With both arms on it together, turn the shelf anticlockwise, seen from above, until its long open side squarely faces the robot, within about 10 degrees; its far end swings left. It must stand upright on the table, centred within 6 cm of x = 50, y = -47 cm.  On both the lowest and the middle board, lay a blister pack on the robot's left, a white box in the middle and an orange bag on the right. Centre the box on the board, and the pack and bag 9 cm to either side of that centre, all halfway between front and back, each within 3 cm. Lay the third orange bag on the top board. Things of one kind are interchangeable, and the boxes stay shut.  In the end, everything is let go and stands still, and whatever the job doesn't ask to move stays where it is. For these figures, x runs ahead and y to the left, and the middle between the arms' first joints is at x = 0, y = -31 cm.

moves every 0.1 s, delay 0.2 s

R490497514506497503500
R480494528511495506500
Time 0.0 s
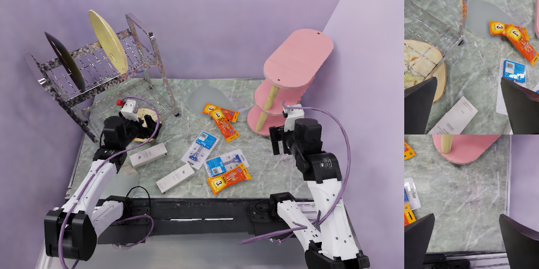C559 R583674353510559580596472509088 L452687379541527587590474466088

R465500543513490509500
R453504553515486511500
R446512559514483513500
R442516561514482514500
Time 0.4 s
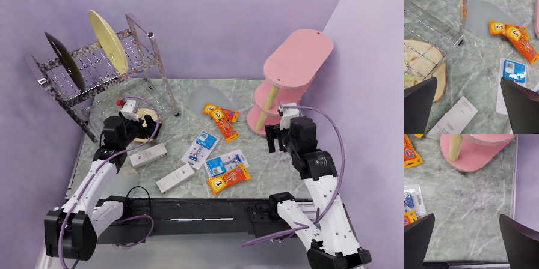C559 R576677360501556583596475515088 L452687379541527587590474466088

R440515562513482515500
R437513563514481516500
R436512562513480517500
R437513560512480517500
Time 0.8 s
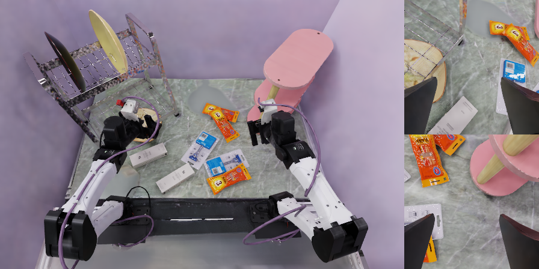C559 R561691376483556581594484531088 L452687379541527587590474466088

R439511559512481516500
R441511560511482516500
R451518550509486513500
R461520543508489511500
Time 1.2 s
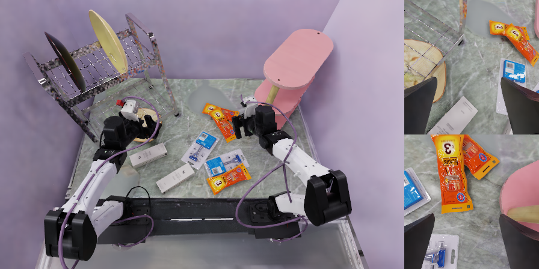C559 R546707391464554576588494546088 L452687379541527587590474466088

R473510529508493509500
R481505519508495507500
R487493512508497506500
R490488508507498505500
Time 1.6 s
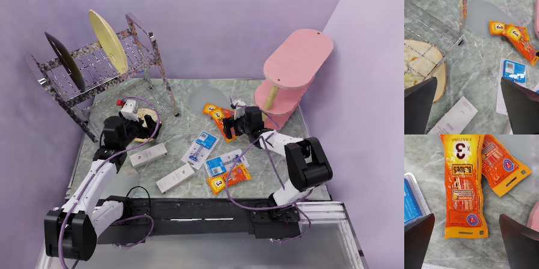C559 R539721398456555571585500553088 L452687379541527587590474466088

R492488505505498504500
R492490504504498503500
R493491503504498503500
R493491503504499503500
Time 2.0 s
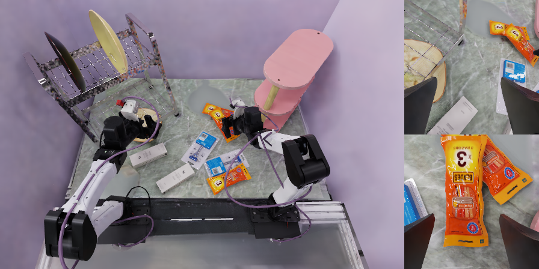C559 R538721400455552572585500553088 L452687379541527587590474466088

R494492503503499502500
R496495501
R498497500
R500498501
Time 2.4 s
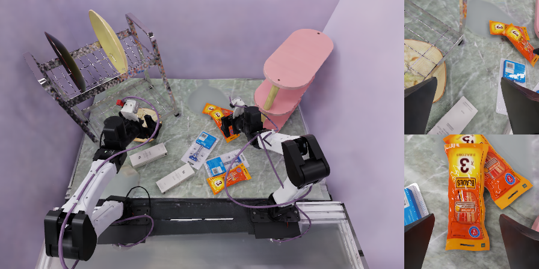C559 R536719400453549573584500554088 L452687379541527587590474466088

R500498501
R500498501
hold
R500498501
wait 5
R499503504503501501500
R497509508505502502500
R497519507505502502500
R500533503501502501500
R503541496497502499500
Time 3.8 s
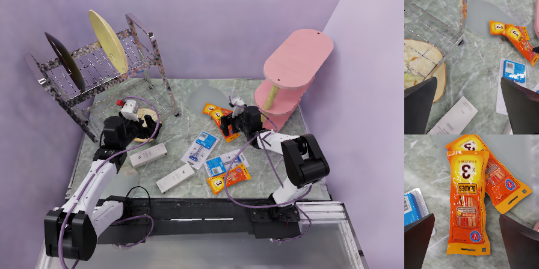C559 R535719402451545575584500555088 L452687379541527587590474466088

R505539495496502498500
R505526496
R504516498
R504507498
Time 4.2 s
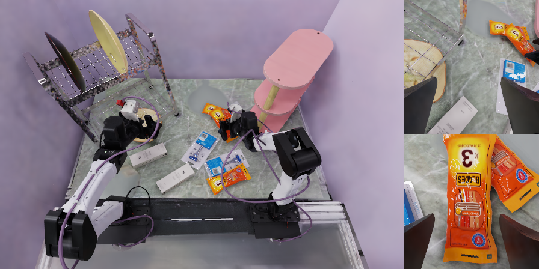C559 R535730401452549573584501555088 L452687379541527587590474466088

R504503499
R504504498500502499460
R504505498500502499460
R504505498500502499460
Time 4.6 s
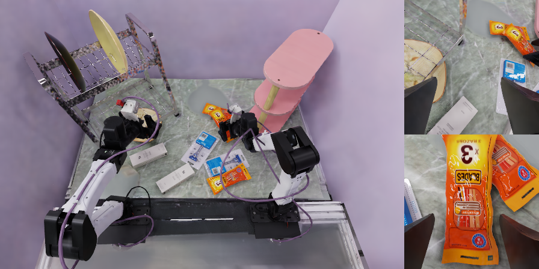C559 R535730401452548573584501555078 L452687379541527587590474466088

R504505498500502499460
R504505498500502499460
R504505498500502499460
R504504498499501499460
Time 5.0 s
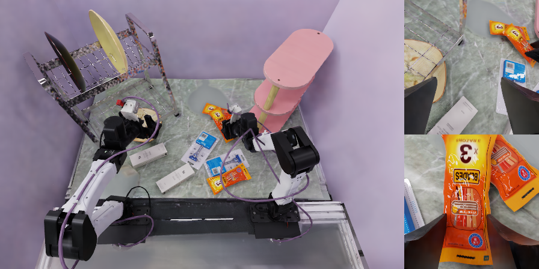C559 R535730401452548573584501554053 L452687379541527587590474466088

R506503491494501497490
R509501485489501495490
R517484487489509494490
R524465493490516494490
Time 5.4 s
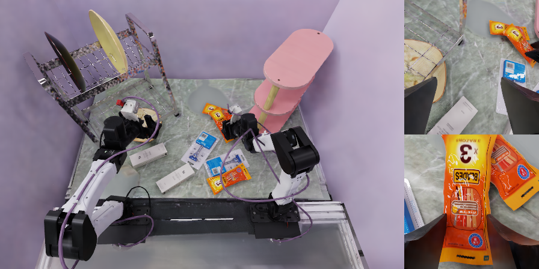C559 R535730400453549573584501554053 L452687379541527587590474466088

R527455480492526493490
R525448467494533492490
R521462439492537492490
R522479420488540491490
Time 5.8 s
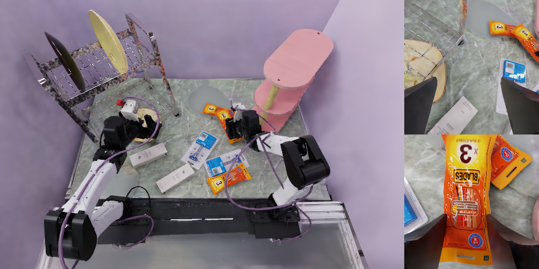C559 R541720394469557576592499538053 L452687379541527587590474466088

R529494414486542492490
R538503414484544492490
R551503425485545493490
R558497436487546495490
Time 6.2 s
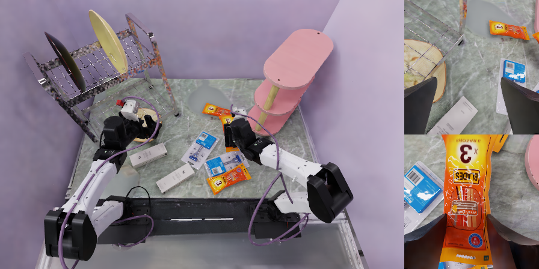C559 R540711371493564577599499511053 L452687379541527587590474466088

R567488451491547499490
R573484458494548501490
R581486467498549503490
R585487473500550503490
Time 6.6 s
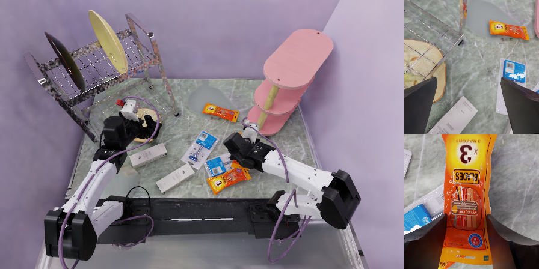C559 R553712354520573565596498472053 L452687379541527587590474466088

R588491482505551500490
R590498486507550497490
R588511489507548491490
R586520491505547488490
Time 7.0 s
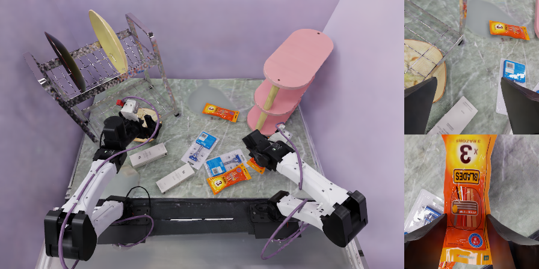C559 R576709351544573552570509429053 L452687379541527587590474466088

R569530492502538488490
R557536493500530489490
R536539493498518491490
R522537494498510493490
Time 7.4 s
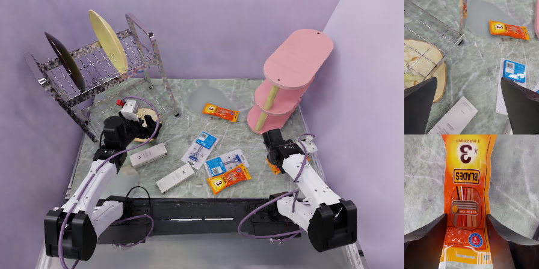C559 R598719348567568529533508406052 L452687379541527587590474466088

R513528493498504493490
R511524490496503494490
R510514490495502494490
R509506491496502495490
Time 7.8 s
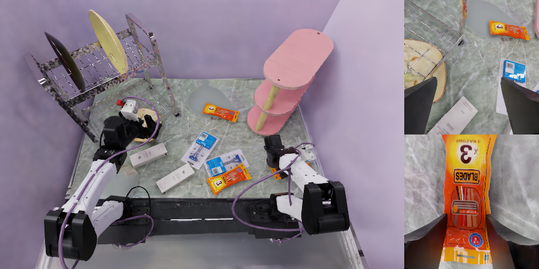C559 R602731346571567522527503404052 L452687379541527587590474466088

R506505488494502497537
R505505487493501497537
R505505486493501498534
R505504487493501498500
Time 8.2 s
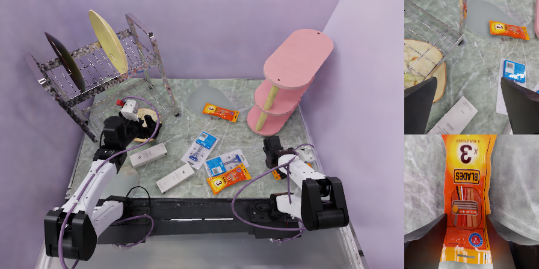C559 R603732347573565523526505404085 L452687379541527587590474466088

R504502489494501498500
R504500491495501498500
R503499493496501498500
R503498496
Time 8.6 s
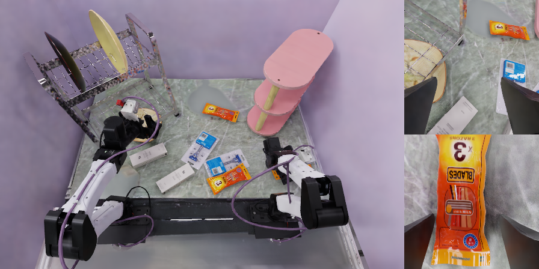C559 R603733345573565520526500403087 L452687379541527587590474466088

R502498499
R502497501
R501498502
R501497503
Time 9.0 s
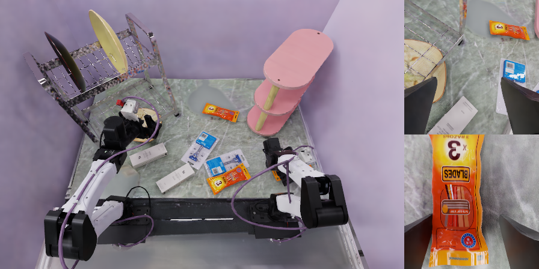C559 R604733344574565518526498403087 L452687379541527587590474466088

R500498503
R500498503
R500498503
R499498503
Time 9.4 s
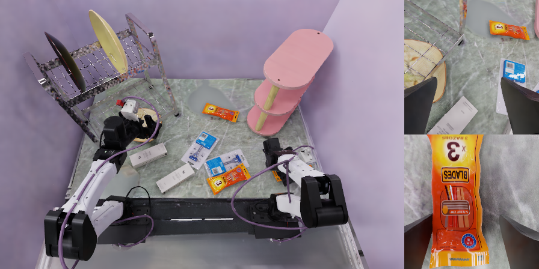C559 R604733343574565518525498403087 L452687379541527587590474466088

R499499503
R499498503
R499499503
R499499502
R500489495496500500500
R500480487491500499500
R496463495492498500500
R493453501494496502500
R476450511495485504500
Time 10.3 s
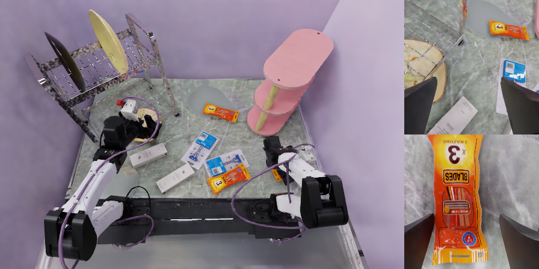C559 R604728344574565515525495403087 L452687379541527587590474466088

R459452516495475506500
R440460518492462508500
R430467517489456509500
R423470519488451509500
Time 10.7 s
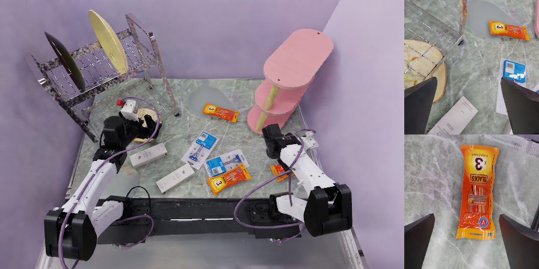C559 R595710352569566531542498409087 L452687379541527587590474466088

R418470523489447509500
R417474529490445507500
R417479533491443506500
R419486541493442505500
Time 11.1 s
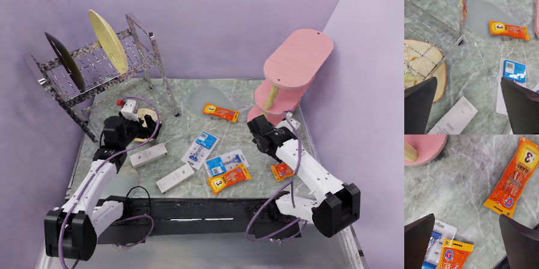C559 R573698360544572554579498438087 L452687379541527587590474466088

R420489546496440504500
R424495553499439504500
R426498557502437504500
R433505560503438505500
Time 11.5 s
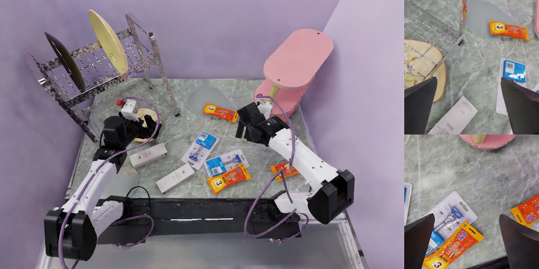C559 R554696372515578561598495483087 L452687379541527587590474466088

R439509563504438505500
R443513563504438506500
R445515561504438507500
R446516559503439508500
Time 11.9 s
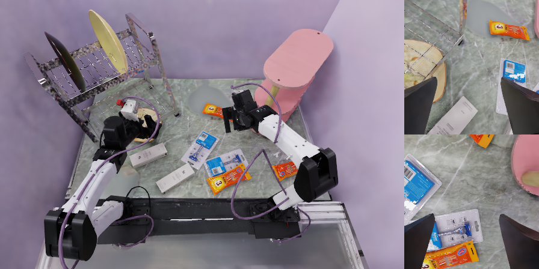C559 R540703388484582555595496532087 L452687379541527587590474466088

R449516556502441509500
R450512560505446510500
R454510560505452511500
R466513555505463510500
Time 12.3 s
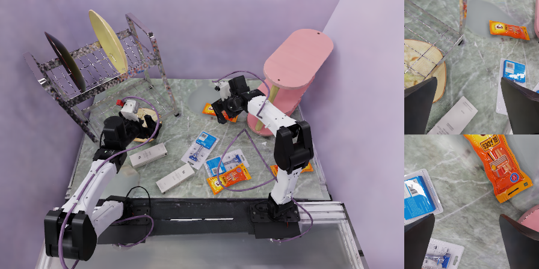C559 R529711409460582540570500572087 L452687379541527587590474466088

R476517550505473510500
R488519532502482508500
R493517520501487508500
R492507508501490507500
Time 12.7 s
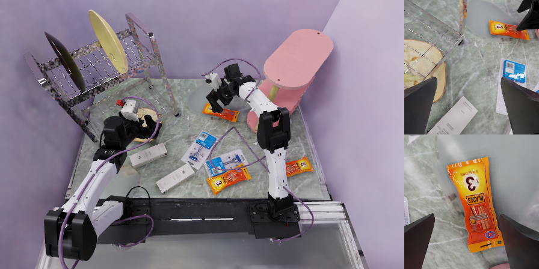C559 R524718428448579532551499586087 L452687379541527587590474466088

R488497502502491508500
R486491500502492508500
R485490500502492508500
R485491500502492508500
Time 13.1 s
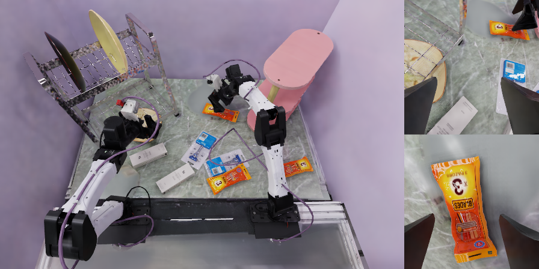C559 R525722430448580530549500587087 L452687379541527587590474466088

R486493499502493508500
R487497498501493507500
R490498499501495506500
R492499499500496504500
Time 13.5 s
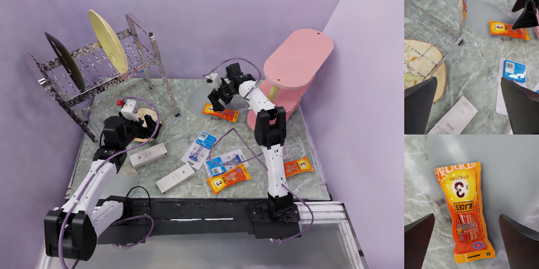C559 R524720431445578529546500589087 L452687379541527587590474466088

R495500500500498503500
R498502500
hold
hold
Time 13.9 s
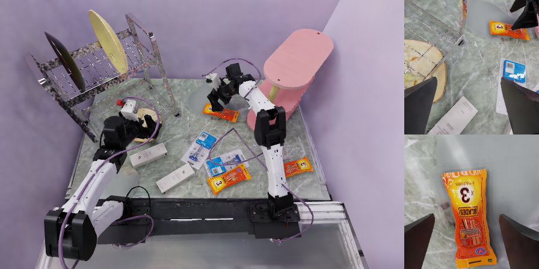C559 R522720430440576527543502590087 L452687379541527587590474466088

hold
hold
hold
R502509505502502500500
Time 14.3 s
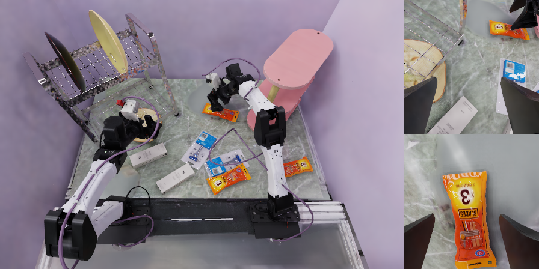C559 R521720430440575527543502590087 L452687379541527587590474466088

R502517510504503501500
R503528508503503500500
R504533503
R504532500499503499500
R505532497497503498500
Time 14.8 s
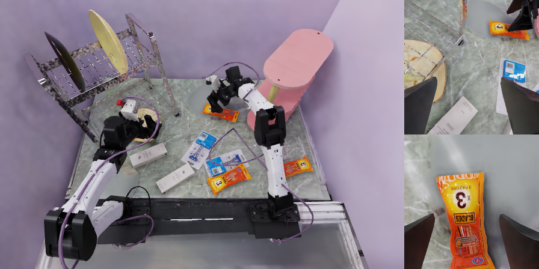C559 R521726432439574529543499590087 L452687379541527587590474466088

R505524497497502498500
R504517497497502498500
R504510497497502499500
R504505497498502499500
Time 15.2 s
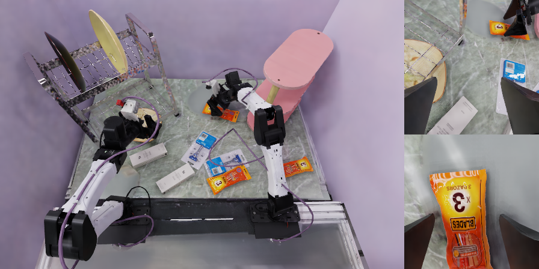C559 R521731432440574529543500590087 L452687379541527587590474466088

R504505497498502499460
R504505497498502499460
R504505497498502499460
R504505496498502499460
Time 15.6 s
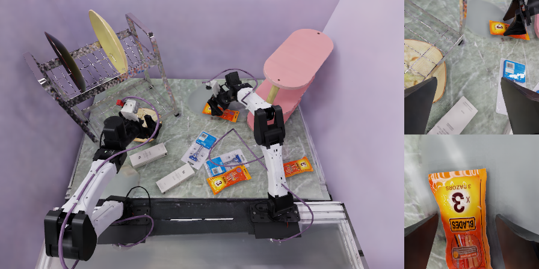C559 R521731432440574529543500590053 L452687379541527587590474466088

R504505496498502499460
R504505496497502499460
R504505496497502498460
R504497488495502497490
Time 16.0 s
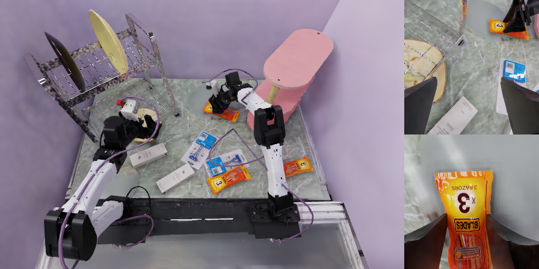C559 R521732432439574530544500590052 L452687379541527587590474466088

R504489481492503496490
R503468485495508497490
R501446490498514498490
R500435481500524499490
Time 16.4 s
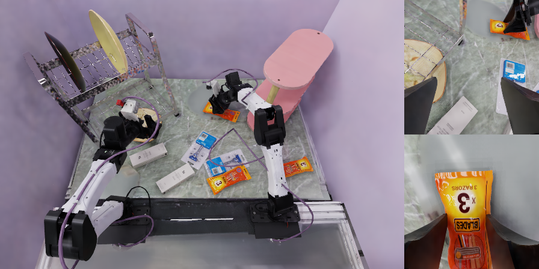C559 R522731431441576529546502589052 L452687379541527587590474466088

R498425473504533500490
R497436451502541500490
R495448442502547500490
R498464439502552501490
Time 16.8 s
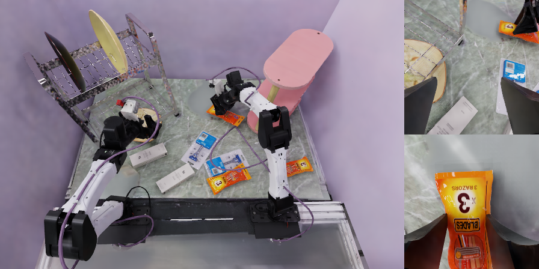C559 R526721419455582536568505573052 L452687379541527587590474466088

R502475440501555501490
R508479446503556501490
R512477450505556501490
R522477454507555501490
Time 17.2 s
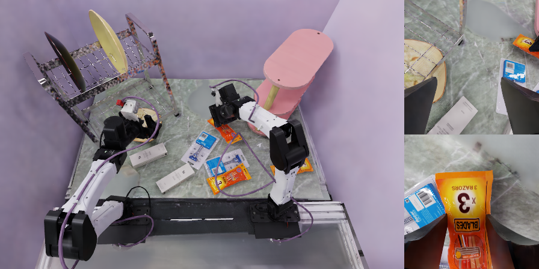C559 R526717394478586546593504537051 L452687379541527587590474466088

R531479455507555501490
R545482461508552500490
R555485466509550499490
R568489475510547496490
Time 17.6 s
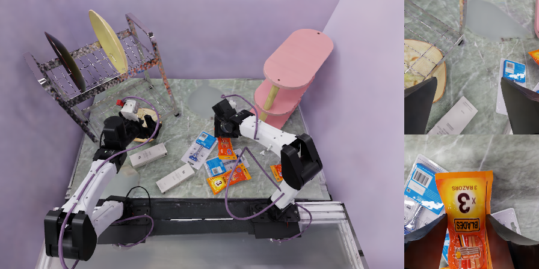C559 R532714378502585553599504489051 L452687379541527587590474466088

R577491481510545495490
R585492488509543493490
R591493491509542492490
R590493493508540491490
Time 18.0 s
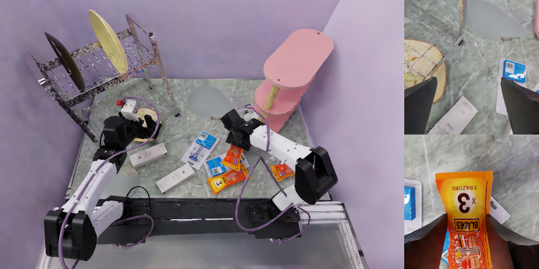C559 R553715369527582550586503449051 L452687379541527587590474466088

R587494492508538490490
R584495498508537491490
R581497502509536491490
R565509505508528492490
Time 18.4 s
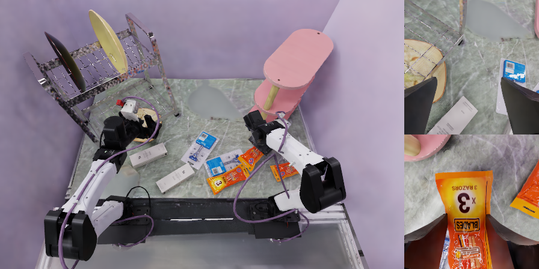C559 R579716366549579536558502418051 L452687379541527587590474466088

R547520507506520492490
R525530507503509493490
R513532510502504494490
R508525509502502494490
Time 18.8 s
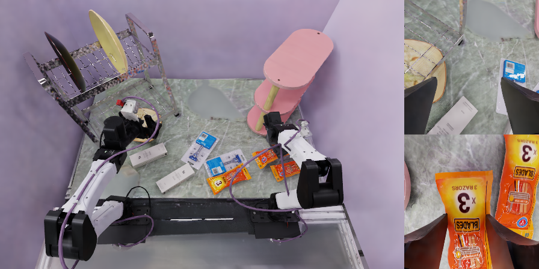C559 R595724364560577523535501406051 L452687379541527587590474466088

R508520507501501494490
R508509507501501494490
R507504505501501495490
R505503503499500496532
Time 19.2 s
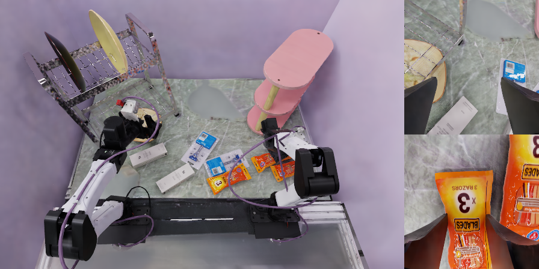C559 R596732365562575522534500406051 L452687379541527587590474466088

R505502502499500497532
R504502501499500497529
R504499502500500497500
R503496503
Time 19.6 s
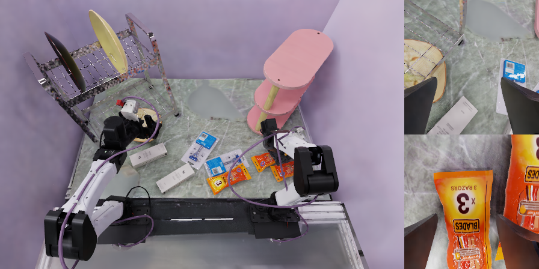C559 R597734365562575521534499406082 L452687379541527587590474466088

R503496503
R503496502
R502497502
R501497502
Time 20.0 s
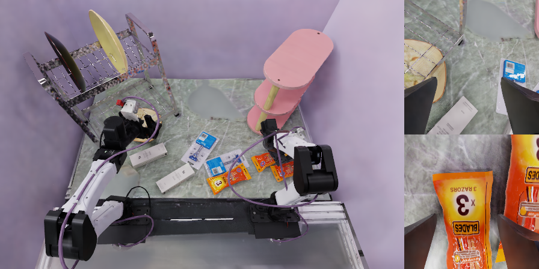C559 R597733365563574522533499406082 L452687379541527587590474466088

R500497502
R500498502
R500498502
R499498502
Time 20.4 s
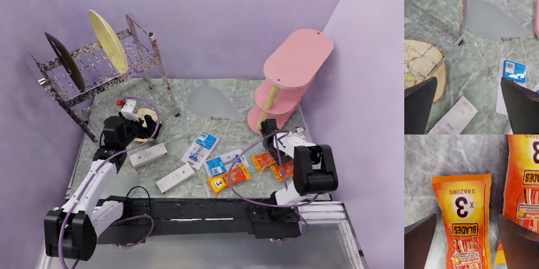C559 R598733365564574522533499406082 L452687379541527587590474466088

R499498502
R499498502
R500498502
R499498502
R499498502
R499499501
R500499500
hold
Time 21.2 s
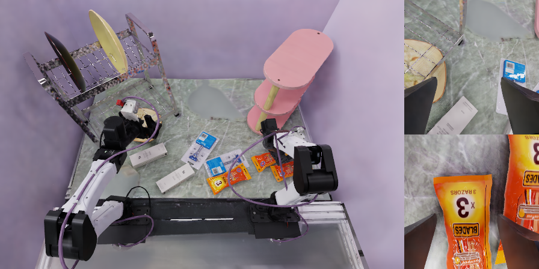C559 R598733366564573522533499406082 L452687379541527587590474466088

hold
R501490490494500499500 L509491506502497491500
R502481480489499499500 L518482513503494482500
R504460487491493496500 L538480517502496473500
R506444495494488493500 L553482518501498468500
R505435502495477487500 L566488518497501464500
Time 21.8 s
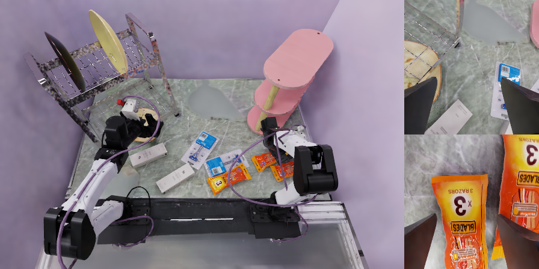C559 R598729364565574518535493406082 L457686381542523588588465467088

R505435504494469482500 L572491517495502462500
R502446499490462476500 L574494517492503462500
R502453497489458473500 L575491519490503462500
R501457499490457471500 L575484522490503463500
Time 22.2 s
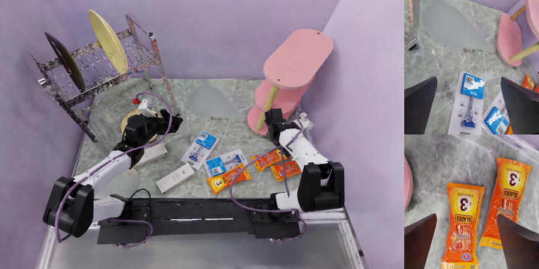C559 R598709366567566534555487418082 L480691384553519583572438468088

R501461499492458470500 L577476525490503463500
R499467501493458469500 L577475526489504464500
R497470505494458469500 L576478526486504466500
R494473511496457468495 L575481527484505468500
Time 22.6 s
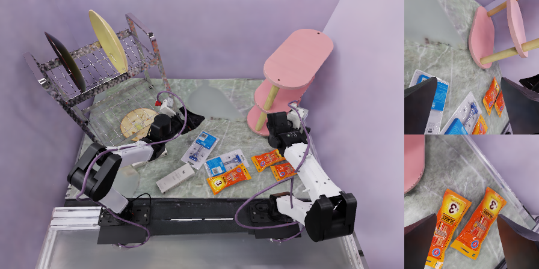C559 R598694365563552558577466447082 L505695390562516577549416477088

R489475516498455468495 L575483526482505469500
R485478522500453467495 L575484526482506471500
R482479525503452466500 L575487525482506473500
R481478528507452464500 L568489524486506479500
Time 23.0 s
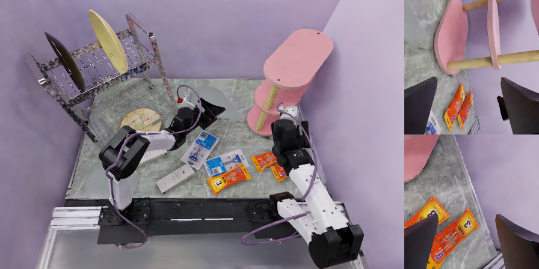C559 R598686365550537579578441478077 L529694399570511571524403491088

R480477530511452462500 L561492523488506483500
R479476532516453459500 L545494519492504489500
R478473532520454457500 L532493516496503493500
R479476531522456455500 L517496509497502497500
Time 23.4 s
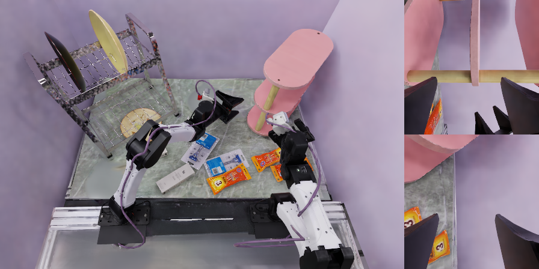C559 R599682369528521594559419501077 L549691408574503567504400500088

R480478528523458454500 L509496504
R484488525520463458495 L504499500
R486497522518467461495 L503500499
R489506519513474471500 L503500499
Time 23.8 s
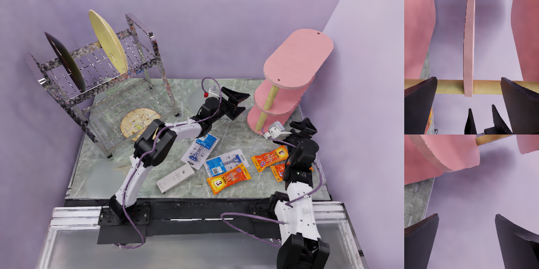C559 R602683377505506600525403505075 L553690410575503567502400502088

R493511517510480479500 L503499499
R485504517509483486500 L503498499
R479494517509485490500 L503499499
R478487511509487493500 L502500499
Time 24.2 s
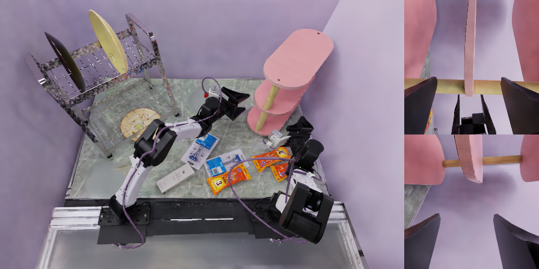C559 R605694385490508599507401509072 L553690410575503566502400503088

R481483506509490495500 L501502499
R486481503508492496500 L501502499
R487483502507493496500
R487485501506493497500
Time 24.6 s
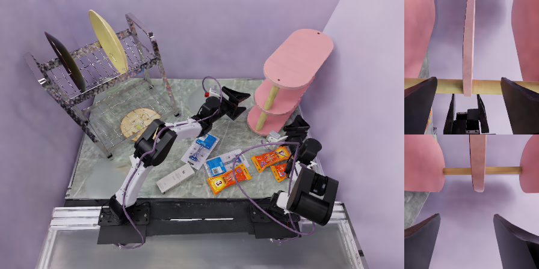C559 R603694387486506599504400507072 L554690410575503566502400503088

R488486501506493497500
R490487501505494498500
R493490500504495498500
R495494500502497499500
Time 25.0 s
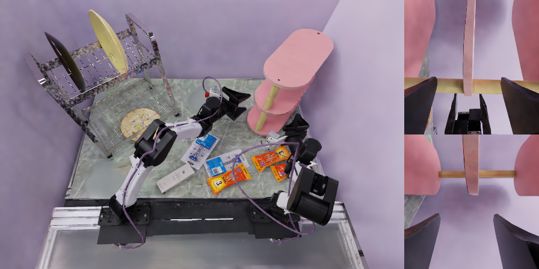C559 R601692387482504598501400504072 L554690410576503565502400503088

R498497500
hold
hold
hold
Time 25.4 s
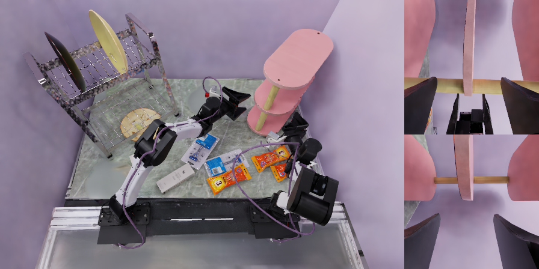C559 R599690387479502598500400502072 L554690410576503565502400503088

hold
hold
hold
R501502500
R501502500
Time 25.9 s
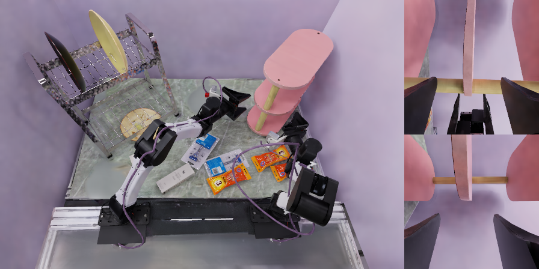C559 R599690387479501598500400501072 L554690410576503565502400503088

R501500509500502500500 L504506504
R501499517501503500500 L508513508499500501500
R499501525501503500494 L512512511
R499504528500504501494 L513510511
R499503528500504501493 L513504510
R499499527501504500500 L513499509
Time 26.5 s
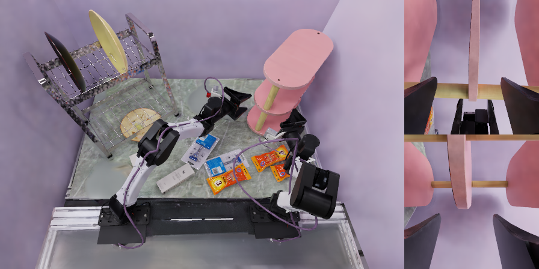C559 R597691394478502598500400502067 L557694413576504565502400504088

R498499527501503500495 L513499509
R497502527500502500500 L512501509
R499503518 L511504509
R501503510 L511506508
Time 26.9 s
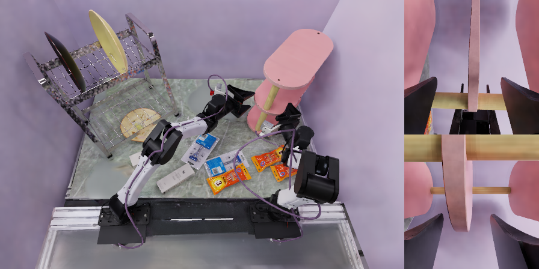C559 R595690402478502597500400502062 L561692416576503565501400502088

R504502502 L510506508
R503502501 L510506508
R503502501 L510504508
R503502501 L509501508
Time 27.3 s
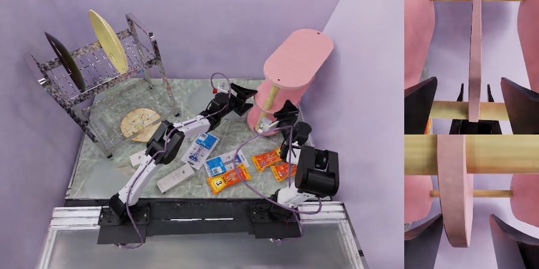C559 R594690404478502598500400502062 L564693419576503565502400503088

R502502501 L508495507
R501502501 L508491507500499500500
L505493505
L503498503
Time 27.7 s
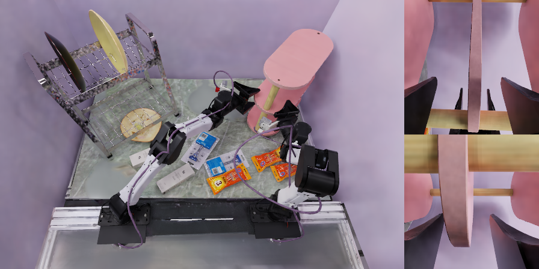C559 R595691405480503598500400503062 L567692421576503565502400503088

R500500500501500500460 L501505501499499501460
R500500500500499500460 L501506501499499501460
R500501500500499501460 L500504501499499501460
R500501499500499501477 L500502501499499501460
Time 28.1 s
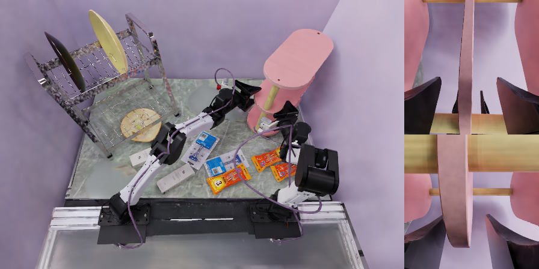C559 R595691405480502598500400502023 L568691421576502565501400502049

R499500499500499501481 L500501500499499500460
R499498499500499500485 L500499500500499500471
R499498499500499500485 L500500500500499500484
R500498499500500501485 L500500500500499500484
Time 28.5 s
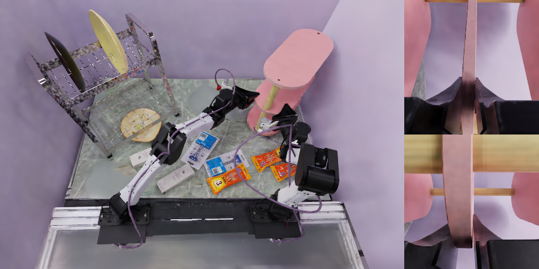C559 R595691405480502598500400502016 L568691421576503565502400503016

R499498499 L500500500500499500484
R499498499
hold
hold
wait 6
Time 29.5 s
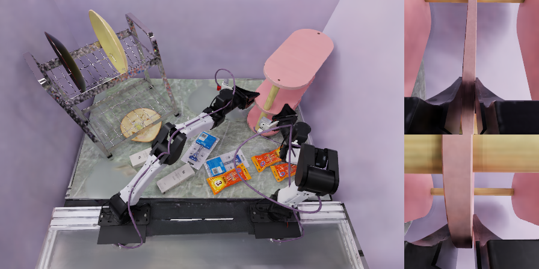C559 R595691405480503598500400503016 L568691421576503565502400502016

hold
hold
R493499498501495500490 L494495501501494498490
R488499496501490500490 L489490501503488497490
R485499493501485501490 L484491495502483497490
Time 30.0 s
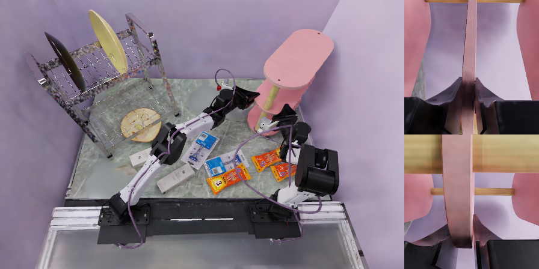C559 R595691405480503598500400503016 L568691421576502565501400502016

R481499490501481500490 L479492489500481498490
R480499488501479500490 L476494483499479500490
R480499487502479500490 L476496479499478500490
R482499487502479500490 L477497476498477500490
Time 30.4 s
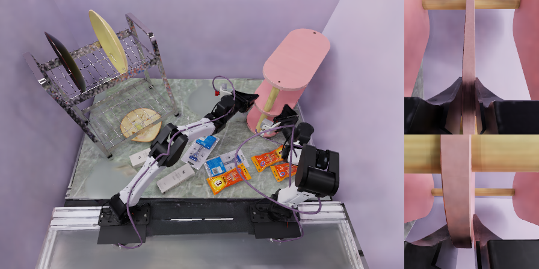C559 R594691403471503595500400504017 L565691417564500576500400500016

R483499488502479500490 L479498474498477501490
R485498490502479500490 L481499473498477501490
R486499492502479500490 L482500473498477502490
R486498496502479500490 L484501473498477502490
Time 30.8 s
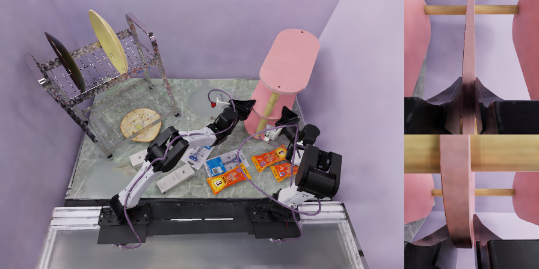C559 R592691400455503589500400503017 L561691409547500589500400500016

R486498499501479500490 L484501473498477503490
R486498503501479500490 L485502474498477503490
R487498504501479500490 L487503472498478504490
R488498507501480500490 L493502471498480504490
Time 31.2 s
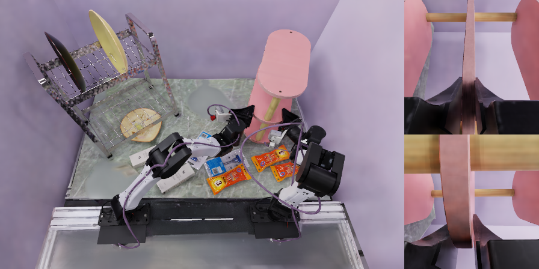C559 R590691397442502581501400503017 L558691401525500597499400500016

R490498509501481500490 L499502469498482504490
R494498512501485500490 L508500471498487503490
R498498514502489499490 L516499474499492502490
R501498513501494499490 L518499479500498502490
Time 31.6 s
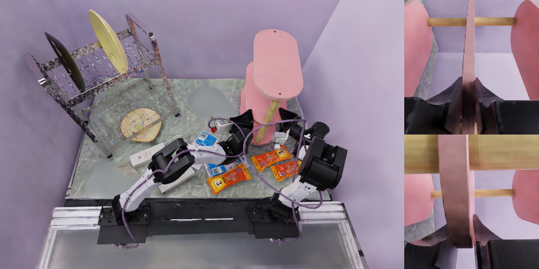C559 R586691398427501568501400503017 L554691395502501600500400501016

R502499511501497499490 L519499482500503503490
R502499509 L518499483500506503490
R502499510 L519499484500507503490
R503499510 L519499485500507503490
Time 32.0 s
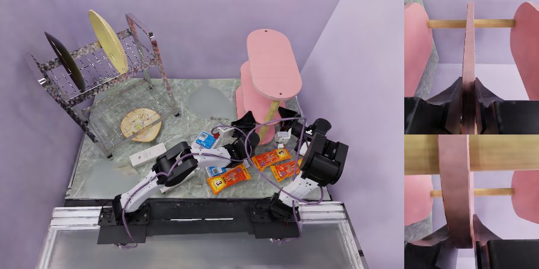C559 R586691398423501564501400503017 L554691394494501600499400501016

R503499510 L519499485500507503490
R503499509 L519499486500507503490
R503499509 L518499486500508503490
R503499509 L517499487500508503490
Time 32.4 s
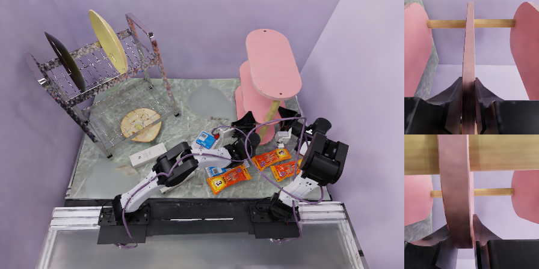C559 R586691399422501563501400503017 L554691394493500600499400500016

R502499509 L517499487499508503490
R503499509 L517499487499508503490
R502499509 L517499487500508503490
R502499509 L517499487500508503490
R502499509 L517499487500508503490
R502499509 L517499487500508503490
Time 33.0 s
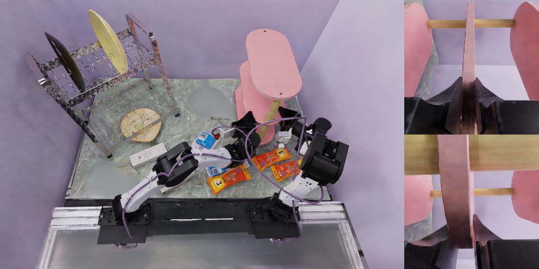C559 R586691399422501563501400503017 L554691394493501600499400500016

R502499509 L517499487500508503490
R502499509 L517499487500508503490
R502499509 L517499487500508503490
R500500500500500500490 L500500500500500500490
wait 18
R500500500500500500540 L501500499500500500540
R500500500500500500540 L501500500500500500540
R500500500501500500536 L500500500500500500540
R501503499 L489501513500497500507
R501505498 L480503526500494500500
R501508498 L478503528500493500500
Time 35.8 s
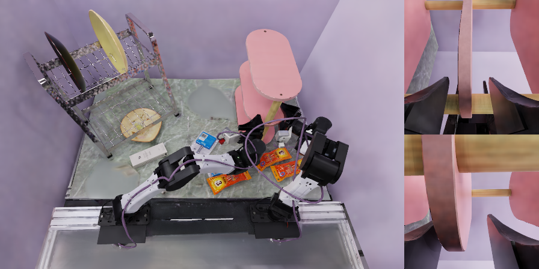C559 R586689399422500562501400501056 L561690385501500600500400500059

R501509499497501501500 L484503518500495500500
R501509499497501501500 L495503503
R510510492496506501500 L502498491501506497505
R519509485496512501500 L504494487502513495505
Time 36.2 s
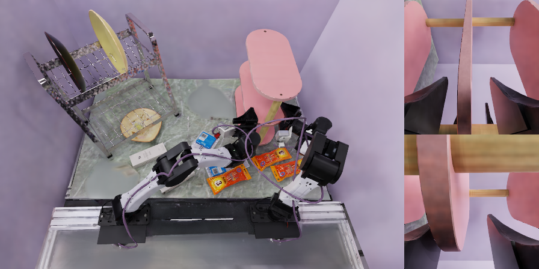C559 R586689399422500562501400501056 L554690395493500600499400500059

R534514472493522503500 L497495485502522496514
R547516463491531503500 L490483485502529496511
R538517457488535502500 L484472492502535495514
R524518455486536501500 L481471504501538495507
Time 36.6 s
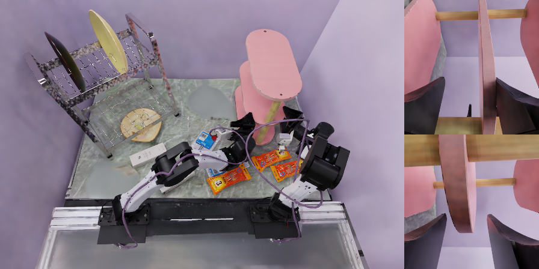C559 R593692392433502575504400507056 L552698390509503600504400503074

R507518457485535499500 L486474518501540495507
R500521460484534498500 L492478523500541495500
R498519465486534497505 L500482521500543496500
R498517468488533497505 L504485515499545497500
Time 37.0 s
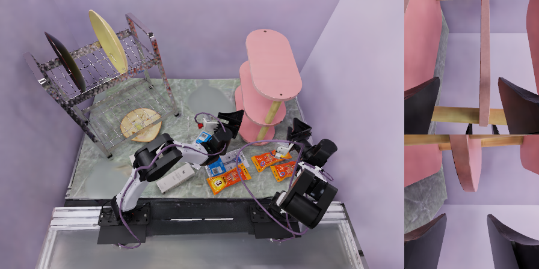C559 R597691378463509592504401511056 L543696398538506592505400505082

R499513472491531498506 L503485516499544497500
R501512476493530500500 L501485522499543497500
R502513482494528502500 L500485531501535497505
R503511485496527503500 L497494536500527499505
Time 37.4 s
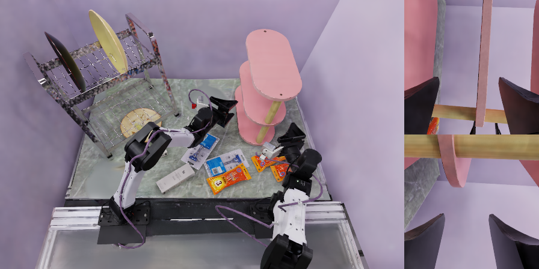C559 R589685370484508598499400507062 L539693409567506574503400505082

R505503487501527504500 L506500524500519500500
R505495489505527505500 L516498512501514500500
R501488491510527508500 L518496499501510499500
R497482493513526510500 L515495494501508499500
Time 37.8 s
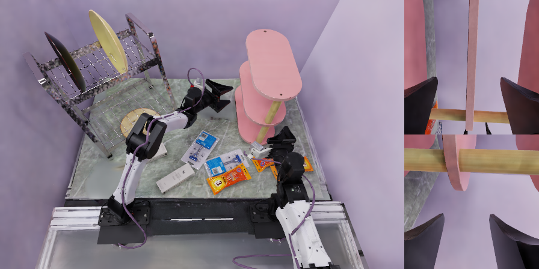C559 R582686367497510599501400510062 L537692423579504561502400504087

R487488497512525509505 L510495493501505499500
R480492499511525509505 L507495495501504499500
R475497500510524506506 L506494497501503499500
R473497500510524505500 L506494497
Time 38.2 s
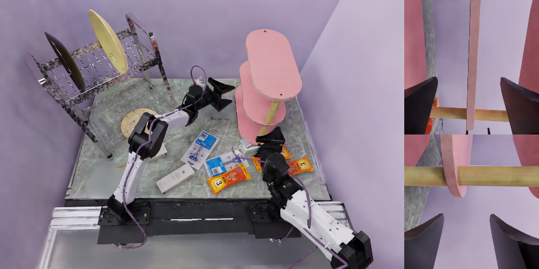C559 R572686367509507599502400507066 L539692423582504558502400504087

R469493504511519505500 L505495498
R462488509510514504500 L504497497
R475482514511511508500 L502499498
R491483516509510507500
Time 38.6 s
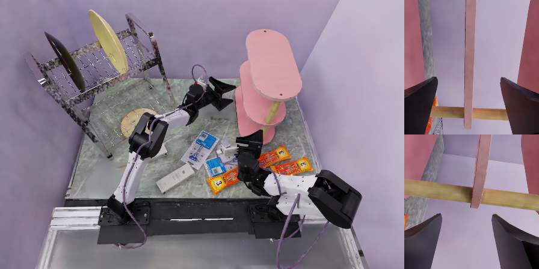C559 R559694369523507597492401509068 L540691422583503556501400503087

R503484511508508507500
R505486507506506505500
R501488503505504505500
R499489503504502504500
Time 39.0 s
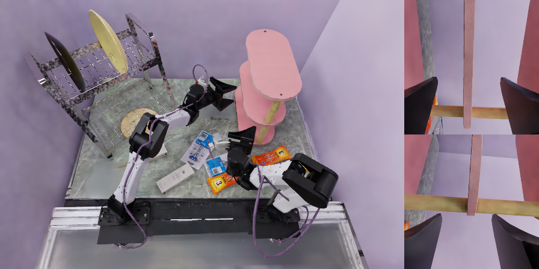C559 R556693373529503596495400504068 L541690421583503555501400503087

R499490503503502503500
R499491503503502503500
R499492503502502503500
R500496502
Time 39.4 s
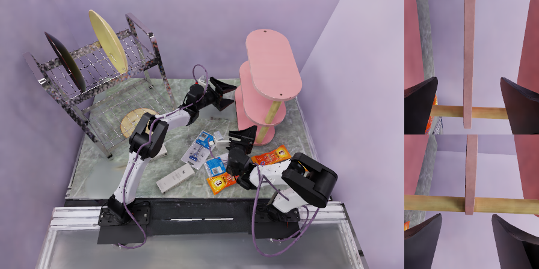C559 R556691373530502595497400503068 L541691421583503555501400503087

hold
hold
hold
hold
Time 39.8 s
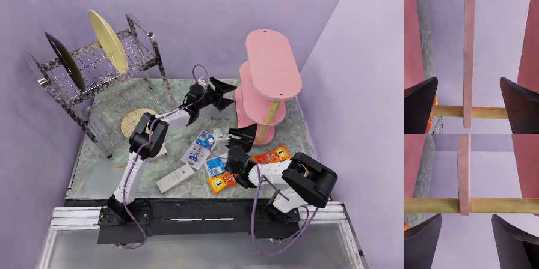C559 R556690373531501595499400501068 L541691421583503555501400503087

hold
hold
hold
hold
hold
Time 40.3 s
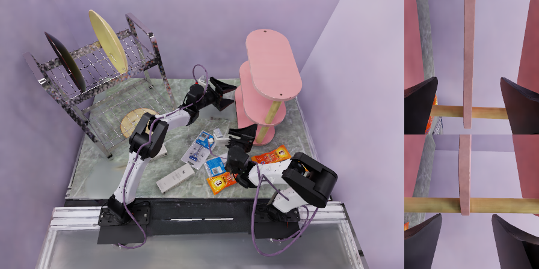C559 R556690373531501595499400502068 L541691421583503555501400503087

hold
hold
R500499511501497500500 L505507504499499501500
R500499523501494500500 L510513508
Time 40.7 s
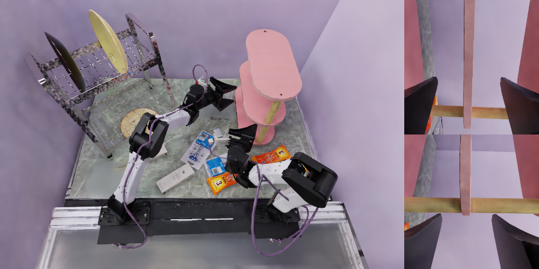C559 R556690373531501595499400502068 L541691421583503555501400503087

R503500531501494500495 L514512511
R501498534501494500495 L516509511
R502497533502495500493 L517503509499499501500
R504496531502497500500 L516497508
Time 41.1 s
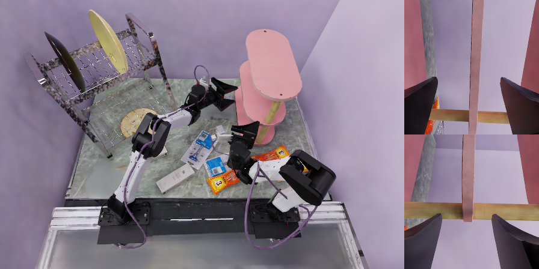C559 R560692380533502594498400503065 L543695424583504555502400504087

R502496522502497500500 L515495508
R497495513502496500500 L514497509
R492494506502495500500 L513501509
R492494504502496500500 L513504509498499501500
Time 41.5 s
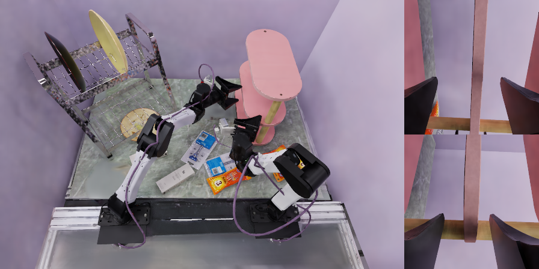C559 R563693387534503594499400504062 L548693427583503555502400503087

R493494503502497500500 L512503508
R494494503502497500500 L512499507
R494495502502497499500 L511493506500499500500
R496497501 L511488505501499499500
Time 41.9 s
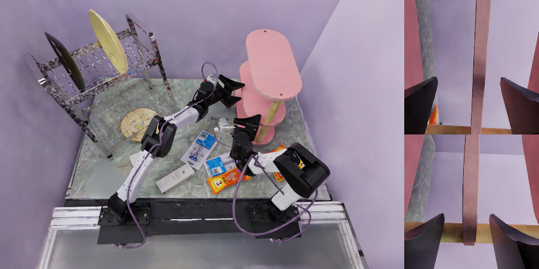C559 R562692387532502595499400503062 L552694430583504556502400504087

R497498500 L508489504
L505494502
R500500499500500500460 L502499501499499500460
R500501499500500500460 L501502501499499500460
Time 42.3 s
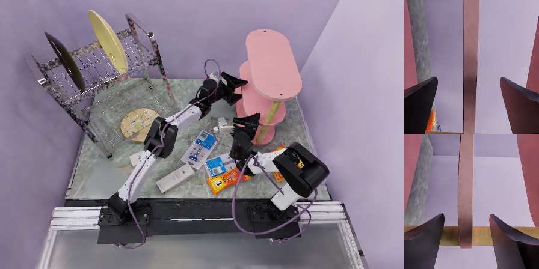C559 R561691388531501595498400501062 L554691431583502556501400502087

R500501499500500500460 L501501500499499500460
R500501499499500500478 L501500500500499500460
R500501499499500500482 L501500500500500500460
R500499499500500500485 L501500500500500500472
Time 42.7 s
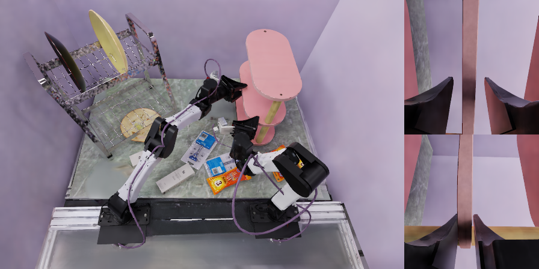C559 R561691388531501595498400501016 L554691431583503556501400503029

R500499499500500500485 L501500500500500500484
R500499499500500500485 L501500499500500500484
L501501499500500500484
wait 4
R496500503499491499490 L495496503501493499490
R491501507499482499490 L489492507503486498490
R496501507499477499490 L484494505502482498490
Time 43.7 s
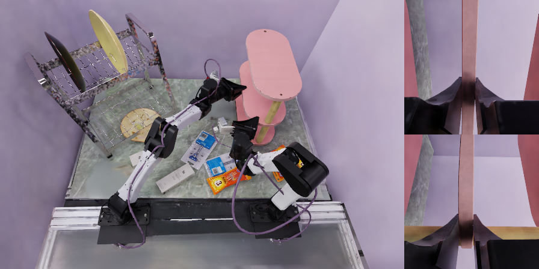C559 R561691388531501595499400501016 L554691431583502556501400503016

R500502507499473498490 L480496502500478500490
R502502508499473498490 L477497500498479500490
R502501509499474498490 L476497499498480501490
R502501510500475498490 L477498499498481501490
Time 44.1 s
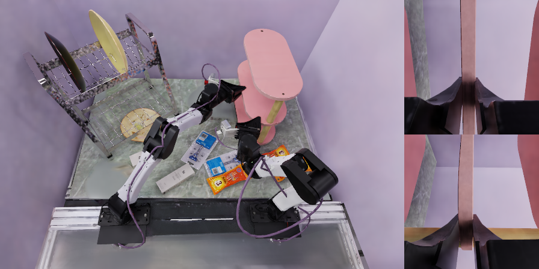C559 R564691388514502599500400502016 L552691431572500569499400500016

R502501509500476498490 L478499497498482501490
R503500509501478498490 L480499495498483501490
R503500508501479499490 L481499494498484501490
R504499508501480499490 L483499492497485501490
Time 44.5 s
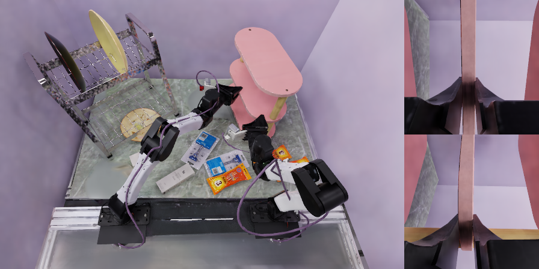C559 R567691391495503600500400503016 L548691430558500582499400500016

R505499508502480499490 L484500491497486502490
R505498508502481499490 L485500489497486502490
R505498508502481500490 L485500489498486502490
R505498510502481500490 L485500488497485502490
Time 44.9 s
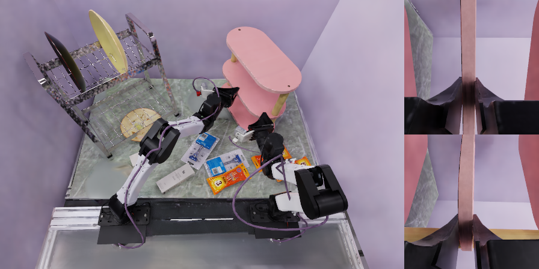C559 R570691393478503597500400503016 L544691429544500590499400500016

R505498513502481500490 L484500488497484502490
R505498516502480500490 L482501488497482502490
R505498519501480500490 L481501488497481502490
R505499521500479500490 L481502486497480503490
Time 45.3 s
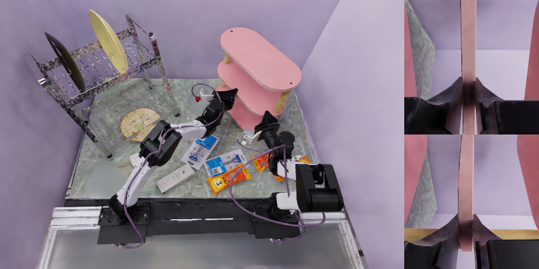C559 R572691395462502592499400502016 L541691427530500595499400500016

R506500522499478500490 L481502485497479503490
R506501525499477501490 L481503482497477503490
R507502528498476502490 L482504480497475503490
R506502532497476502490 L483504477496474504490
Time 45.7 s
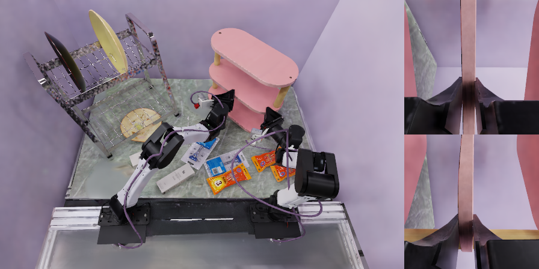C559 R574691401443502582499400502016 L537691425510500599499400500016

R507503535497476502490 L487504475496474504490
R507502540497478502490 L494502475497476504490
R508501544498481502490 L501502474498478504490
R508499542498487502490 L509500476499485503490
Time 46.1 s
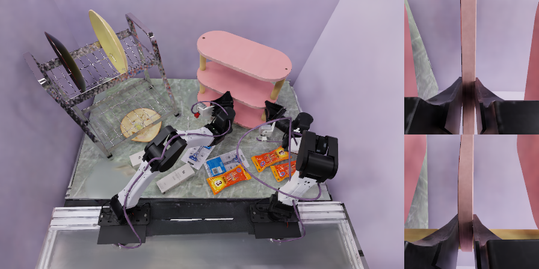C559 R573691410422501563499400501016 L531691421483501598499400501016

R508498540499492501490 L515499476499490503490
R510498529 L517499478499497503490
R512498522499503501490 L519498480498501503490
R512498517499506501490 L519498481498504502490
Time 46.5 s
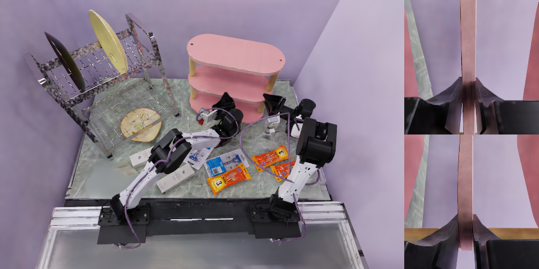C559 R573691418412501547499400500016 L529691420465500594499400500016

R512498516499507501490 L520498482498505502490
R512498516499507501490 L520499482499505502490
R512498516499508501490 L520498482499505503490
R512498515499508501490 L519499483499505502490
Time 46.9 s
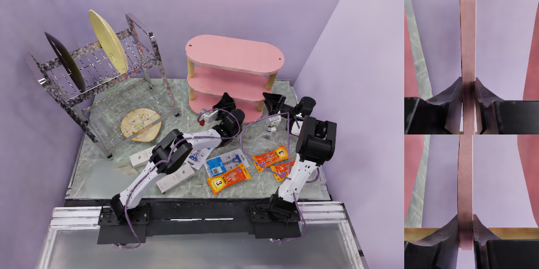C559 R573691419411501546500400500016 L529691419464501593499400500016

R512498514499508501490 L519498484499505502490
R511498513499508501490 L519498484499506502490
R511498513499508501490 L519498485499506502490
R511498513499508501490 L519498485499506502490
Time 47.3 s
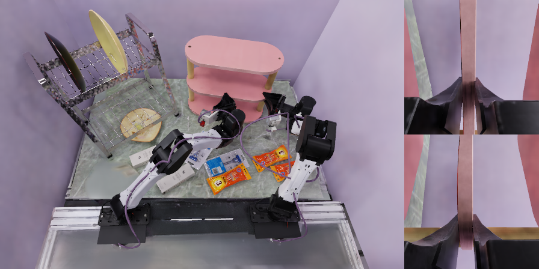C559 R573691420411500545500400500016 L529691419463501593499400500016

R511498512499508501490 L519499485499506502490
R511498512499508501490 L519498485499506502490
R511498512499508501490 L518498485499506502490
R511498512499508501490 L518498485499506502490
R511498512499508501490 L518498485499506502490
R511498512499508501490 L518498485499506502490
R511498511499508501490 L518498485499506503490
R511498511499508501490 L518498485499506503490
R511498511499508501490 L518499485499506503490
R510498511499508501490 L518498485499506502490
R510498511499508501490 L518499485499506502490
R510498511499508501490 L518498485499506502490
R511498511499508501490 L518498485499506503490
R511498511499508501490 L518498485499506503490
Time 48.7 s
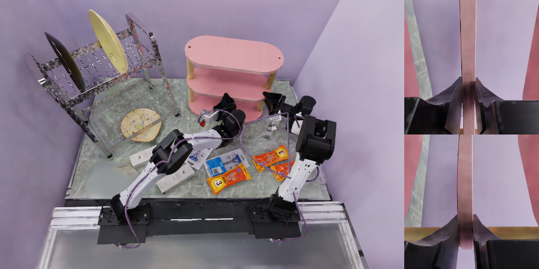C559 R573691420411500545500400501016 L529691419463501593499400500016

R500500500500500500490 L500500500500500500490
hold
hold
L502500499
L503500499
L503500499
L502500499
L502500499
L502500499
L502500499
L501500499
hold
L501500499
L501500499
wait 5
R503500502 L503500493500498500490
R506501505500502500490 L504501487500496501490
R510500507500503500490 L510500481500496501490
R512500509500504500490 L515500474500496501490
R513500510500505500490 L520500471
R515500512500506500490 L524500469
R515500511500506500490 L523500472
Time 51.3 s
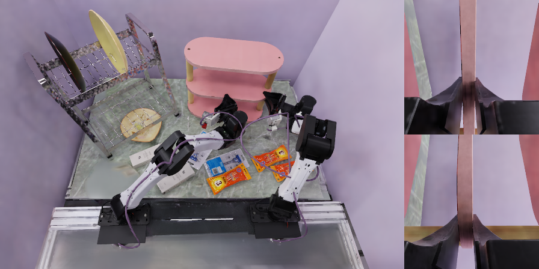C559 R574691421410500544500400500016 L530691416458500591500400500016

R513500510500506500490 L522499477500503500490
R511500508500505500490 L518499483500504500490
R509500507500505500490 L515499487500504500490
R505500505500503500490 L511499494500503500490
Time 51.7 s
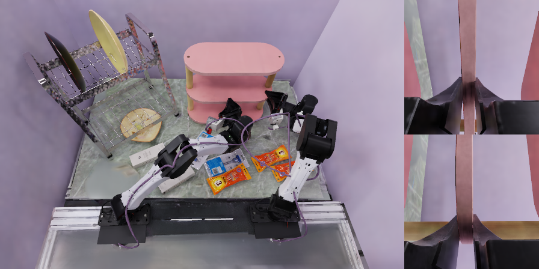C559 R576691422411500546500400500016 L533691411456500590500400500016

R503500502500502500490 L507499498
R503500502 L507499498
R503500502 L507499497500503500490
R503500502 L508499497500503500490
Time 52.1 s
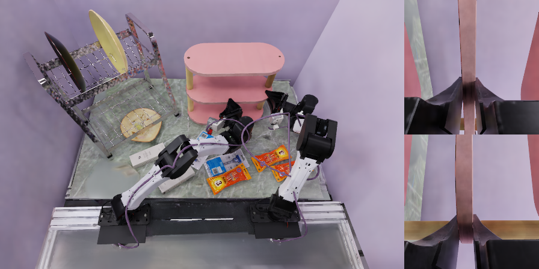C559 R576691422411500546500400500016 L533691411456500590500400500016

R503500502 L508499497500503500490
R503500502 L507499497500503500490
R503500502 L507499497500503500490
R503500502 L507500497500503500490
R503500502 L507500498
R503500502 L507499498
R502500502 L506499498
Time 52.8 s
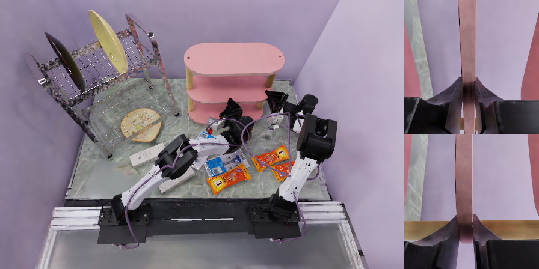C559 R576691422411500546500400500016 L533691411456500590500400500016

R502500502 L506499498
R502500502 L506499498
R502500501 L505499498
R502500501 L505499498
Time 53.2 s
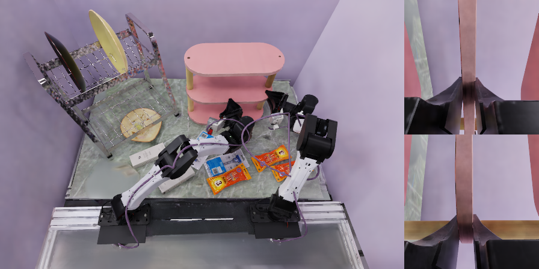C559 R576691422411500546500400500016 L534691411456500590499400500016

R502500501 L505499498
R502500501 L505499498
R501500501 L505500498
R501500501 L505500498
R502500501 L505499498
L505500498
L505499498
L505500498
L505499498500502500535
L505499499500502500535
L503499499500502500531
L485500512500496501500
R499500498 L468501527499490501500
R499500498 L464502531499489501500
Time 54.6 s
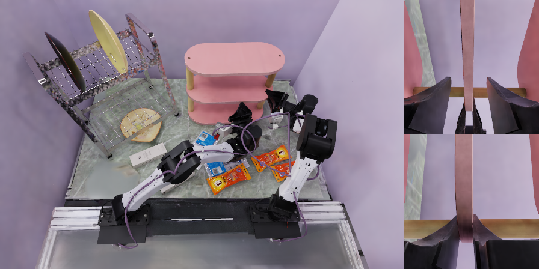C559 R577691423412500548500400500016 L546691401469500595499400500050

R499501498 L472502522499491501500
R499500498500498500536 L489496502501500498500
R499500498500498500536 L505492485503509495500
R507500491500504500532 L508492469502516496500
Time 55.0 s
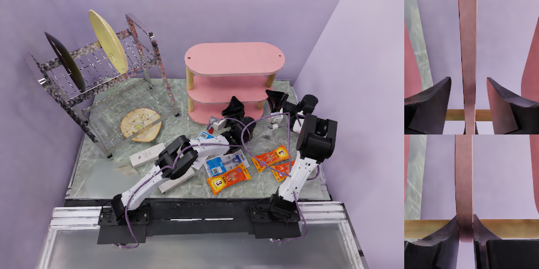C559 R577691423413500549500400500017 L535692412459500591500400500050

R509502479500506500500 L508483460502521496500
R521515462489516503500 L500485450497524504500
R530527450479525507500 L494492445494525510500
R508526442471529509500 L474488446489523518504
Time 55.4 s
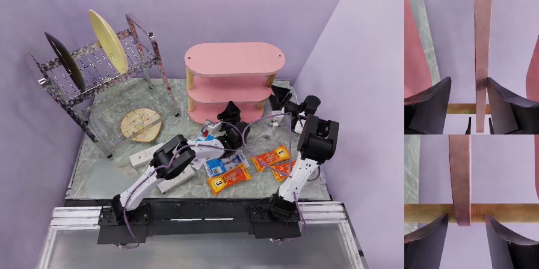C559 R584691423422501562500400502051 L533695403472502596505400503050

R481523440465530511500 L458480450487521524505
R451519443464527513500 L444473452485519530508
R435518447465525515500 L438472454485518533505
R439526452466525518505 L434481455485518537507
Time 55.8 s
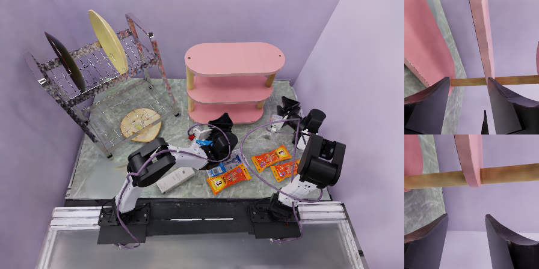C559 R587689407449513585511403522051 L522691387491511599526404513055

R448538454464527520505 L430493457484519541500
R456543457465529522506 L428501456483520544507
R459541458467531522500 L428502455483522545500
R456533460471532523500 L430502453484524544507
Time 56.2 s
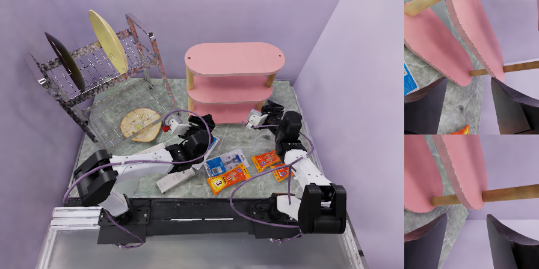C559 R566685394465525590533413537055 L500679374502521598553417517063

R453521464476533524500 L430504452485526545505
R449515467481533525500 L433506451486529545507
R448520469482533525500 L435504451487532544505
R452527470484533523506 L442495450489536541507
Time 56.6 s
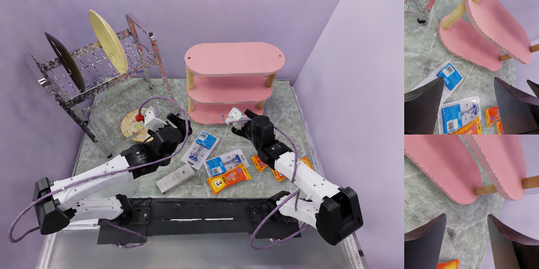C559 R549689383483540590560432541057 L478672362512534593580441511071

R455529472485533522506 L447486449492540537505
R459528474488533522506 L451481452495539532507
R461528475490532521500 L454480456498537528500
R465529475491531520500 L463484462499532524505
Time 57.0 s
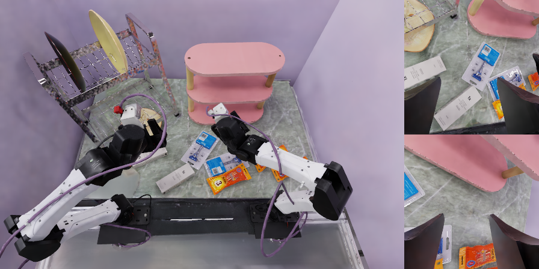C559 R533693377502549587583451526062 L457665349524546586595469490079

R467531475492531519500 L473486467500530520500
R470532475492531517500 L483491474500527517500
R472532474493531516500 L485491479501523513500
R474533473493531515500 L488488487502518510500
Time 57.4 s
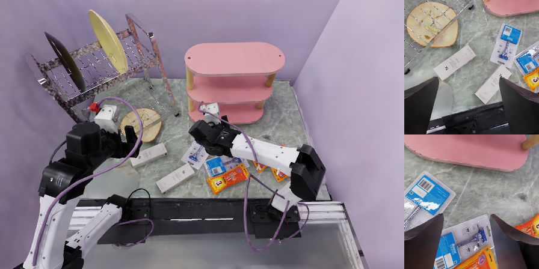C559 R520697373517553583596471499063 L440658340525552582597488478084

R476532471494532514500 L490487494502514507500
R471532473495532515506 L495488499503512505500
R466532475496531516506 L497490502503510503500
R466541478496525513505 L502492502503509502500
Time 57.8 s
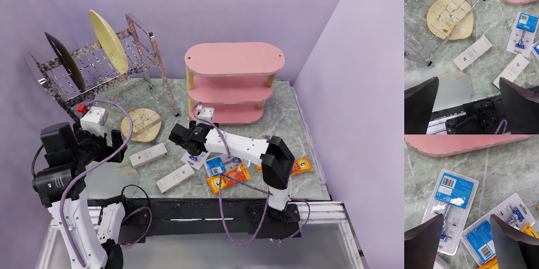C559 R508702370530558576595490470065 L431655337521555581597497477084

R468549479494519510500 L506493502503509501500
R487552477491512503500 L508494503503508500500
R500550476489507498500 L507495504503507499500
R508538476488503496500 L505494505503506499500
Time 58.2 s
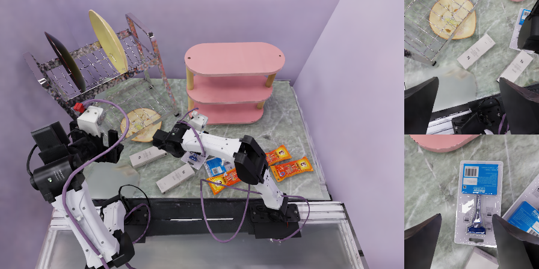C559 R496710370536559572587507451069 L431655336523555580596499473084

R509530476488501495500 L505494505503505499500
R508528477487500494500 L503495504502504499500
R507526477488499494500 L502496503
R507526477487499494500 L501497502
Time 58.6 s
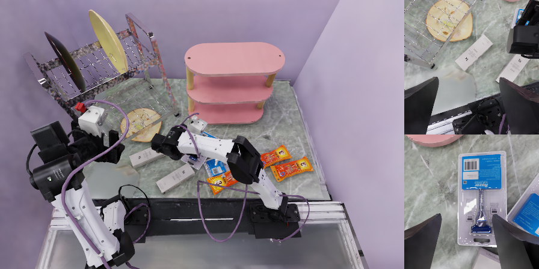C559 R496713370538559571585509447069 L432654337526554580595499470084

R507526477487498494500
R506524479488499494500
R505519483490499495500
R503512490493499496500
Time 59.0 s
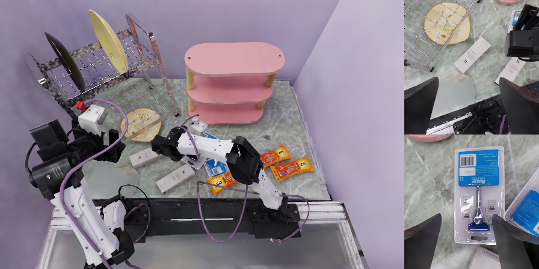C559 R497717367539562568585505447069 L432653337528553580595499468084

R503504495496500498500
R502499498
R501498500
R500497502
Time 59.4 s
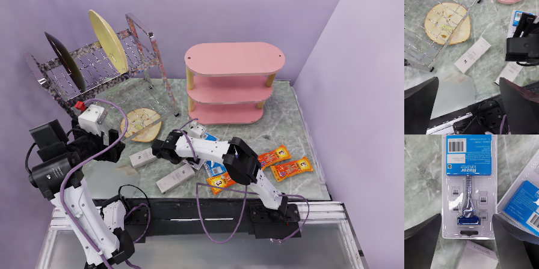C559 R498720364541565564585499447069 L432653338528553580595499468084

R499497502
R499498502
R499498502
R499498502
R499498502
R499498502
R499498502
R495508504502500503500
R491519505503500505500
R493528504503500504500
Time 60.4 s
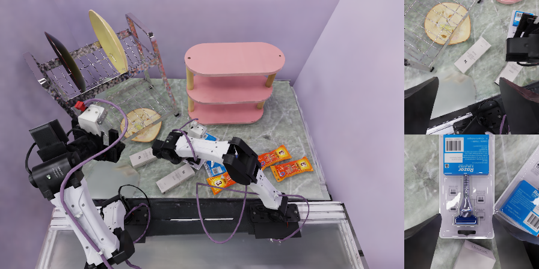C559 R498720363541565564585498447069 L432653338528553580595499468084

R497535502502500502500
R500534501501500500500
R502533500501500498500
R501522500
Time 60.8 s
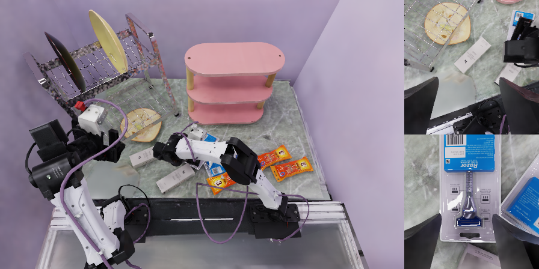C559 R497728364540565565585500447069 L432653338528553580595499468084

R501514501
R500505501
R500501501
R501501501501500500460
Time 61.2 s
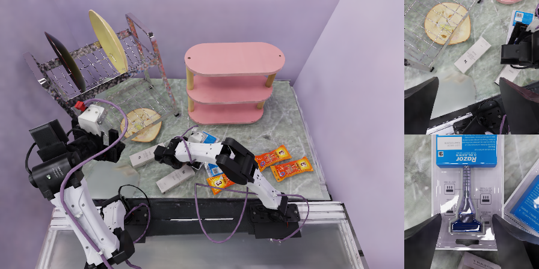C559 R498732364541565564585499447069 L432653338528553580595499468084

R501501501501500500460
R501501501501500500460
R501501501501500500460
R501501500501500500460
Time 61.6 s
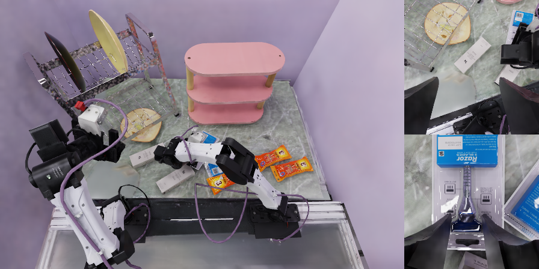C559 R498732364541565564585499447042 L432653338528553580595499468084

R501501501501500500460
R508490497500500497490
R515478493498500493490
R510461493498499495490
R504445493498497497490
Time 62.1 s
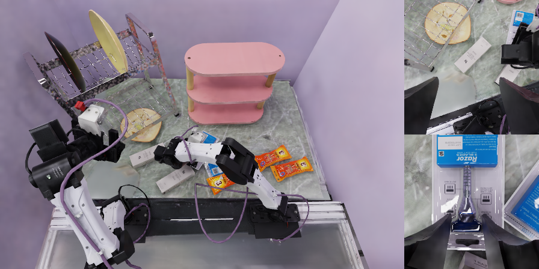C559 R498732364541565564585498447042 L432653337528553580595499468084

R490431493496490505490
R480422491495484512490
R495419488495475514490
R510420488496468515490
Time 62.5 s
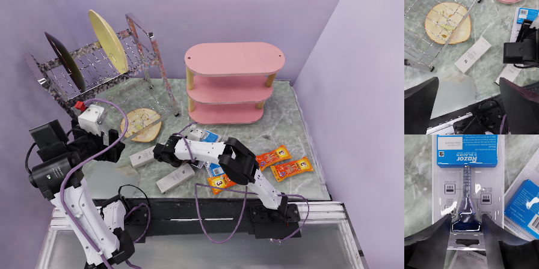C559 R499721362540566564588493452042 L432653337528553580595499468084

R520443505503466511490
R517463525508468507490
R505485547514472504490
R495500557517475502490
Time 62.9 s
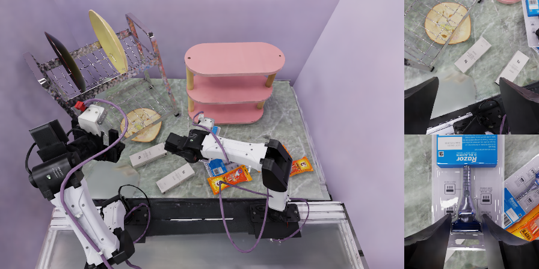C559 R507702360514569571598502479042 L432653337528553580595499468084

R492503555518477502490
R491496553519479506490
R493495551517484508490
R496498550515488508490
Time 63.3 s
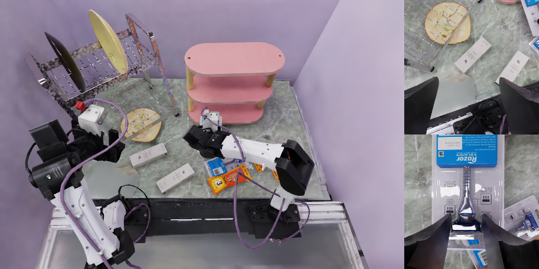C559 R514711373506563577600494497042 L432653337528553580595499468084

R492500542511492508490
R489503534507495507490
R484500524505496507490
R484497515504496506490
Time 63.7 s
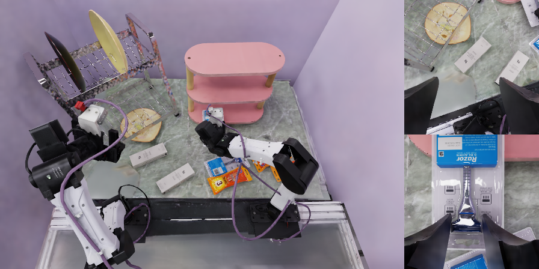C559 R518716384501557582600494503042 L432653337528553580595499468084

R485490511504496507490
R486487511505497508490
R487488510504497508490
R488488509504498508490
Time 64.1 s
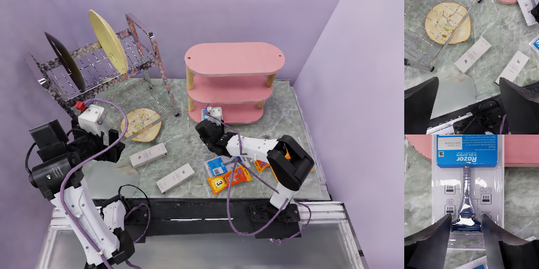C559 R517718385500557582600493504042 L432653337528553580595499468084

R489490508503498507490
R492491506503499505490
R494493504502499503490
R496494503
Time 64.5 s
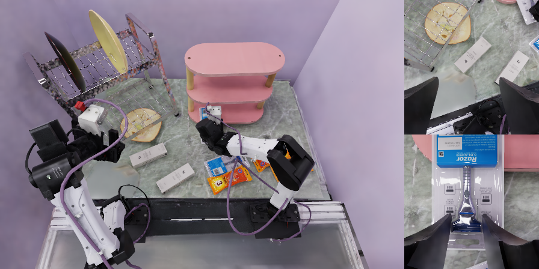C559 R515716387496556583600498506042 L432653337528553580595499468084

R498496502
R499496501
R499496501
R499496501
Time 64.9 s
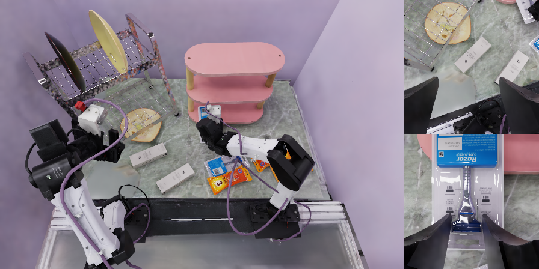C559 R514716387495555583600499507042 L432653337527553580595499468084

R499496501
R499496501
R499496501
R500497501
R500498501
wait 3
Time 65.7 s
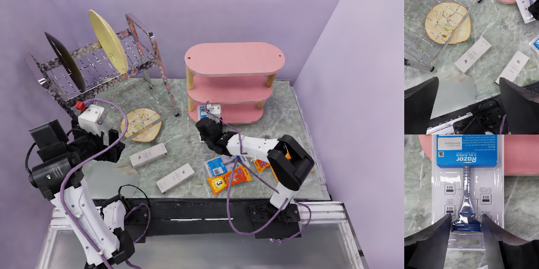C559 R514715388495554584600499507042 L432653337527553580595499468084

R502501499
R502501499
hold
hold
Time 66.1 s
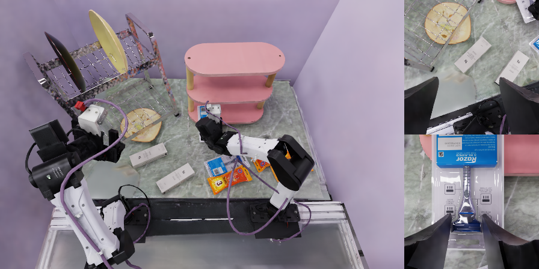C559 R514715387495554584600499507042 L432653337527553580595499468084

R497493513507500502508
R492486526515499504500
R492487535519500505500
R495494538520500503500
R500506536518501500500
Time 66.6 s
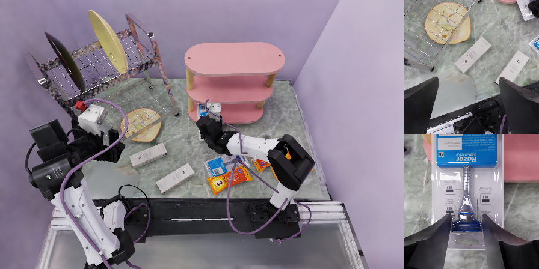C559 R512710392492547588600502508042 L432653337527553580595499468084

R503512532516501499500
R504511530515501499500
R503508530516501499500
R503504529516501500500
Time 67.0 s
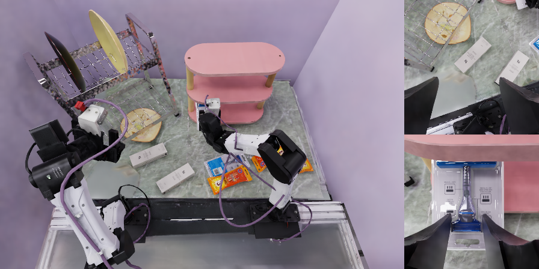C559 R512711403492533594600502508042 L432653337527553580595499468084

R502503529516501500500
R502505527514501501500
R501507525513501501500
R499510519510500502500
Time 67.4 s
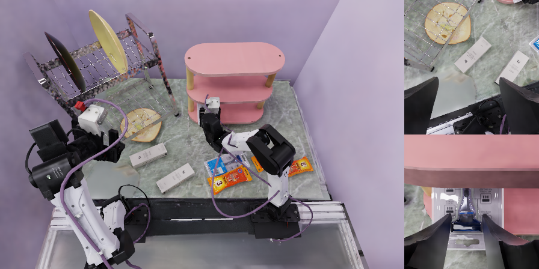C559 R513714412494521598600499506042 L432653337527553580595499468084

R497511513508500503500
R496511507506499503500
R495513504505499503500
R496517502503499502500
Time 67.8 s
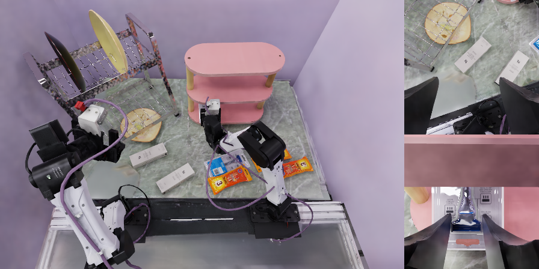C559 R514719416495516599600498505042 L432653337527553580595499468084

R497521501502499501500
R498518500
R499515499
R499511499500499499525
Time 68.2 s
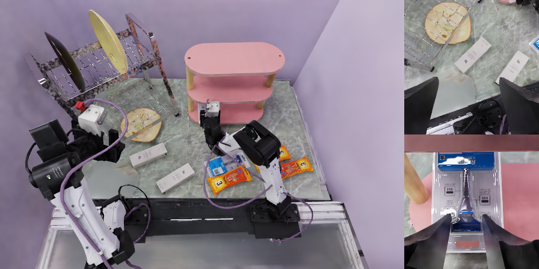C559 R513722416495514599600500505043 L432653337527553580595499468084

R499511498499499499525
R499511498499499499519
R499511498
R499511498
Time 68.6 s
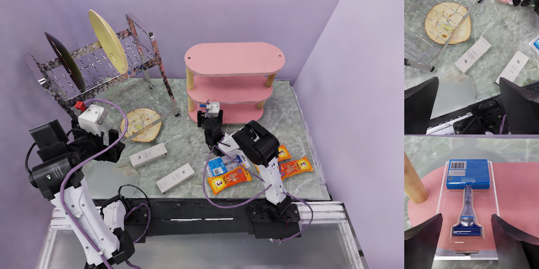C559 R513722417495513599600500505067 L432653337527553580595499468084

R499509498
R499505498
R499501499
hold
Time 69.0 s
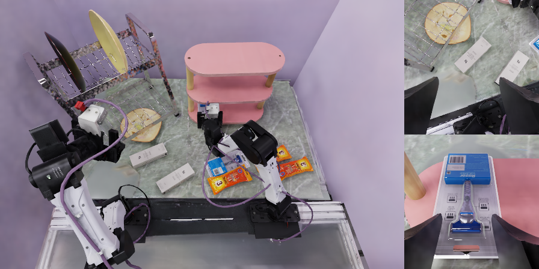C559 R513725416495514599600499505067 L432653337527553580595499468084

hold
hold
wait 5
R503493494498501498500
R506484489496502497500
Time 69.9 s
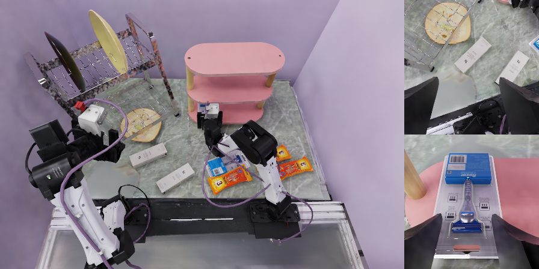C559 R513725416495514599600499506067 L432653337527553580595499468084

R507465479498502498500
R508443472501503501500
R491450447499492501500
R476469426495481498500
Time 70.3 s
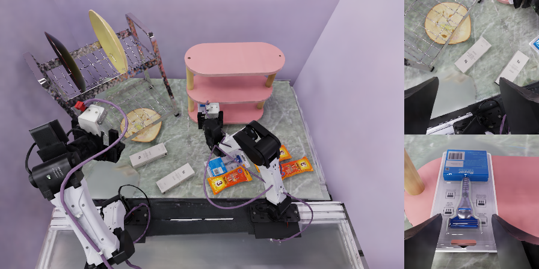C559 R514719413495516599600497506067 L432653337527553580595499468084

R464490427489467495500
R455500439486457493500
R452498460487451493504
R454497468487449493500
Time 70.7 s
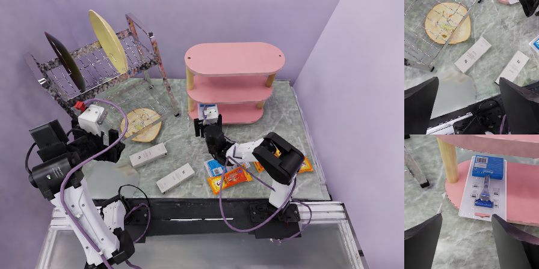C559 R504707393469519593595498532067 L432653337527553580595499468084

R453495471489447493505
R449487473491446494500
R447482471494445496505
R448488467494444496500
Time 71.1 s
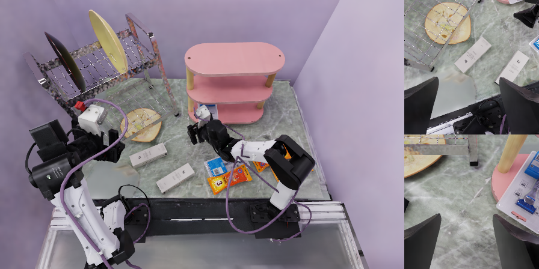C559 R492707386433533567571498571072 L432653337527553580595499468084

R452503463494444494500
R458515459492444492500
R463520455492444492505
R467519453491445493505
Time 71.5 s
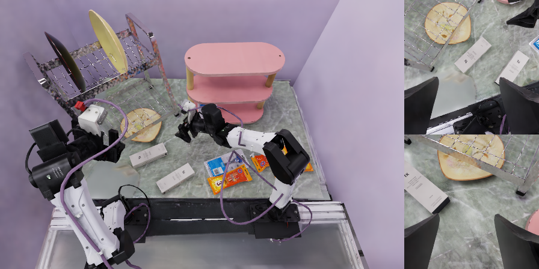C559 R476703380410536525527499596075 L432653337527553580595499468084

R465513460494449497505
R462508464496452499500
R460511473499461502500
R461516479501468504500
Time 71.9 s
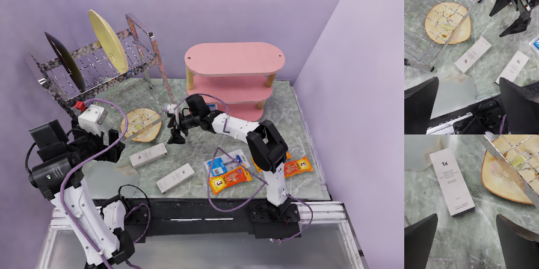C559 R463707375410540482481501598080 L432653337527553580595499468084

R481530478497479501500
R498538480494488498500
R508528482493493496500
R507515486494495498500
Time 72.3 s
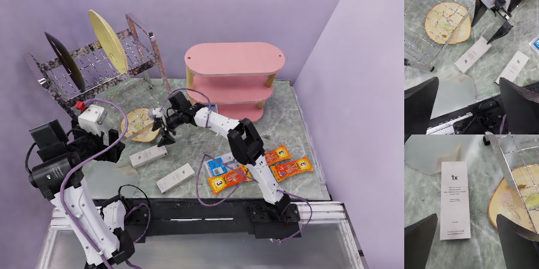C559 R452714372416539463458497591080 L432653337527553580595499468084

R504507489495496499500
R504506490494497499500
R504507490494497498500
R504507490494498498500
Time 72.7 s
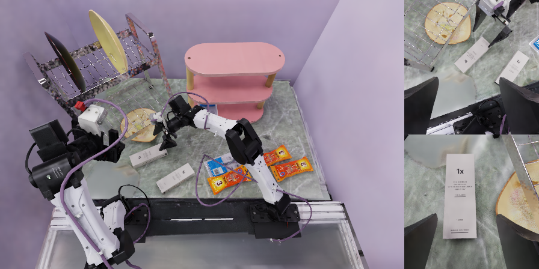C559 R453716371417540461456497590080 L432653337527553580595499468084

R504507491494498498500
R503506494495499499500
R502505495496499499500
R502504497
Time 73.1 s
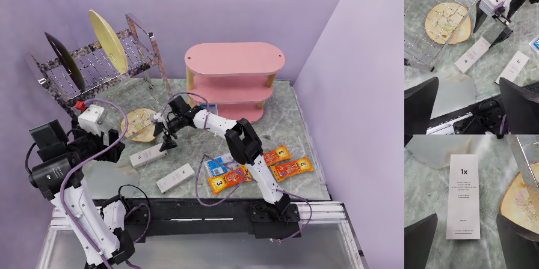C559 R454716369418538458455500589080 L432653337527553580595499468084

R501503499
hold
hold
hold
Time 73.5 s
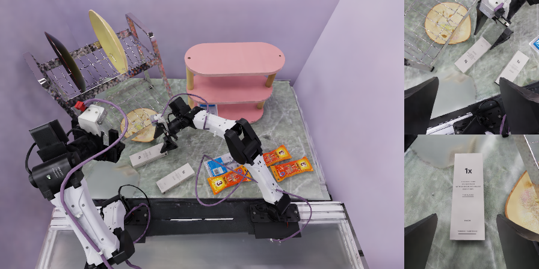C559 R454718368418538457454502589080 L432653337527553580595499468084

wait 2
R498508503502501501500
R497518505503501502500
R497527504503501502500
R497532505503501502500
R498531504502501501500
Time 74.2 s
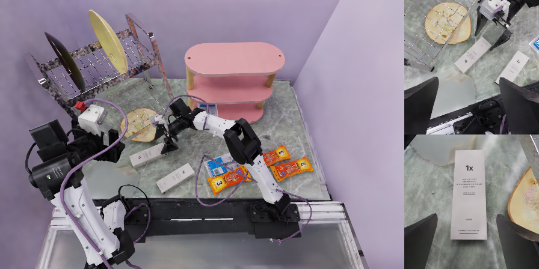C559 R454722368418538457454503589080 L432653337527553580595499468084

R498528503502501500500
R497515504
R497505505503501502500
R496496506503501502500
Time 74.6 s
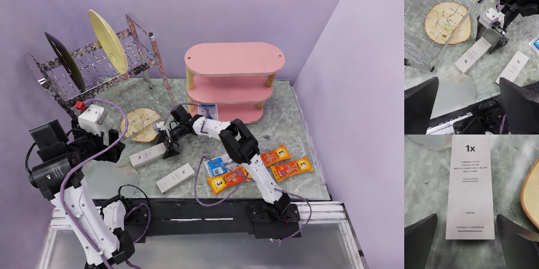C559 R455732367419539456454506589080 L432653337527553580595499468084

R497492505503501502500
R497491504503500502460
R497492505503500502460
R497492505503500502460
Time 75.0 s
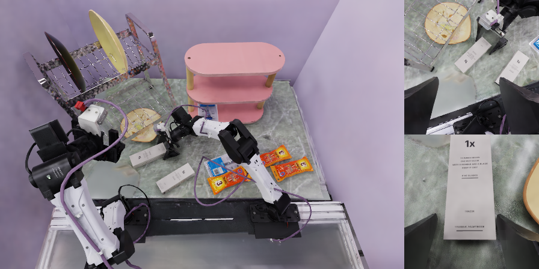C559 R455733367419539456455505589071 L432653337527553580595499468084

R497492505503501502460
R496492504503500501460
R496492504503500501460
R500484501501500499490
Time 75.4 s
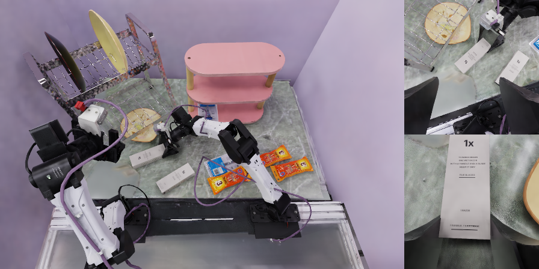C559 R455733367419539456454505589057 L432653337527553580595499468084

R504477498498501496490
R498455504501502499490
R492434511504504503490
R493413521509509510490
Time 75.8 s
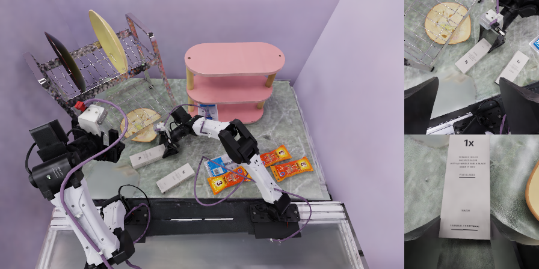C559 R456732366420540455455510589057 L432653337527553580595499468084

R496396529514514515490
R513407529514521517490
R531428531513527516490
R551459532509534514490
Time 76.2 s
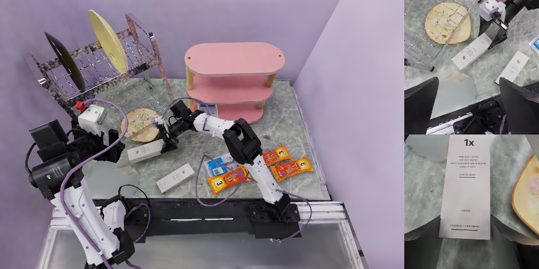C559 R456716369415538464462504593057 L432653337527553580595499468084

R559477537508539513490
R567483538509543513490
R571478539512546514490
R576475542514550513490
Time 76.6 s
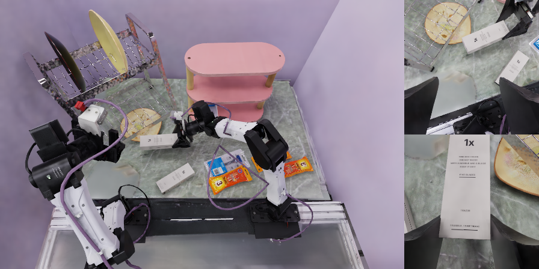C559 R477717372408537492494506600057 L432653337527553580595499468084

R580476544514553511490
R581480542512556507490
R583484538509558503490
R577479532508558500490
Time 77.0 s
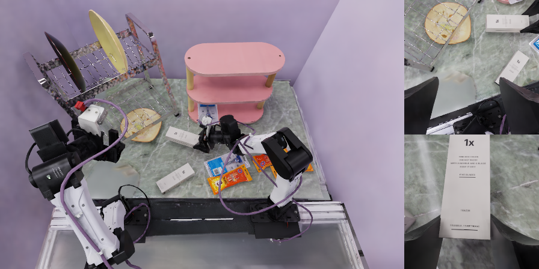C559 R503723377414538535539504592057 L432653337527553580595499468084

R573474529507558498490
R567466526506558498490
R564466521504558498490
R550458518505552502490
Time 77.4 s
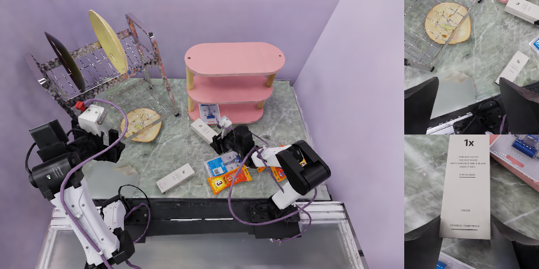C559 R524722382444543571578500562057 L432653337527553580595499468084

R539450519508548506490
R528460529509539506490
R519467539511532507490
R516485538509523505490
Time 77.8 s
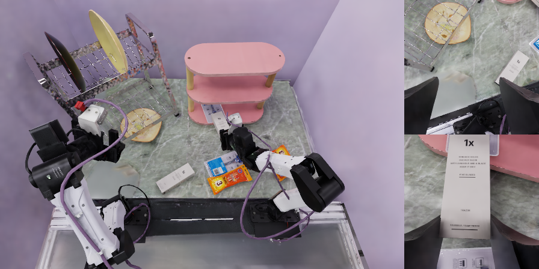C559 R534717383476546586596498528057 L432653337527553580595499468084

R514502531506517502490
R511496524507512502490
R508482522510510503490
R507477519510509503490
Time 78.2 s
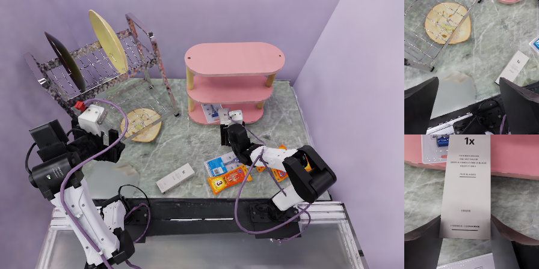C559 R537721388487547587599498516056 L432653337527553580595499468084

R507477518510509503490
R507477518510509503490
R507477517510509503490
R506478516509508503490
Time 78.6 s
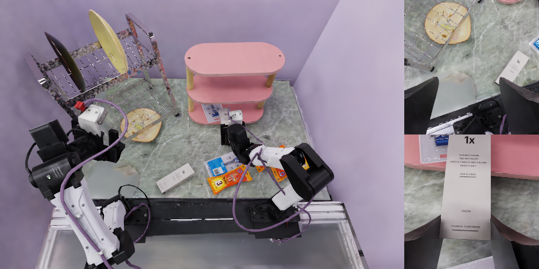C559 R537721389488547588599498515056 L432653337527553580595499468084

R503480513508506503490
R500484509506503503490
R499491505504501502490
R499497501
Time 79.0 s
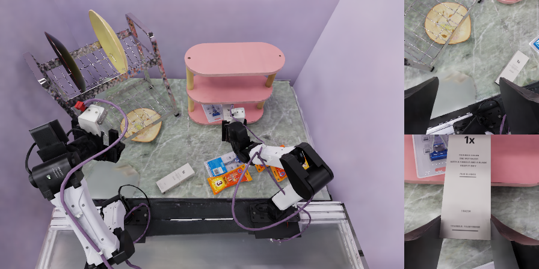C559 R539717393494540591600499508056 L432653337527553580595499468084

hold
R500502498
R500502498
R500503498
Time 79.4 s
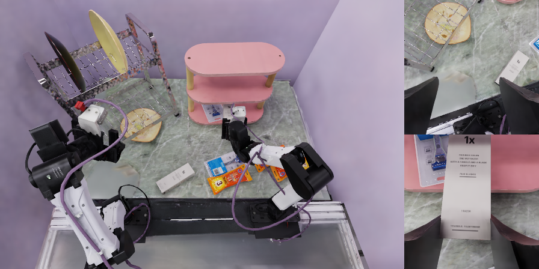C559 R538715393494538592600500507056 L432653337527553580595499468084

R500502498
R500503498
R500502498
R499502498
R499502498
R500498508503495501509
R501494518507492502500
R511495529510493502500
R518500533510494500500
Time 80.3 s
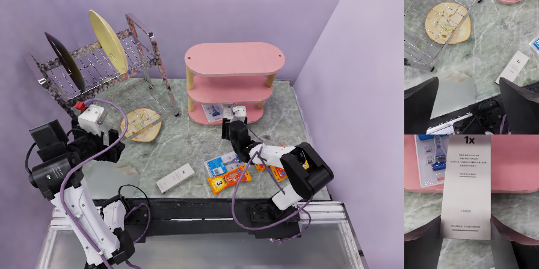C559 R539714395492536593600502508056 L432653337527553580595499468084

R521507534510495499500
R521506534511496499500
R513504533513497499500
R505501531514497499500
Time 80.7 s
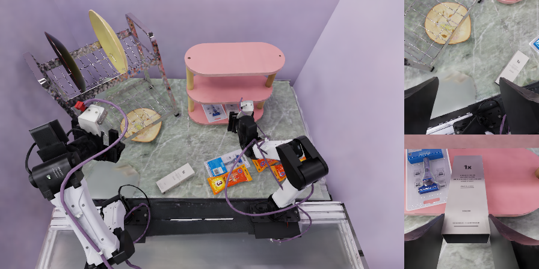C559 R548715407491527596600503508056 L432653337527553580595499468084

R496498531515496499500
R493494532515497500500
R492495528514497501500
R493498522513498501500
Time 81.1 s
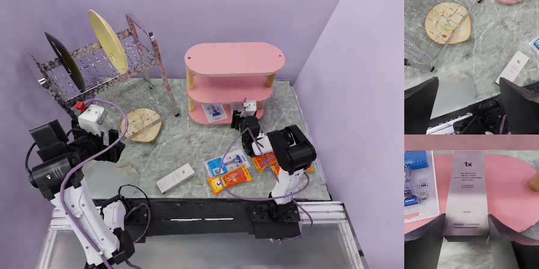C559 R550719415492519598600501508056 L432653337527553580595499468084

R495502515510498500500
R496505511509498500500
R497509508506498499500
R497516505502498498500
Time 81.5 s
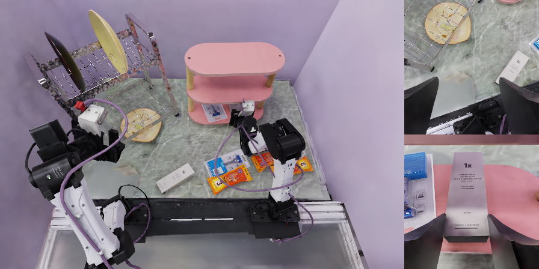C559 R550721419491510599600502509056 L432653337527553580595499468084

R497517503
R497517501497498498500
R498517500496498498500
R498517499495498498500
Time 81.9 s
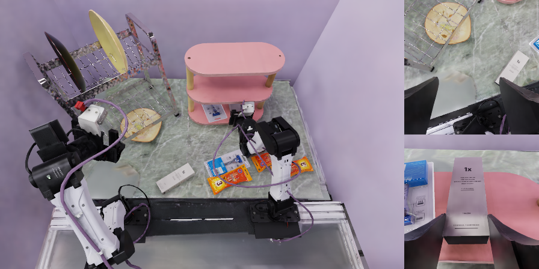C559 R549721421491504600600502509056 L432653337527553580595499468084

R498517499495498497500
R498517499495498497500
R498517499495499497500
R498516498495499498500
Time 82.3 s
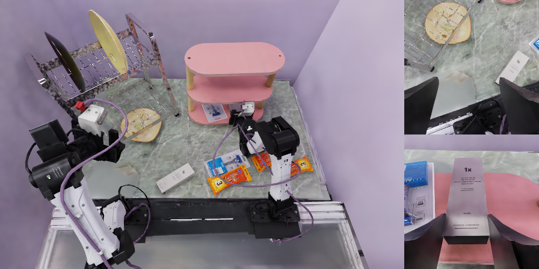C559 R549721421491504599600502509056 L432653337527553580595499468084

R499516497495499498500
R499516496494499498500
R499515496494499498500
R499515496494499498500
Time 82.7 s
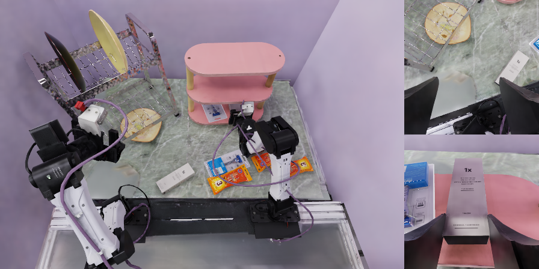C559 R549721422490503599600501510056 L432653337527553580595499468084

R500514496495499498500
R500514496495499499500
R500513496495500499500
R500512496496500499500
R500512496496500499500
R500511496496500499500
R500511497496500499500
R500511497496500499500
R501511497496500499500
R501508497
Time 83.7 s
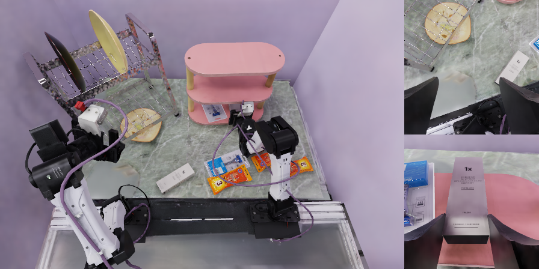C559 R549722422490504599599501510056 L432653337527553580595499468084

R501491501503501501500
R501488501504501501500
R501488501504501501500
R500489499504502501500
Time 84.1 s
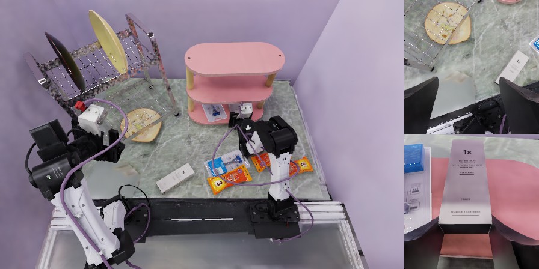C559 R549727421489510599599500511056 L432653337527553580595499468084

R499490497504503501500
R496492495503502501500
R493494493
R493494494
R494494495
R495494497
R495494497
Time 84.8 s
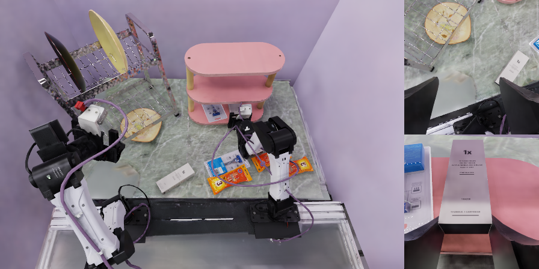C559 R548727420492510599600500509056 L432653337527553580595499468084

R495494497
R495494497
R496494498
R497494499
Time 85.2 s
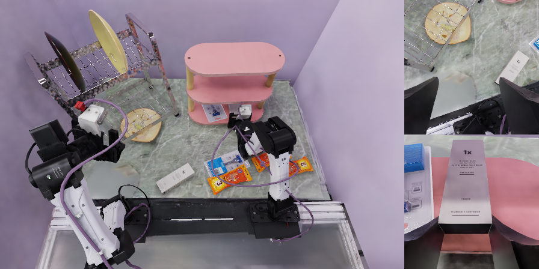C559 R548727419492510599600500508056 L432653337527553580595499468084

R498494501
R498494501
R499495501
R499495501
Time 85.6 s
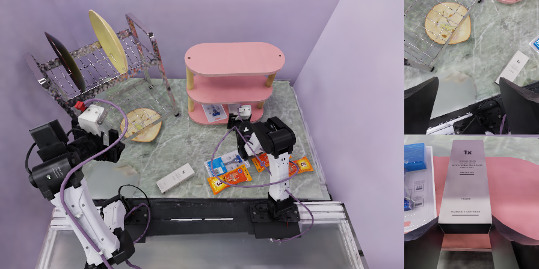C559 R548727419492509599600500508056 L432653337527553580595499468084

R499495501
R499495501
R499495501
R499495501
R499495501
R499495501
R496495499501501500490
R493495497501503500490
R488496494501503500490
R486496494501504500490
R487496494501504500490
R489496494501504500490
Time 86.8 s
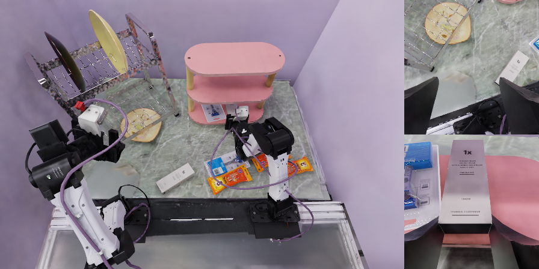C559 R543727417491510599600500509056 L432653337527553580595499468084

R488496495501503501490
R487496495
R492497498
R497497500
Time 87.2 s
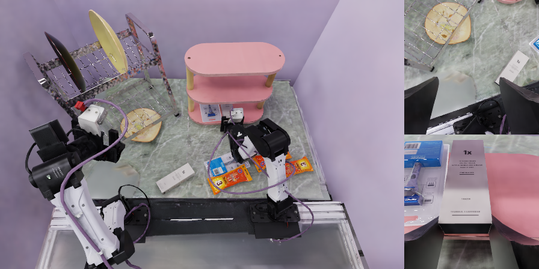C559 R538727414492509599600499508055 L432653337527553580595499468084

R502496503
R504496504
R503496504
R503496504
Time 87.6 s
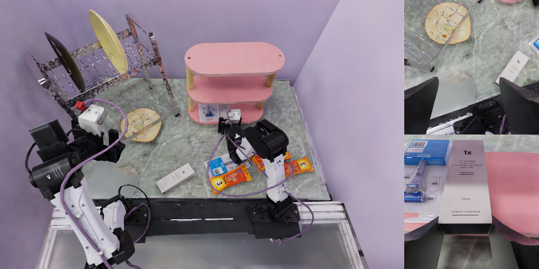C559 R536727413492509599600500508055 L432653337527553580595499468084

R503496504
R503496504
R503496504
R503497504
R503497504
R502496503
R502497503
R502497502
R502497502
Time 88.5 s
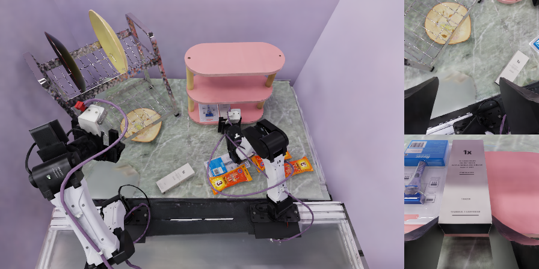C559 R536727413493510599600500508055 L432653337527553580595499468084

R502497501
R501497501
R500497501
R500497501
R500497501
R500497501
R500497501
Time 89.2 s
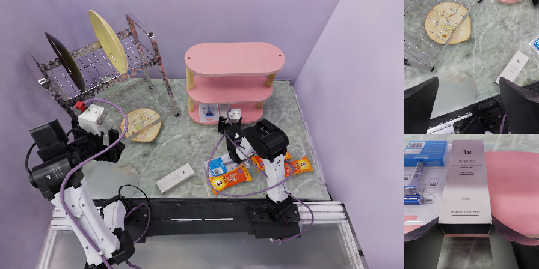C559 R536727414493510599600500507055 L432653337527553580595499468084

R500497501
R499497500
R499497500
R499497500501499500514
R500497501501499500509
R500497501501499500507
R498497500
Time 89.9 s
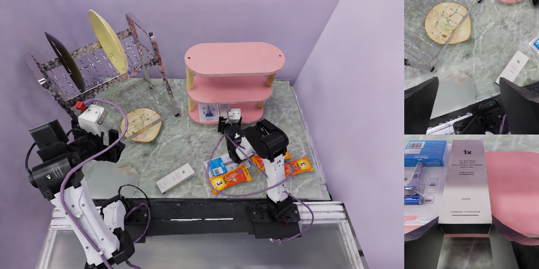C559 R536727414494510599600499506066 L432653337527553580595499468084

R498498500
R498498500
R498497500
R499493500500498498506
R500489500499498495506
R499485504500499494514
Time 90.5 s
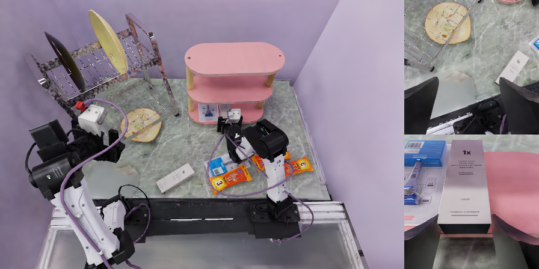C559 R536727414494510599600499506065 L432653337527553580595499468084

R497483508501499495510
R494487512502499497515
R492491515502499498509
R493500512501499499507
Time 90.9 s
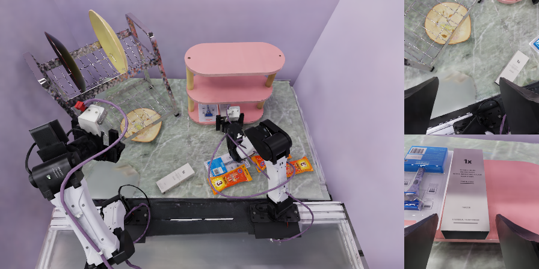C559 R536723415493508599600494507080 L432653337527553580595499468084

R495510508
R498523503497500498500
R499531501496500498500
R499524501497500498500
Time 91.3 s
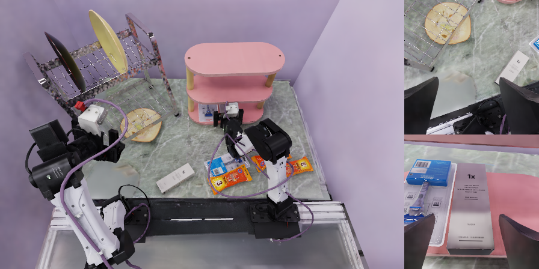C559 R534721418493506600600494507087 L432653337527553580595499468084

R497513502
R498507496500499500500
R499506490500500501500
R499508485499499500500
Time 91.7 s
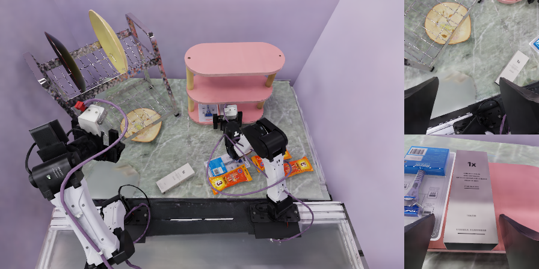C559 R535725418493508599599493507087 L432653337527553580595499468084

R501512480
R500515481496499499500
R499516485494500499500
R501506489494500501500
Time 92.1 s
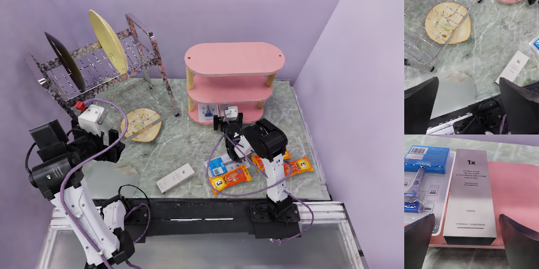C559 R535725415492507599599493508087 L432653337527553580595499468084

R503497490494501503500
R504486491496501505500
R504475494499501507500
R504483495499501506500
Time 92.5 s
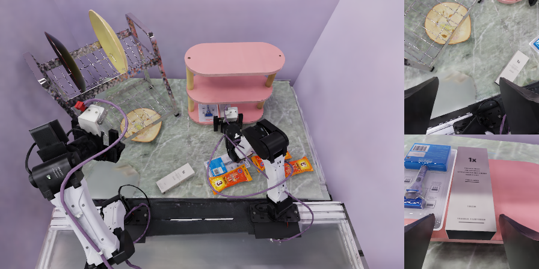C559 R535723414492508599599494508087 L432653337527553580595499468084

R503497494497500504500
R503510493495500501500
R504516493494500500500
R504514494495500501500
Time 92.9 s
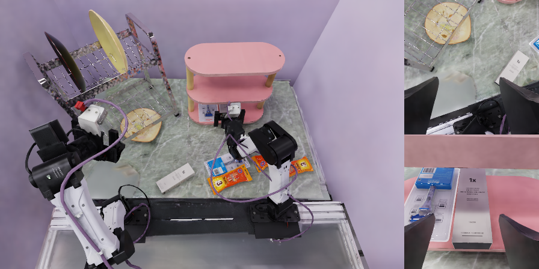C559 R534715414492505600600499508087 L432653337527553580595499468084

R503512494496500501500
R503509495497500501500
R502505497
hold
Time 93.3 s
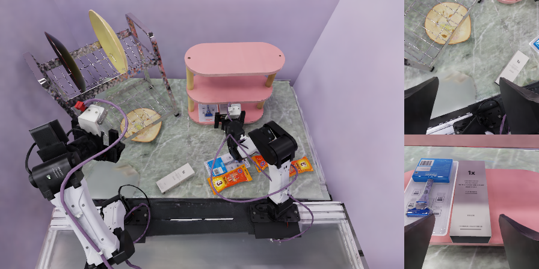C559 R535718413492508599600499508087 L432653337527553580595499468084

hold
hold
hold
R502491497500502499500
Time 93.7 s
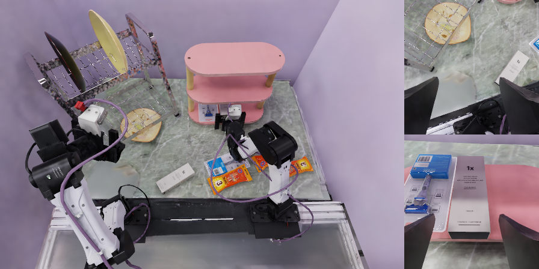C559 R535719413493509599600499507087 L432653337527553580595499468084

R504484494500504498500
R491477494502504499492
R478472496505503500492
R461483500505502500490
R449490506505501499495
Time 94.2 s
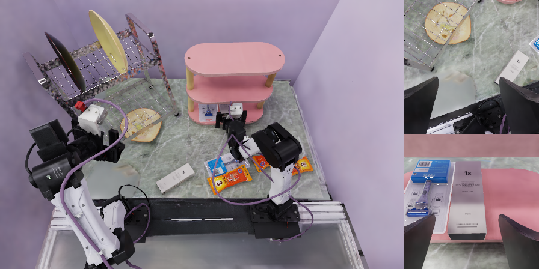C559 R535714411494507600600500506080 L432653337527553580595499468084

R446494513506500500492
R448505515504500500495
R465517516
R478520519502502498500
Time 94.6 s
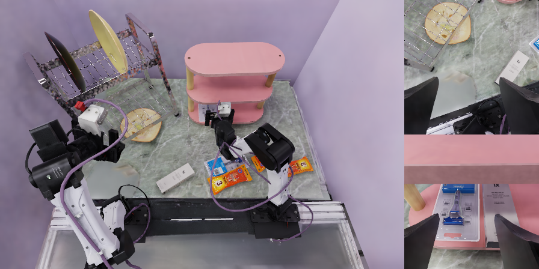C559 R518711412491503600600502509072 L432653337527553580595499468084

R490521518502503498500
R494521517502503498500
R497512513502502499500
R498503511503502499500
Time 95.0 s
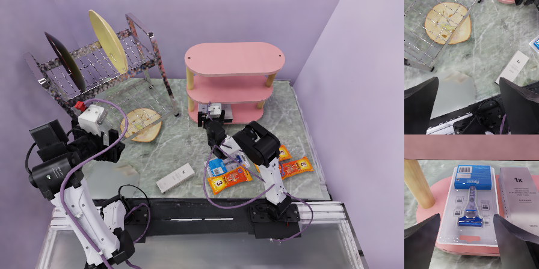C559 R513719416490504599600500510072 L432653337527553580595499468084

R499496508503502500500
R498494508504502500500
R497495507503502500500
R497495507503502500500
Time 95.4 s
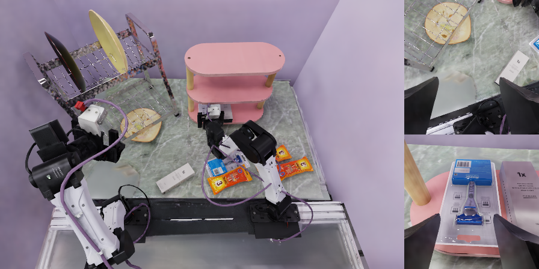C559 R513721417491505599600500509072 L432653337527553580595499468084

R498497505503501499500
R500501502
R501504500
R500502500
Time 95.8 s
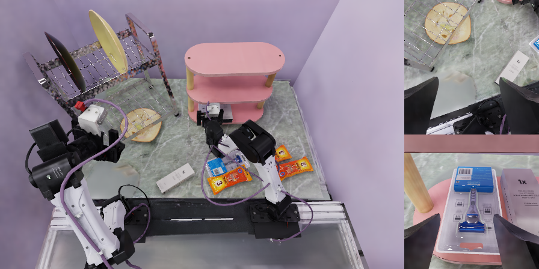C559 R512719418491501600600500509072 L432653337527553580595499468084

hold
hold
hold
R499504502500500501500
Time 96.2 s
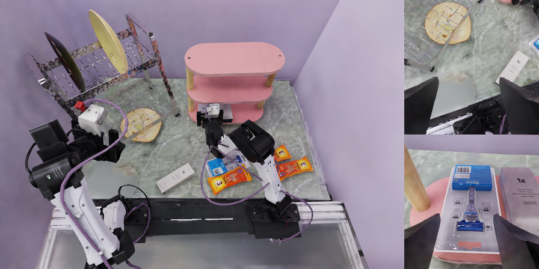C559 R513720419492501600600499508072 L432653337527553580595499468084

R500509503501500502500
R501517504500500501500
R503524503498500500500
R503515503
R502503503
R501498502500500501460
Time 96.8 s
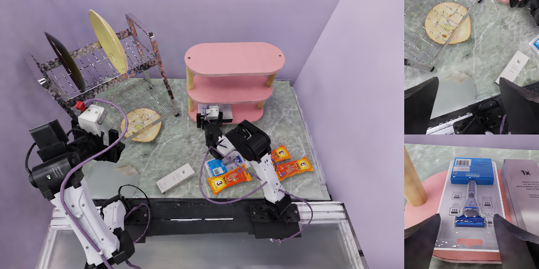C559 R513726419492502600600498508072 L432653337527553580595499468084

R501499501500499501460
R500499501500499501460
R500499501500499501460
R500499501500499501460
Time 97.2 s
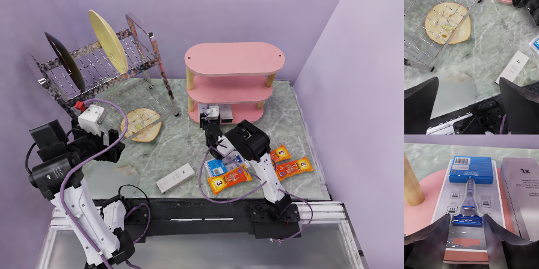C559 R513726420493502600600498507045 L432653337527553580595499468084

R500499500500499501460
R501497495501500502490
R502496488
R502498483
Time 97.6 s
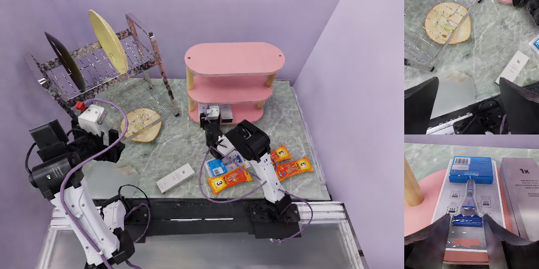C559 R513726420493502600600498507045 L432653337527553580595499468084

R503499478500499501490
R503498481
R501498484
R500498488498500499522
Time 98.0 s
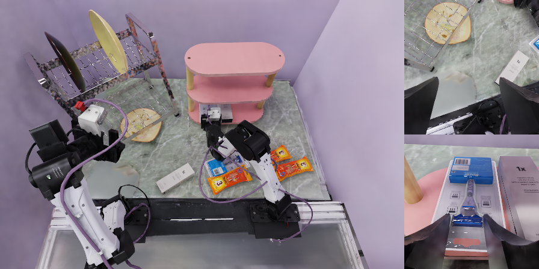C559 R515726417493500600600499507045 L432653337527553580595499468084

R500498490498500499522
R500498490498500499522
R500498492
R500498496
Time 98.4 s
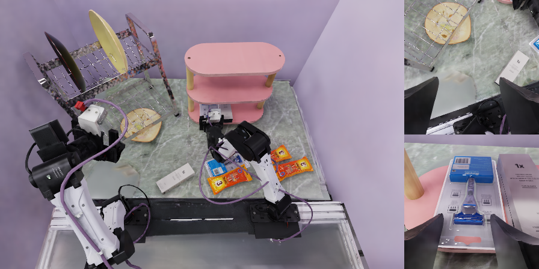C559 R515726415492501600600499508066 L432653337527553580595499468084

hold
hold
R501502500
hold
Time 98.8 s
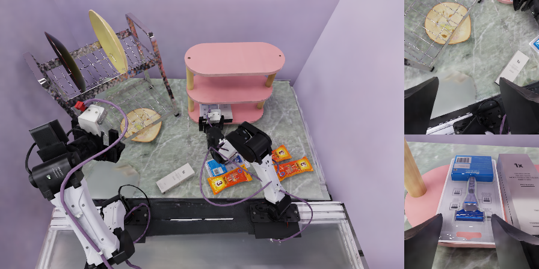C559 R515725414493502600600498507066 L432653337527553580595499468084

hold
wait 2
R502495496498501499500
R505490492495502497500
R509480482493504497500
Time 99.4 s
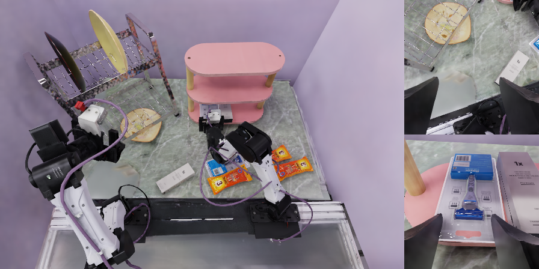C559 R515725414493503600600498507066 L432653337527553580595499468084

R510471475492505498500
R515478452487508497500
R521489432483510496500
R532501429481516496500
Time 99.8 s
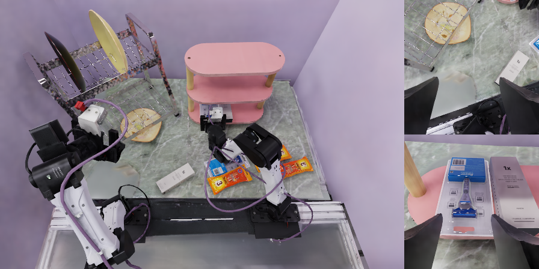C559 R517715407496508600600498504066 L432653337527553580595499468084

R542507436481521496500
R551512453482526496505
R558518462483529495505
R557520467484529495506
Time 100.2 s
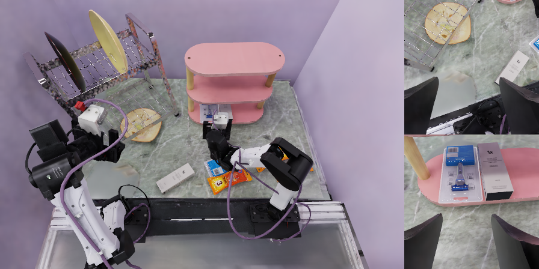C559 R523707388507521598600502493067 L432653337527553580595499468084

R552515470486527496500
R547506473488527499500
R545499474490527501500
R548498472489529502505
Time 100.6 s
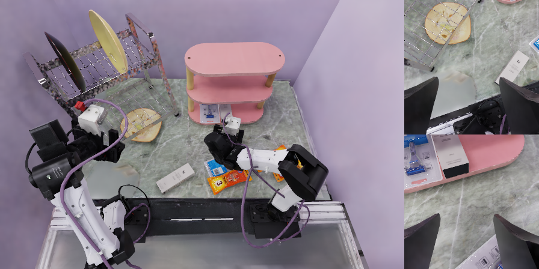C559 R538712379530535589595499469073 L432653337527553580595499468084

R551499468488530502505
R558499465486534503507
R561500462485537505500
R563501464485540510507
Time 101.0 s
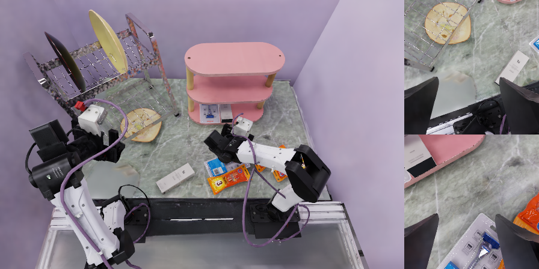C559 R549710372548545575584502445078 L432653337527553580595499468084

R564502467487542513505
R561509471490538513506
R553514475494533511500
R535523477493520505500
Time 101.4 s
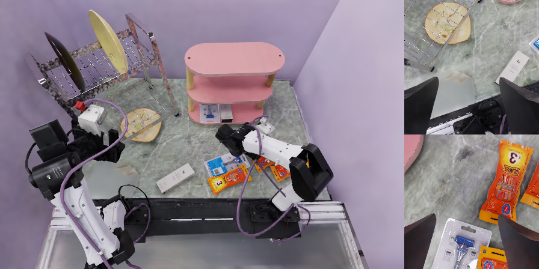C559 R567711365566559547555505416085 L432653337527553580595499468084

R523533475489510499500
R511528481489503497500
R505518489492501497500
R503510495494501497500
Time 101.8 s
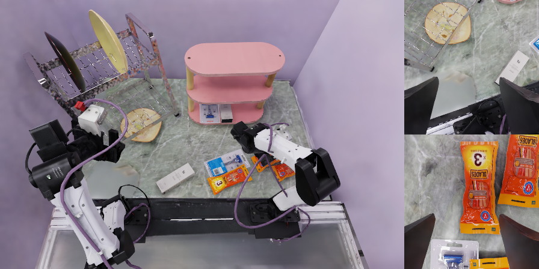C559 R576716359569564534540506408086 L432653337527553580595499468084

R503509495494501497500
R504509494493501497500
R504508493493500496500
R503507494493500497500
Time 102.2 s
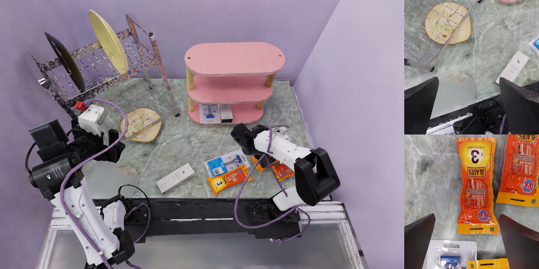C559 R576717360569564534539506408086 L432653337527553580595499468084

R503504494495500497500
R503501495497500498500
R502499496
R502499498
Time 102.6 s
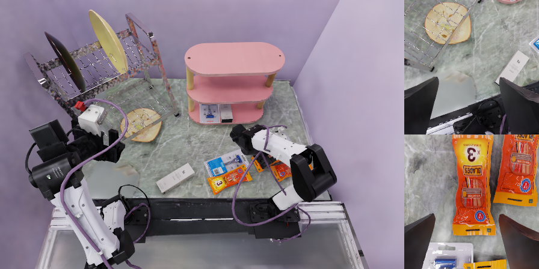C559 R577719359570564530539501408086 L432653337527553580595499468084

hold
hold
hold
R499510504502499501500
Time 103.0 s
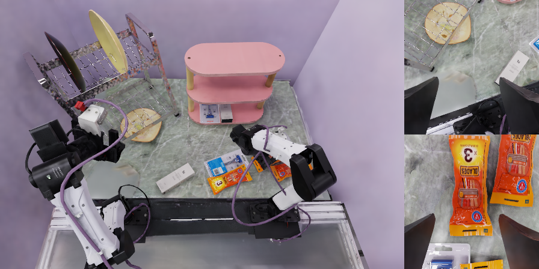C559 R577719358571564530539500408086 L432653337527553580595499468084

R497521508505498503500
R498530508504498503500
R498533508504499502500
R499530506502499501500
R500528503500499500500
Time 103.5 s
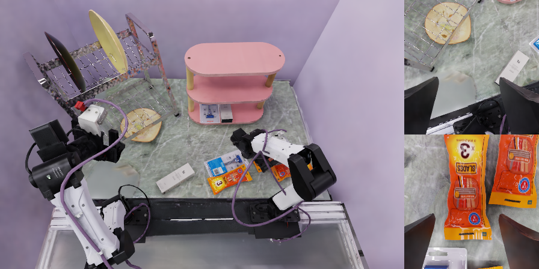C559 R578726357570564531540501408086 L432653337527553580595499468084

R500518504
R499509506
R498502507
R498498506
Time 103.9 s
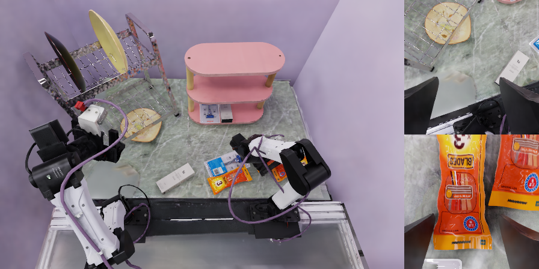C559 R578733356571564530540499408086 L432653337527553580595499468084

R499498505500499500460
R499498505500499500460
R499498505500499500460
R499498505501499500460
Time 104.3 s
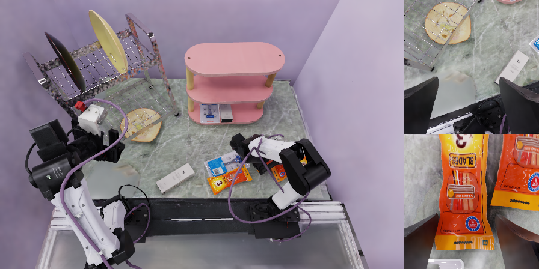C559 R578733356570564530540499408064 L432653337527553580595499468084

R499498505501500500460
R499498505501500500460
R504486497497500498490
R508474489493500495490
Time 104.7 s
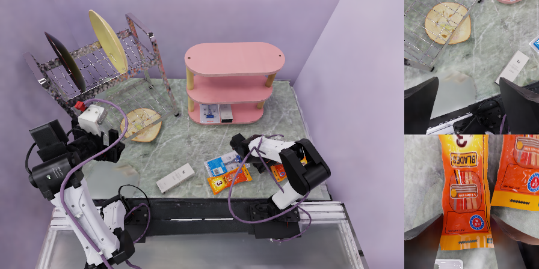C559 R578733356570564530540499408062 L432653337527553580595499468084

R505458490491498497490
R500446493492495499490
R489439498492488506490
R480439498491481512490
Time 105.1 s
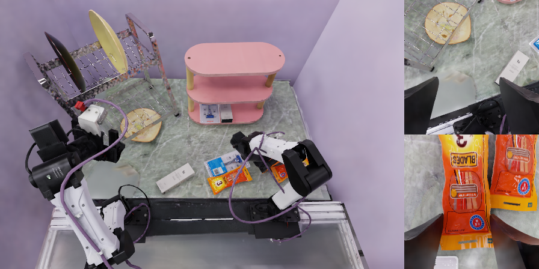C559 R579725356572564527541493409062 L432653337527553580595499468084

R472443502491470516490
R466446506493462518490
R465455522499455513490
R464462538505451508490
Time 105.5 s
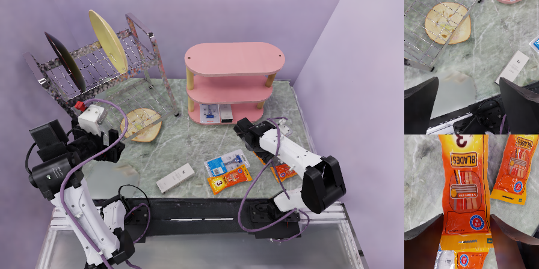C559 R572706358555574539560497420062 L432653337527553580595499468084

R466478552512450501490
R467487560518450497490
R469494562524451496490
R471498560527452495490
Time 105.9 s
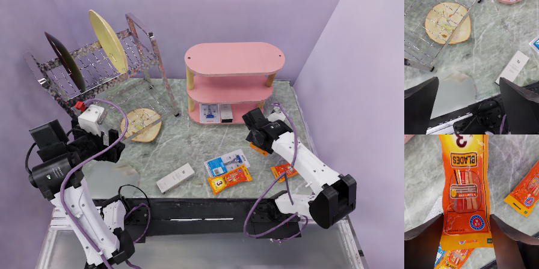C559 R566699367531575558588501452062 L432653337527553580595499468084

R477497560529457497490
R481493561531461499490
R488500557526470500490
R491509552521478501490
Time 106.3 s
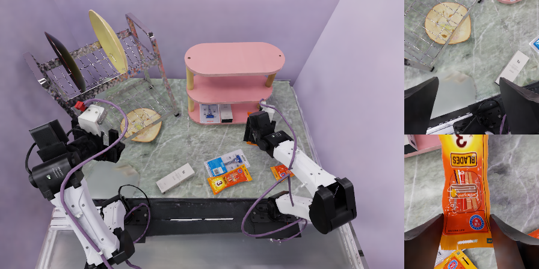C559 R564708378509566575599499488061 L432653337527553580595499468084

R489514543514484501490
R488516533509489502490
R487501525509492503490
R488490519511494504490
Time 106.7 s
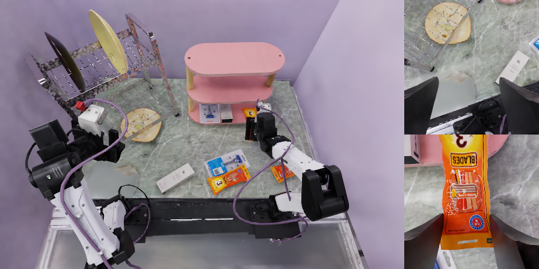C559 R565717388499562578600497503061 L432653337527553580595499468084

R489484515511496504490
R491484513510497504490
R492487510508497504490
R492488509508497504490
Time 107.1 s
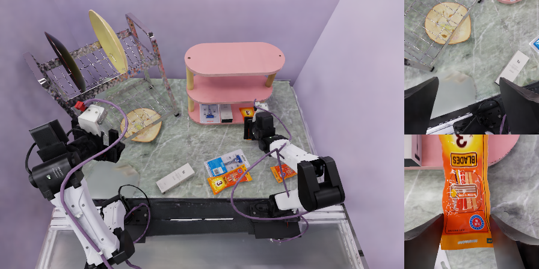C559 R564718391497560580600498505061 L432653337527553580595499468084

R493489508507497503490
R495490507506498502490
R496491505505499502490
R498493504503500501490
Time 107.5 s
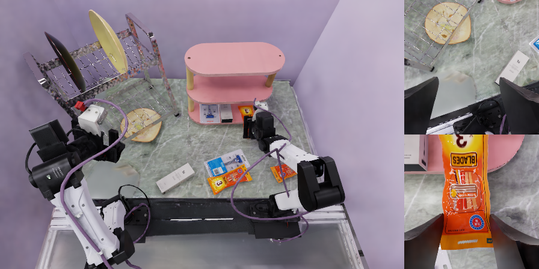C559 R562717392494557582600500508061 L432653337527553580595499468084

R499496501
R500498500
hold
hold
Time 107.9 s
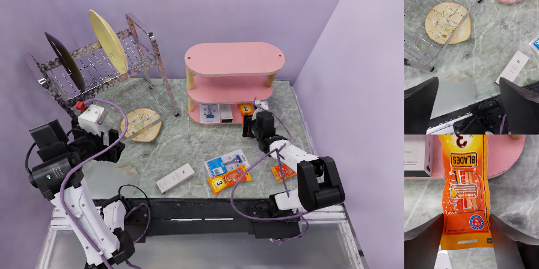C559 R562715393493555583600500508061 L432653337527553580595499468084

hold
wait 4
R499492512508501501509
R498484525516501502500
R497485532519502502500
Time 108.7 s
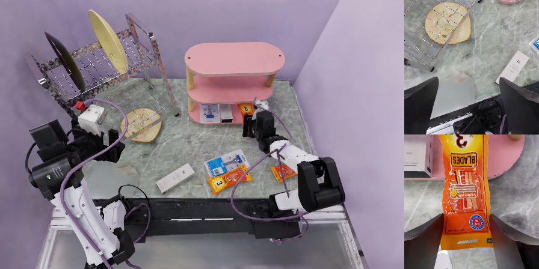C559 R562715393493554584600500508061 L432653337527553580595499468084

R498493533519502502500
R500501531517502500509
R501503529516502500500
R501499530517502499500
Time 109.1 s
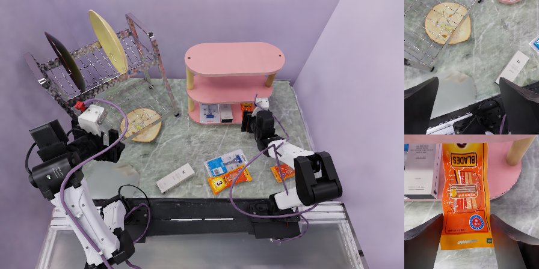C559 R560713401492540591600502507063 L432653337527553580595499468084

R501496531517502500500
R502494532518502499500
R502493532517502499500
R503492533517502499500
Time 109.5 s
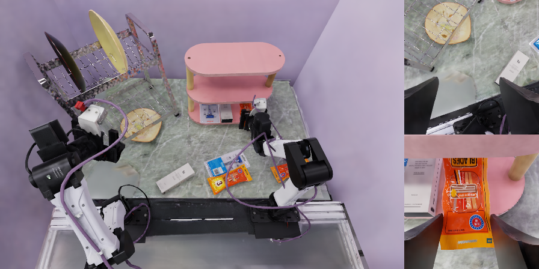C559 R559715409492529595600502508063 L432653337527553580595499468084

R504490535517502500500
R504492532515502500500
R504495528513502500500
R503500519510501500500
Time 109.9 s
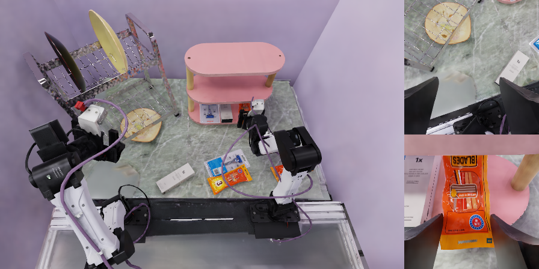C559 R559719415493520598600501507063 L432653337527553580595499468084

R502503515508501500500
R503507511505501499500
R502511509503501499500
R503506508503501499500
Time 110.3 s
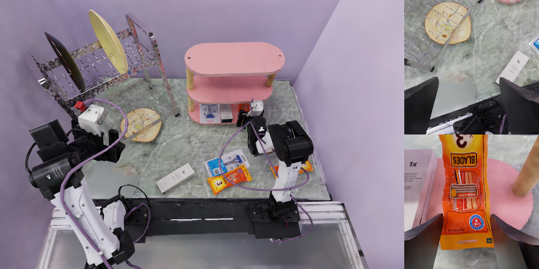C559 R560723417493517598600501507063 L432653337527553580595499468084

R503505508
R503505507501501499515
R503505506500501499515
R503505506500501499512
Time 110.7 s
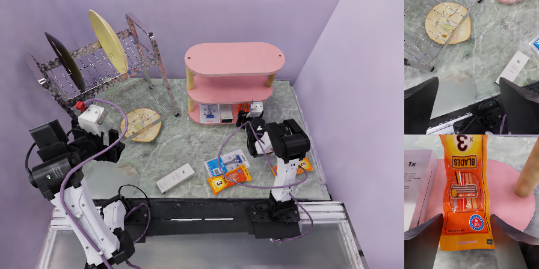C559 R559723418493514599600501507066 L432653337527553580595499468084

R503503506
R503502506
R502500505
R501498503
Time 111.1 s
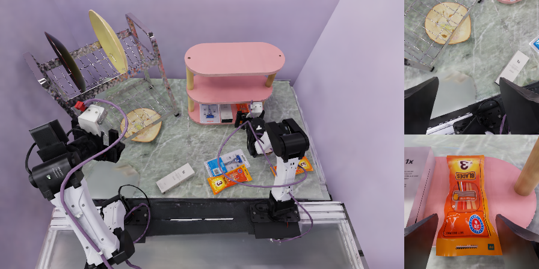C559 R560725419494515599600501506078 L432653337527553580595499468084

R500498501
hold
hold
hold
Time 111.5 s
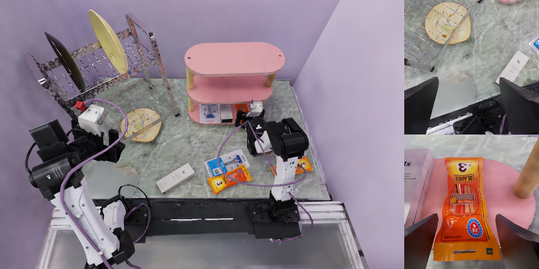C559 R560724419494514599600500506078 L432653337527553580595499468084

R501497496496501499510
R502493492492501498510
R503471488495501499508
R503445484501502500500
R513455458499507500500
R523484431492513498500
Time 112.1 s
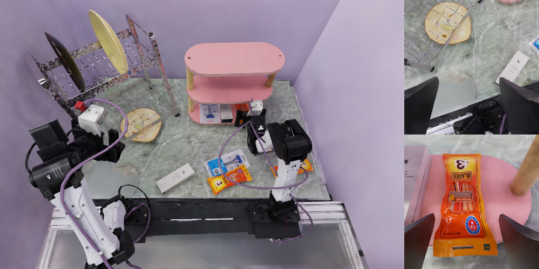C559 R561717418495516599600500505087 L432653337527553580595499468084

R535519407482524498500
R538533400478531498500
R539527408480537500500
R543522415483541501500
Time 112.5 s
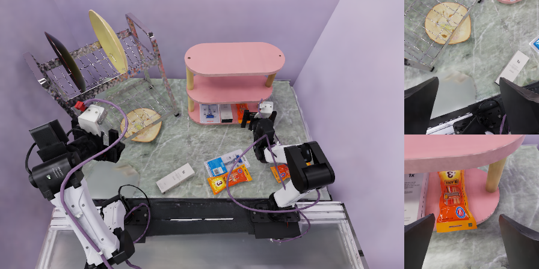C559 R568707398511518598599498489087 L432653337527553580595499468084

R544523425484541502500
R545528429483540501500
R543526435484537501500
R539517441488535501500
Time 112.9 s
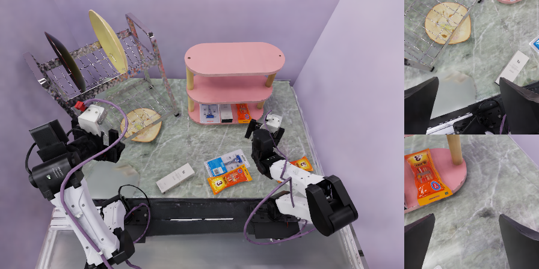C559 R576707379541527587590502457087 L432653337527553580595499468084

R536508446491532502500
R535506447493531502500
R535505446493531503500
R534504445492531503500
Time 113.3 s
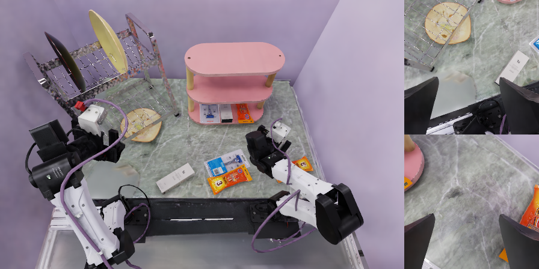C559 R584709367562536569574502433087 L432653337527553580595499468084

R533504448493532504500
R533502451495534505500
R534511456497532503500
R533520459497529503500
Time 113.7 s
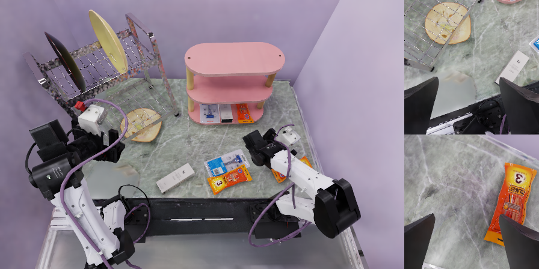C559 R590709358575544549552506415087 L432653337527553580595499468084

R525529462493519500500
R519534463489512498500
R513529467488505496500
R510519473490503497500
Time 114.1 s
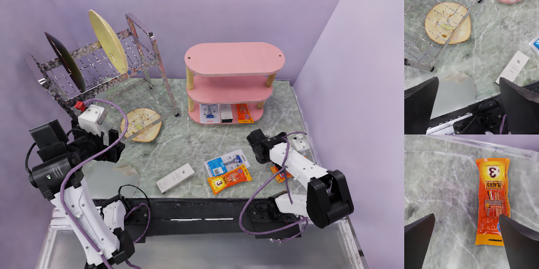C559 R596714352582547532532509406087 L432653337527553580595499468084

R508509480493502498500
R507506482493502498500
R507506481493502497500
R507506481493501497500
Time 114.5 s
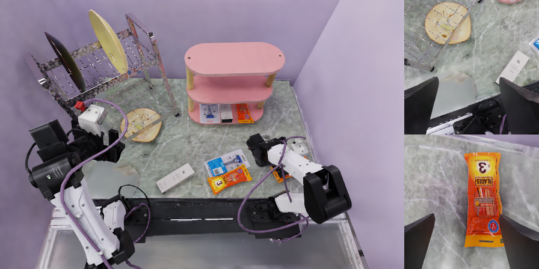C559 R597717350583547530530506405087 L432653337527553580595499468084

R507506481493501497500
R506504484493501497500
R503500491495500498500
R501499495
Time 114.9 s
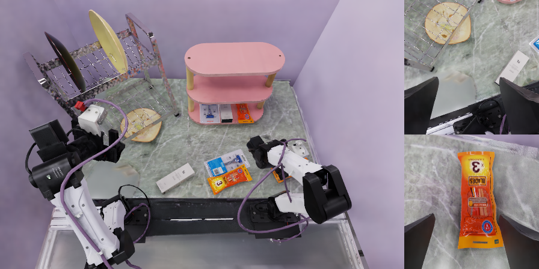C559 R599719347584547527529502404087 L432653337527553580595499468084

hold
hold
hold
hold
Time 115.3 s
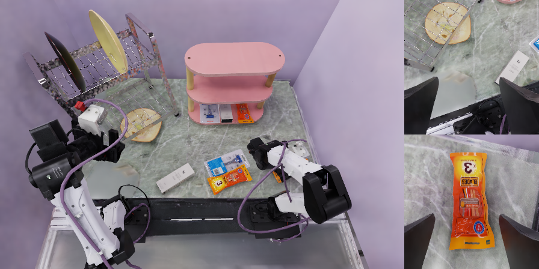C559 R599719345585547525529499404087 L432653337527553580595499468084

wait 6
R495511504504498502500
R490522506507496503500
R491532504506496503500
R493535503504497502500
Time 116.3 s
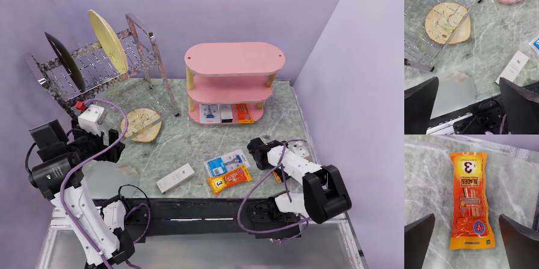C559 R599721345584547527530500405087 L432653337527553580595499468084

R497532500501499501500
R500528498499500499500
R500518499
R499510501
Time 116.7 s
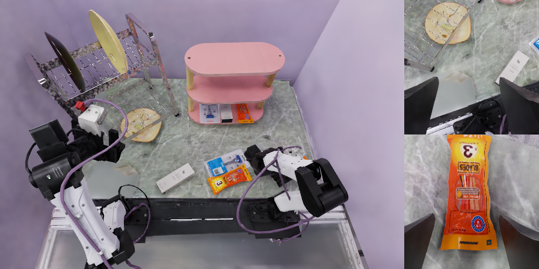C559 R598730344584547528533499406087 L432653337527553580595499468084

R498502503
R499498502
R500498501501500500460
R500498501501500500460
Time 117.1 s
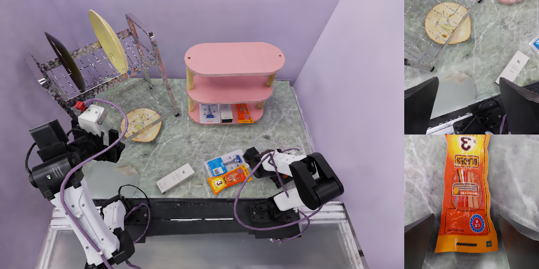C559 R598732344584547528532499405087 L432653337527553580595499468084

R500499501501500500460
R500498501501500500460
R500498501501500500460
R500499501501500500460
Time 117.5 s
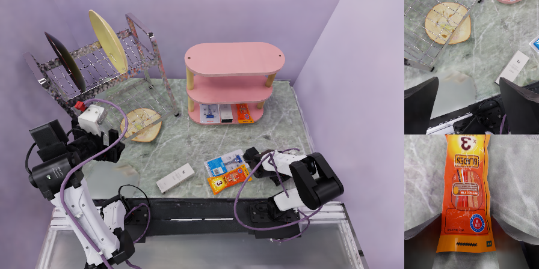C559 R598732344584547528532499405065 L432653337527553580595499468084

R504485492496500498490
R508472483490500495490
R508454485490499495490
R505441493492498495490
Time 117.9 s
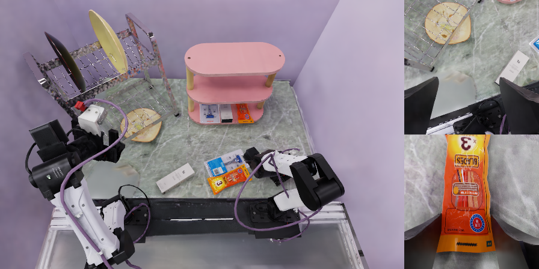C559 R599730342584547527532497405065 L432653337527553580595499468084

R502431501494495495490
R503427504493493493490
R503421507494488491490
R504417510495484490490
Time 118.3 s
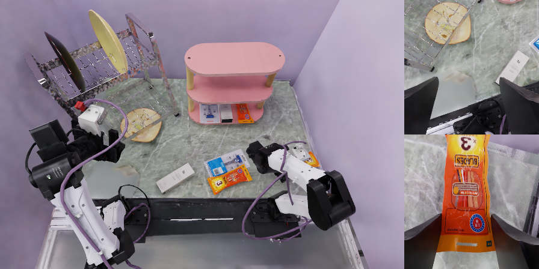C559 R598713343583547529534498406065 L432653337527553580595499468084

R504411513498481488490
R504408516499480487490
R504407517500479486490
R503407519500479487490
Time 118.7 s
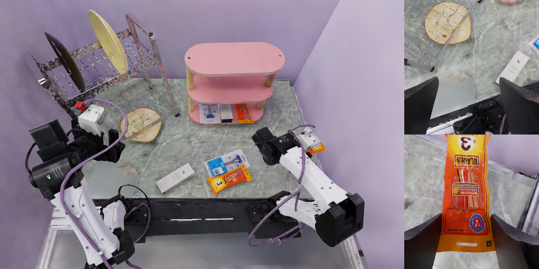C559 R597689347578545543548501412065 L432653337527553580595499468084

R504407518502480487490
R503405519505481489490
R501407519505480491490
R498409520506479493490
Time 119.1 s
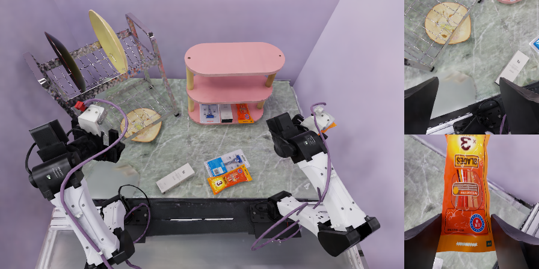C559 R597662351572537559564499423065 L432653337527553580595499468084

R493410524507478494490
R488411528508477495490
R475416541509475495490
R465421551509473496490
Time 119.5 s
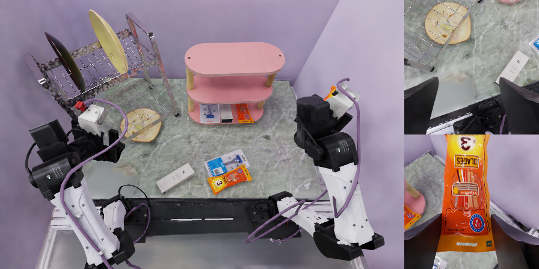C559 R598635353562529573576503435065 L432653337527553580595499468084

R451435560510471497490
R442444564510470498490
R432464565509470499490
R427475565508471499490
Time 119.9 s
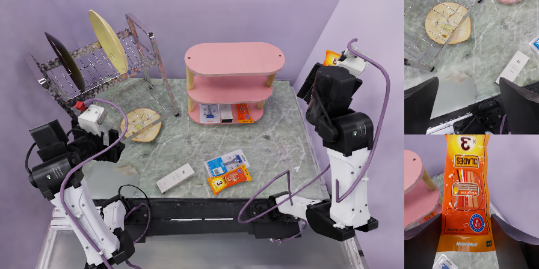C559 R587616368544524587589503454065 L432653337527553580595499468084

R426485562508472500490
R426487559508473501490
R426486559509474501490
R425486560510474502490
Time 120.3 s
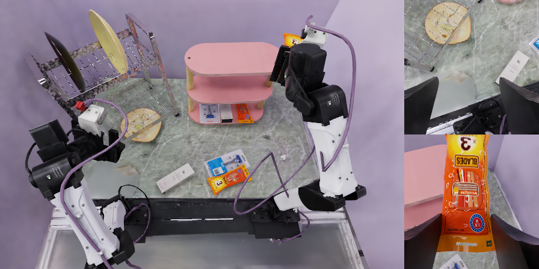C559 R567619387521528594598499479065 L432653337527553580595499468084

R429483562512477503490
R434481562514480505490
R451490557513485504490
R467500550512490504490
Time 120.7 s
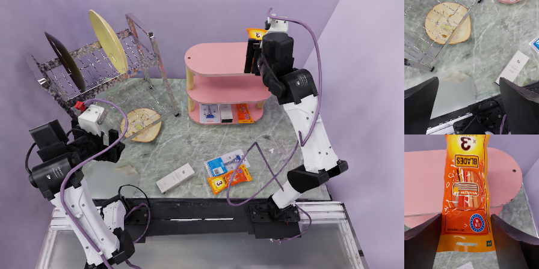C559 R547625404501530596600498499065 L432653337527553580595499468084

R483504538509494503490
R490507532507496502490
R495498525508497502490
R496493520508498502490
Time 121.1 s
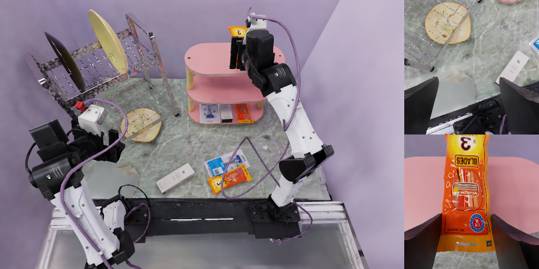C559 R539631414495529595600499506065 L432653337527553580595499468084

R495488515508498502490
R495485513508498502490
R495486512508498502490
R496486512508498502490
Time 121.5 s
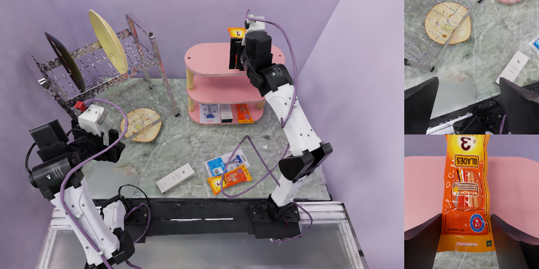C559 R540633416495529595600498506065 L432653337527553580595499468084

R496487511507498502490
R497489509506499502490
R498493506504499501490
R498495503
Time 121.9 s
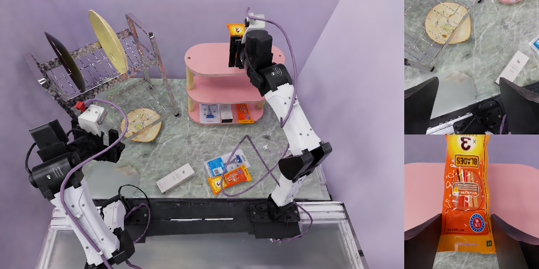C559 R539631418493525597600499508065 L432653337527553580595499468084

R500496500
hold
hold
R501501499
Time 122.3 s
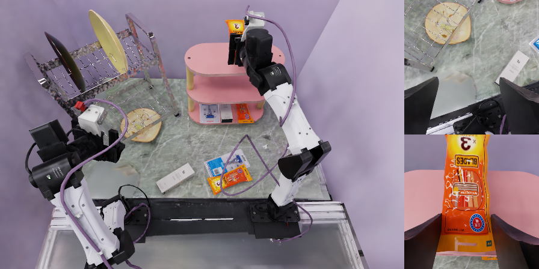C559 R538630420492522597600500508065 L432653337527553580595499468084

R501501499
R501501498
R501501499
R501501499
R501501499
R501501499
R501501499
R500499500503500501509
R500497502507500503500
R500505501506500502500
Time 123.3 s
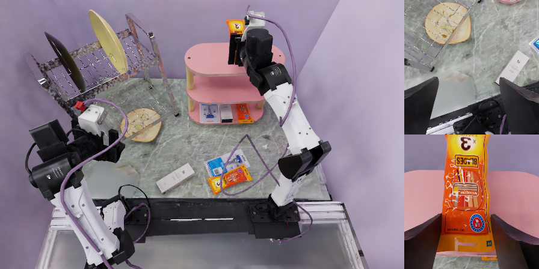C559 R538630420492522597600499508065 L432653337527553580595499468084

R502505497507500502500
R503497495508500503500
R502493494509500503509
R502490495508500503500
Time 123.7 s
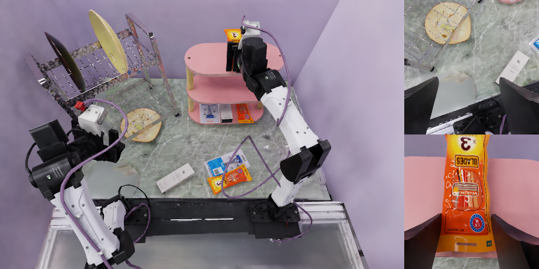C559 R538642420493526596600498508066 L432653337527553580595499468084

R502495496506500503500
R502495496504500502500
R501496497503500501500
R501496497502500501516
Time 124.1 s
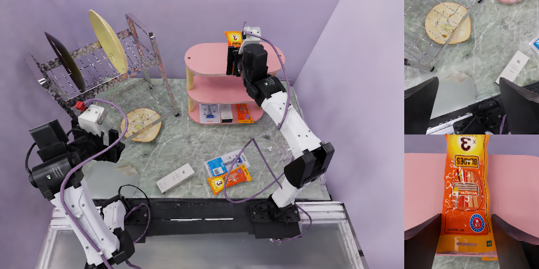C559 R538642420492521597600499508066 L432653337527553580595499468084

R501496497502500501516
R501495497502500501512
R501492497
R501490497
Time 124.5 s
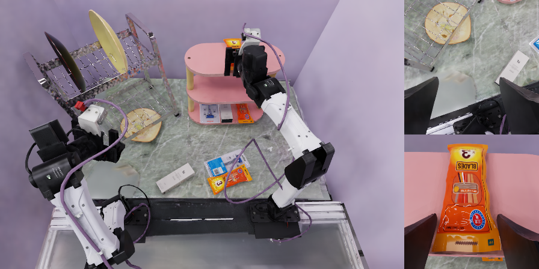C559 R538643420492522597600499508082 L432653337527553580595499468084

R501491497
R501493498
R500498499
hold
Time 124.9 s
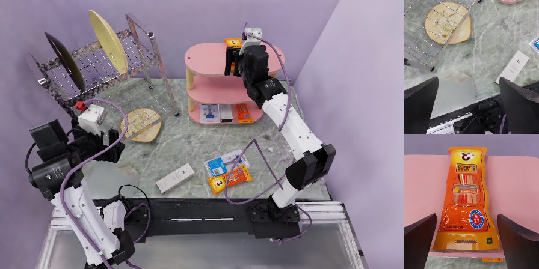C559 R539640419492519598600500508082 L432653337527553580595499468084

R499504501
R499504501
R499503501
R499503501
R499503501
R499503501
R499503501
R500503501
R500503501
R499503501
R499502501
R500503501
R503498495493501497506
R506494490488501494506
R506461486494503497505
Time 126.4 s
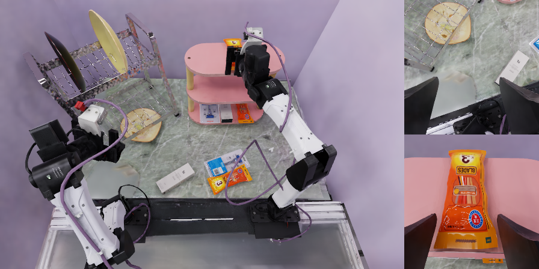C559 R539640419492520598600500508082 L432653337527553580595499468084

R507431484502504501500
R497431460507497504500
R486445438508490505500
R470489423502475501500
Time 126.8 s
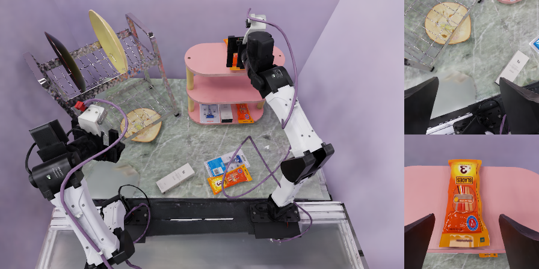C559 R540623417493518598600500507087 L432653337527553580595499468084

R462511417501464500500
R460532427500456499500
R454542439501451499500
R450549449502448498500
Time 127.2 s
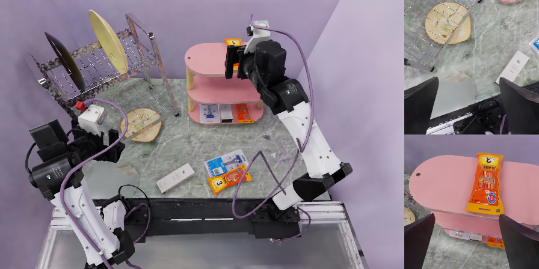C559 R533627393469521593595501532087 L432653337527553580595499468084

R447553452502446497500
R451553452504446497500
R453548450506445498500
R455547448507445499500
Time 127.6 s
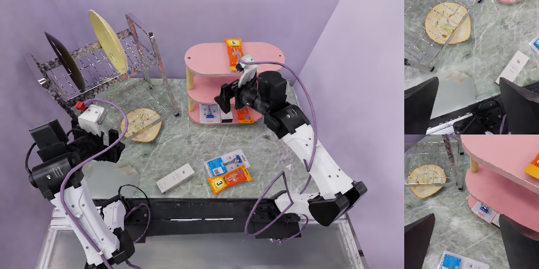C559 R520649379432529567570501571087 L432653337527553580595499468084

R457546448507445500500
R458551448507445499500
R458559449505445498500
R459567446504444497500
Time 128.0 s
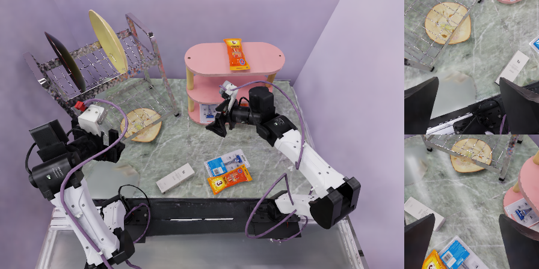C559 R509668366409532528530500596087 L432653337527553580595499468084

R462569443502444497500
R461564447503447499496
R458557453503450501500
R459548466503460504500
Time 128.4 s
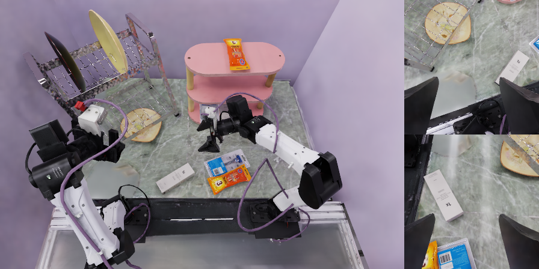C559 R497692353410540481480500598087 L432653337527553580595499468084

R463543476503468506500
R482541479499480505500
R495537482495488502500
R500518486495493503500
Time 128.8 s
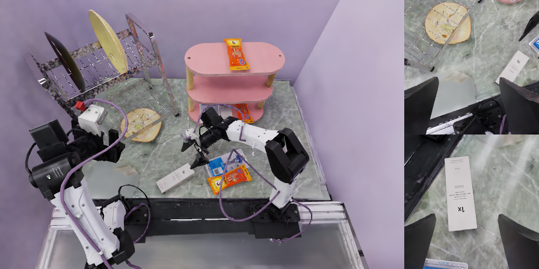C559 R486713345423543453449500586084 L432653337527553580595499468084

R501505487495495504500
R500499488495496504500
R499496489495496504500
R500496489495497503500
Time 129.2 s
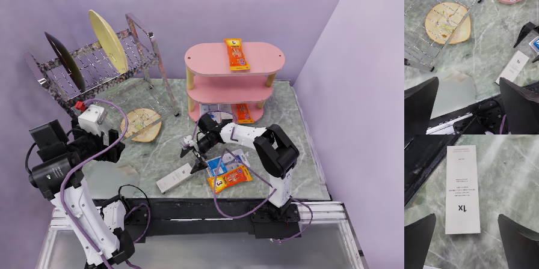C559 R486718344424543451446500584084 L432653337527553580595499468084

R500496489494497502500
R501497489495497502500
R501498491496498501500
R501500493497498500500
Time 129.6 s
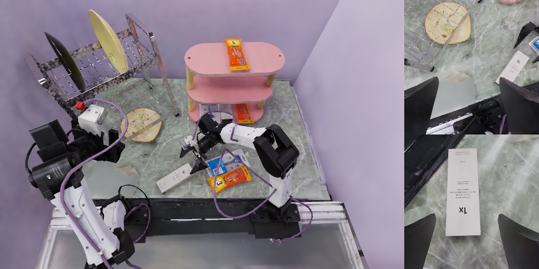C559 R486718343423540450445500583084 L432653337527553580595499468084

R501501495497499499500
R501501498
hold
hold
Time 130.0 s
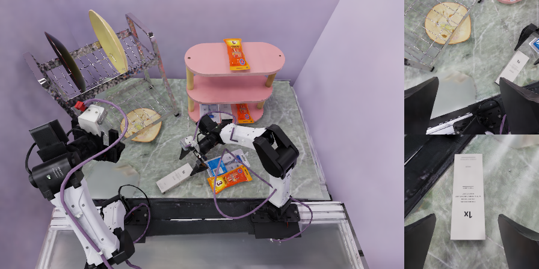C559 R486717341424538447443502582084 L432653337527553580595499468084

R499500502
R499499503
R499499503
R499499503
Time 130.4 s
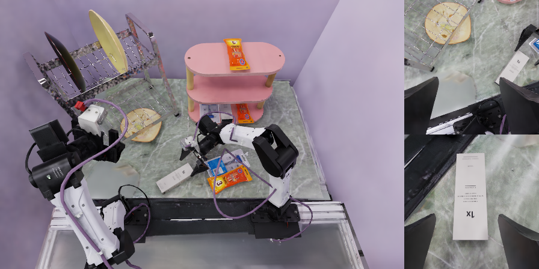C559 R487718341425538446443503582084 L432653337527553580595499468084

R499498503
R499498503
R499498503
R497508506503500502500
R494518509505500503500
R495528508504499503500
R497534505503500502500
R501534500501500500500
R505533496499500499500
R504523497
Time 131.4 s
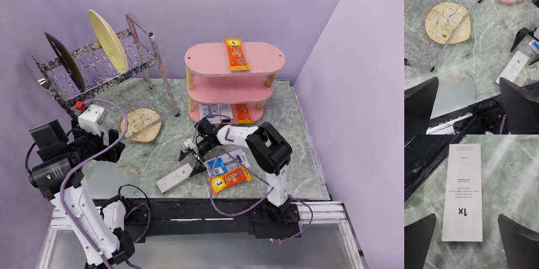C559 R485726343425538446443502582084 L432653337527553580595499468084

R504514498
R503504497
R503498497
R503499497501500500460
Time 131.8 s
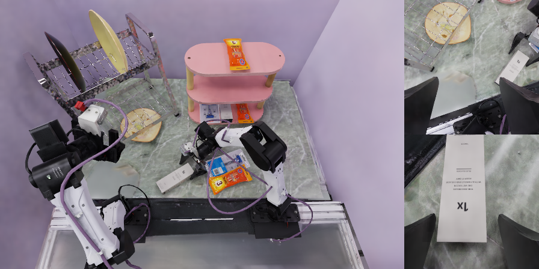C559 R485731342425538446442503582084 L432653337527553580595499468084

R503499497500500500460
R503499497500500500460
R503499498500500500460
R503499498501500500460
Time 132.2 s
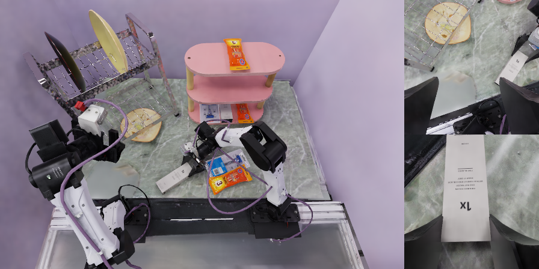C559 R485731342425538446442503582055 L432653337527553580595499468084

R503499497501500500460
R507490493497500497490
R512481489495500494490
R509463493495502494490
R504446500498504495490
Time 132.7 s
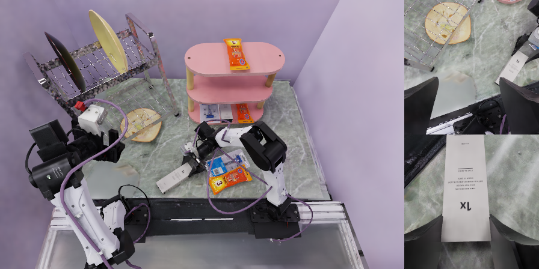C559 R486731341426539445442505582056 L432653337527553580595499468084

R497433512502511493490
R492426521505518490490
R496424518506528483490
R502425511506536478490
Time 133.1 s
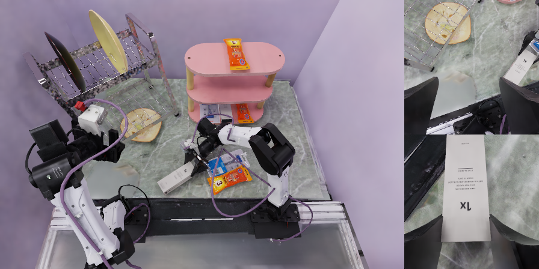C559 R488718342426544449448511585056 L432653337527553580595499468084

R504422503506542474490
R504417501506545473490
R501413506507547476490
R501414509506548478490
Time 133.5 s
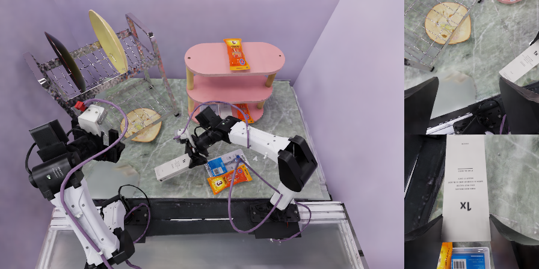C559 R488696341427563475477511597056 L432653337527553580595499468084

R507422515505550482490
R510431520503551484490
R510440534503553494490
R508441545505554502490
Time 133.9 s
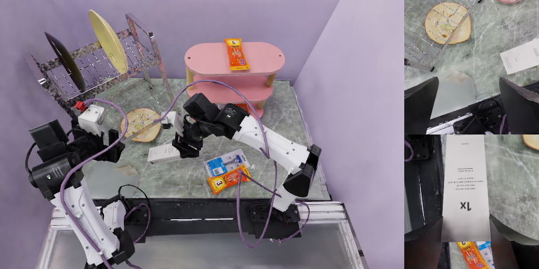C559 R485667341433574507514504599056 L432653337527553580595499468084

R520449555509553511490
R530451561513552517490
R549470562515550518490
R562476566518549520490
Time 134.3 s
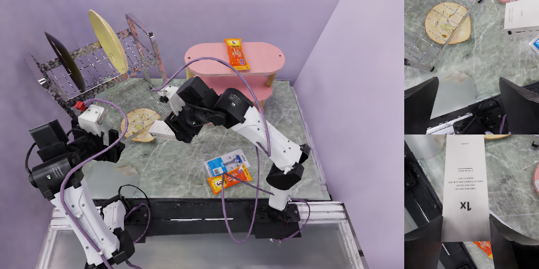C559 R488655351443574535553501585056 L432653337527553580595499468084

R570478568523547522490
R568475569528545523490
R564474571532543522490
R561475571533542520490
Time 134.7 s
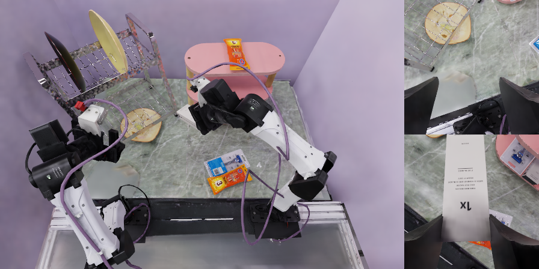C559 R511661364459568561582498557056 L432653337527553580595499468084

R557482569531539518490
R555486566530536516490
R541496557525528512490
R529504549520521509490
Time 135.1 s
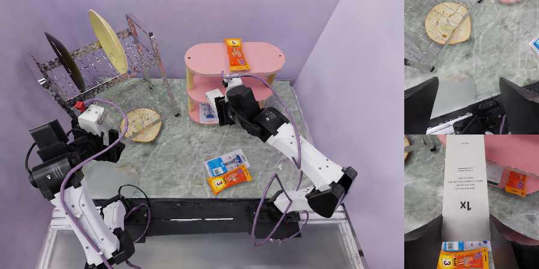C559 R530668380479553582596496527056 L432653337527553580595499468084

R515502539516515507490
R510501533514511506490
R506491527513510506490
R505484523513509505490
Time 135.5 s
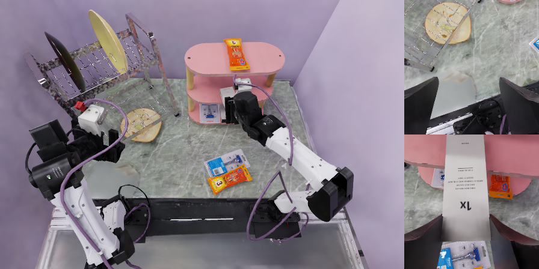C559 R537678388488549586599496516056 L432653337527553580595499468084

R504480519512508505490
R505480517511508504490
R505481516510508504490
R506481515510508504490
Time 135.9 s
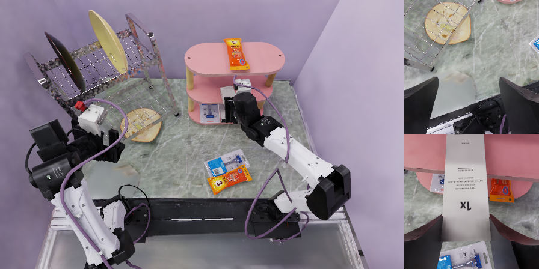C559 R537679389488547587599497515056 L432653337527553580595499468084

R505482514509507504490
R504483512509506504490
R502486509507504503490
R500490506505502503490
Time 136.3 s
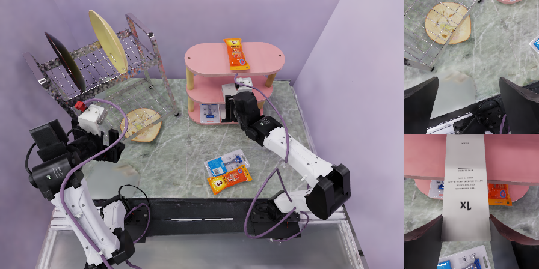C559 R538677392492543590599497510056 L432653337527553580595499468084

R499495503
hold
hold
R499502498
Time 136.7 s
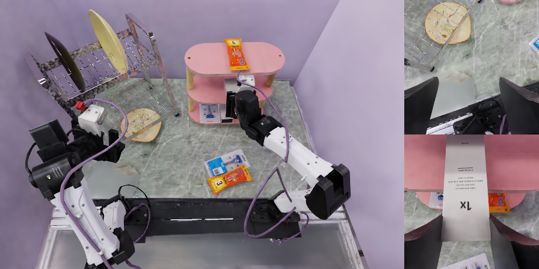C559 R538674394493538592600499508056 L432653337527553580595499468084

R499502498
R499502498
R499502498
R499502498
R499502498
R499502498
R499502498
R496496513505499501509
R493490528511499503500
R493491542514499503500
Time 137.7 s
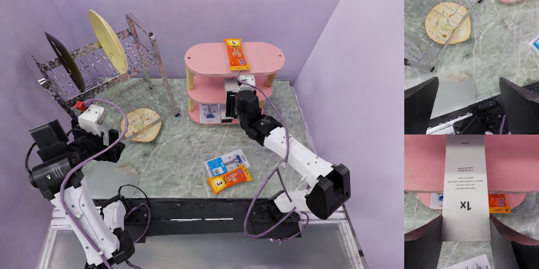C559 R538674394493538592600500508056 L432653337527553580595499468084

R495494550516500501500
R496496547516499500500
R496494542517499499500
R496492535516498500500
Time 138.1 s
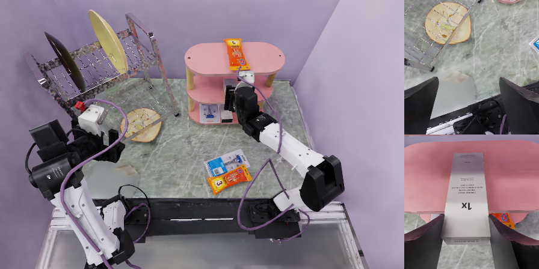C559 R538675406494528596600502505056 L432653337527553580595499468084

R496492531516498500500
R497499523512499500500
R498507517509499499500
R498513509505498498500
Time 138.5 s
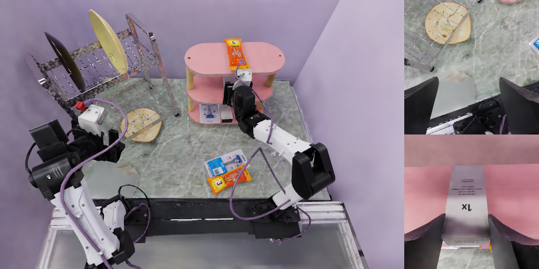C559 R537676415495517598600502505056 L432653337527553580595499468084

R499518504502498497500
R499514502500498497500
R499510502500499497500
R499508502499499497519
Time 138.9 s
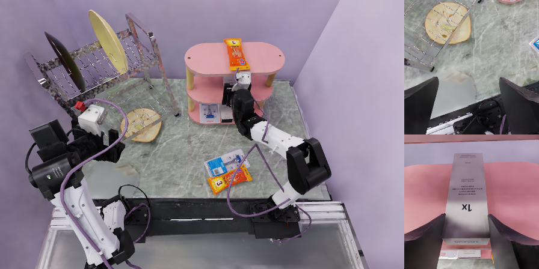C559 R537680417494513599600502505056 L432653337527553580595499468084

R499507502499499497519
R499508502499499497515
R500509501498499497500
R500509501498499497500
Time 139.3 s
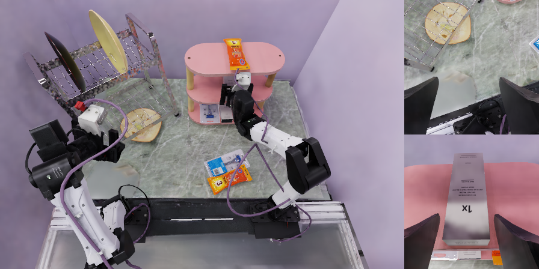C559 R537679417494512599600502506074 L432653337527553580595499468084

R500507500498499497500
R500505500
R500504500
R500503499
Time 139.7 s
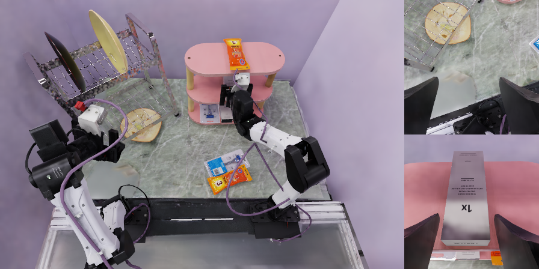C559 R537681417494513599600500506074 L432653337527553580595499468084

R500503499
R500502499
hold
hold
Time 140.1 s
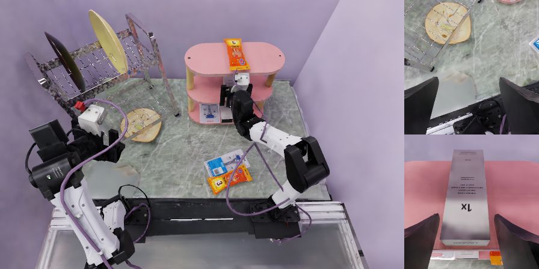C559 R537681417494513599600499506074 L432653337527553580595499468084

hold
hold
hold
hold
hold
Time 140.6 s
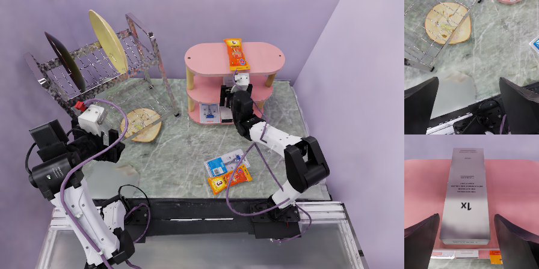C559 R537682417494514599600499506074 L432653337527553580595499468084

hold
R502493494497501499500
R505488488493501497500
R506467480495502498500
R505437475502503501500
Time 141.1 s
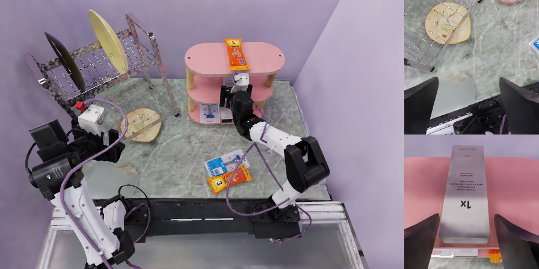C559 R538685416495519598600497506074 L432653337527553580595499468084

R490438451503492503500
R475449430501481504500
R477477419496468502500
R485506418490460499500
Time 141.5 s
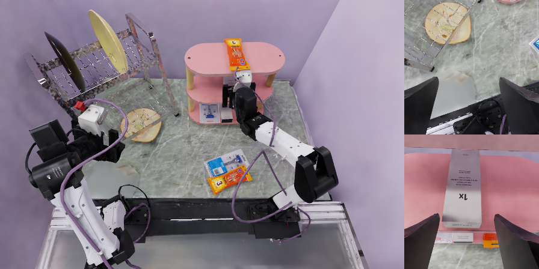C559 R537670405490519598599497511074 L432653337527553580595499468084

R495531430485457495500
R498542440484455492500
R498546443484452489505
R497547440485449488505
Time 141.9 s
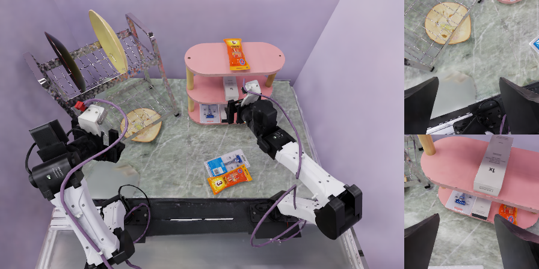C559 R537671384458527587590499544074 L432653337527553580595499468084

R499543438487448488506
R500540436489448489500
R500536438491449489500
R500531442493451490500
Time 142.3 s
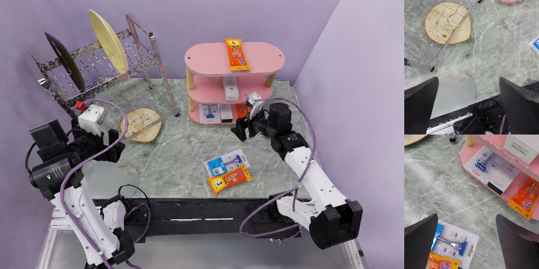C559 R541685371433545558565499576080 L432653337527553580595499468084

R499523449496453490500
R501515454499455491500
R502514456502455490505
R504516456502454489505
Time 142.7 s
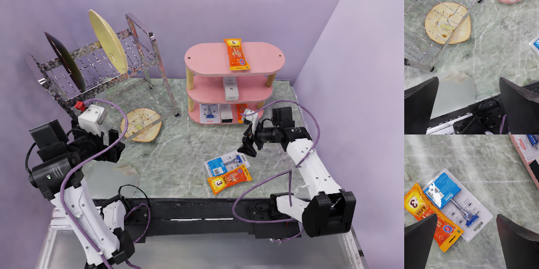C559 R544697358423560522529501596080 L432653337527553580595499468084

R502519461504455489505
R500521467506455489500
R497530469506461491500
R497537471504468493500
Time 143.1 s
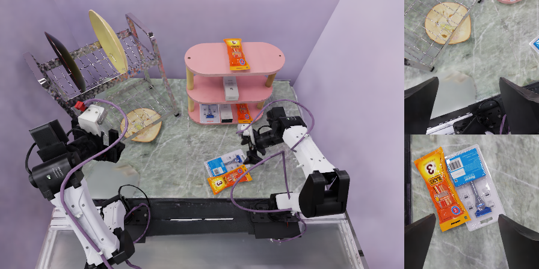C559 R545705349427568492488499599086 L432653337527553580595499468084

R500540472499479495500
R504541473494488496500
R503527483495493497500
R501513491497496499500
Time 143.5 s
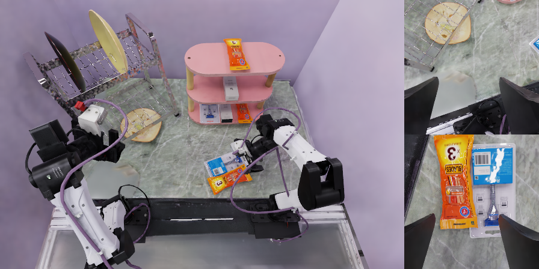C559 R544716341435572476464499593086 L432653337527553580595499468084

R500503495499497500500
R499501493498498500500
R500501492497498500500
R500500491496498499500
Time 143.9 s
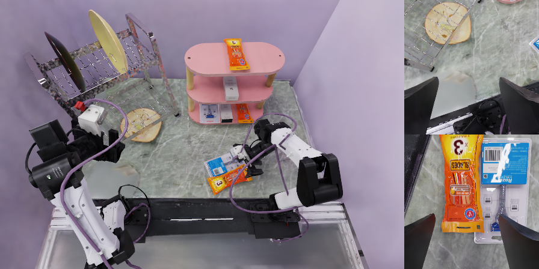C559 R545719341436573475462499592086 L432653337527553580595499468084

R500500491496499499500
R500500491496499499500
R501500493497500499500
R501500495
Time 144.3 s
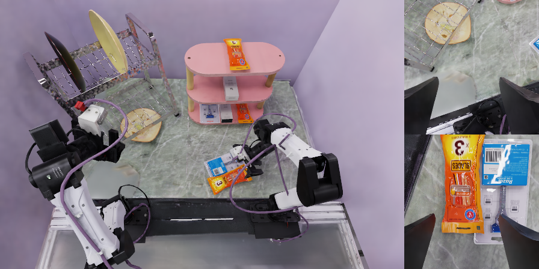C559 R545719340437573473460499592086 L432653337527553580595499468084

R501500497
hold
hold
hold
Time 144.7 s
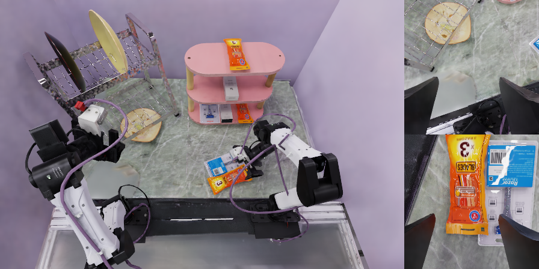C559 R545719339437572472460502592086 L432653337527553580595499468084

hold
R500511506503501501500
R500523512506501502500
R501532511505501502500
R500535512505501501500
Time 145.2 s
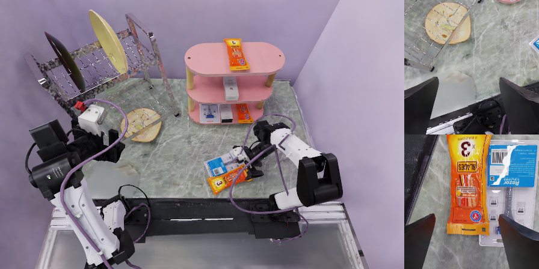C559 R545722338437573471460502592086 L432653337527553580595499468084

R501531509503501501500
R501527506502501501500
R501517507
R500510509503501501500
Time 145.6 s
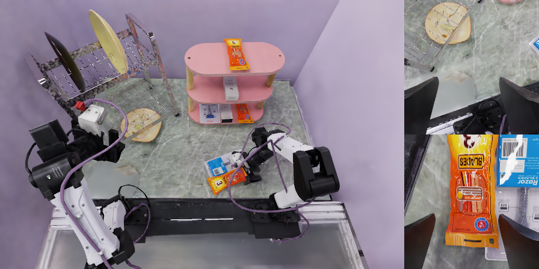C559 R546732337438572469460505592086 L432653337527553580595499468084

R500502511504501501500
R500500510504501501500
R500500510504501501460
R500500510504501501460
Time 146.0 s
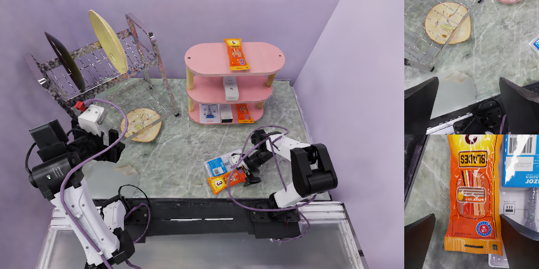C559 R546733336438572469460505592086 L432653337527553580595499468084

R501500510504501501460
R501500509503501501460
R500500508503501501460
R500500508503500501460
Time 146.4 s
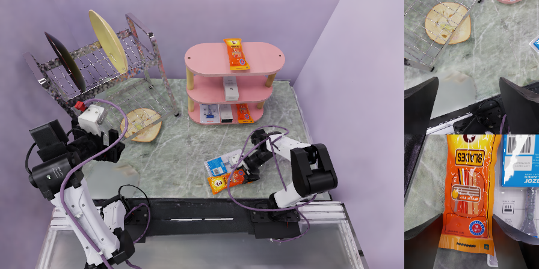C559 R546733337438572470461505592063 L432653337527553580595499468084

R501488497498500500490
R503475487493500499490
R502457488493501499490
R501441491494502499490
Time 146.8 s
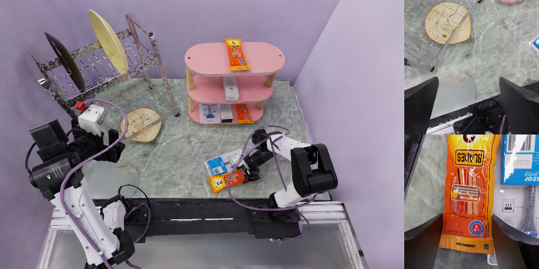C559 R546733337437572469462506592063 L432653337527553580595499468084

R500430496494508499490
R501427496492515498490
R505425497489527498490
R509422499488537499490
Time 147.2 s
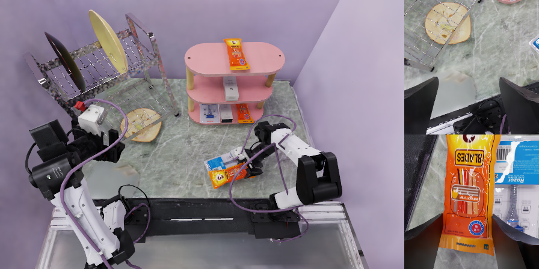C559 R546716340437573473465504594063 L432653337527553580595499468084

R512419501488546501490
R513417503489550502490
R513417506491553504490
R513417510493554505490
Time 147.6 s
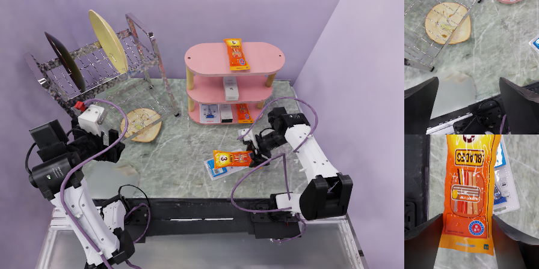C559 R551693345432574499503504600063 L432653337527553580595499468084

R517423517496556504490
R521430524499557503490
R523446530502558503490
R525458536505559502490
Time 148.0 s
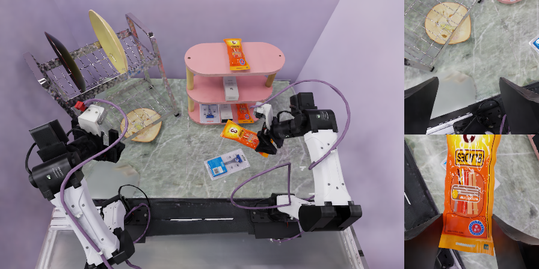C559 R556669350438572532550505586063 L432653337527553580595499468084

R524473540506558502490
R522479544509557502490
R514481556513551503490
R508483565517546504490
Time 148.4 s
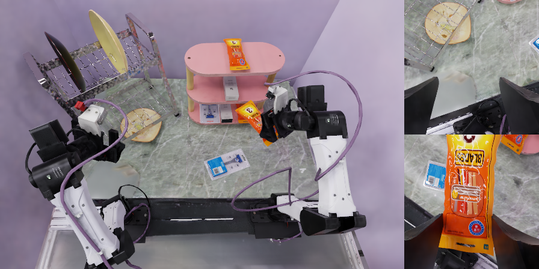C559 R562663358464574557586503551063 L432653337527553580595499468084

R502494576517536505490
R500504584516529505490
R500514578513521504490
R499517569511514502490
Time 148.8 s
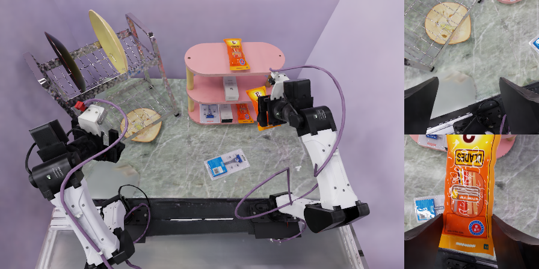C559 R562664375485568571598500520062 L432653337527553580595499468084

R499514550509509502490
R500510536508507501490
R500501524508505502490
R501494516508505502490
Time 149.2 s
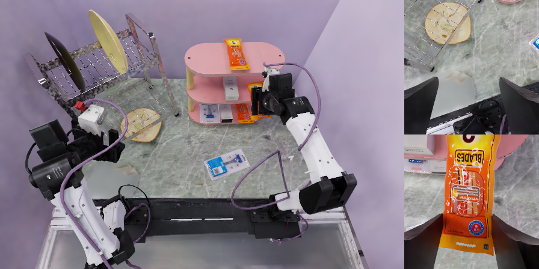C559 R562675390492568573599500512062 L432653337527553580595499468084

R501491513507504502490
R501491511507504501490
R502492509506504501490
R502492509506504501490
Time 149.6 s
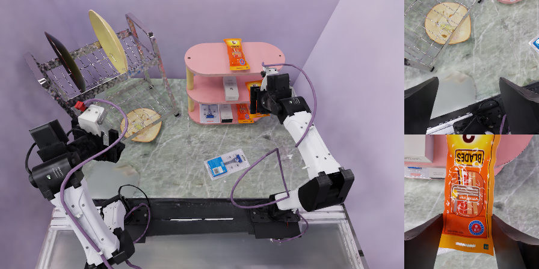C559 R561675392492567574599500511062 L432653337527553580595499468084

R501493507505503501490
R501495505503502501490
R500497502
hold
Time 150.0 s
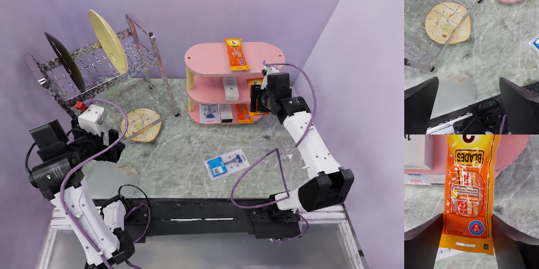C559 R562674394494564577600500508062 L432653337527553580595499468084

hold
hold
hold
R498492512509498501509
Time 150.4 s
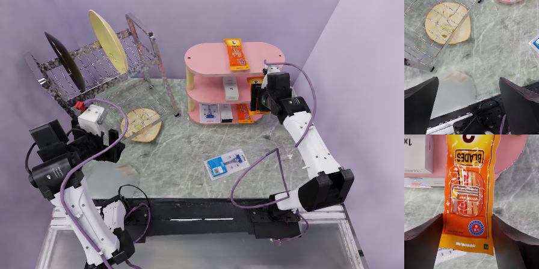C559 R562673394494563577600501508062 L432653337527553580595499468084

R496483524518497502500
R496483530523496502500
R497479530525495502500
R498477528526495502500
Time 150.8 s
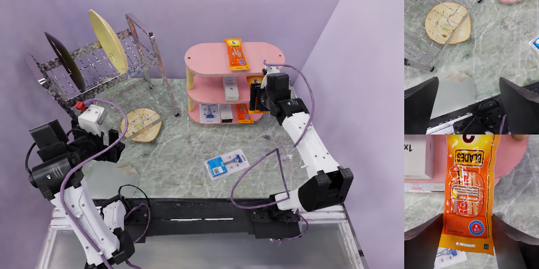C559 R562675398493557582600501507063 L432653337527553580595499468084

R497476527526494502509
R497477526525494501500
R496477526524494501500
R496476525523495501500
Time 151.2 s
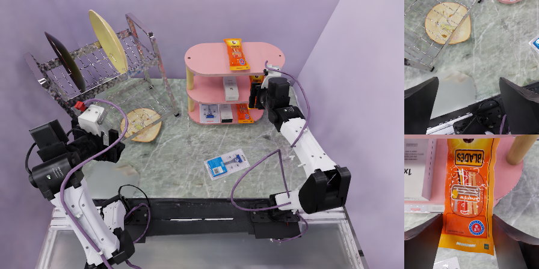C559 R562675405492542590600502508064 L432653337527553580595499468084

R495478526523495501500
R495481526521496501500
R494486527519496500500
R494489527517496500500
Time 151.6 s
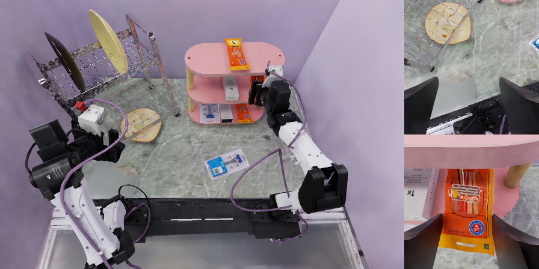C559 R562672412490524597599502510064 L432653337527553580595499468084

R493490526517496499500
R494495522515497499500
R495499519513497499500
R495503513510497499500
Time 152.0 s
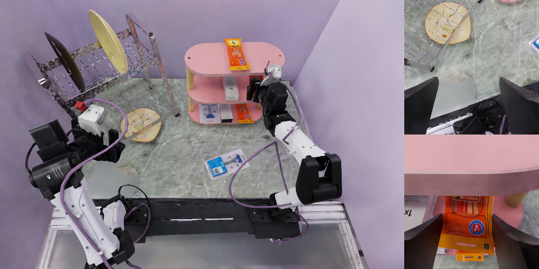C559 R561673419489512599599503510064 L432653337527553580595499468084

R496505509508497498500
R496508506507497498500
R496510504506497498500
R497515503503497498500
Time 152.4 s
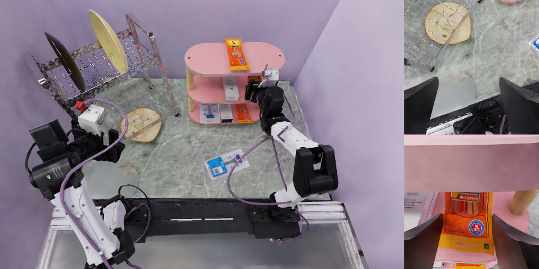C559 R561676422489506599599503511064 L432653337527553580595499468084

R497519502501497497500
R497513502501497497500
R497513501499497497500
R497514501498497497516
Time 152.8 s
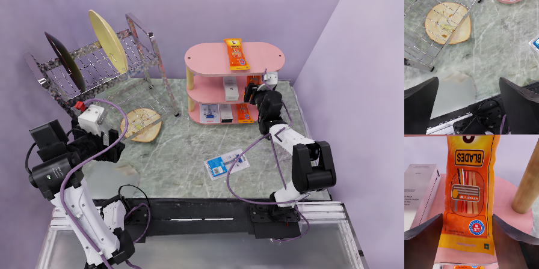C559 R561679422489502599599503511064 L432653337527553580595499468084

R497514500497497497516
R497513501497497497512
R497509501498497497500
R497506501498497497500
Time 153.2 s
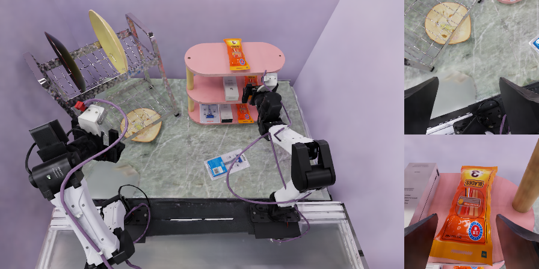C559 R561681422489503599599503511080 L432653337527553580595499468084

R498504500
R499502500
hold
hold
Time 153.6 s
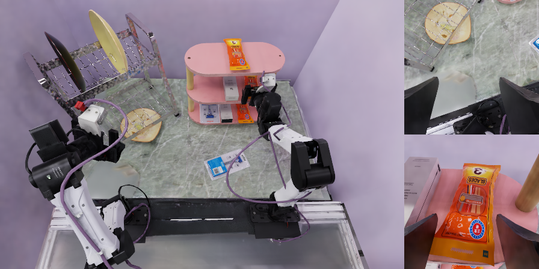C559 R560682422486504599599500514080 L432653337527553580595499468084

hold
hold
hold
R499497498496501500509
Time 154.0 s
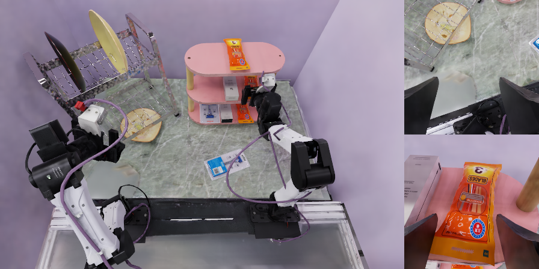C559 R560682422486505599599500514080 L432653337527553580595499468084

R498494495493501499509
R499474490495501499507
R499447487501501500500
R494452462499495500500
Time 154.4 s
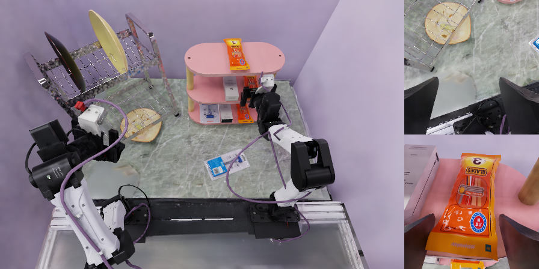C559 R560685421486512598599500514087 L432653337527553580595499468084

R488463439497489500500
R482478420491478499500
R477494412486469497500
R476508424481463494500
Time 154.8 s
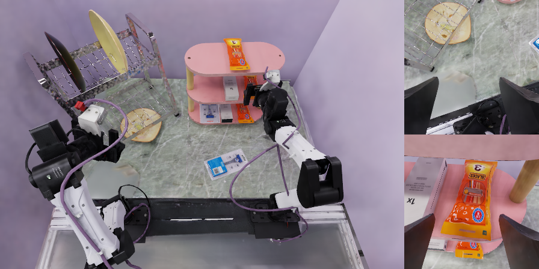C559 R560671408480512597598500520087 L432653337527553580595499468084

R478519436477460491500
R477521446476457489495
R475511450479454488495
R475506451485452487494
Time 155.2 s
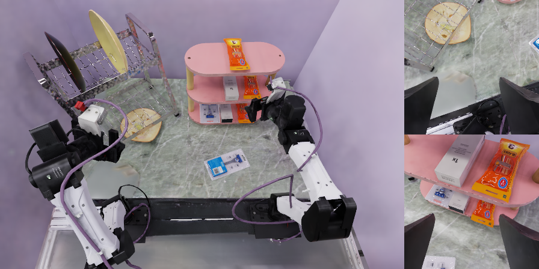C559 R556672389453531582587500550087 L432653337527553580595499468084

R476510451488452487500
R478519453491452486495
R480524456493453486500
R484531460496453487500
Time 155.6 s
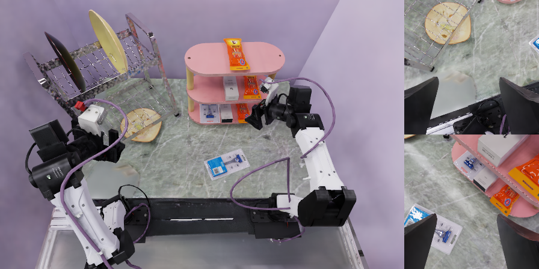C559 R552675380430550552559499581081 L432653337527553580595499468084

R485536463499453487500
R486545464501452488500
R485549465502451488500
R484552470503453489493
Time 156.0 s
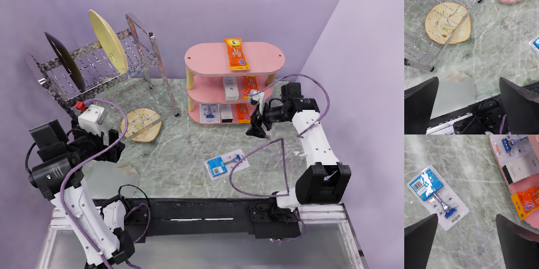C559 R550688372425564517521498598079 L432653337527553580595499468084

R485556474504455489493
R487559474501464491494
R491562471497472493500
R497552473495483495500
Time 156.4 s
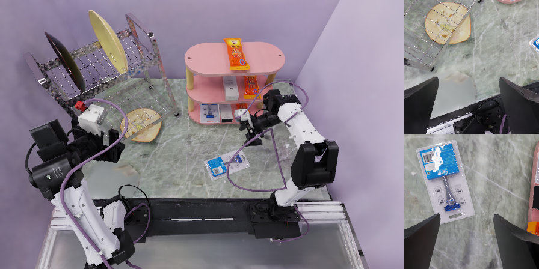C559 R544705367430571488478495597072 L432653337527553580595499468084

R500540479495490497500
R500522486497495499500
R499511490498497499500
R498505492498497499500
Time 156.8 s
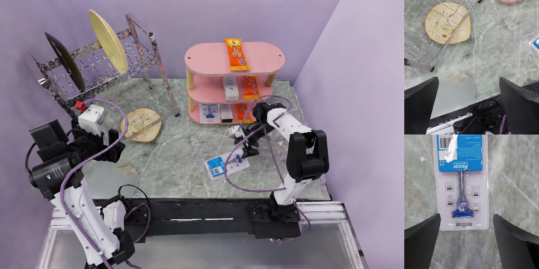C559 R544719361435572476465500594072 L432653337527553580595499468084

R498503491497498499500
R498503489496498499500
R498502489495498499500
R499502489496498499500
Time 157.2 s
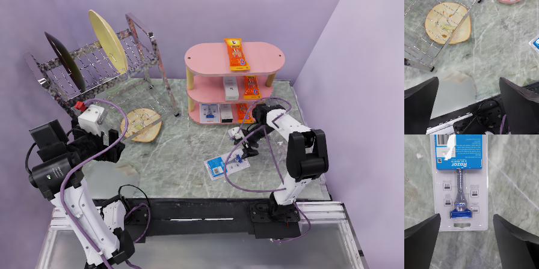C559 R544719361436573477465498593072 L432653337527553580595499468084

R500502491496499499500
R501501492496500500500
R501500495
R500500497
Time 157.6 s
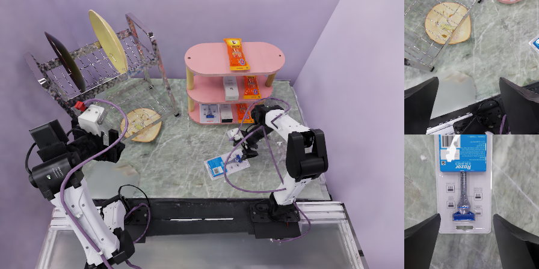C559 R543720359436573474463501593072 L432653337527553580595499468084

hold
hold
hold
hold
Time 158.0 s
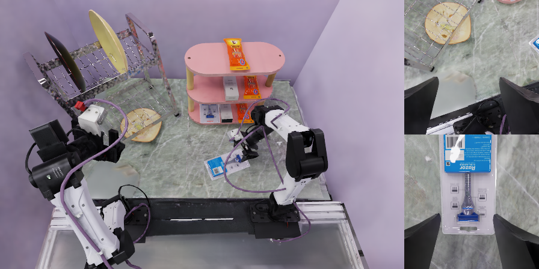C559 R544720358437572473463502593072 L432653337527553580595499468084

R500510505503500501500
R501521510505500501500
R501529509505500501500
R500532510505500501500
R500528508504500501500
R500524506502500501500
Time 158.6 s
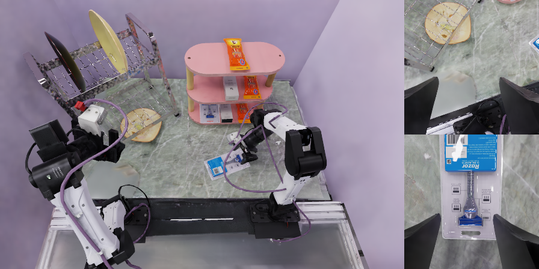C559 R544727357437572471462504593072 L432653337527553580595499468084

R500515507
R500508508503500501500
R500500509504501501500
R500497508504501501500
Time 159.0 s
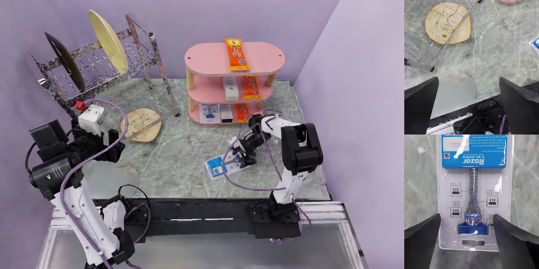C559 R544733356437572469462506592071 L432653337527553580595499468084

R500497508504501501460
R500497508504501501460
R500497508504501501460
R500497508504501501460
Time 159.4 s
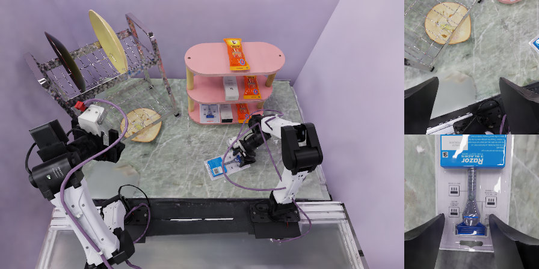C559 R544733356437572470462505592044 L432653337527553580595499468084

R500497508504501501460
R500497507504501501460
R501485499500501500490
R502473490495501499490
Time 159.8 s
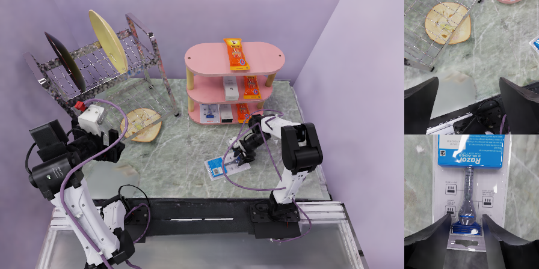C559 R544733356437572470462505592043 L432653337527553580595499468084

R502455491494502499490
R501440494494504498490
R498430502496511497490
R497427503495517496490
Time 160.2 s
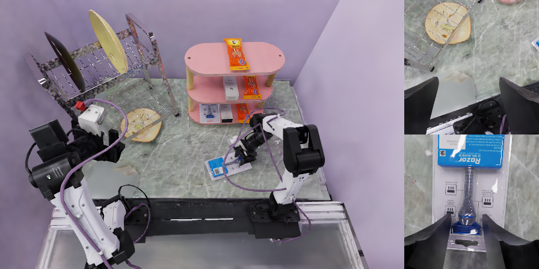C559 R545726356437571469462507592043 L432653337527553580595499468084

R495426494494526495490
R492426486493532495490
R491428479493536494490
R489428477494539494490
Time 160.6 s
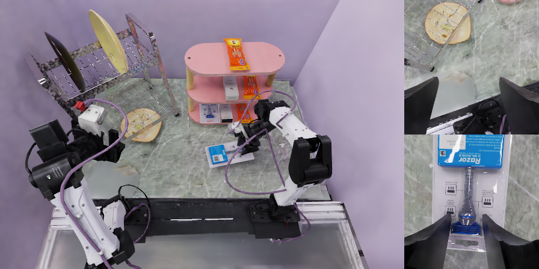C559 R544706358435574484481505598043 L432653337527553580595499468084

R489431482495541494490
R491433486496544494490
R489434497499547497490
R488435506502551499490
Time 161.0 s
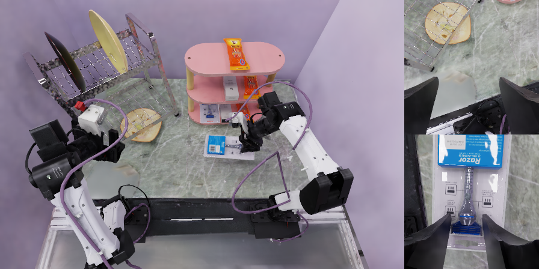C559 R540685351436577505514506599043 L432653337527553580595499468084

R484440519505553503490
R479443531509555507490
R476453546512557510490
R473461557514558512490
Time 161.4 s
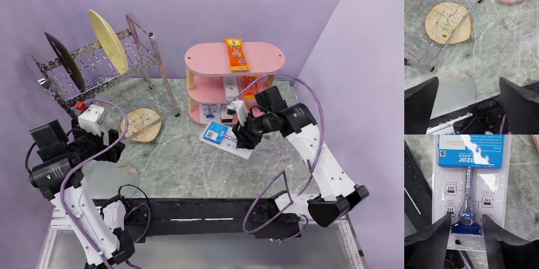C559 R535669350446579530551503586043 L432653337527553580595499468084

R474477568515559512490
R475487573516560511490
R470490575518555511490
R464488575520550511490
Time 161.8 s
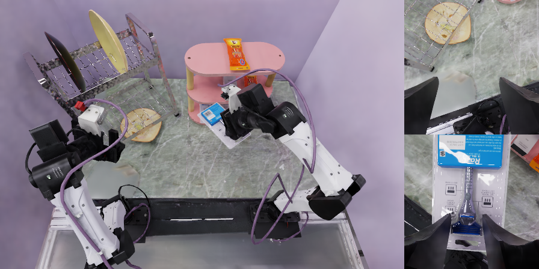C559 R528667361465576555584500554043 L432653337527553580595499468084

R463490573520539510490
R467493569519531509490
R482495555515522507490
R493495543513516505490
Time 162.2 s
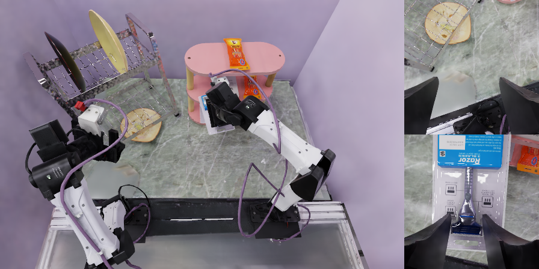C559 R517674378488572569598496522043 L432653337527553580595499468084

R498486530512511506490
R500479524512509506490
R499480519511508505490
R498481516511507504490
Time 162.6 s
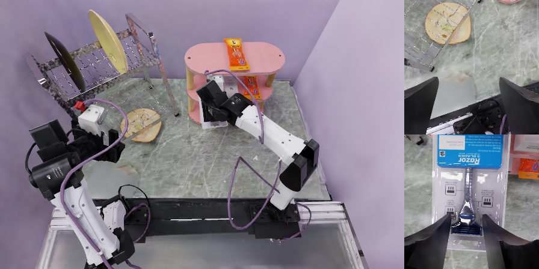C559 R516678384492570571599497514043 L432653337527553580595499468084

R498482515510507504490
R498482515510507504490
R498484513509506503490
R498486510507504502490
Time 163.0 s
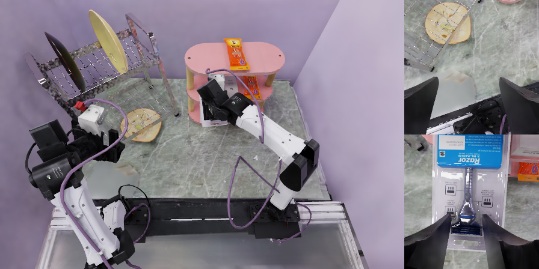C559 R516677386493568573599498512043 L432653337527553580595499468084

R498489507505502501490
R499493504
hold
R500503499
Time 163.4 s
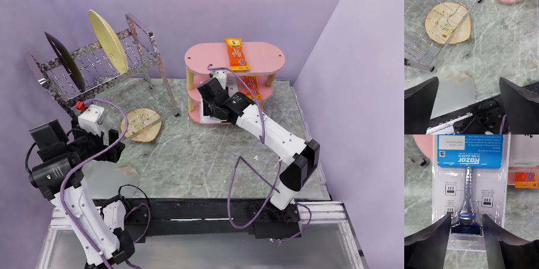C559 R516673389495562578600500507043 L432653337527553580595499468084

R499504498
R499503498
R500502498
R500502498
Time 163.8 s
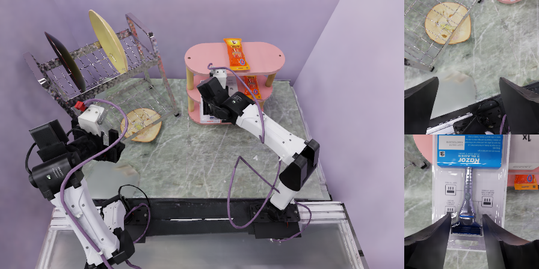C559 R516673389495562578600499507043 L432653337527553580595499468084

R500501498
R500501498
R500501498
R500501498
R496494509506498502508
R491487521514497504500
R491487527518496504500
R494491528520497503500
R500491527520498503500
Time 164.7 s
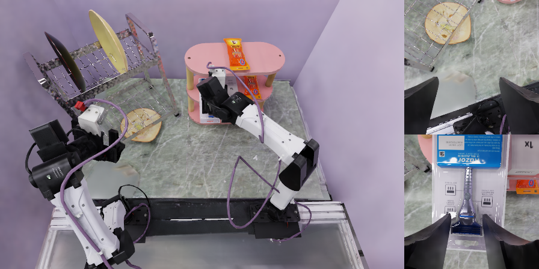C559 R513672392491557582600501510043 L432653337527553580595499468084

R504484527521499504500
R507478528522499505500
R507476527523499505508
R506478526522499505500
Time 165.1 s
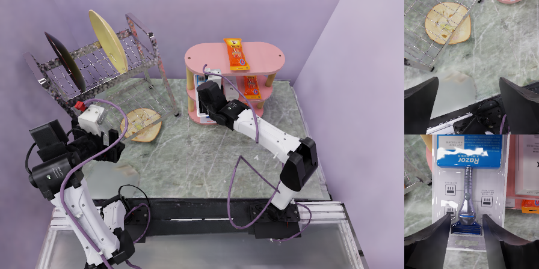C559 R511675399488546588599499514043 L432653337527553580595499468084

R505480526521500505500
R504480526521500505500
R503481527520500505500
R503486528518500504500
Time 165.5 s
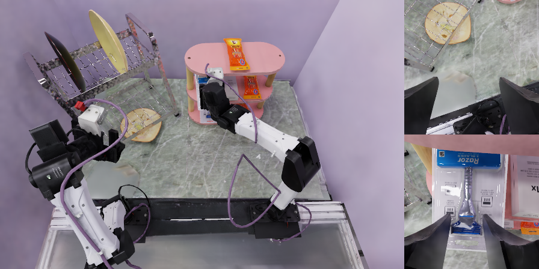C559 R512673406486532594599500515044 L432653337527553580595499468084

R502493530516501503500
R501507526512501501500
R501518520508500500500
R501521512506499500500
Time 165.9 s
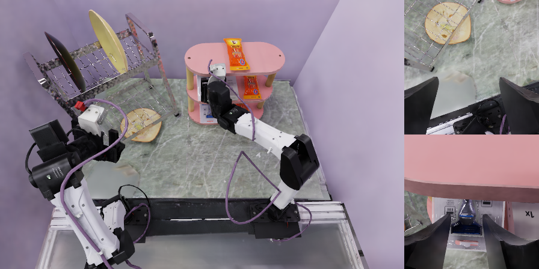C559 R512670414487517598599501513044 L432653337527553580595499468084

R502519506505499501500
R502518503504499501500
R502518502503499501500
R503522501501499500500
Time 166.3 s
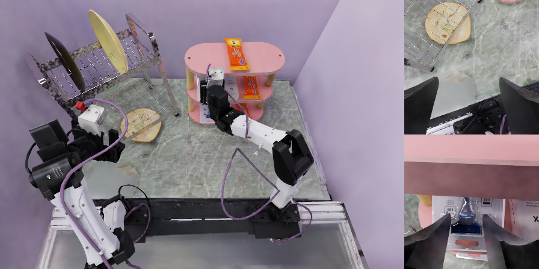C559 R512676416487514598599500513044 L432653337527553580595499468084

R503525500500499499500
R504525499
R504525499498499497500
R504524499497499496524
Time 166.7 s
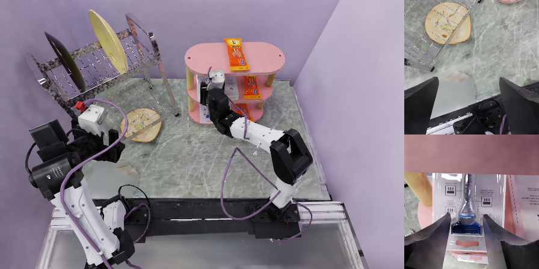C559 R512677417487511599599502513044 L432653337527553580595499468084

R504524499496499496524
R504524499496499496519
R504522499497499496500
R504518499497499497500
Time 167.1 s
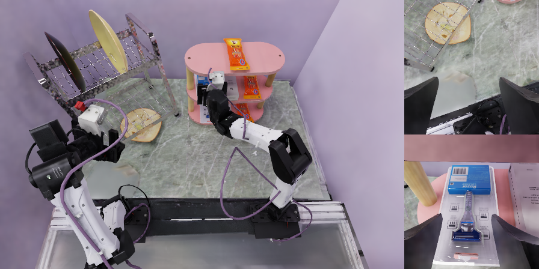C559 R512679417487511599599502513068 L432653337527553580595499468084

R502510500
hold
R499497500
R499497500
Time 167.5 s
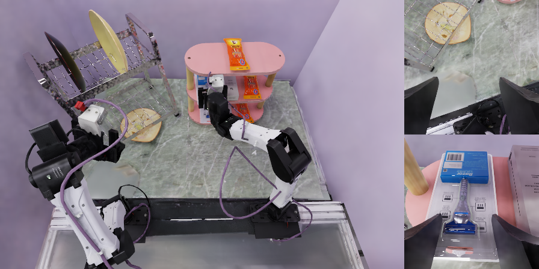C559 R513684416487515598599499513068 L432653337527553580595499468084

R499497500
R500497500
R500497500
R500497500
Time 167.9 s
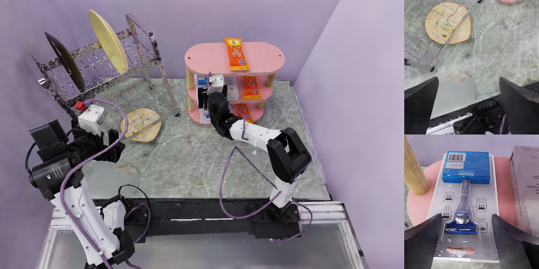C559 R513684416486515598599499514068 L432653337527553580595499468084

R500497500
R500497500
R500497500
R500498500
R500497500
R500498500
R500498500
R503493495499501498500
R506489490496502497500
R509473481497503497500
R511458473499505499500
R510463450496501498500
R506475429493497497500
R523488423487494496506
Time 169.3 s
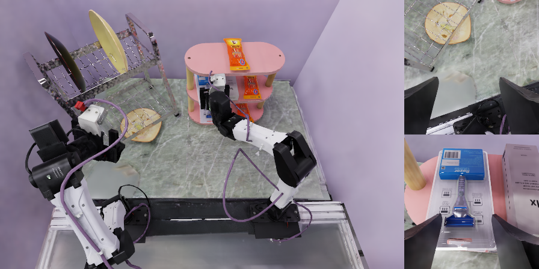C559 R516678411489518598599496512068 L432653337527553580595499468084

R544505427481495494506
R566511445477498494511
R575512456476499494507
R573512466477501496511
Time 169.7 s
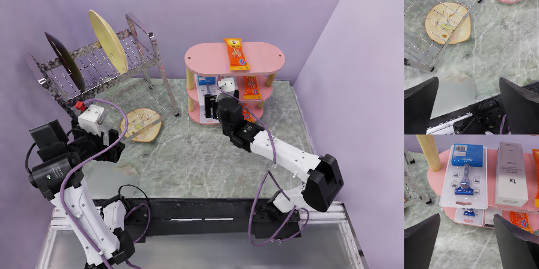C559 R524667390482524595598498519075 L432653337527553580595499468084

R565510470479501497506
R546506477484500499507
R533498483489500501500
R515495488494499501500
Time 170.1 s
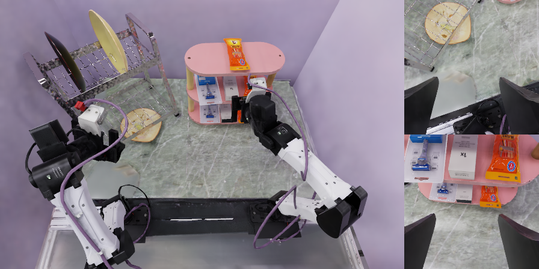C559 R549667383489539591599498512085 L432653337527553580595499468084

R504496492496498501500
R498496494498497501500
R497495496
R498494497
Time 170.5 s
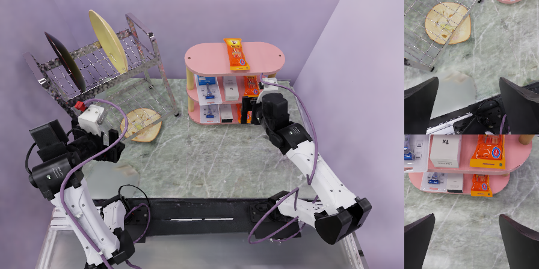C559 R553667381489543589599500512087 L432653337527553580595499468084

R499493498
R499493498
R500494499
R500497500
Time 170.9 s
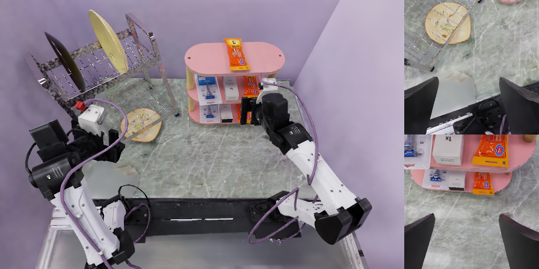C559 R553666380488544589599500514087 L432653337527553580595499468084

hold
hold
hold
hold
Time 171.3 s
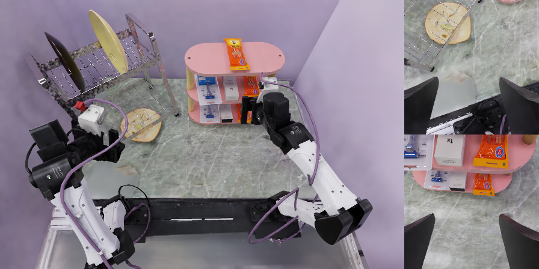C559 R552666380487544589599500514087 L432653337527553580595499468084

hold
hold
hold
hold
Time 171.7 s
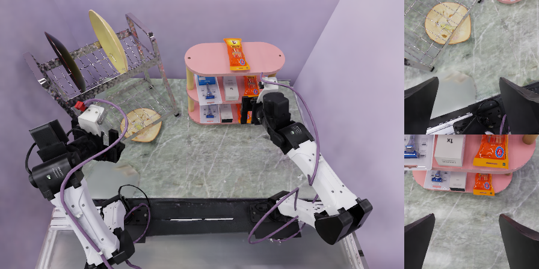C559 R553666380487544589599500514087 L432653337527553580595499468084

hold
hold
hold
hold
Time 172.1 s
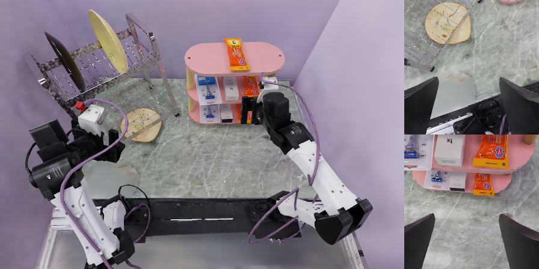C559 R553666380487544589599500514087 L432653337527553580595499468084

hold
hold
hold
hold
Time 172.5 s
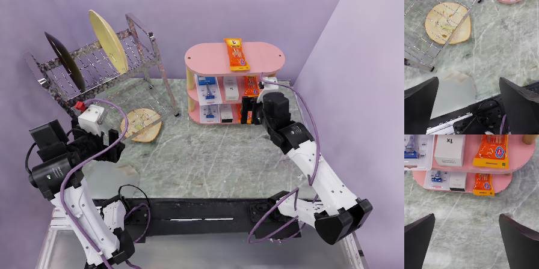C559 R553666380487544589599500514087 L432653337527553580595499468084

done
